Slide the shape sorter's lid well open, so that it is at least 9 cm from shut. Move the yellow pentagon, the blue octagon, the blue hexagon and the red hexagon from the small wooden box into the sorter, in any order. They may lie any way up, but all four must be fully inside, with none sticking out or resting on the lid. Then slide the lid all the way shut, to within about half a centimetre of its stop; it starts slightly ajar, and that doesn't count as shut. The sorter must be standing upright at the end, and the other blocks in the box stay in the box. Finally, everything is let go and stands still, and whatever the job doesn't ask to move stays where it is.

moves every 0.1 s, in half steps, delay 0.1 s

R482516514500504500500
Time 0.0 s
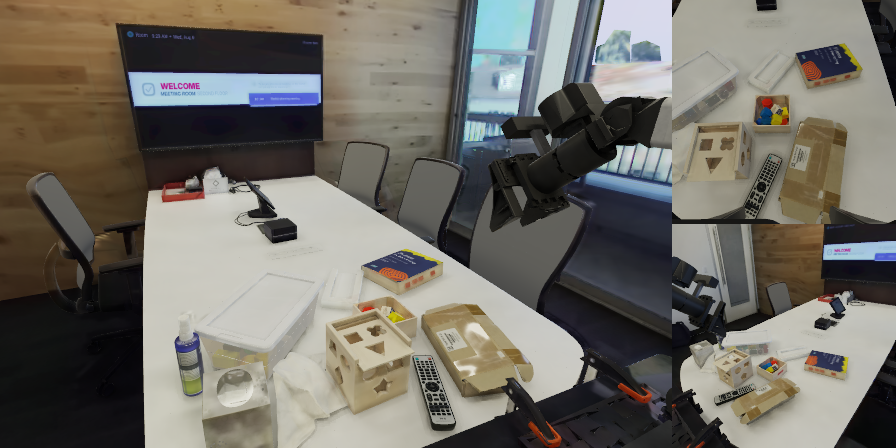C520 R577559410467565568590501543074

R466532529500508500500
R429560541497508499490
R403588548492508497490
R382602550489508497489
R375600554489508497495
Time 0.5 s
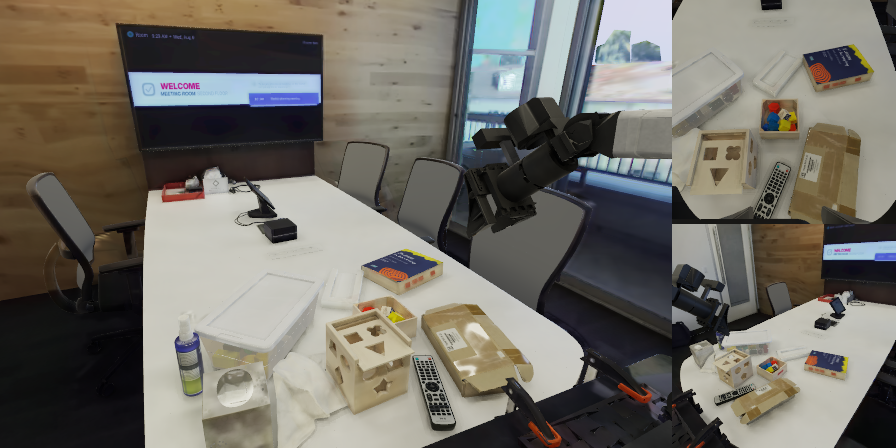C520 R565567415467567567590501543060

R375600554489508497487
R374592556492506497500
R375596551492506497486
R379606545487506493500
R389618533482504487486
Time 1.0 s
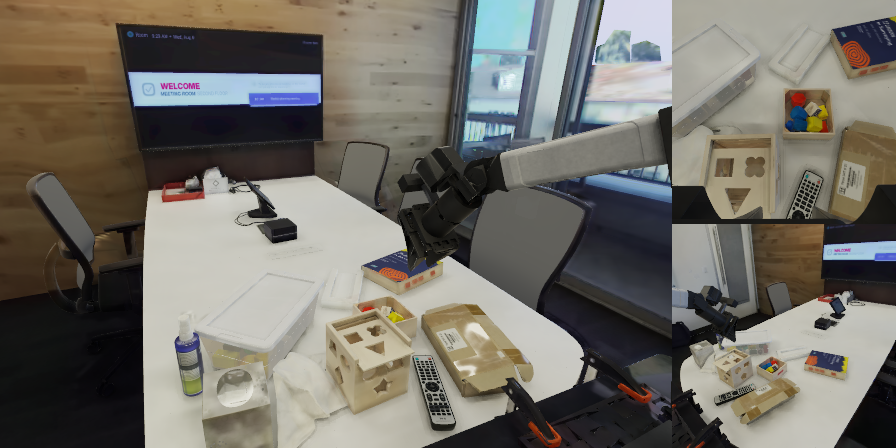C520 R536591425470575558590501544032

R399626523477504482500
R407628517477504482487
R411628515477502482500
R426622509478500489492
R441616504479498490500
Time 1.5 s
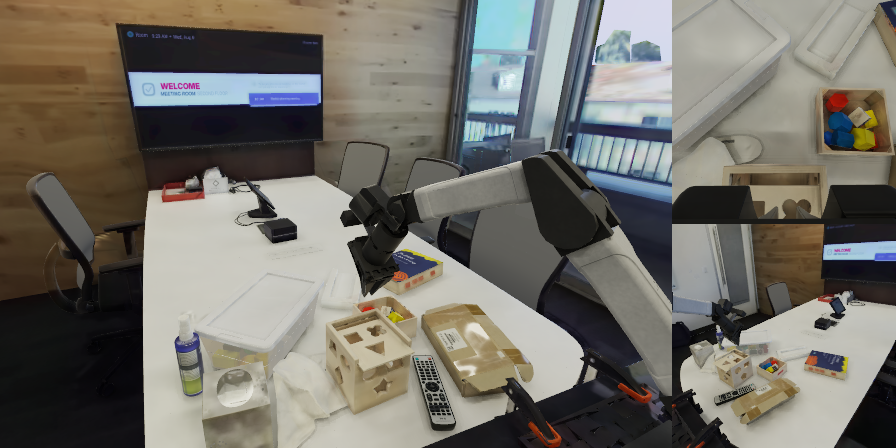C520 R514610432473581552589501546019

R479588502485500492500
R498564510492500493500
R512540501495502494500
R508528498495500496500
R507524496495500496500
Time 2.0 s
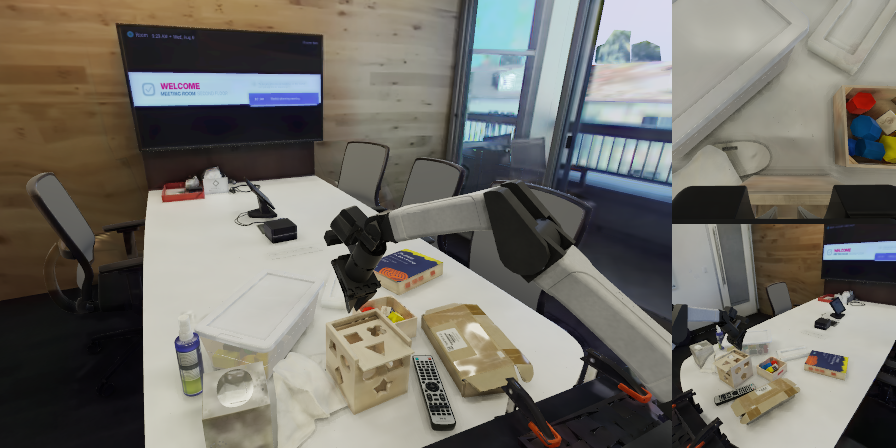C520 R508621435474584548589501546017

R507524496495500496500
R507524496495500496500
R507526496495500496500
R507526496495500496500
R507522496495500496500
R507514496
R504504498
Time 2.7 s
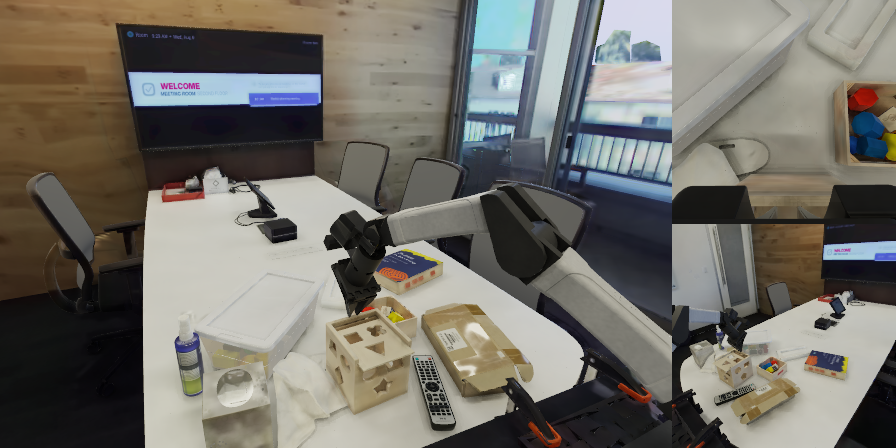C520 R508624435475585547589500546017

R502496499
R499496498
R499496498
R499496498
hold
R500496500
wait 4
R506524495495500496500
R514550488491500491500
R515558485491500491500
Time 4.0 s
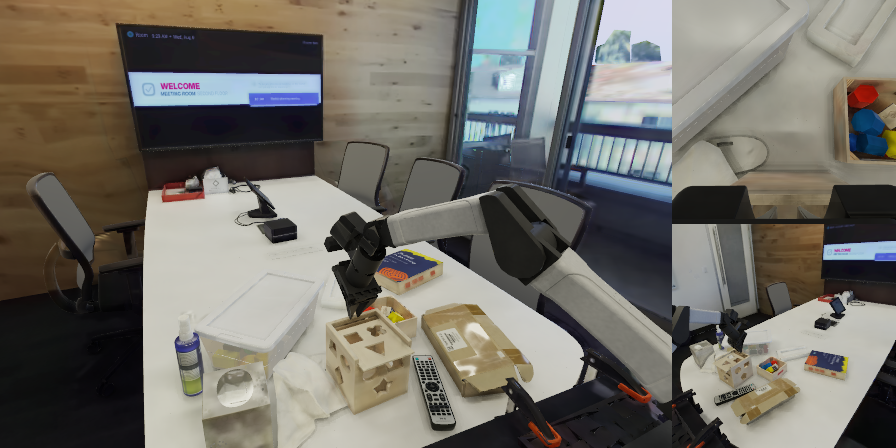C520 R509625434476585546589500546017

R515564485491502491500
R516562483491502491500
R517562480489504492500
R517536460485502492500
R515512438481500494500
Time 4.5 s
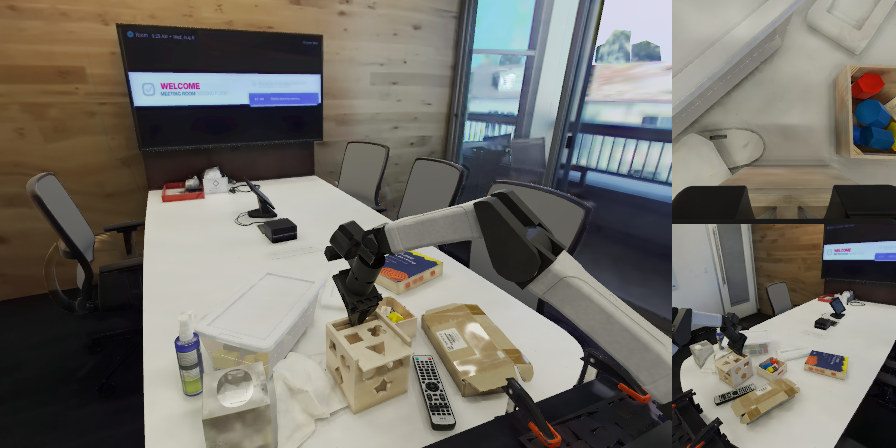C520 R510630433478587544589499546017

R531510412472500490500
R545504396469500487500
R543496397469500487500
R540494403472500490500
R531500434482500491500
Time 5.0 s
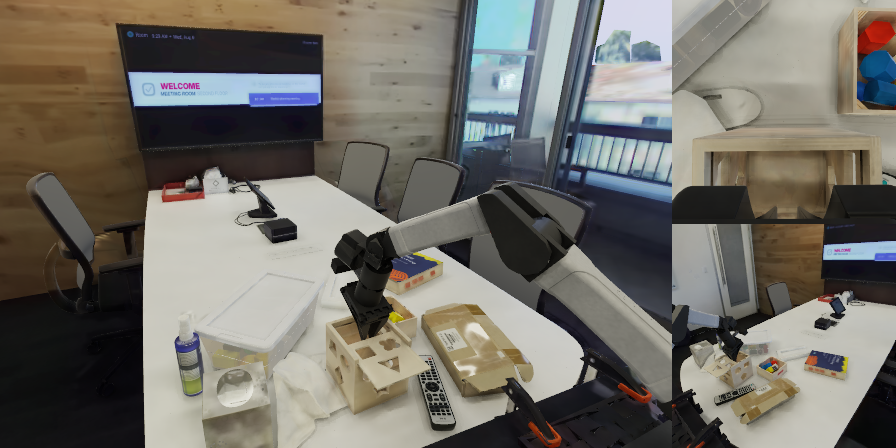C520 R517632420485594530589500545017

R527506457489500492500
R517504476495500494500
R510500481495500496500
R508496485
R508496485
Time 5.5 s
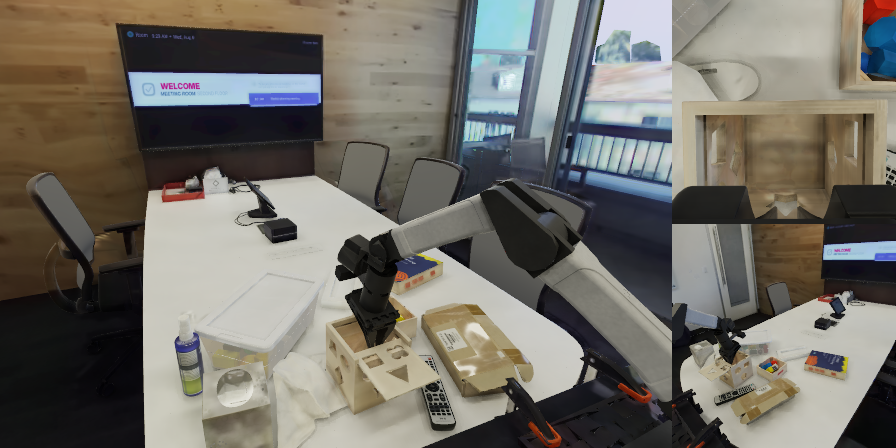C520 R520633416487595527589500546017

R506496486
R506496486
R506496486
R503496489
R501494493
R497494499
R496494500
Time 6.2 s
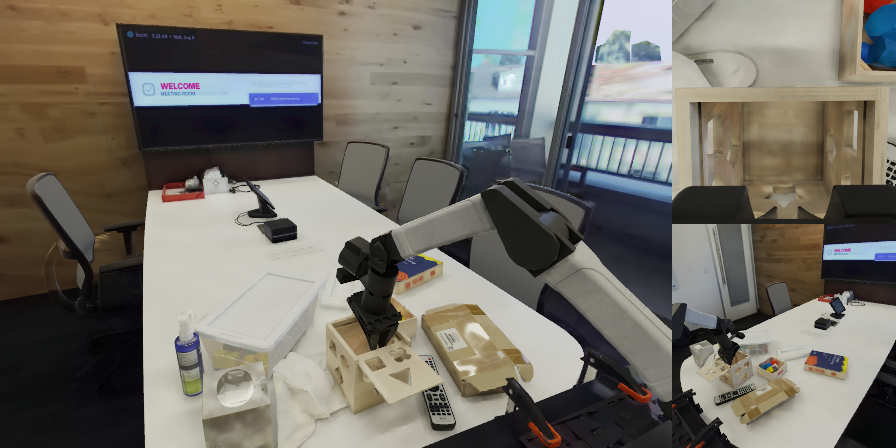C520 R521634414489596525589499546017

R495494503
R495496503
R496498505
R496498505
R496498505
R496498505
R496498505
R496498505
R507468505499502498500
R516438505495502496500
R518426513494500492500
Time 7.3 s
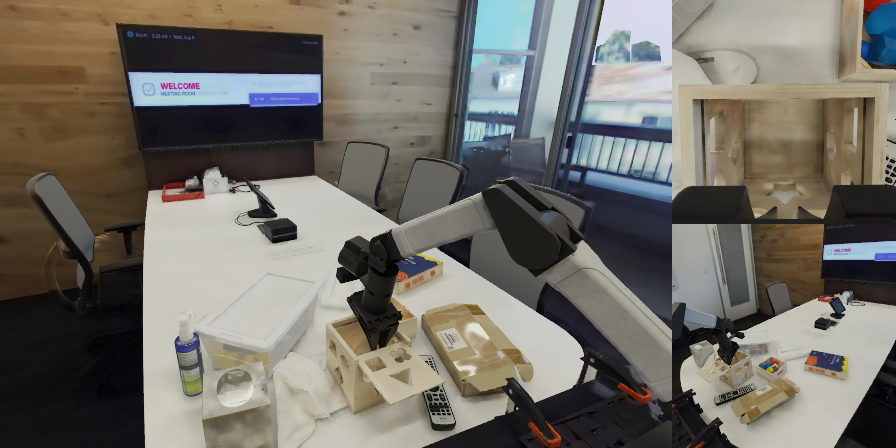C520 R521631413490597524589498546017

R514424522494498492500
R509440547498498501500
R510466562502498508500
R533516593505500513510
R545552621509502518510
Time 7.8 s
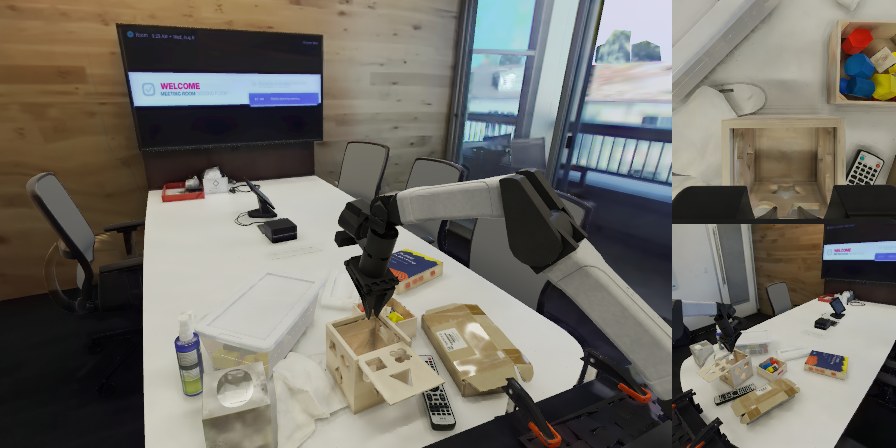C520 R519615424482594528589503545022

R553556650516506521512
R555552667519508524506
R555556667520508526512
R549558664520506526507
R539562649521506527511
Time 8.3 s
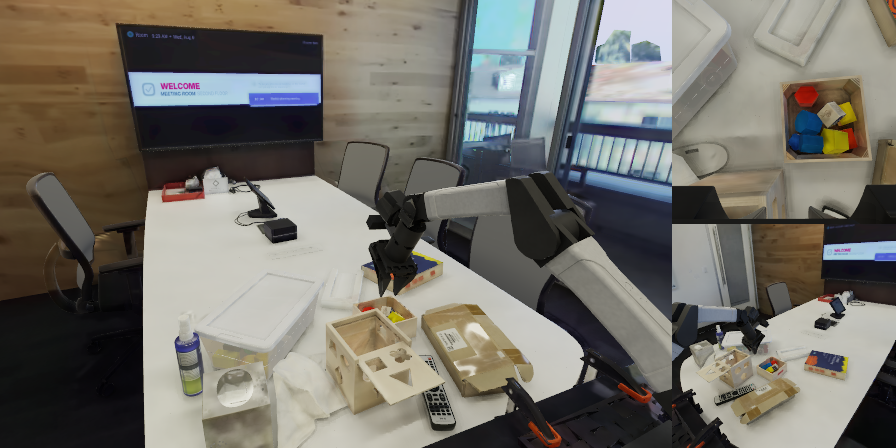C520 R532619454471586541592514536042

R531570637521508527506
R517586602515508524505
R506600578511510521500
R499598532503506510500
R496590502496502502500
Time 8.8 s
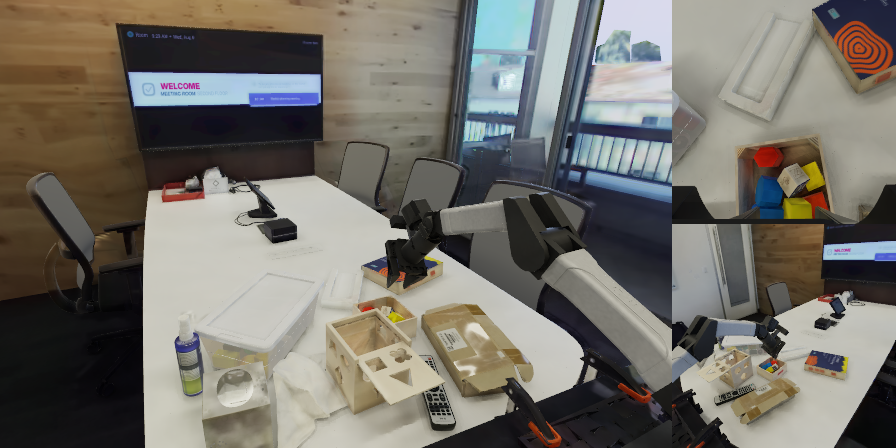C520 R539628474464577552593522530048

R498566492
R498556492
R502556490494500497500
R503558489494500497500
R505558488494500497500
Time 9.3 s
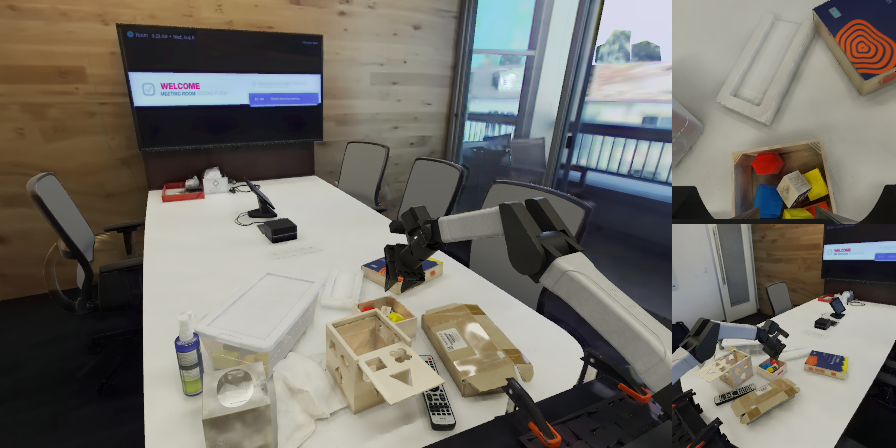C520 R538631475463576554592523530048

R505558488494500497500
R507554487491500496500
R505542488494500497500
R503522494
hold
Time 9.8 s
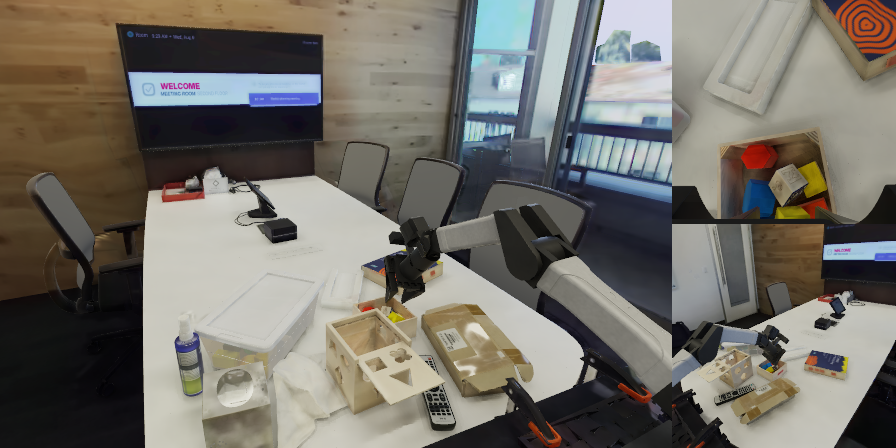C520 R538639473465578551593523530048

R497484506
R497484506
R497484506
R497486506
R498486505
R498486505
R498486505
R500488504
R500488504
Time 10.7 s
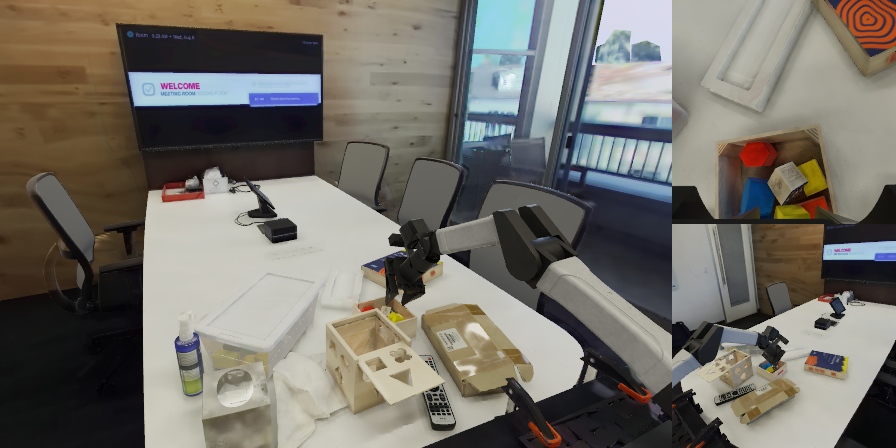C520 R538640473464578551593523530048

R499502498499500498500
R501516493496500497500
R500532487494500497500
R502548481491498496500
R504556478491498496500
R506562477488498495500
R509562478488500495500
R510562479488500495500
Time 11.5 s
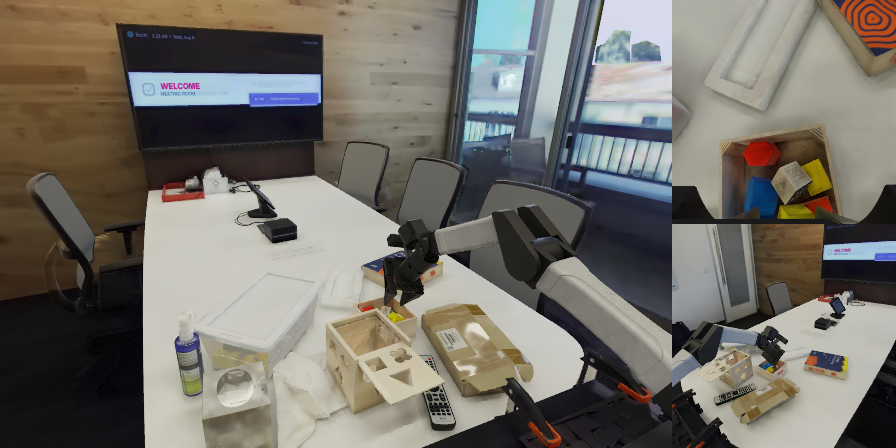C520 R537640472464579550593523530048

R510556479490500494500
R509552482491500496500
R509548482491500496500
R509548482491500496500
R509546482491500496500
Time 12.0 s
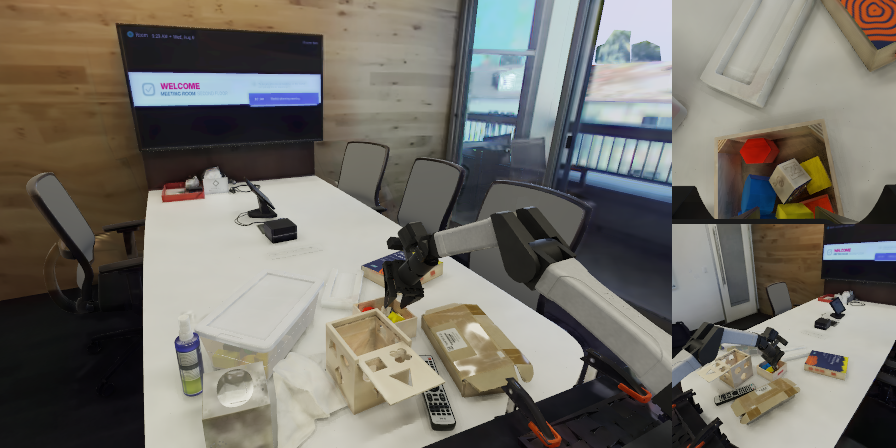C520 R538643471465580549593523530048

R506536486494500497500
R504518491
hold
R499494503
R499492503
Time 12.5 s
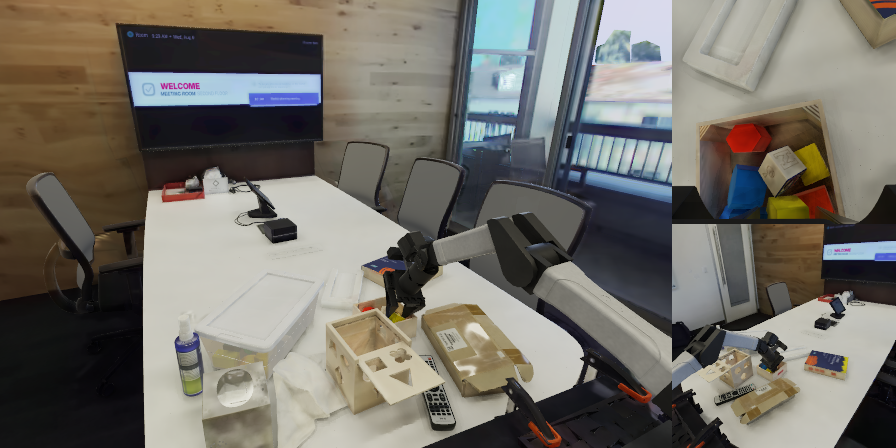C520 R539649469466582546593522529048

R499492503
R499494503
R498492505
R498490505
R498490505
R498490505
R497492504
R497492504500500500460
R497492504500500500460
R497492504500500500466
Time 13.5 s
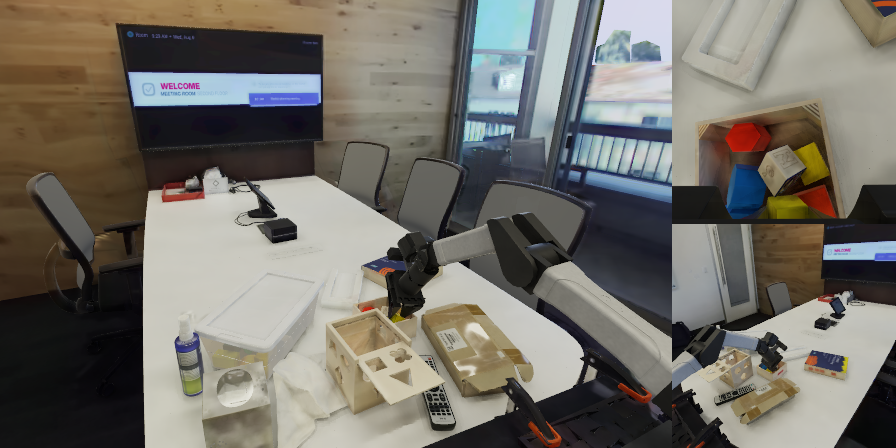C520 R538648469465581547593523530025

R505500502499500498476
R506502499499500498476
R504502500499500498476
R502476508504500500490
R498450517509500504490
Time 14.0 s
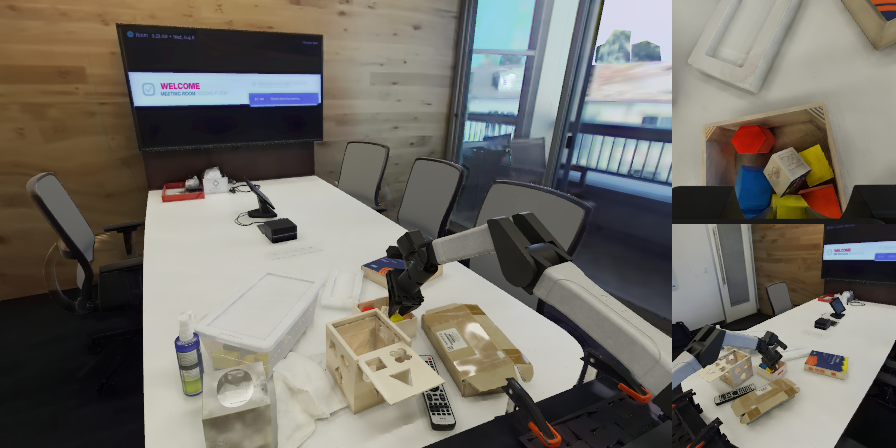C520 R538648469465582546593523529025

R496430522513500507490
R491412525515500508490
R479374529524502512490
R469346532532504515490
R466342500529500512490
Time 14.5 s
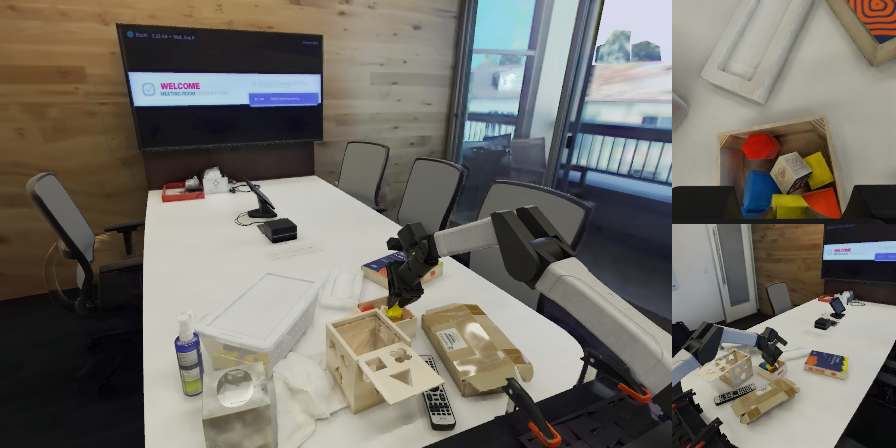C520 R537640471464579550593523530025

R458346470523496510490
R447362424515492508490
R444374396510492506490
R442388379510492506490
R443394376510492506490
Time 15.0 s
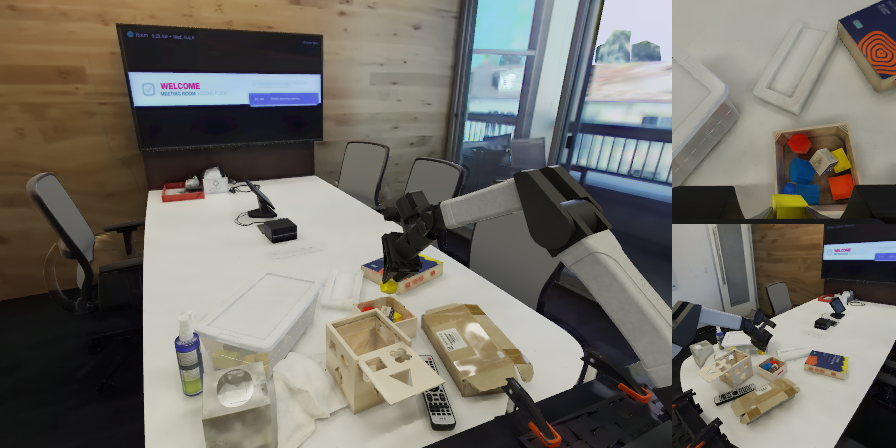C520 R530615459460574555591522536025

R445418376511492508490
R446440377512492510490
R453478387509494509490
R458504398506494508490
R476526427502496504490
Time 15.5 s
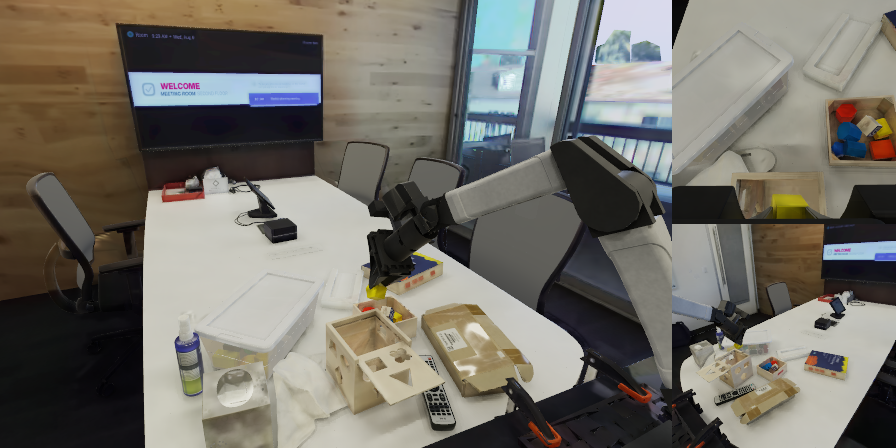C520 R519605431455572553586521546025

R491534448497496499490
R498514479
hold
R499492503503502505490
R499494503503502505490
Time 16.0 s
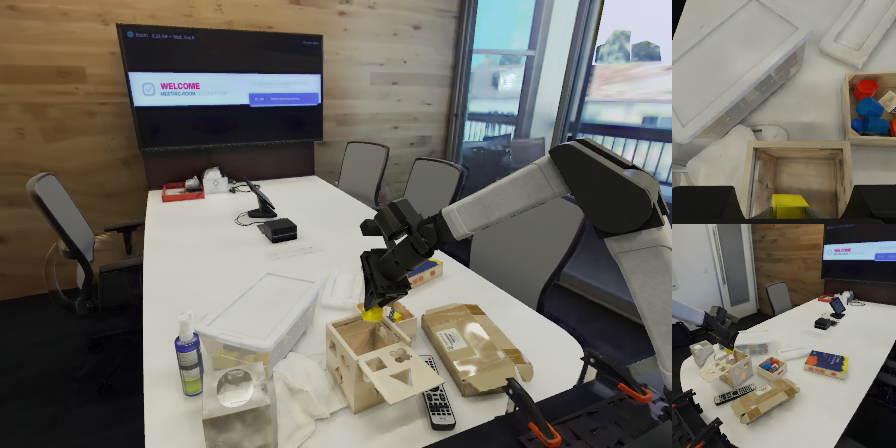C520 R517611422454574549585520549025

R501494502
R501494502
R501492502
R499486503
R497486504
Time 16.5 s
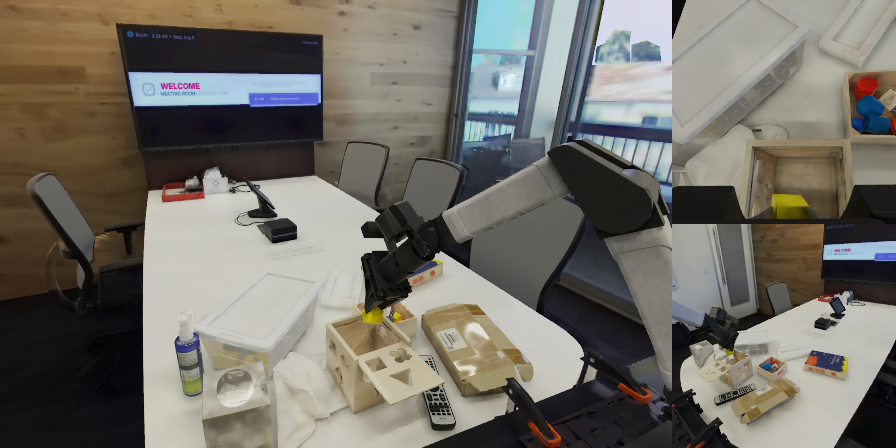C520 R517611421454574550585521548025

R499490503
hold
R502504499
R504506498
R504506498
R492522506501500502490
R481538515504500503490
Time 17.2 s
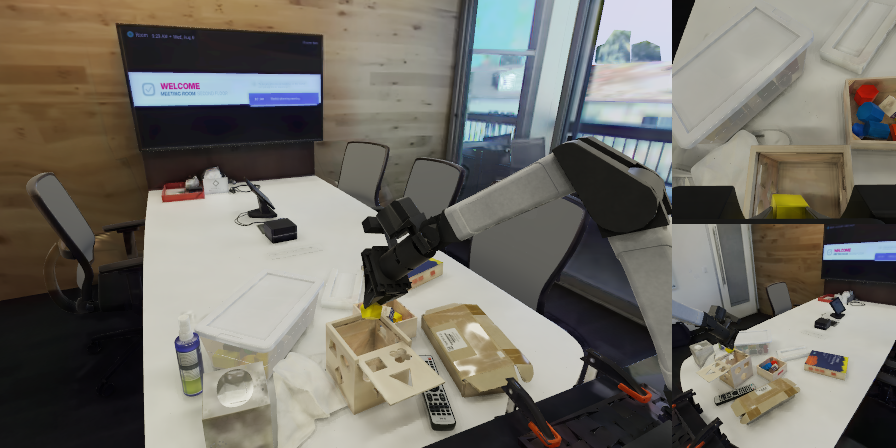C520 R517609422453572551585522548025

R469560523506500503490
R461584525505502502490
R464608521
R465610520498504501490
R460598518501502502490
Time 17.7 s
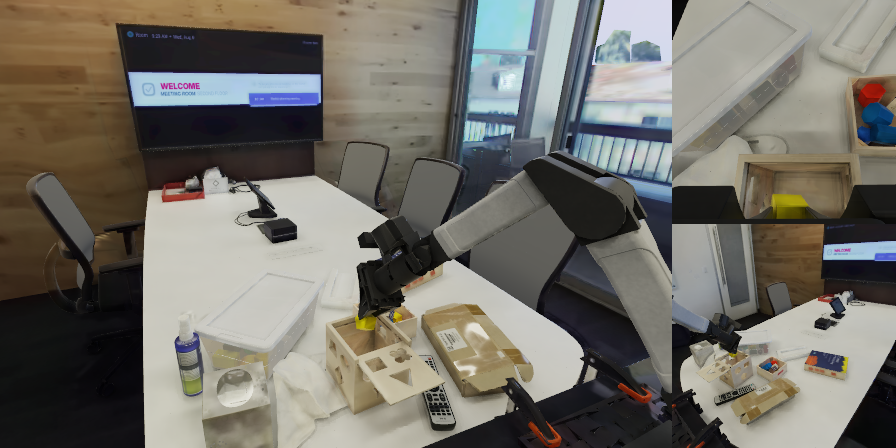C520 R514621426453571553586521547025

R454584519
R456574519505498504490
R458570515
R464562509
R466558504501496502490
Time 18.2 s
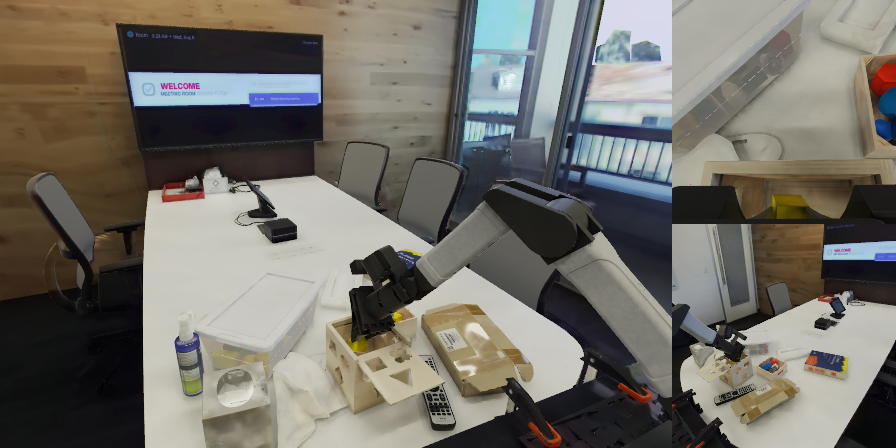C520 R510638429454571553586522546025

R471552501
R474548502
R485534497499496498490
R495524494496496497490
R496518493498496496490
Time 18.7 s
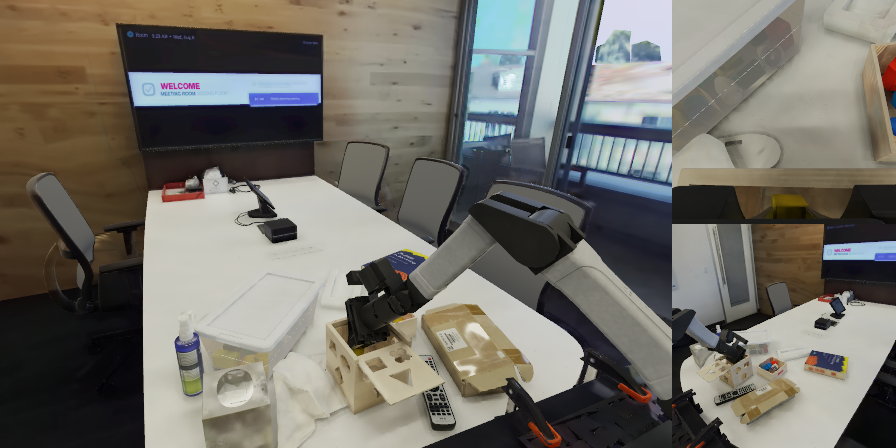C520 R509643429453571553586522547025

R496518493498496496490
R494518492496496497490
R495518494496496497490
R495518494498496496490
R496518493498496496490
R498518492496496497490
R499518489495496496490
R500512491
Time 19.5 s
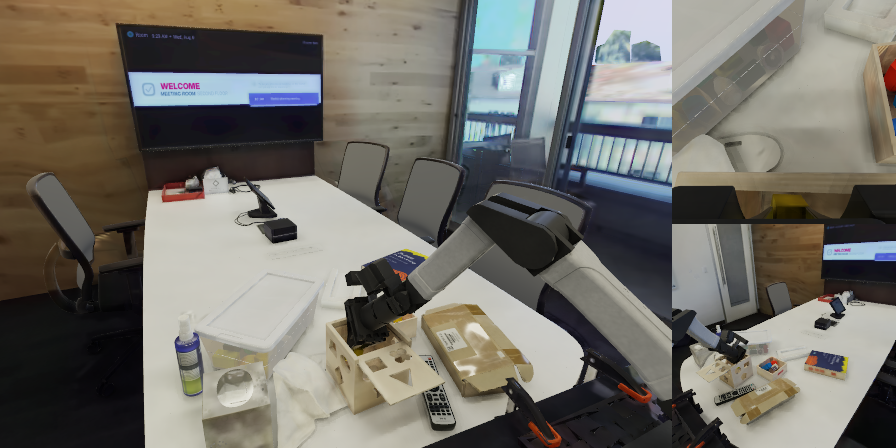C520 R508644429454572552586522547025

R497504495
R496498497
R498496501
R498496501
hold
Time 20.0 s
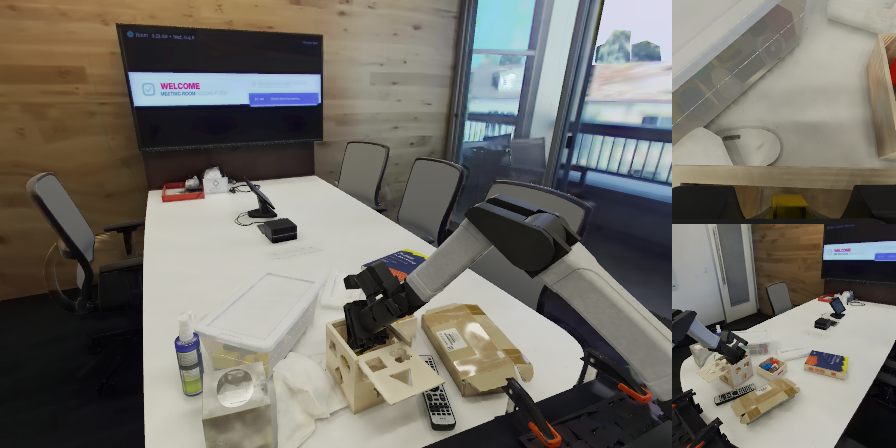C520 R508646428454573551585521548025

hold
R501498502501500502514
R500498500501500502513
R501498502501500502512
hold
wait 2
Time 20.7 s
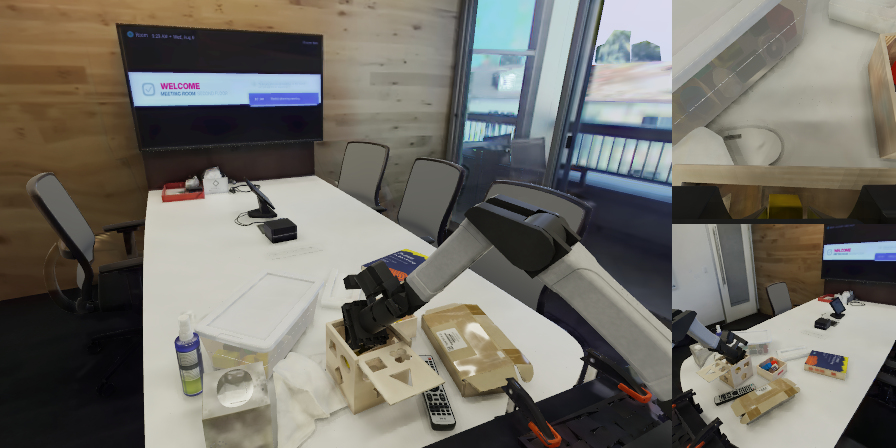C520 R508645428454573550585521548035

hold
hold
R518482495498502496500
R533464490494502492500
R542428481494500492500
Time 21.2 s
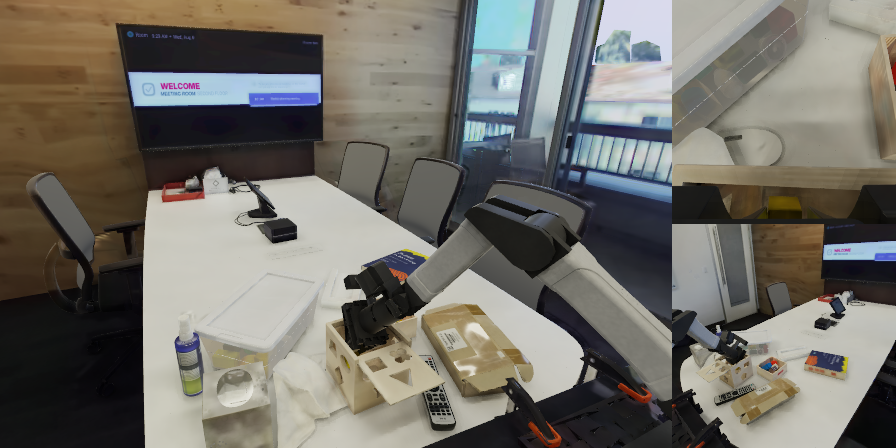C520 R509646428454573550585521548035

R541386479495496496500
R538358482
R534352483
R530372498501498502500
R528396510500498500500
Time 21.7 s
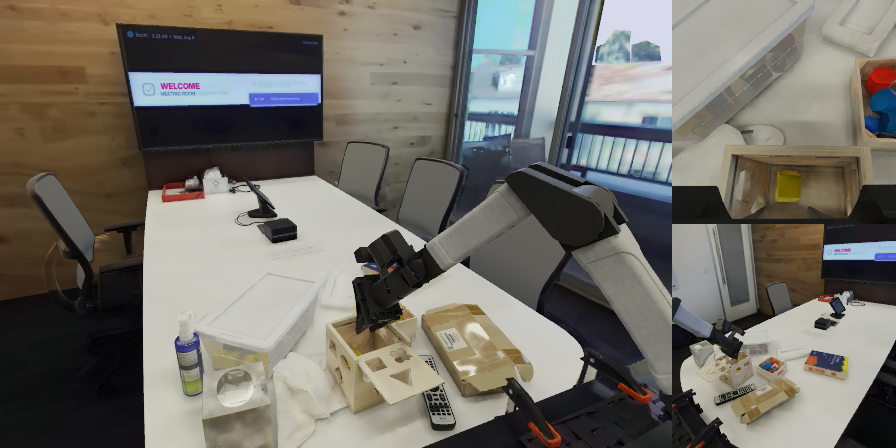C520 R514624425453573550584521549035

R543468536493500490505
R555522559487502484505
R565540595487504484507
R574556613485506483505
R576560621485508483508
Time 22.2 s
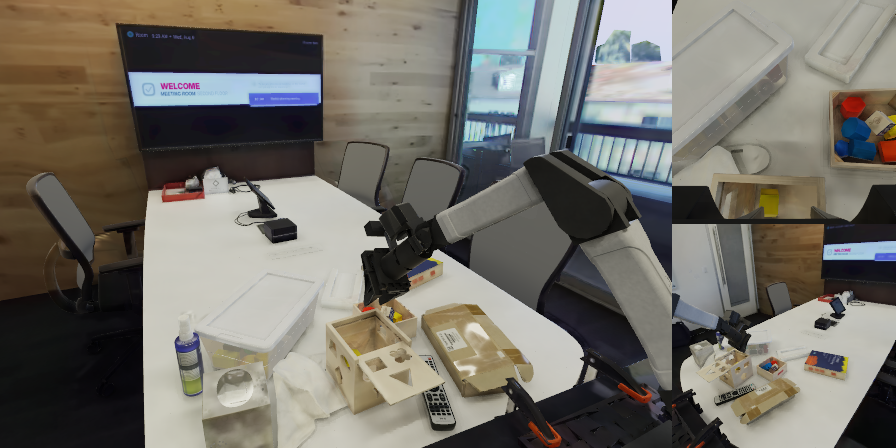C520 R523619441456574550586520546044

R568552622488508486505
R547556604492508488506
R531566581493508490500
R520584552490512489500
R513598534490514489500
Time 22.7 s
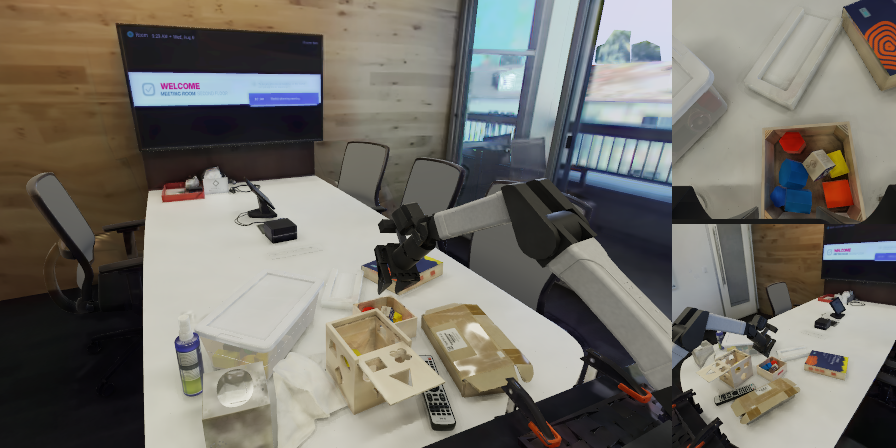C520 R532629466463576553591517539050

R500578513494510492500
R488550504497504495500
R488520499
R487498505
R491494505
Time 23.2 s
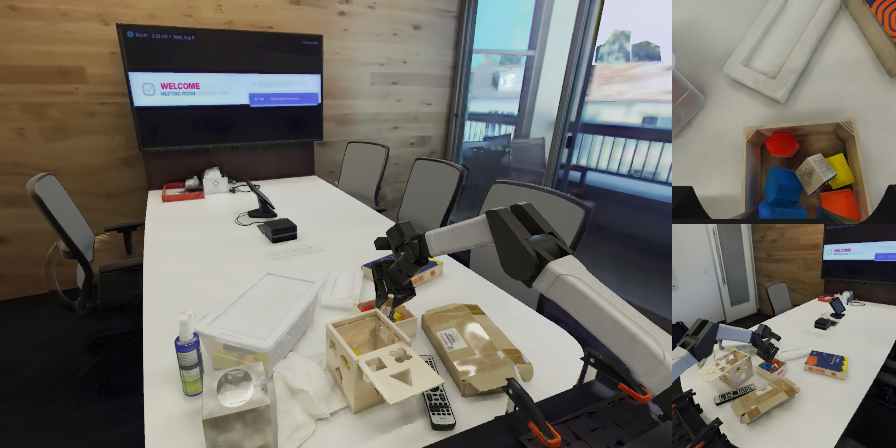C520 R531639467465579551591516538050

R496496505
R497496506
hold
R501508497
R503514494
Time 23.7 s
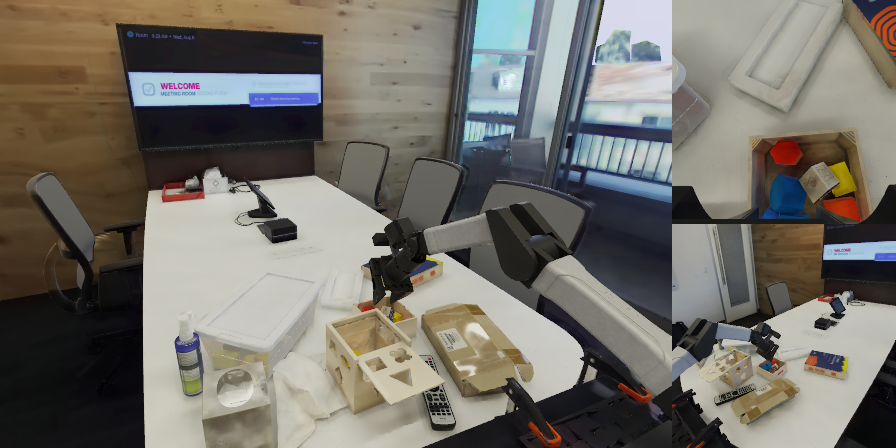C520 R529637469465577554592515537050

R504516491
R505514493
R503504496
hold
R498496501
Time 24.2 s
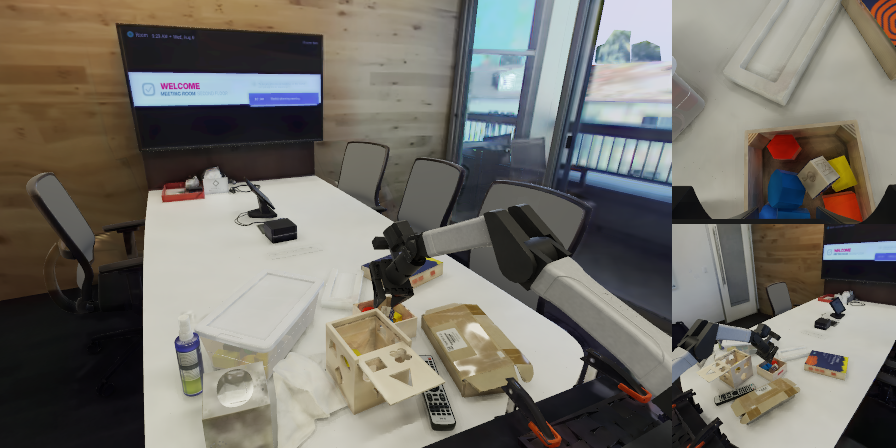C520 R530639468467579552592515536050

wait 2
R501508497498500501500
R503520494497500499500
R503536489494498497500
R505550484491498496500
R506556481491498496500
R508552480491498496500
R503534485494498497500
R503526487
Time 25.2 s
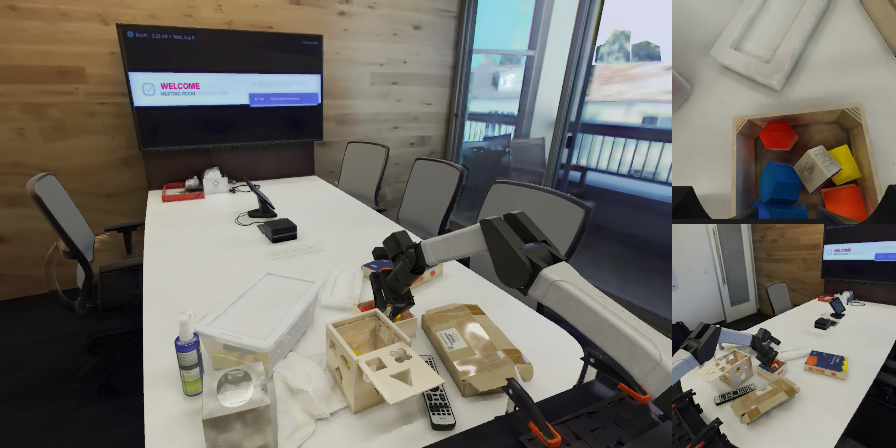C520 R531646466469581549592514536050

R502520490
R502518490
R502516490
R503516492
R503516492
R503516492
R503516492
R501514493
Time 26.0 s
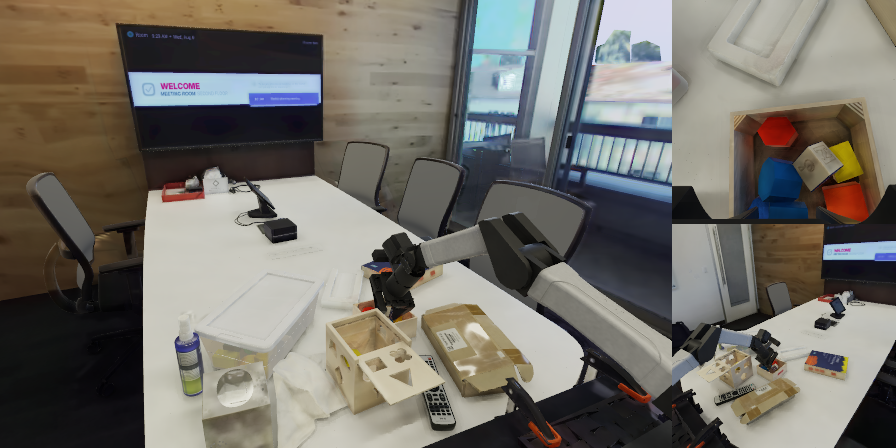C520 R532648464469582548592514536050

R499508498
hold
R496494505
R496492505
R497494504
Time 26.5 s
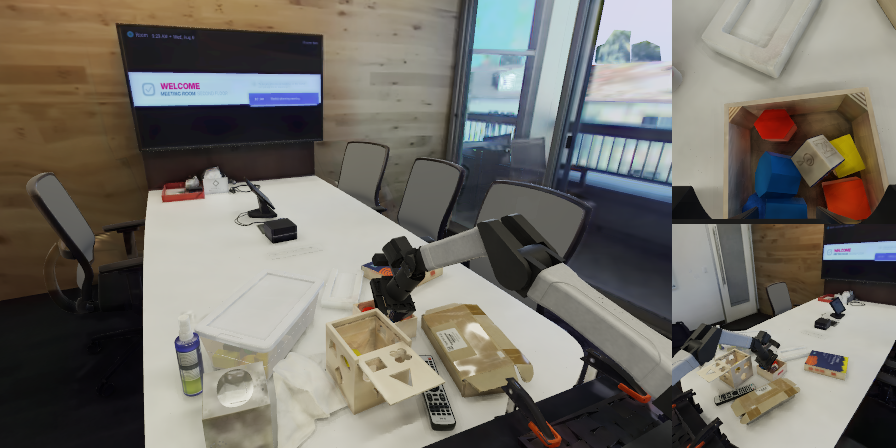C520 R532650464469583547592514536050

R497494504
R499494503
R499494503
R499496503
R499496503
R499496503
R499496503500500500460
R499496503500500500460
R499496503500500500463
R501496502500500500470
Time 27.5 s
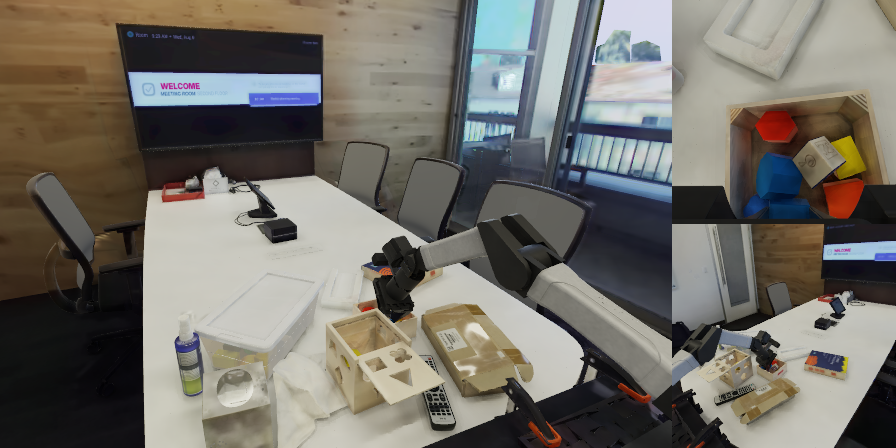C520 R532650464469582547592514536031

R500498500500500500470
R502500499498500501470
R497472506504500503490
R492446515509500504490
R491428518512500505490
R489410522513500507490
R484370531520500512490
R479336538526500516490
R482328505515500508490
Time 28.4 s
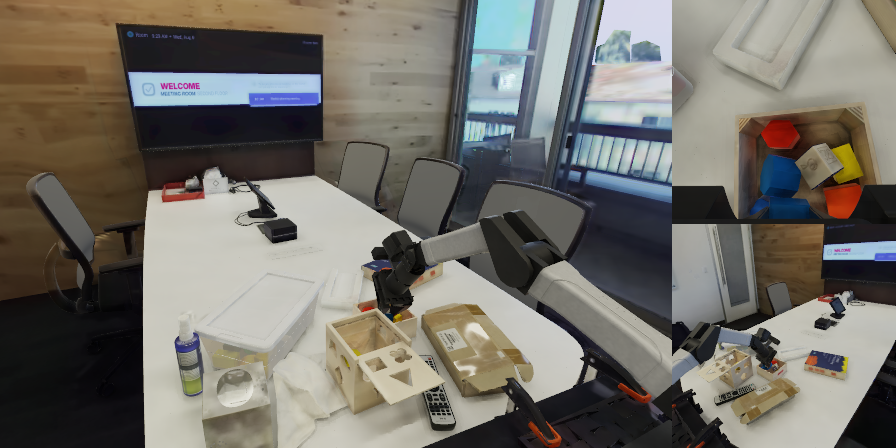C520 R531644466468580550592514536031

R487336471504498500490
R485342422489496492490
R480350387477492487490
R475372364474490484490
R474388354474492484490
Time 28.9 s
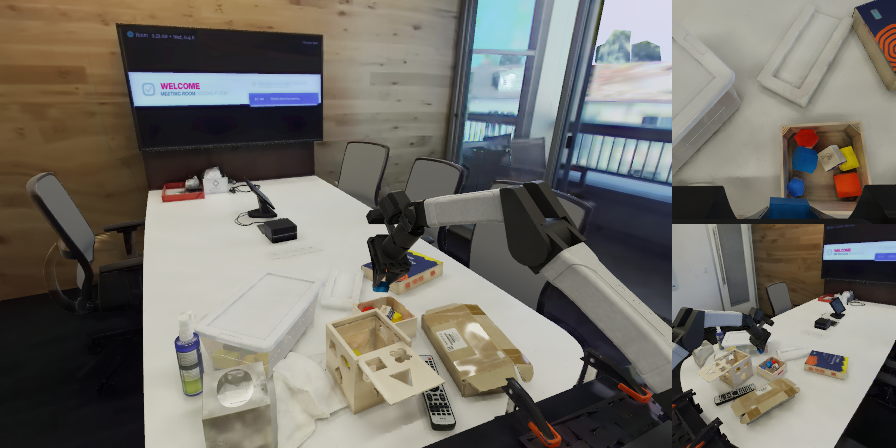C520 R524614456466582547590514542031

R481432346473492482490
R484470344472494481490
R491502356475494482490
R496522371476496483490
R499522415484498490490
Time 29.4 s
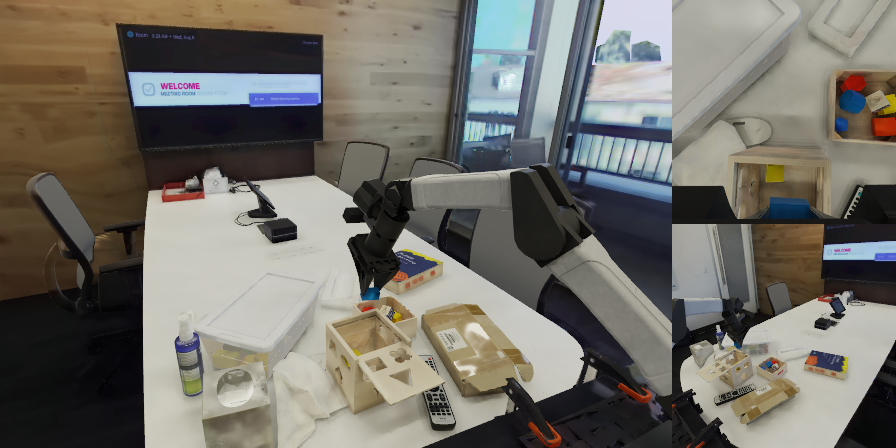C520 R516611427471591529586512549031

R498510454492500497490
R497488486
R501478502503504505490
R501474506504504507490
R501474506503504505490
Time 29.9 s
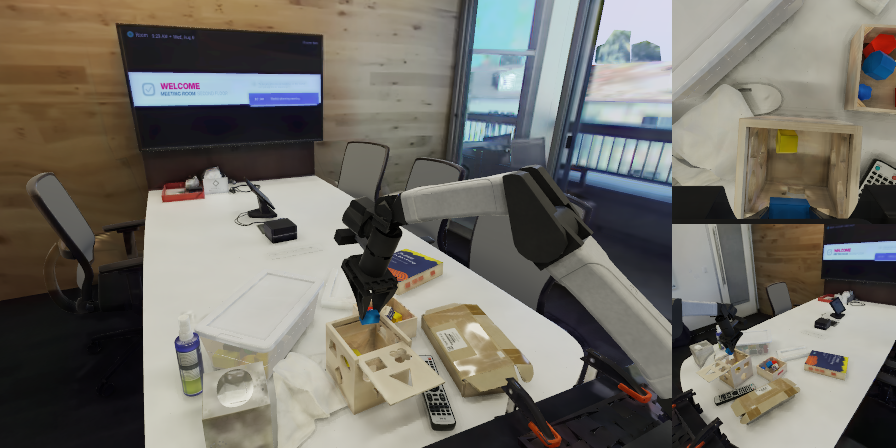C520 R516615420474594524585511551031

R501474506503504505490
R501474506503504505490
R501476506503504505490
R501478506505504504490
R502484504
R501494502
R499504498
R501510497
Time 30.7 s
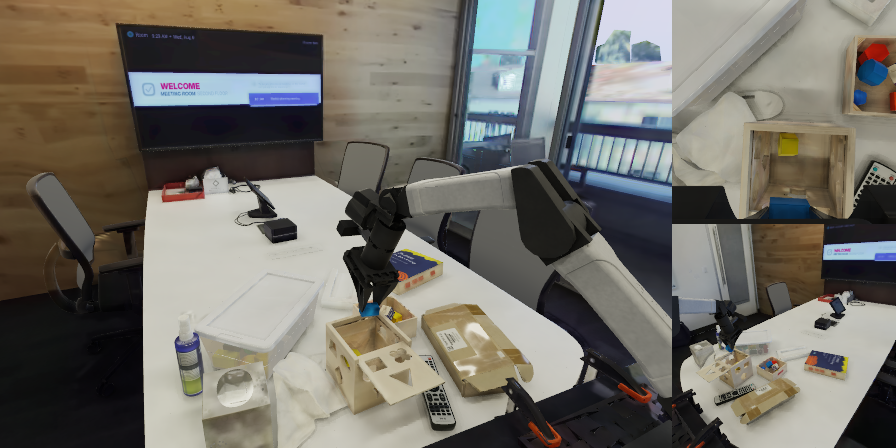C520 R516611421472592526586512550031

R501510497
R501508497
R500506500
R499506498
R499506498
R500504500
R502504499
R493532504501500502490
R482560509505500504490
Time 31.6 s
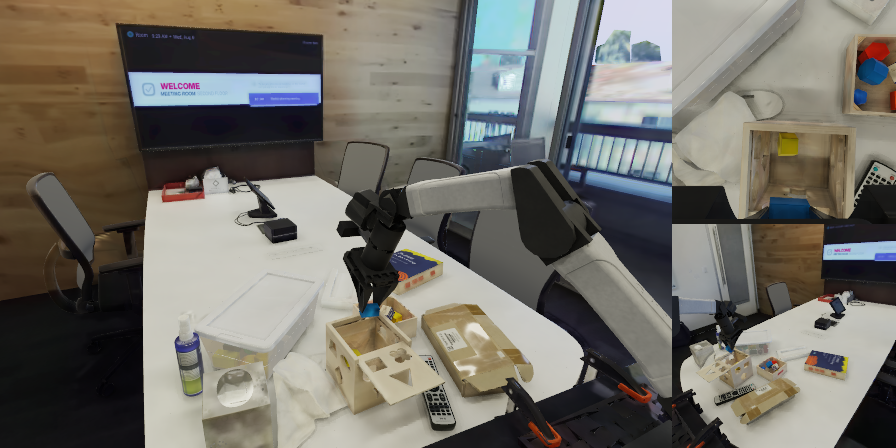C520 R516611421472592526586512550031

R479592504
R476610497500500504490
R479622495
R485626492
R487616489498500501490
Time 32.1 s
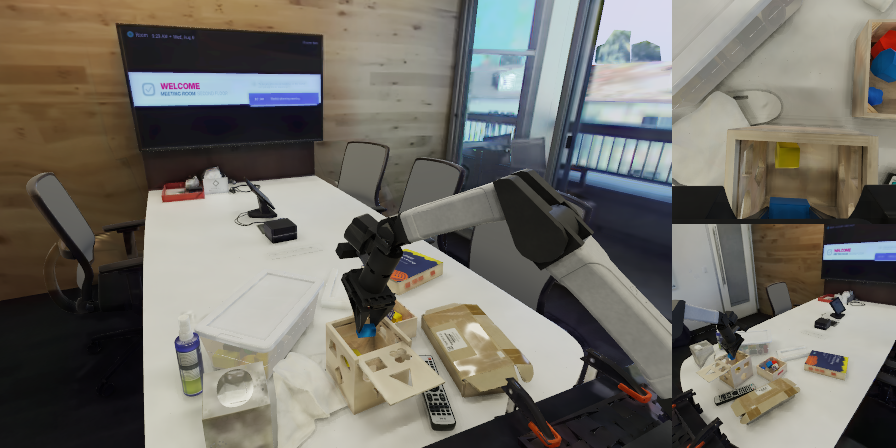C520 R515627421471592527586513549031

R486604489
R486584494500500500490
R488572495
R492562493
R494556489499498498490
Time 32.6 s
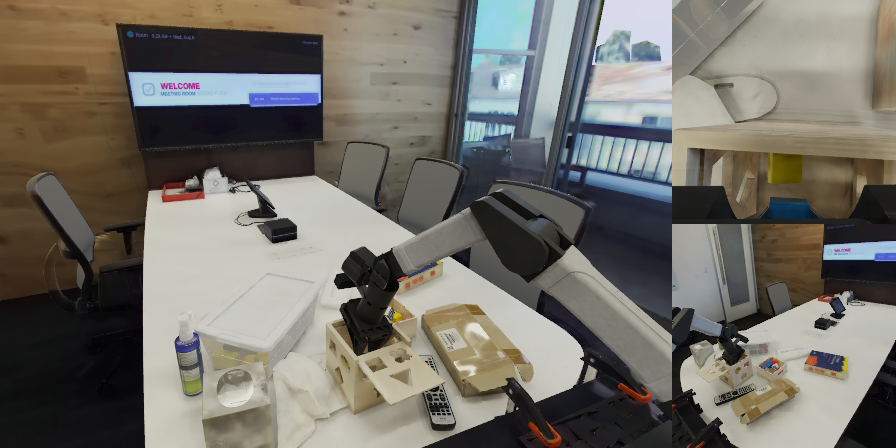C520 R514643420471592526586513549031

R500532496
R504512500
R504504500
R503504501
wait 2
R500502500501498497514
R500502500501498497512
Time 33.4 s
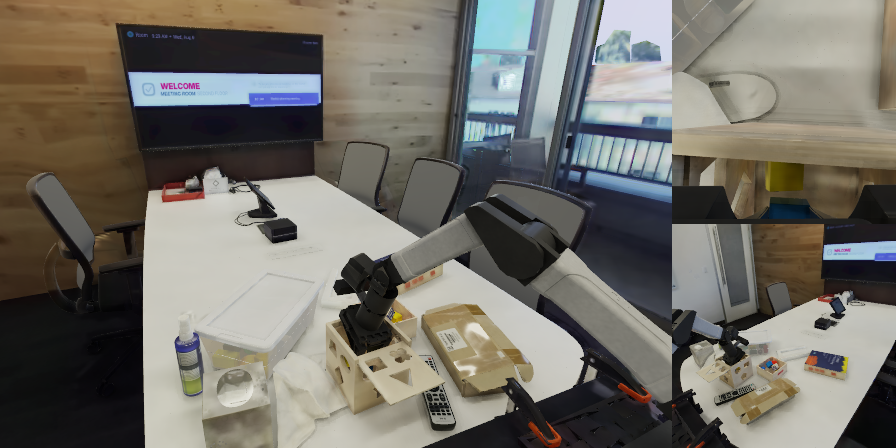C520 R513646419471592526586513549031

R501504502499498498511
R503504501
R504508498
R506512495
R506512495
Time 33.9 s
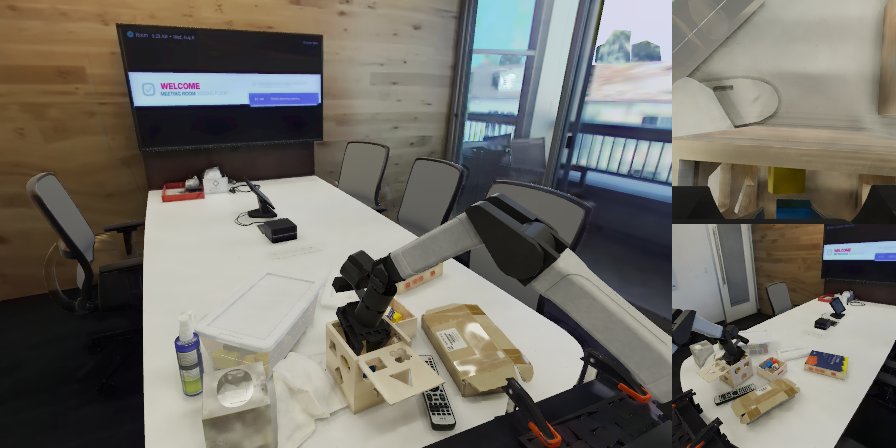C520 R513645420471592526586513549040

R504510495
R509472500500502500500
R514436506498504501500
R519400502496502500500
R520364499496500502500
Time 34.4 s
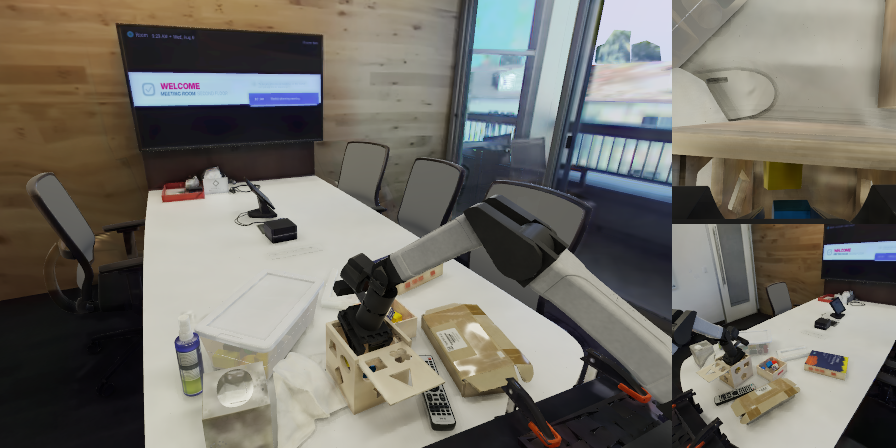C520 R515646419474594524586512549040

R512330510501498506500
R504312516507498510500
R497324533510500515500
R499348541511502517500
R508400572513516525500
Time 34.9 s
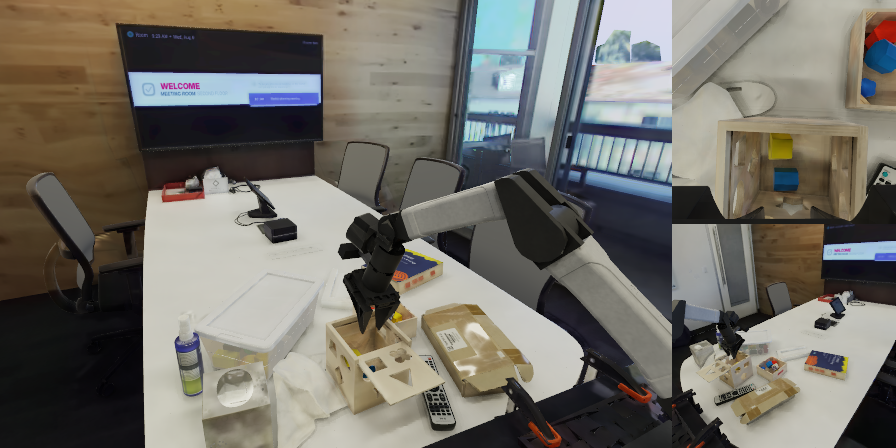C520 R517619423472592526586512549040

R518442596517528532500
R538498622515536533500
R549534639515540533500
R545538648520540535500
R537546650521540536500
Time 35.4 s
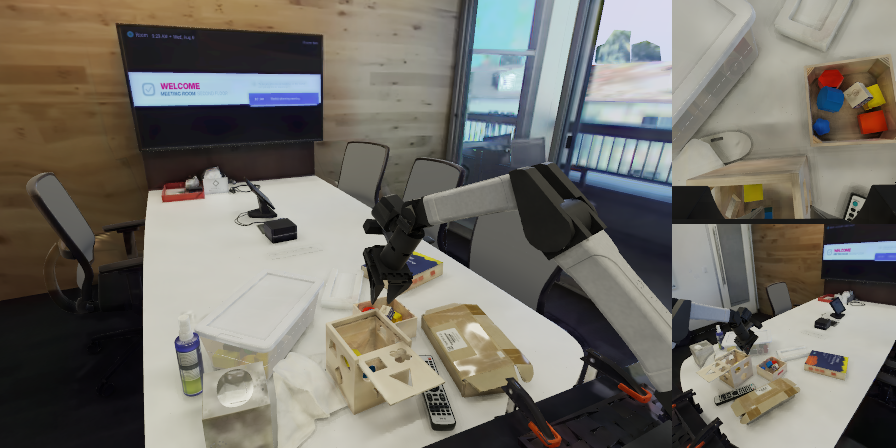C520 R527619446467585541593521531040

R524560620520540530500
R514564601520538526500
R495566573519534524500
R482568552518530522500
R476548528513518516500
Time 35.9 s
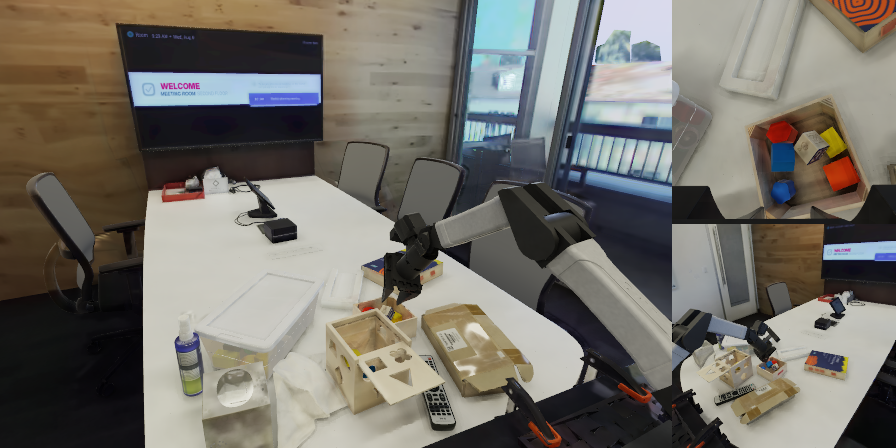C520 R533633463468578554595530514040

R472526510508508512500
R473500505507504510500
R476484506507502510500
R482486505506502508500
R490490503503502505500
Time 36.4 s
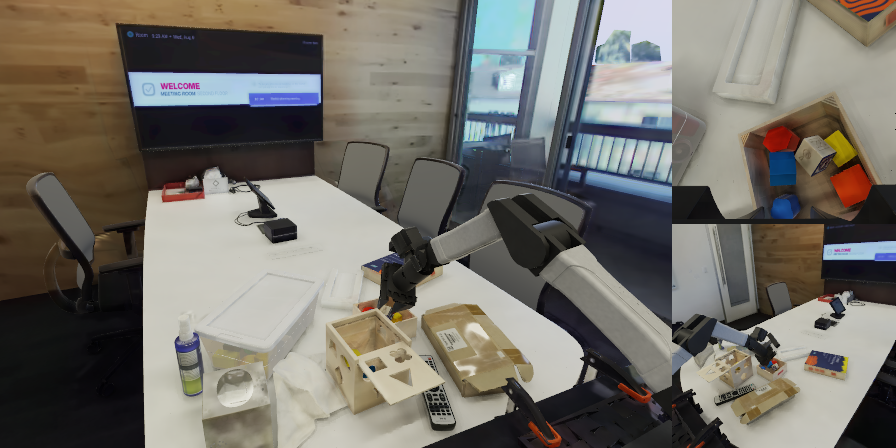C520 R531640464467575557594533511040

R492492502503502505500
R492492502
R494492501
R496494500
R496492500
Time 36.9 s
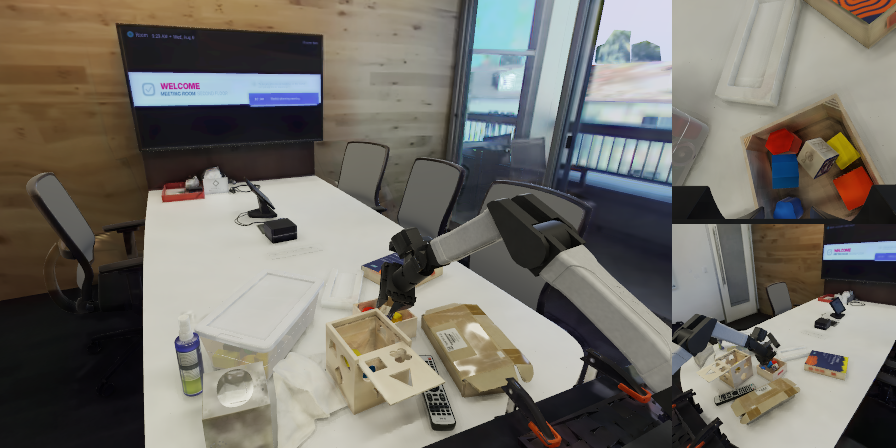C520 R530640465467574558593534510040

R496490500
R496490502
R496490502
R498490501
R499490503
R496516505497500499500
R492542506496500497500
R482552509
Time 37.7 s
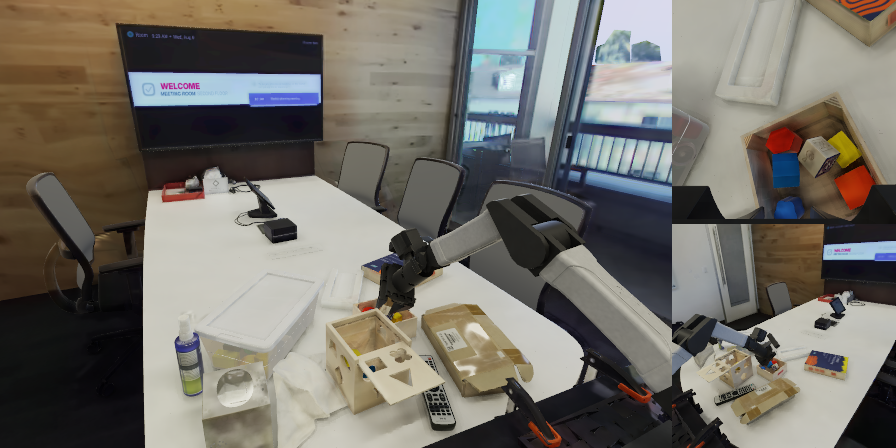C520 R530640465466574559593535510040

R477568507492500497500
R483578502489500497500
R492574502490502494500
R503564505492502493500
R508554512495504494500
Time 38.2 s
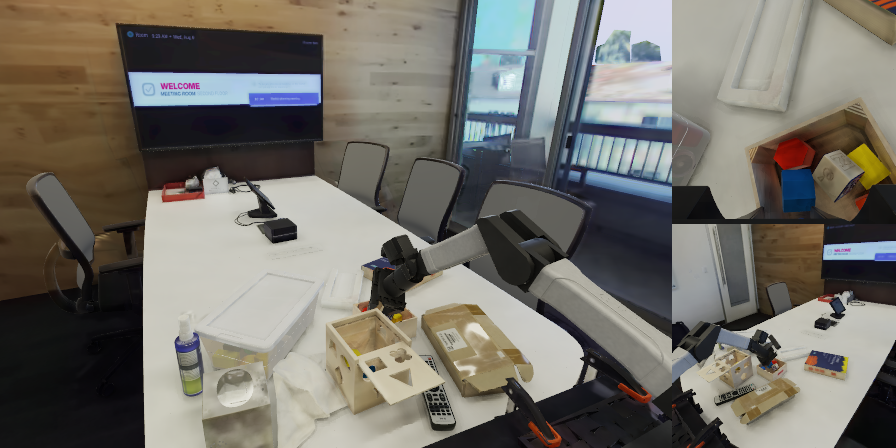C520 R524646469465573559593536511040

R507534510497502495500
R510522506498502496500
R513522500
R513524500
R513524500
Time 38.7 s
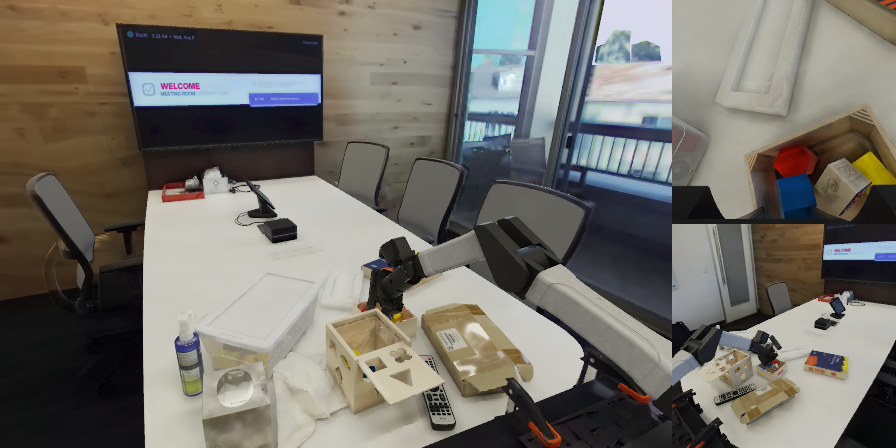C520 R523647470464572559592536511040

R513524500
R513524500
R513524500
R511522499
R510522497
R509520495
R507514496
R504504500
R502498504
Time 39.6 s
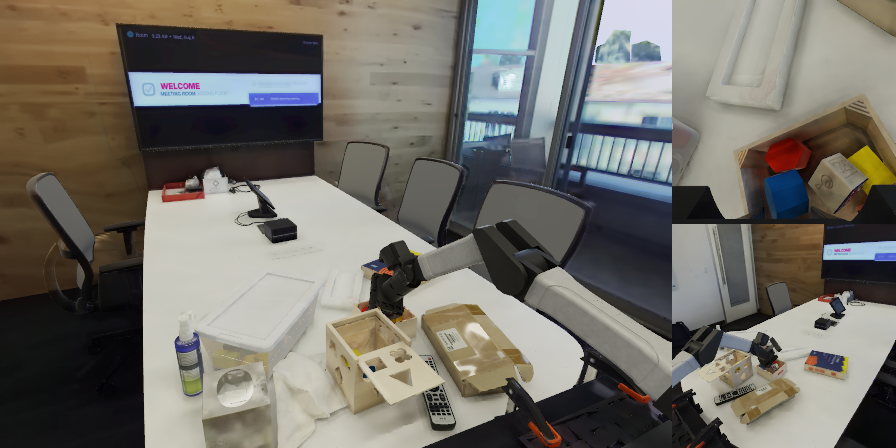C520 R524650469466574558593535510040

R500494504
R500492504
R500496504
R500496504
R500496504
R499496503
hold
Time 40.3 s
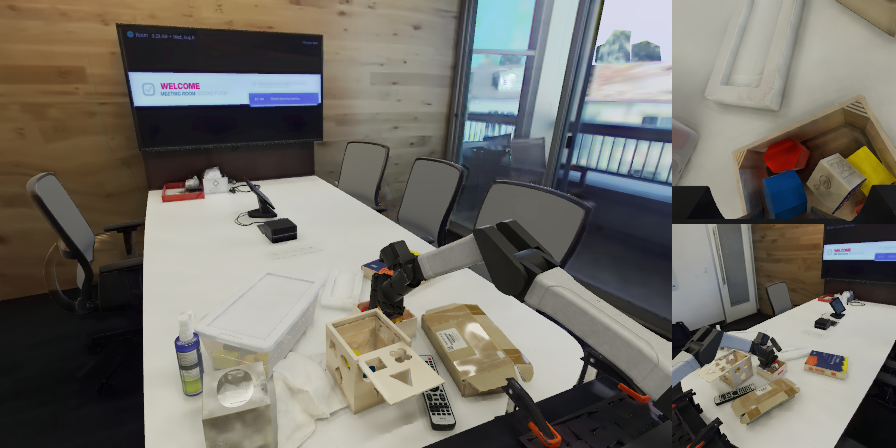C520 R524650470466574558593535510040

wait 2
R497500506500496504500
R496502513498492510500
R495504512497492508500
R499510503496494505500
R501516488492494502500
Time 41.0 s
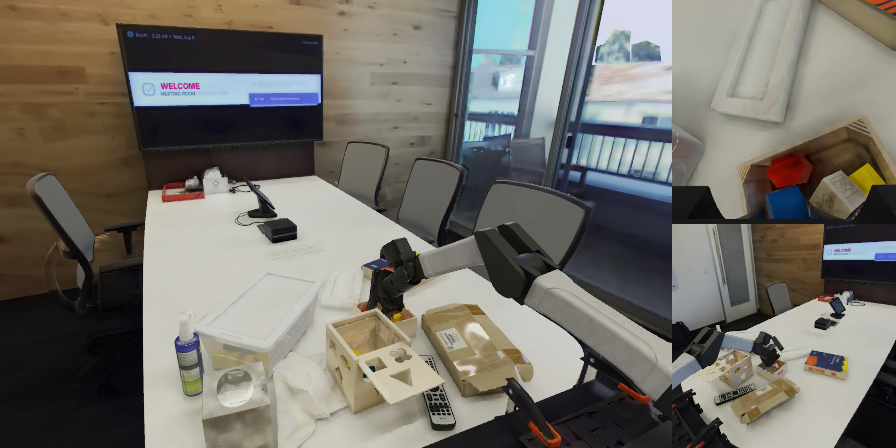C520 R524648474464571560592537511040

R497518481491494500500
R494518480492494502500
R495516482494496501500
R495514487494496501500
R498512488
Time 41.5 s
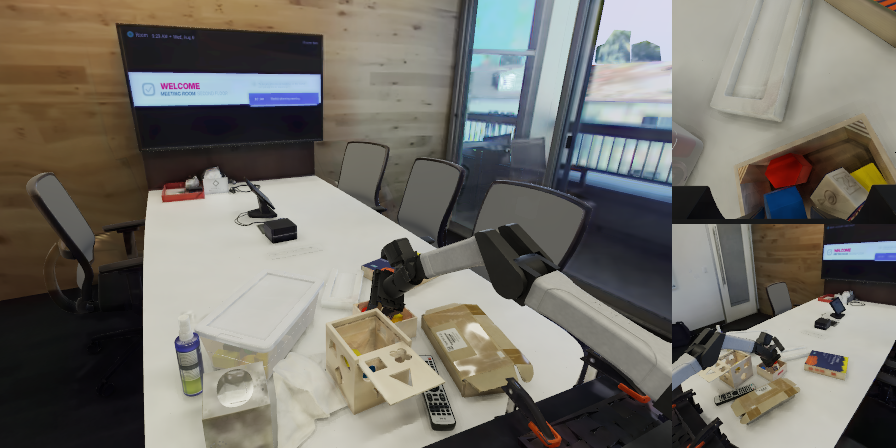C520 R524649473462572558592538512040

R500510491
R500504496
hold
hold
hold
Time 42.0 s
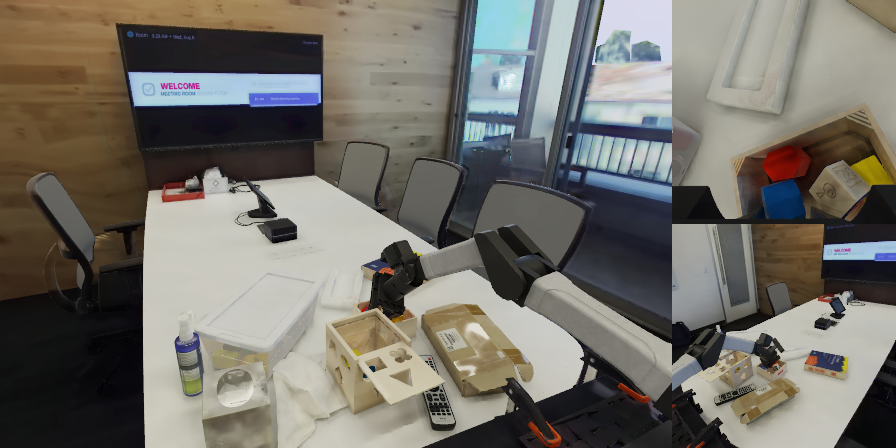C520 R524651472462573556592538512040

R499498503502500499460
R499498503502500499460
R501498502502502499470
R502498504502502499471
R502498504502502499471
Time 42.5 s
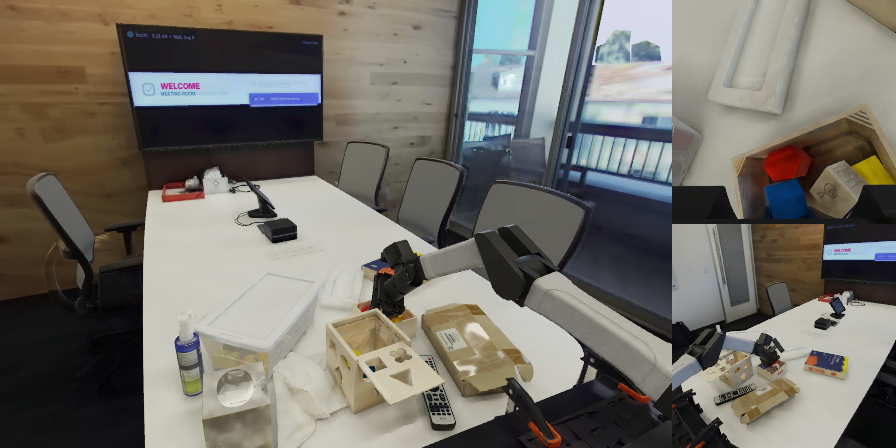C520 R524650472461573556591539512031

hold
R497468511506500503490
R491438518510500506490
R489418522513500507490
R484398526516500510490
R480360526522500509490
R474328525530502509490
R485324481520496487490
R495334437510492468490
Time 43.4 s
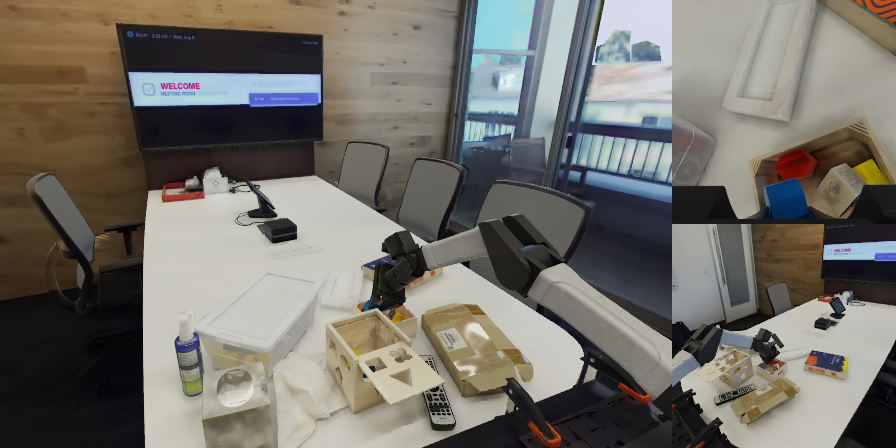C520 R524641472462571559591538513031

R496342396504488455490
R499356368499486451490
R503374354497488447490
R510386355497490447490
R512420358500492448490
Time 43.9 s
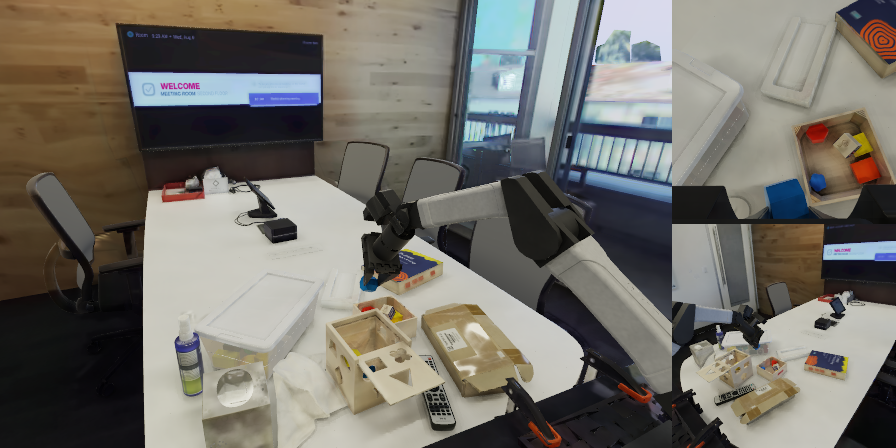C520 R519613452473577558596515524031

R511452357501492450490
R509494369500496457490
R506522385500498466490
R503532424500498478490
R503526458499500489490
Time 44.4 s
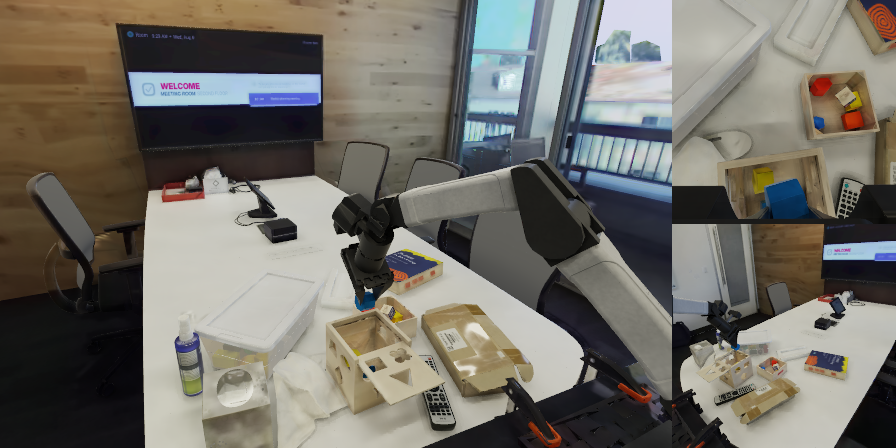C520 R516612425489583555594490534031

R501498493
R502490508505506502490
R502490508505506502490
R502490508505504502490
R502490508504504503490
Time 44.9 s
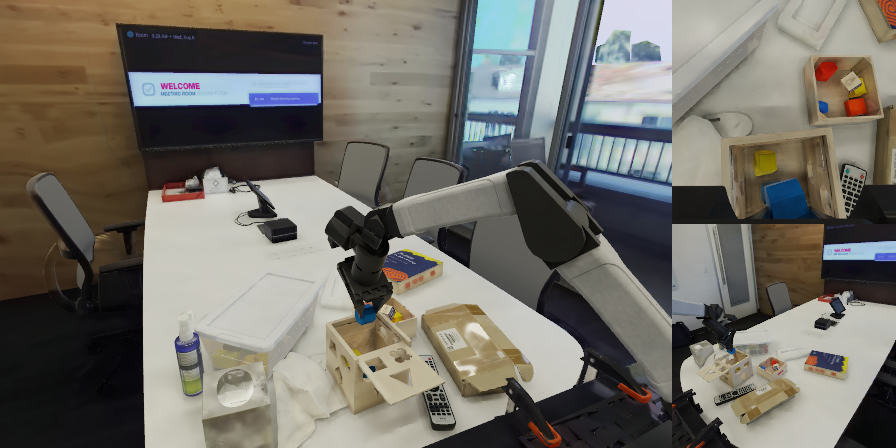C520 R515614421492584554592486536031

R501490506504504503490
R501492506504504503490
R501492506
R500492504
R501492502
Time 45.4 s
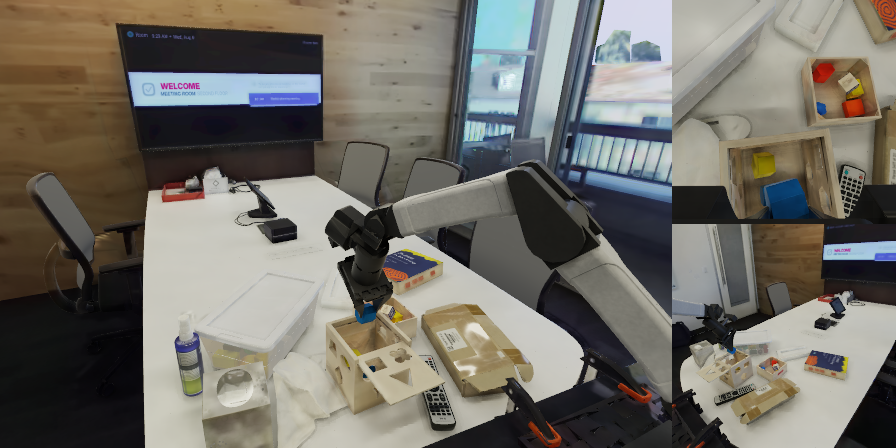C520 R516614422492583555593486534031

R501494502
R500492500
R498492501
R498492501
R498492501
R498492501
R498524510
R499556521503498501490
R504586525
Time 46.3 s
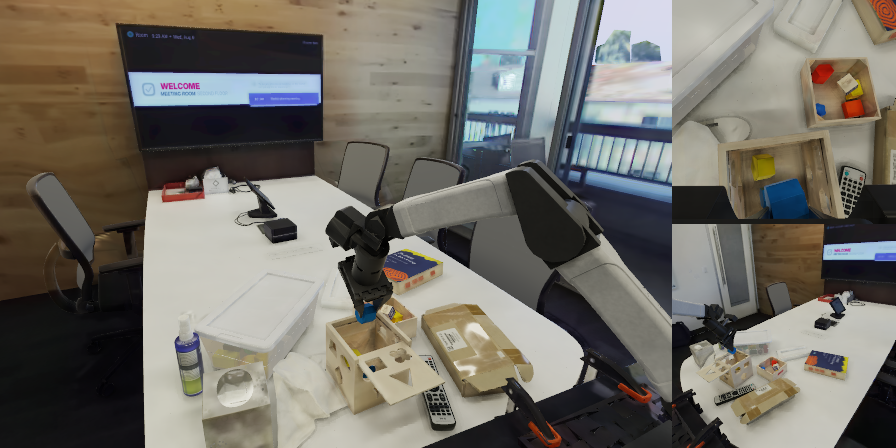C520 R516615422492583556593487533031

R506610524
R503628519497494495490
R503642510495492494490
R505636502492492493490
R509624500492494493490
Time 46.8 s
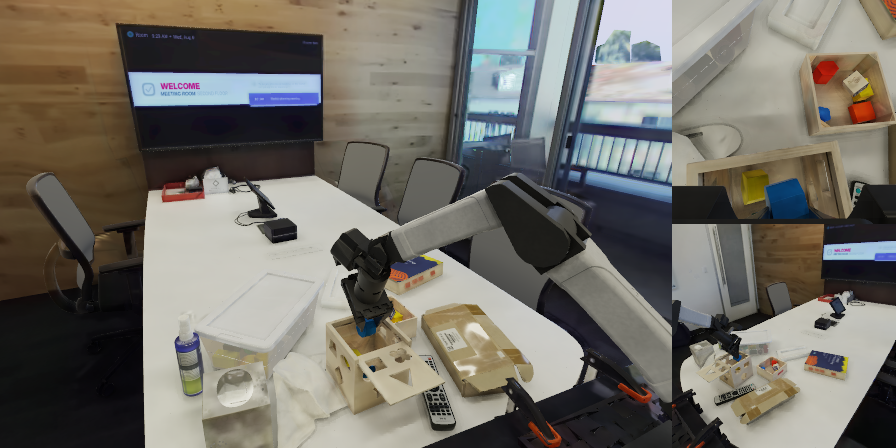C520 R517631427492582557594486532031

R503602501494494497490
R500588500494494497490
R502580495494494497490
R504578491491494496490
R502556490493496495490
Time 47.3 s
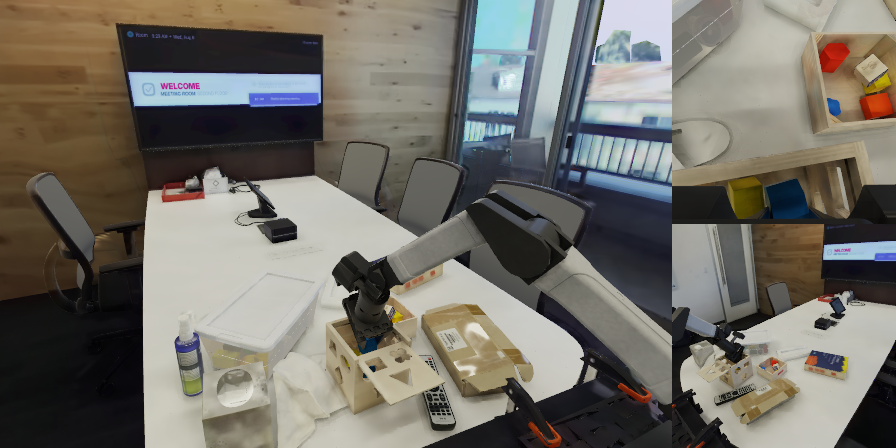C520 R518641429493582557594486532031

R501534488494496497490
R499526489495496496490
R499526489495496496490
R499526489495496496490
R501526488494496497490
R502526490495496496490
R500524491495496496490
R500524491495496496490
R501520493496498497490
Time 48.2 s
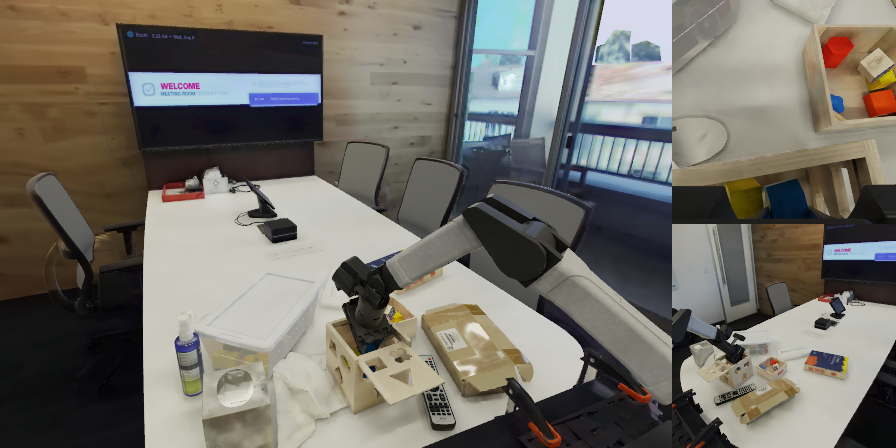C520 R518644428494582557594485532030

R499510494
R496498497
R496496497
R497496499
R497496499
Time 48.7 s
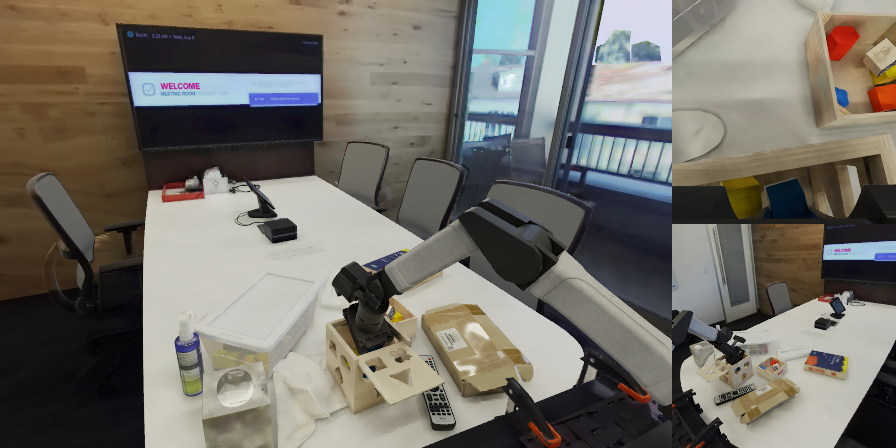C520 R519646428494583555593485533030

R497496499
R497496499
R498496501
R498496501
R498496501
R498496501
R498496501500500500514
R498496501500500500512
R500498500500500500511
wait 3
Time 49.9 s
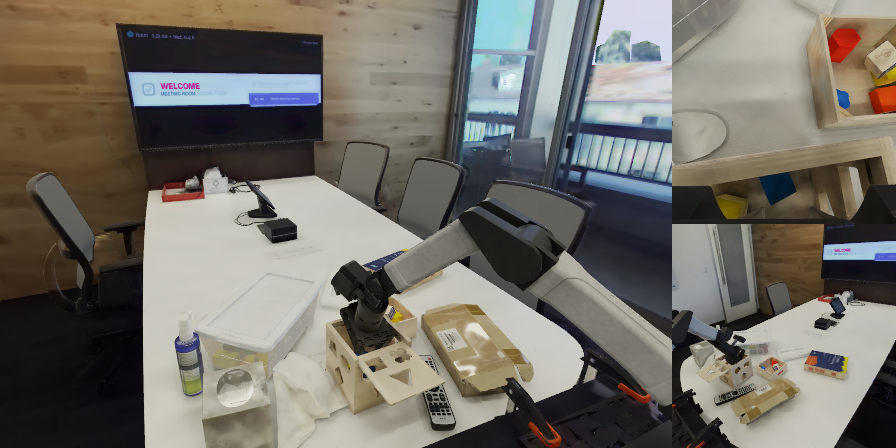C520 R518646428494583555593485533040

hold
hold
R503476485496500497500
R503452471
R501408468498502496500
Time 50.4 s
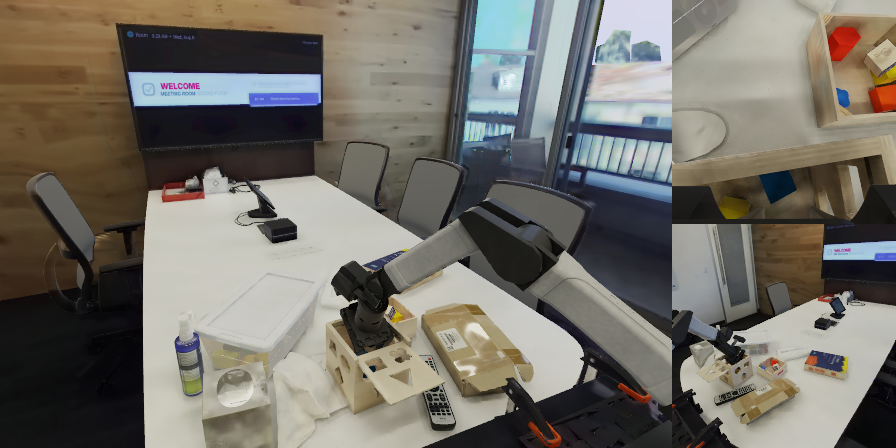C520 R519646427495584555593484533040

R496364475
R491342482506504503500
R491338491507504505500
R498364517508498507500
R506392537507490505500
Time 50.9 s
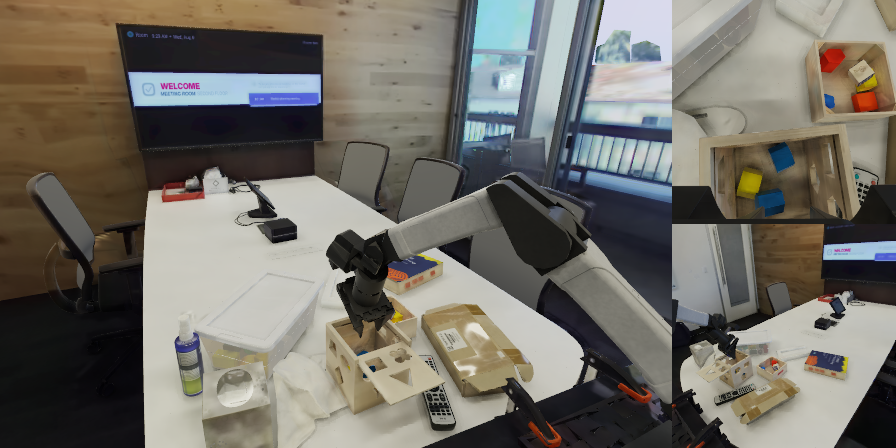C520 R515621422492583555592486536040

R520438578513478507500
R527472610519470506500
R539492649524464508500
R539498671527460509500
R535502676530458509506
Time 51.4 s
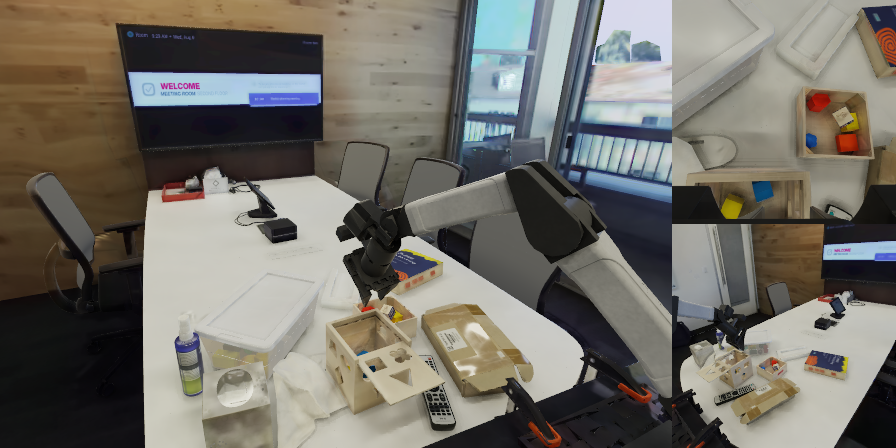C520 R521614438482579559587486546040

R529514670531456509506
R516534640531458507500
R504546617529462508500
R491562590526466507500
R479572572524468508500
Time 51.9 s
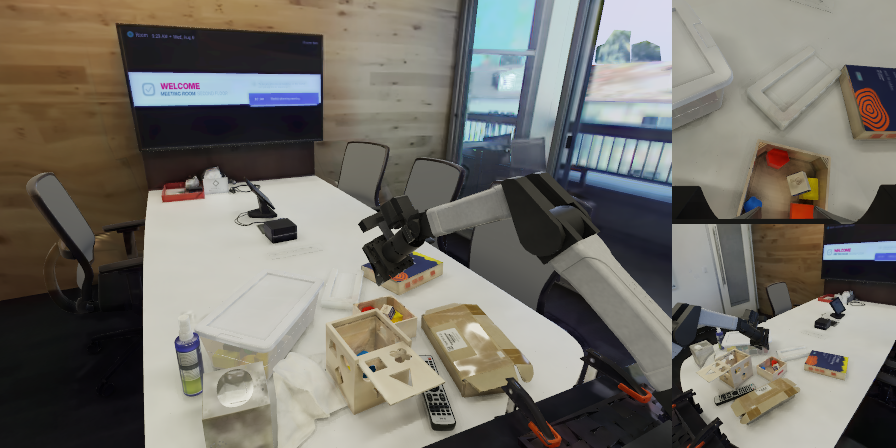C520 R530619467467568565578481560045

R476582553522470507500
R480588544519474506500
R487574527512484505500
R499556516505494502500
R503524514
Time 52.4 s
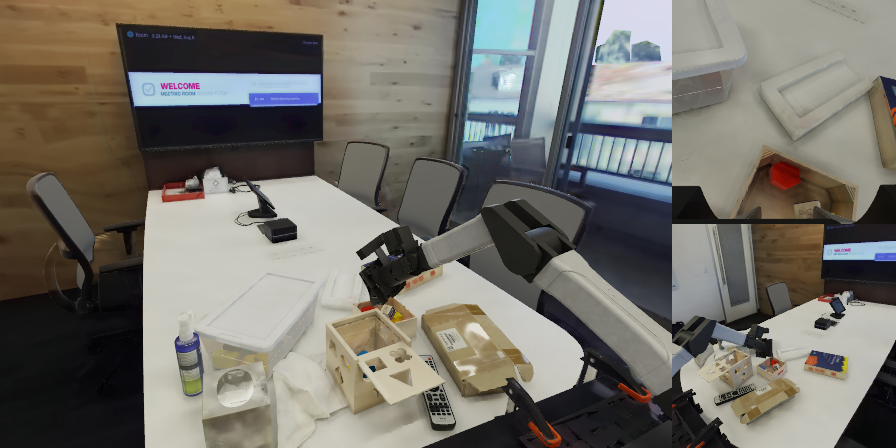C520 R527639472455565562567479571045

R500504518506500503500
R500500518506500503500
R502502517506500503500
R503504514
R505506513
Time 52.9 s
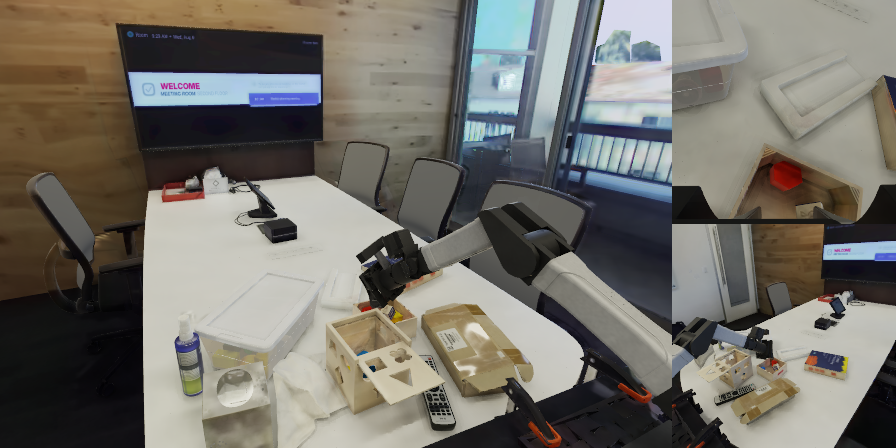C520 R526638473454563563567478571045

R506508511
R506510508
R506510503
R502504499
hold
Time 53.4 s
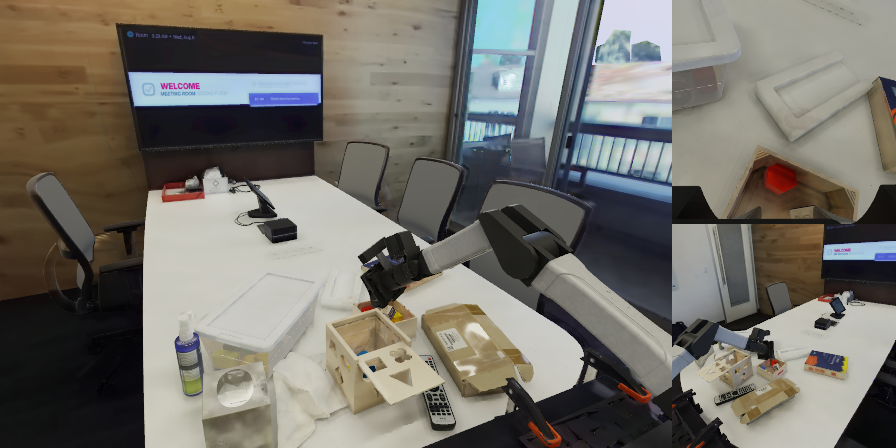C520 R528640474454562564568477570045

R496496497
R497498499
R496498497
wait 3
R495522498496500497500
R487546496494498497500
R483560502492500497500
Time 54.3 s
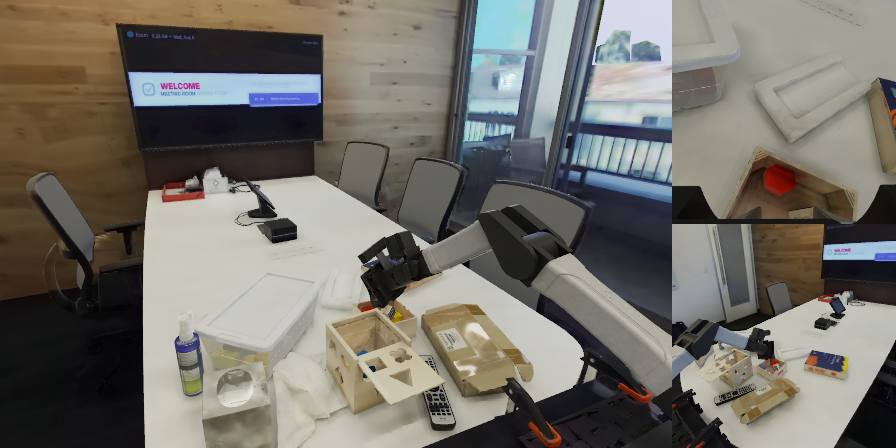C520 R527640475454561565568477570045

R485574497488500495500
R486574494487500493500
R486562494488500495500
R487548497491500496500
R491540500491500496500
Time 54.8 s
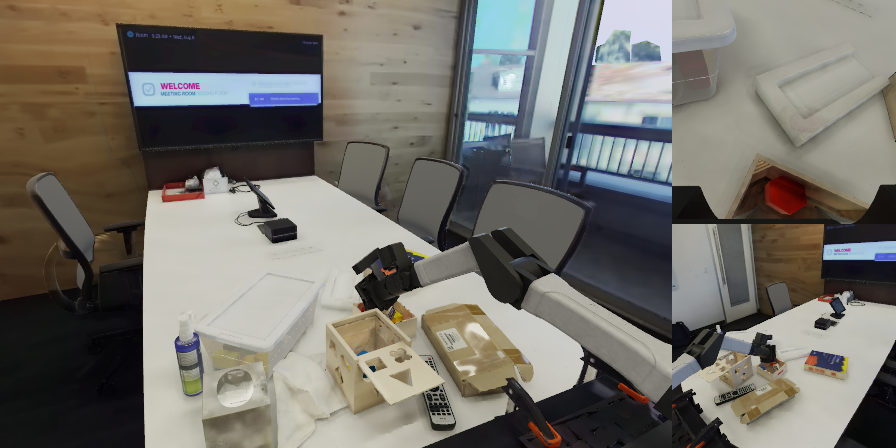C520 R524650478454562564567478570045

R493532504494500497500
R496530505496502497500
R500520500496502497500
R504508500497502499500
R505506497
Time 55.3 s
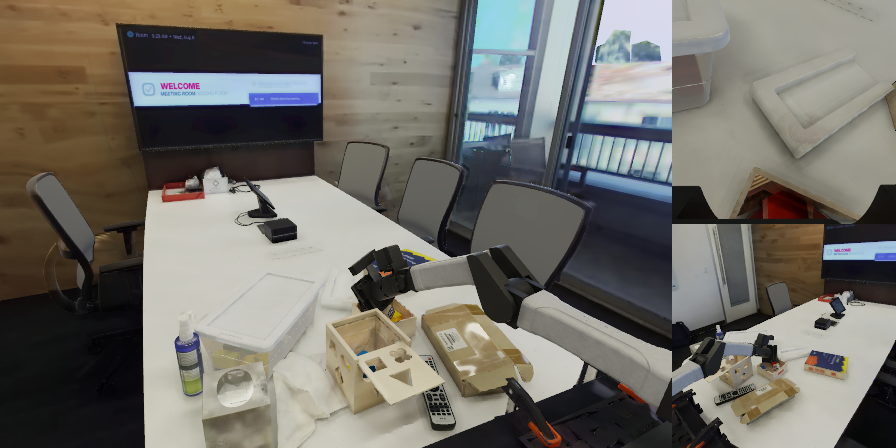C520 R521651482453560565567477570045

R505506497
R504506495
R504506495
R503506494
R502506495
R504506495
R504506495
R503506496
R503504496
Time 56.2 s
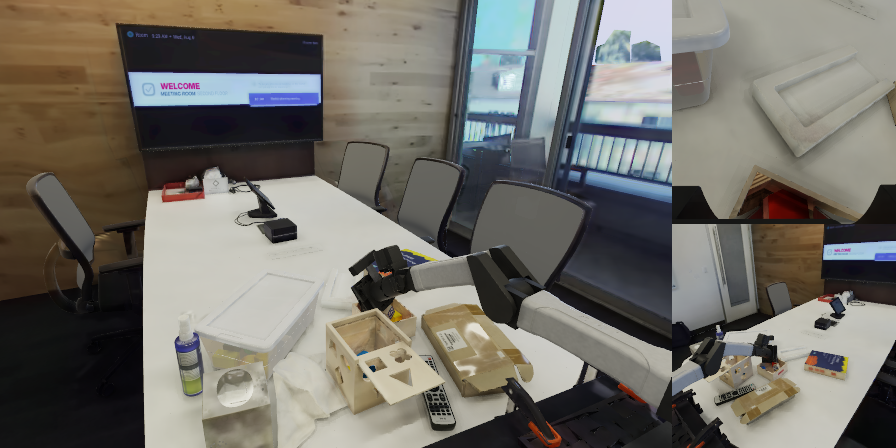C520 R522652482454561564567477570045

R504504498
hold
hold
R499502498499500498460
R502502499499500498460
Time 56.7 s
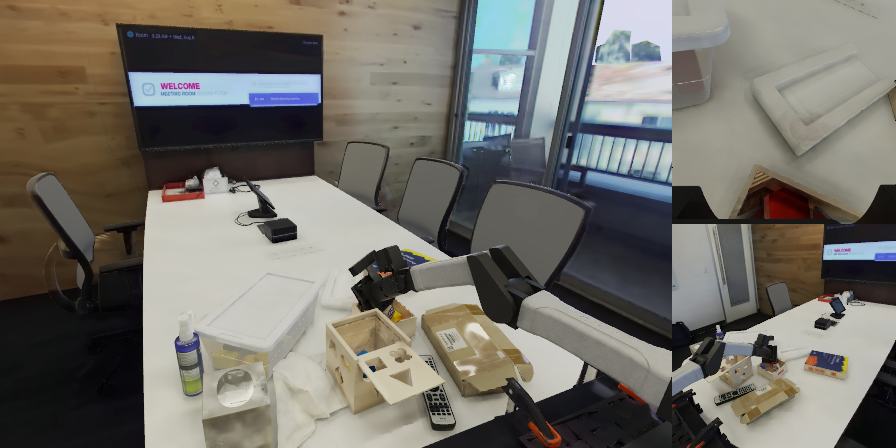C520 R522652481454561564567478570034

R502502499500500500467
R500500500500500500468
R500502500500500500468
R499502498500500500468
R479398520515500508490
R457294538529500517490
R479360502517502511490
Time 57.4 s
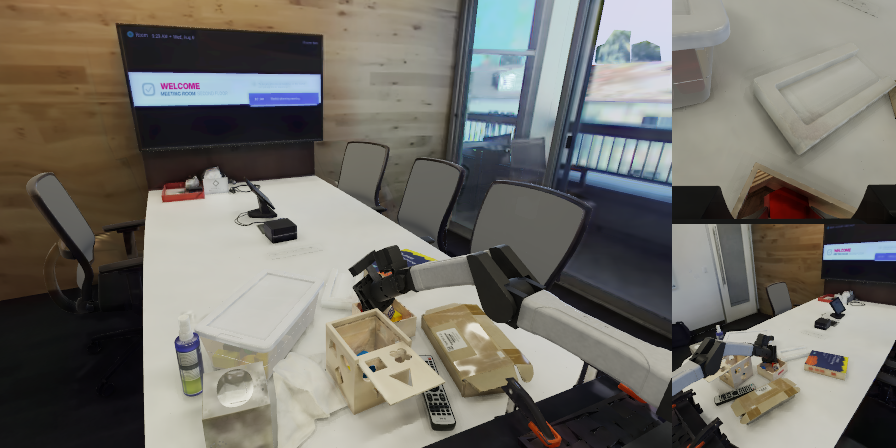C520 R522651481454562564567478570033

R499434467507504505490
R512454444495506498490
R515460443486508491490
R512420431479520486490
R505364419477532485490
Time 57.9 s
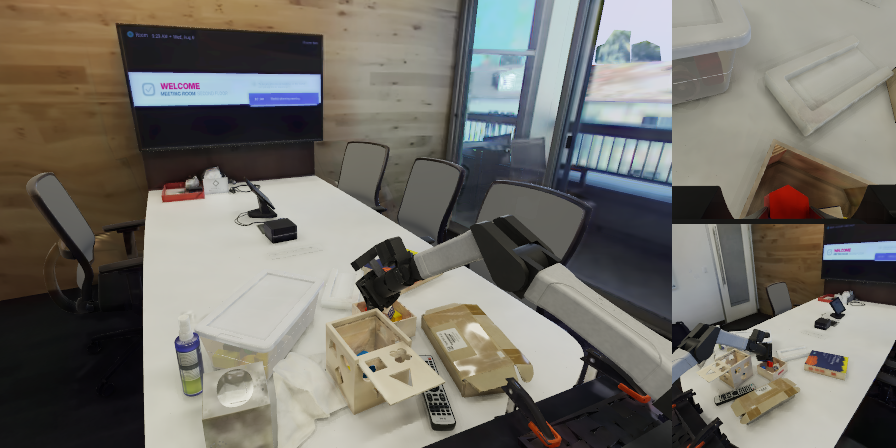C520 R526646469460571558569481570033

R492314405479540486490
R483298389480544488490
R487318370476548488490
R500348356471550483490
R509418347464552478490
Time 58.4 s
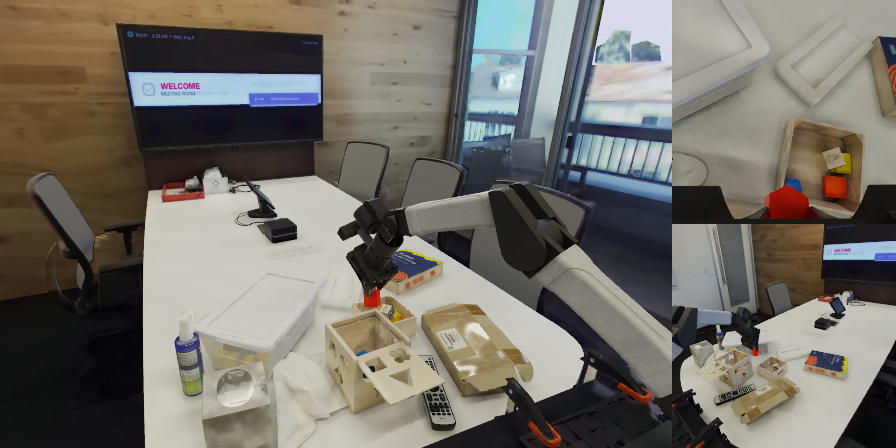C520 R519615448479582554581484556033

R515476341459552474490
R510514358465546475490
R504544377468538478490
R505546414477524485490
R501524450487514493490
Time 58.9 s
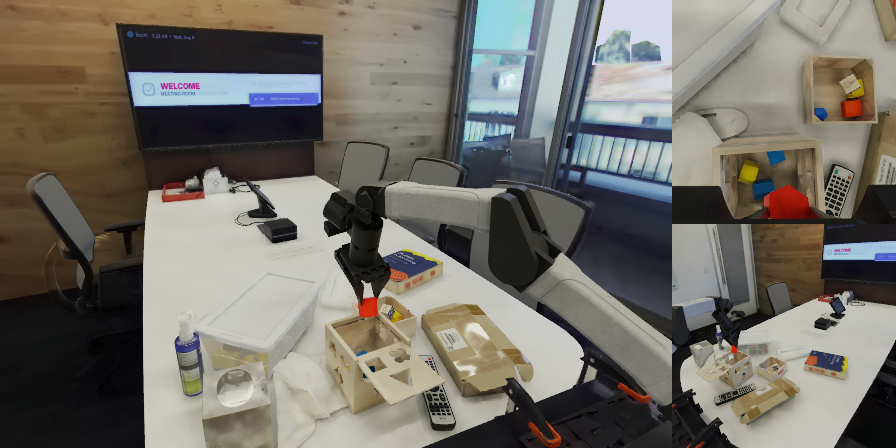C520 R516611425497591540590485541033

R498500483498508501490
R496492502502506504490
R497492504
R495488507
R495486507
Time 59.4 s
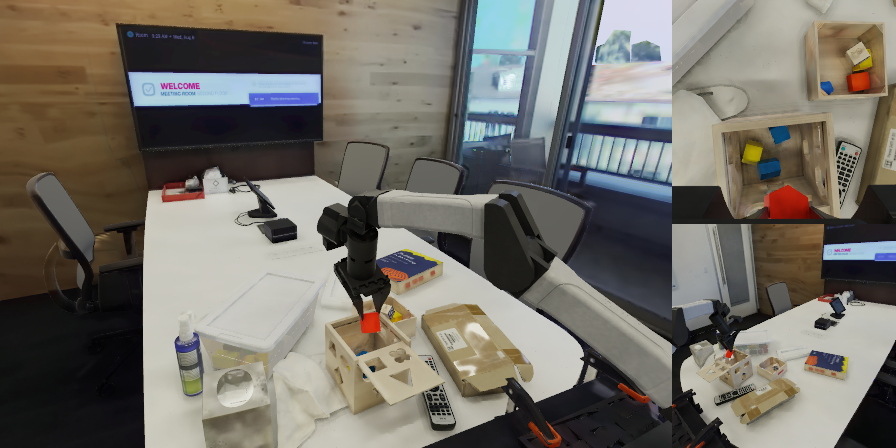C520 R517614420502593536591484538033

R495486507
R495488507
R495488507
R495488507
R495488507
R495488507
R497488506
R498492505
R500494504
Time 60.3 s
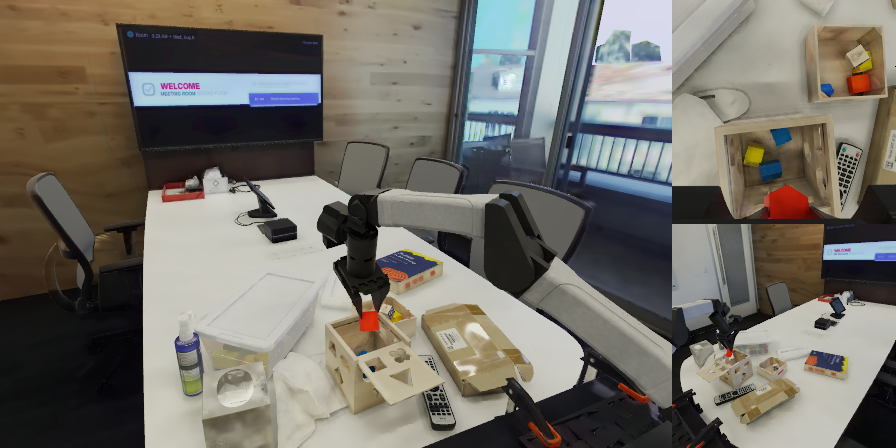C520 R516614420501593537591485538033

R499494503
R499494503
R501494502
R500494500
R500496500
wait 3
R504504498
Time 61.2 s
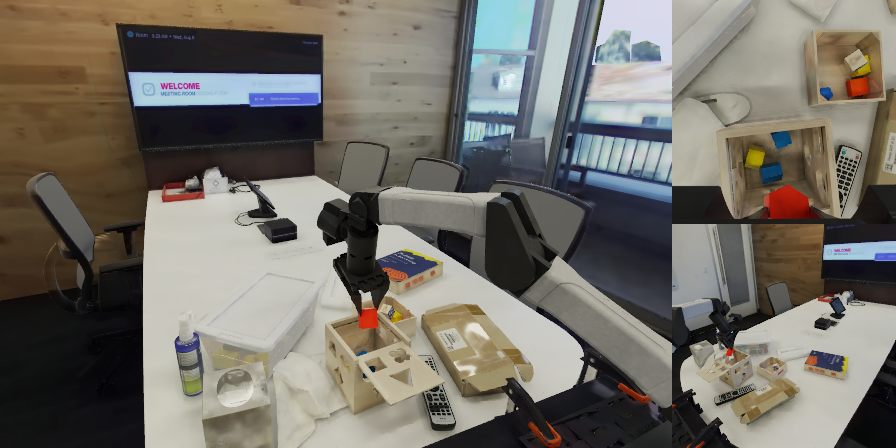C520 R516612421500593538592485537033

R504506498
R503506496
R489506513513500503490
R474504529529502508490
R477532530534504505490
R481556532535508502490
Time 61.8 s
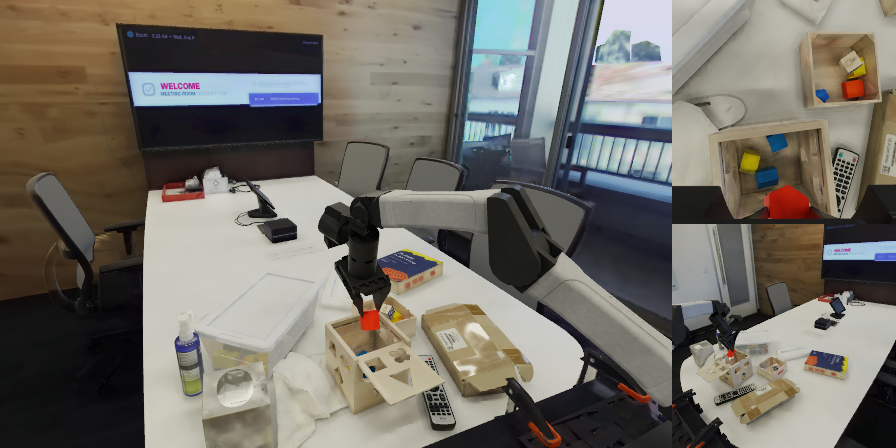C520 R517615422501591542592482535033

R490604519527504495490
R501642506517502489490
R516638510508500489490
R526628520502500490490
R521612514495498494490
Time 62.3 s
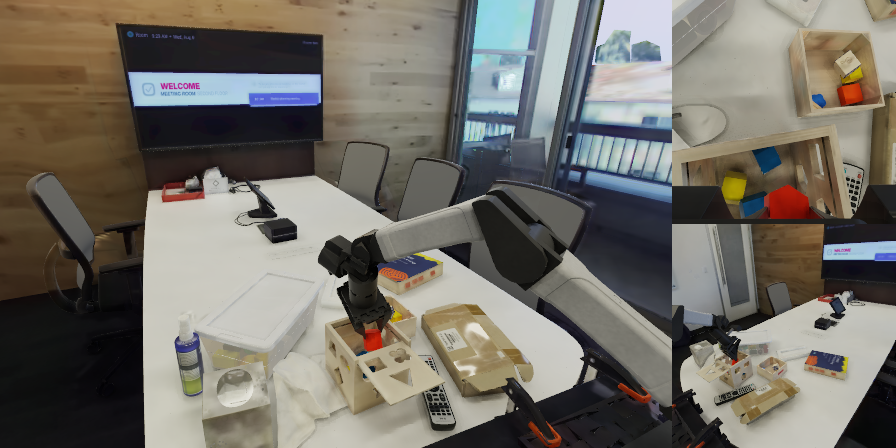C520 R519631424506585552592474531033

R514600506492496497490
R515588499491496496490
R514584488490494494490
R505560484491496496490
R499538480493496495490
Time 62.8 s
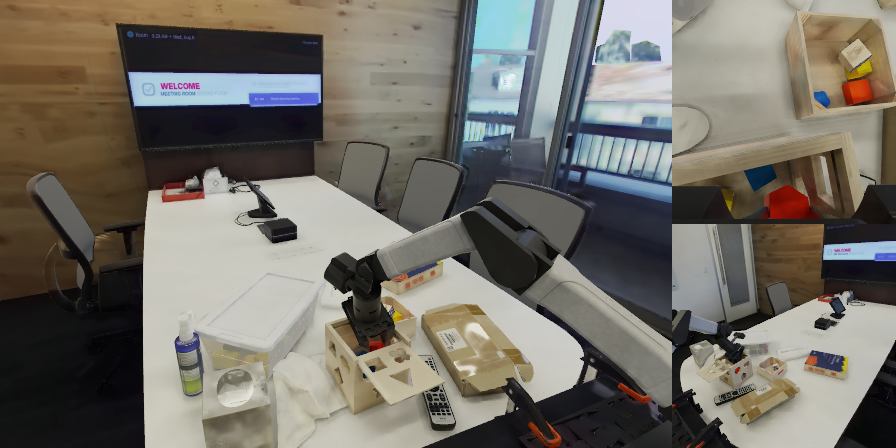C520 R522640427507585553592474530033

R497530481494496497490
R498530483494496497490
R500532487494498497490
R500532487494498497490
R500530487494496497490
R500530487494496497490
R500530487494498497490
R500528487494498497490
R498522488495498498490
R495508494
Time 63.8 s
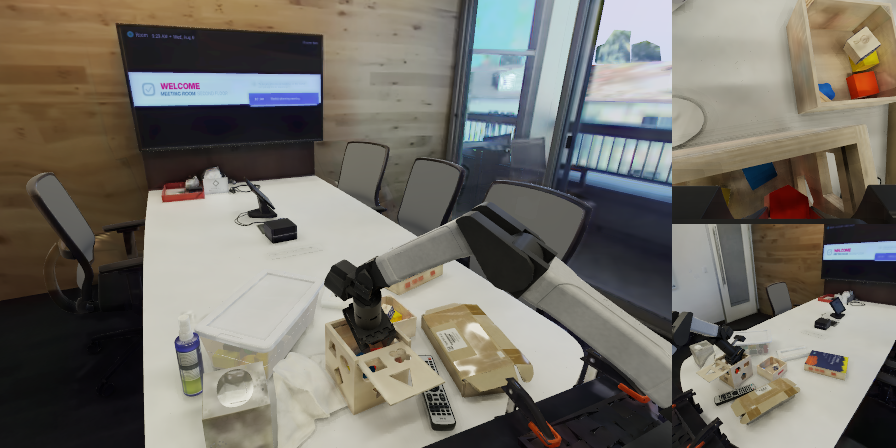C520 R523645426509586551591473531033

R493494499
R495490503
R499494503
R501496502
R503496501
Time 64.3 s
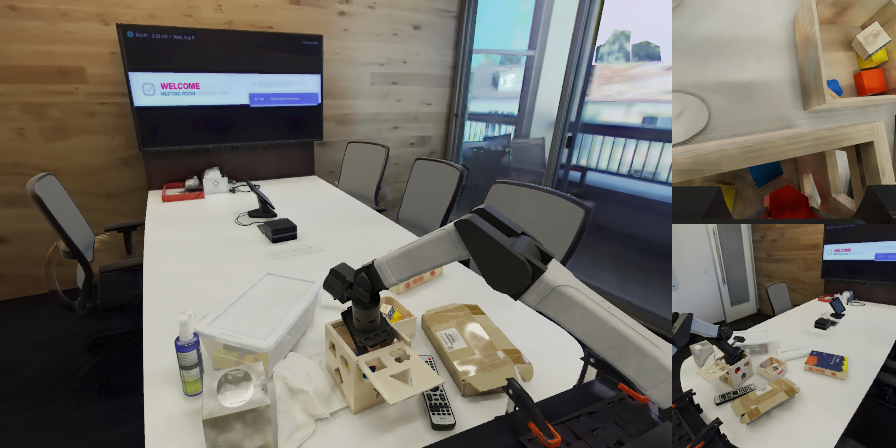C520 R522645425508586550591473532033

R501496502
R501496502
R501496502
R501496502
R501496502
R499496503
R499496503
R501496502
R501496502500500500514
R498496501500500500511
R498496501500500500510
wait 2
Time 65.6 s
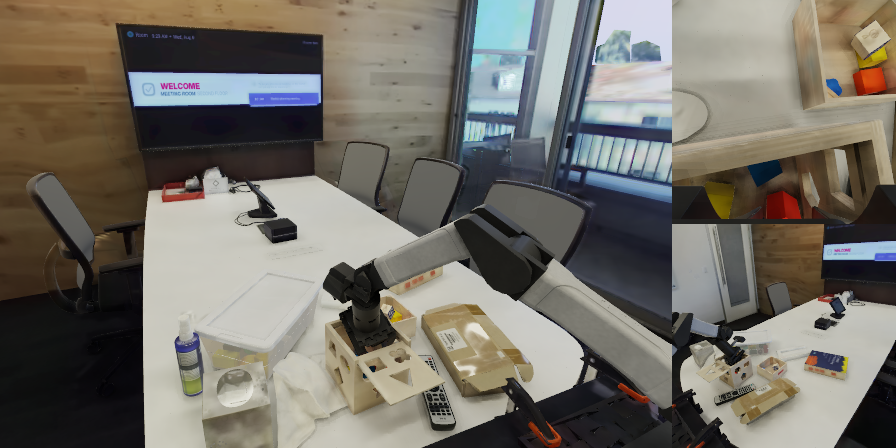C520 R522645425508586550591473532042

hold
hold
hold
R494470489
R491440478497500499500
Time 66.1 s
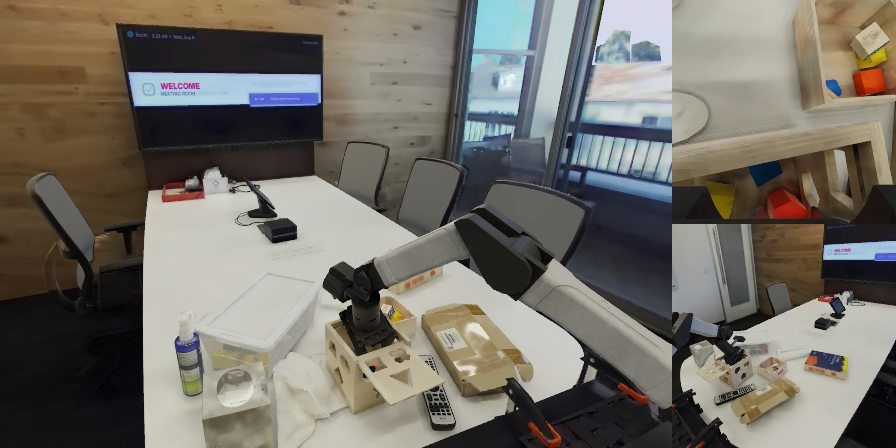C520 R522645425508586550591473532041

R492402472498502496500
R488366472503502496500
R476344481505502502500
R474344484507502505500
R474384475505500513500
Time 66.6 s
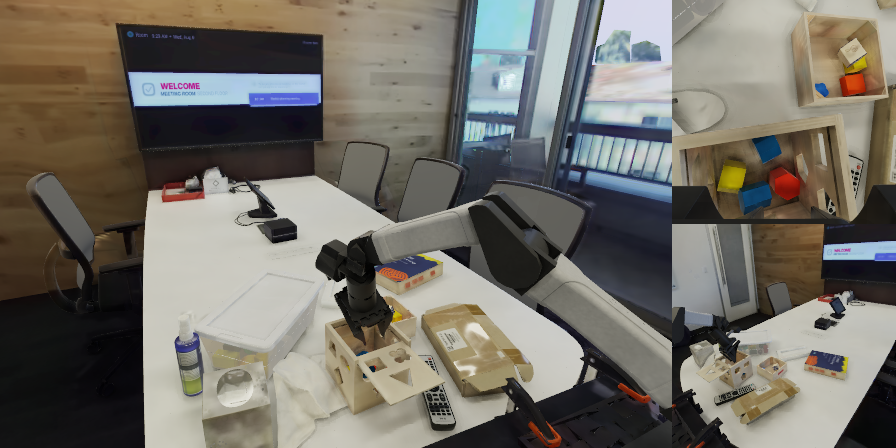C520 R518627422508587549591473533041

R481428458499498521500
R504470430493494522496
R514496414491492522500
R525504397491490525493
R524500391491488530500
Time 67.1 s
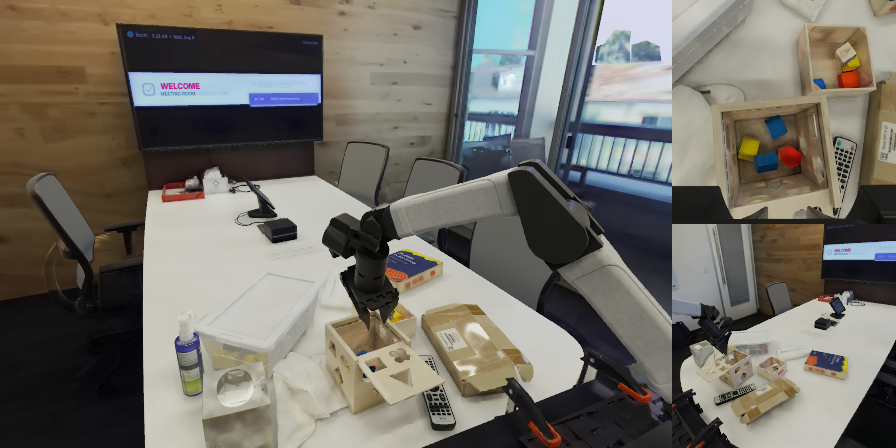C520 R521615411500588547592481536035

R529492377489488535493
R530488372490488537500
R529502382491488539492
R525518392492488536500
R526562428497494520494
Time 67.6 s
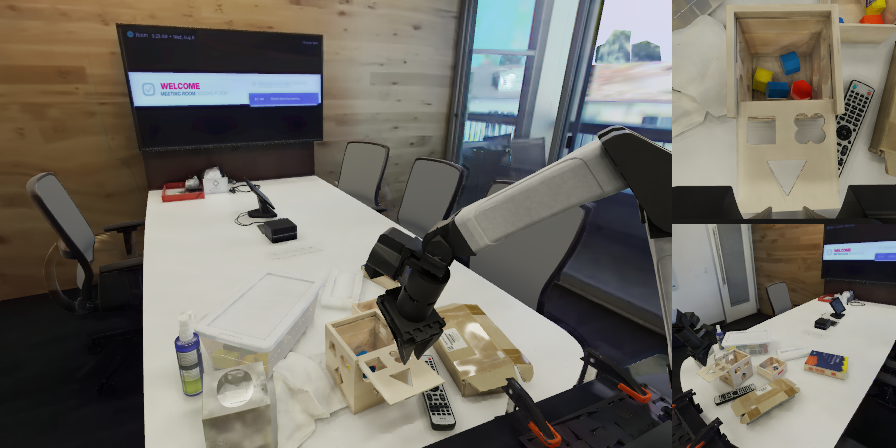C520 R534615385484591538590497544023

R528596454501500502500
R518586477501502497500
R515564485498500496500
R510536497
R503520501
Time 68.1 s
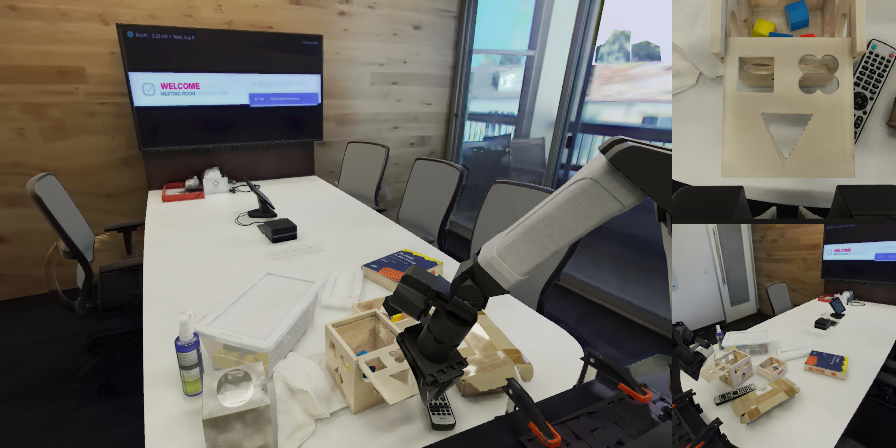C520 R539627375482592535588500547019

R504518500
R507518496
R511520494
R511520494
R512518496
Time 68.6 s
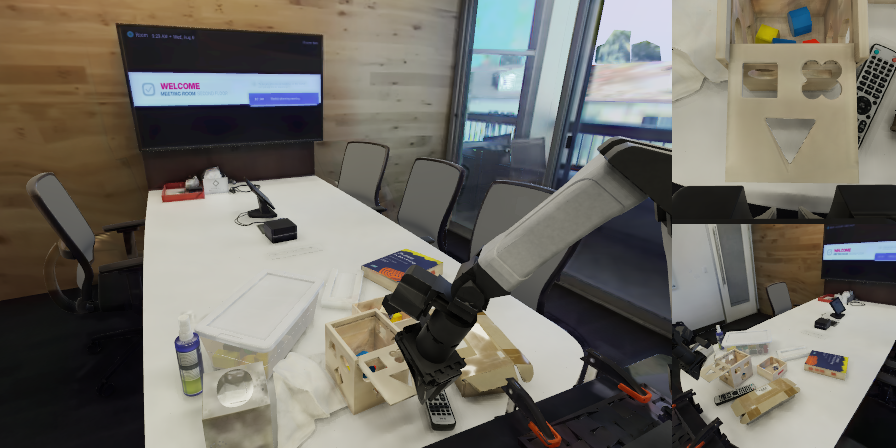C520 R538627376480591536588501547019

R510514497
R505506497
hold
hold
hold
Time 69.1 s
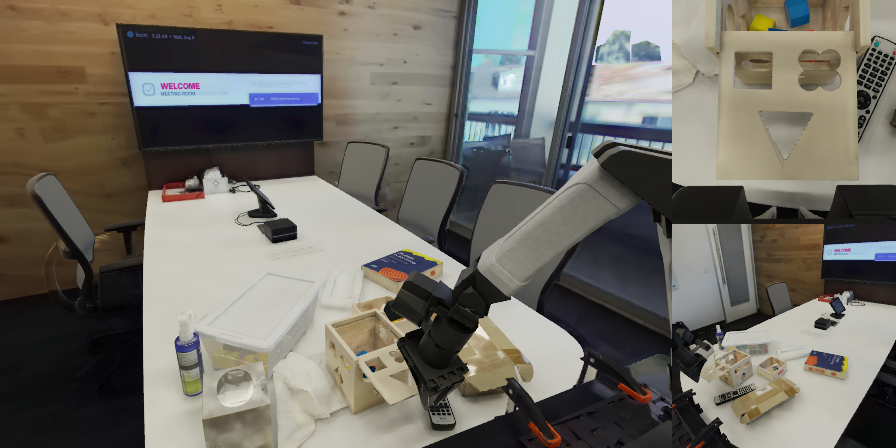C520 R540630375482592535588500547019

R500522509
R501544515500504500500
R485544528500500500500
R472530542499496503500
R464508557498494501500
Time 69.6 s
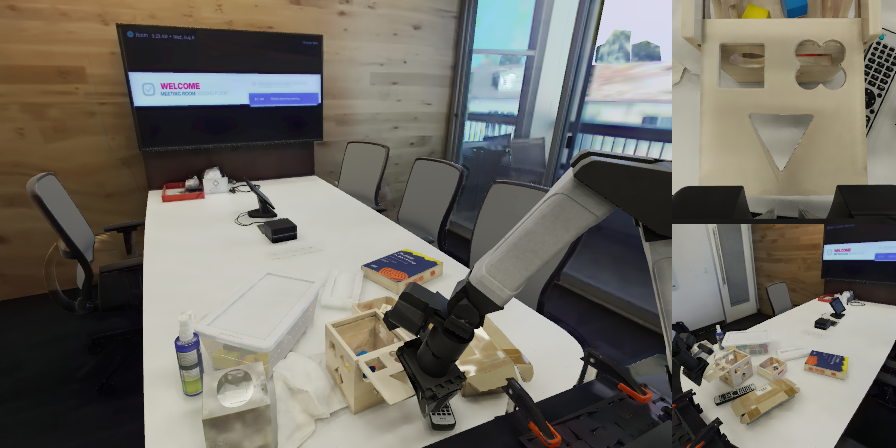C520 R541637377485593534589498546019

R456492572497492499500
R452488581497494499500
R455490582497494499500
R457492578
R458492576498496501500
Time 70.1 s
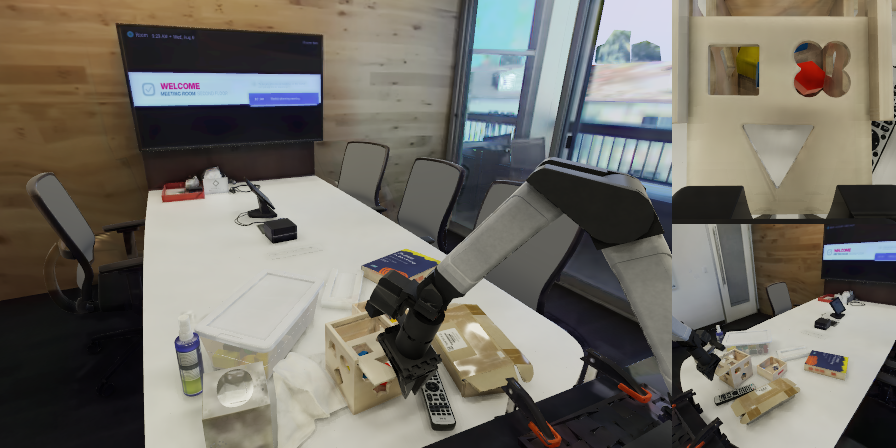C520 R533638391485593533589498546019

R464492561
R471492549499496503500
R474486536502498504500
R472480533507500505500
R477480525507500505500
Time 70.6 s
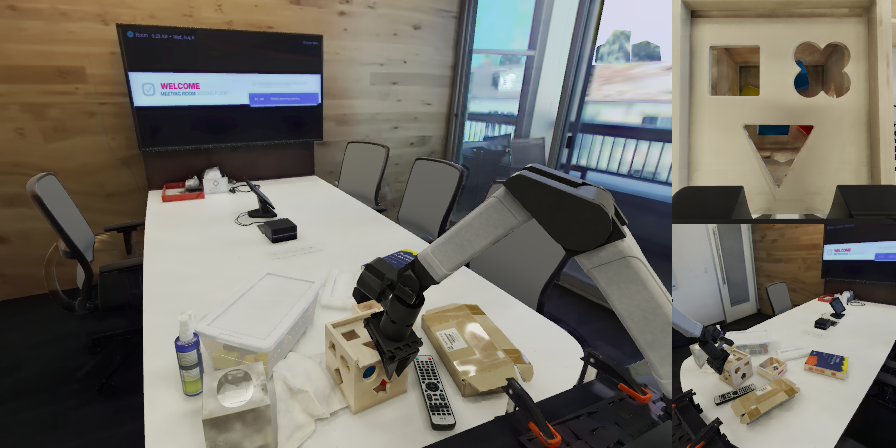C520 R527637401484593533589499546019

R482484518505500504500
R488488515
R488488515
R488488515
R489490514
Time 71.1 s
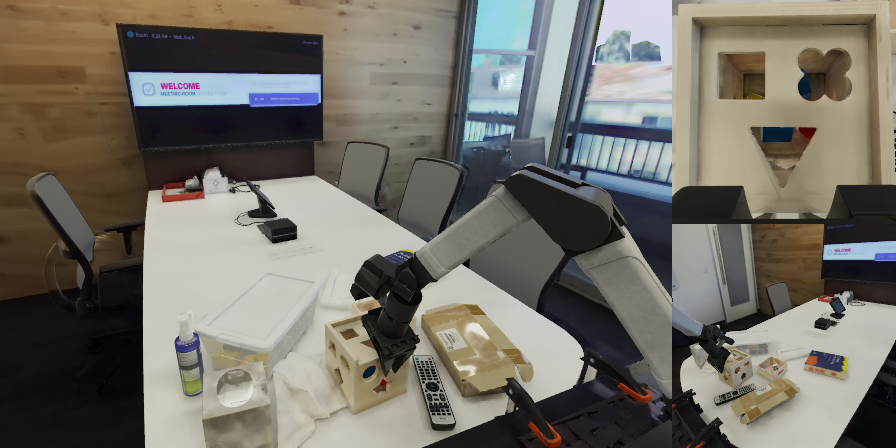C520 R526636403483592534589500546019

R492492511
R497496506
R498498505
R498498505
R498498505
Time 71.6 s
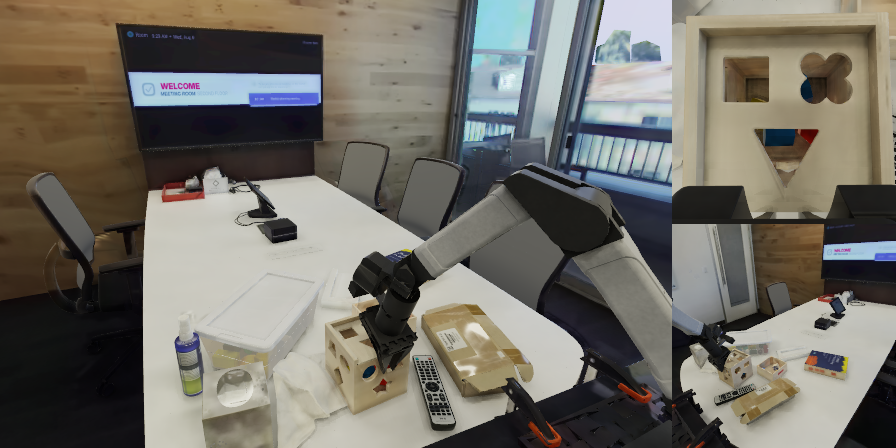C520 R525635404482592534589500546019

R498498505
R498498505
R497498504
R497498504
R497498504
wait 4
R512484480501502497509
R526466459498502492509
R526426455499502494526
R524386454498502496519
R515366459499500498530
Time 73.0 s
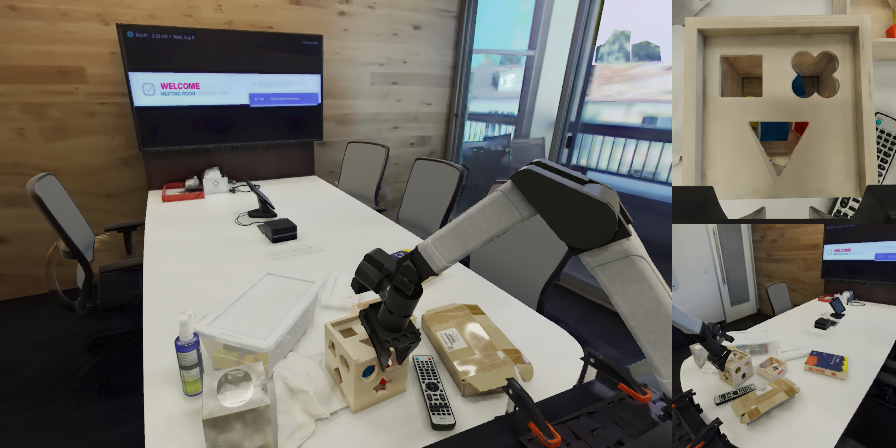C520 R527631403484592536589498545044

R515366463497498499516
R512410471496498497517
R515454472493498495505
R522488468489498492505
R524502467489498492500
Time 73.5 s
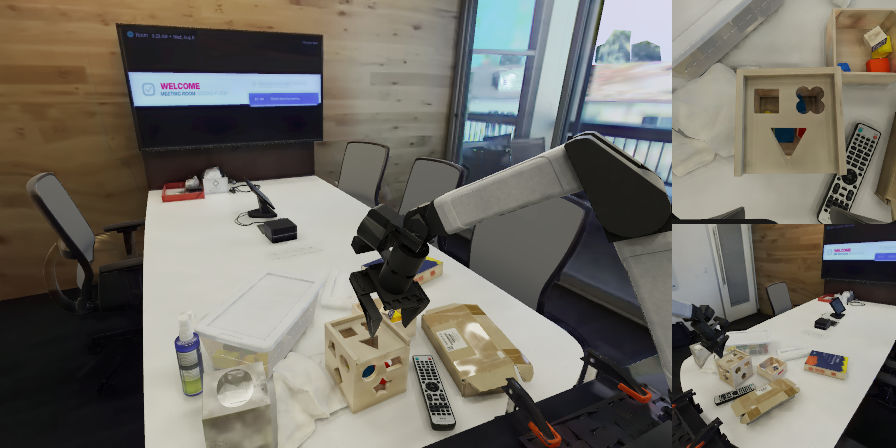C520 R525611403479589540589501546075

R520500469492498493500
R516500469492498493500
R517500471492498493500
R517500471492498493500
R514498475493498495500
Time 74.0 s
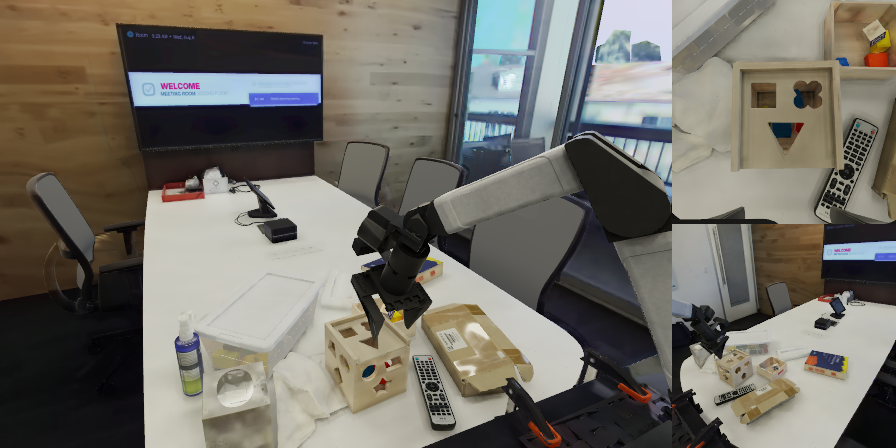C520 R526612402481590538589499546075

R509498478495498498500
R505496484
R502496490
R498496496
hold
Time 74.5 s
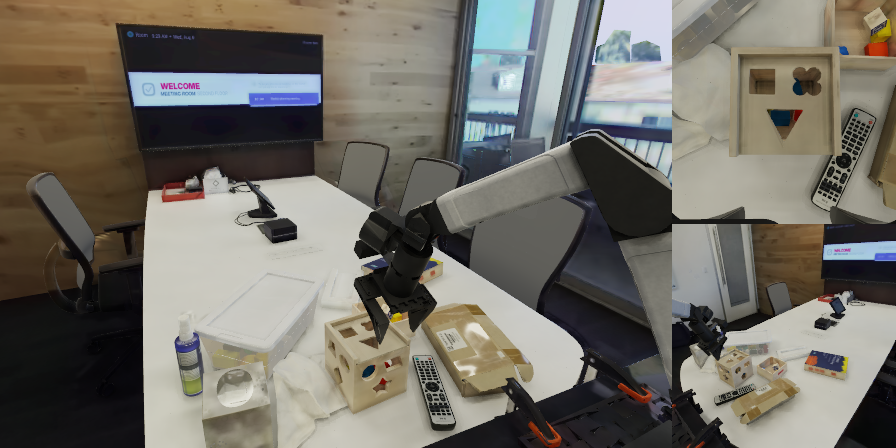C520 R528611399482592536588499547075

hold
hold
hold
hold
hold
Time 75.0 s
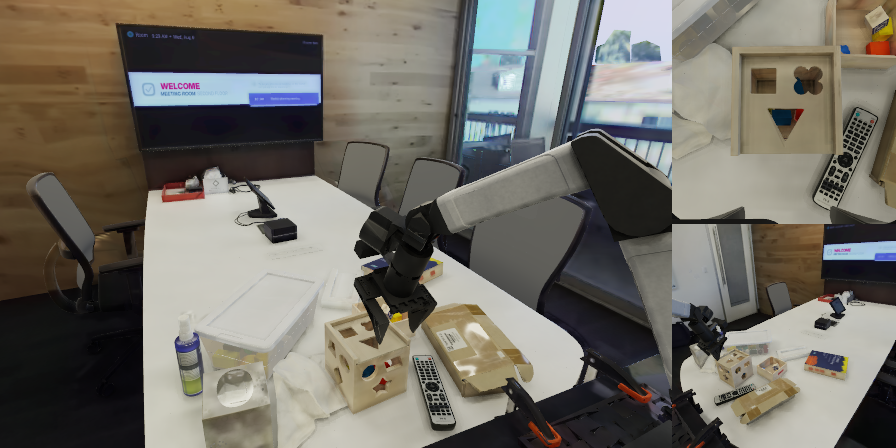C520 R528611399482592535589499546075

hold
hold
hold
hold
hold
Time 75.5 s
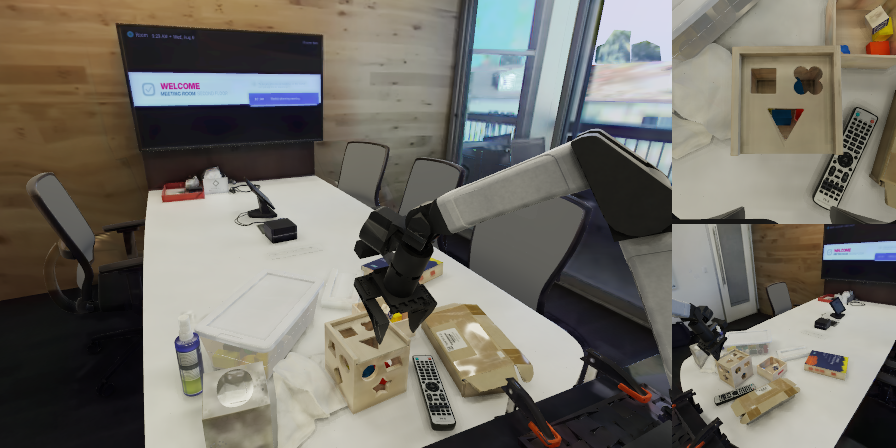C520 R528611399482592535589499546075

hold
hold
hold
hold
hold
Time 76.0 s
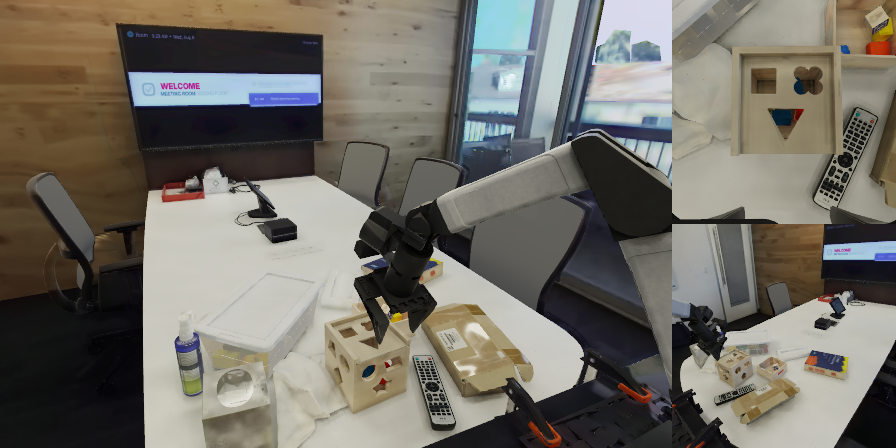C520 R528611399482592535589499546075

done
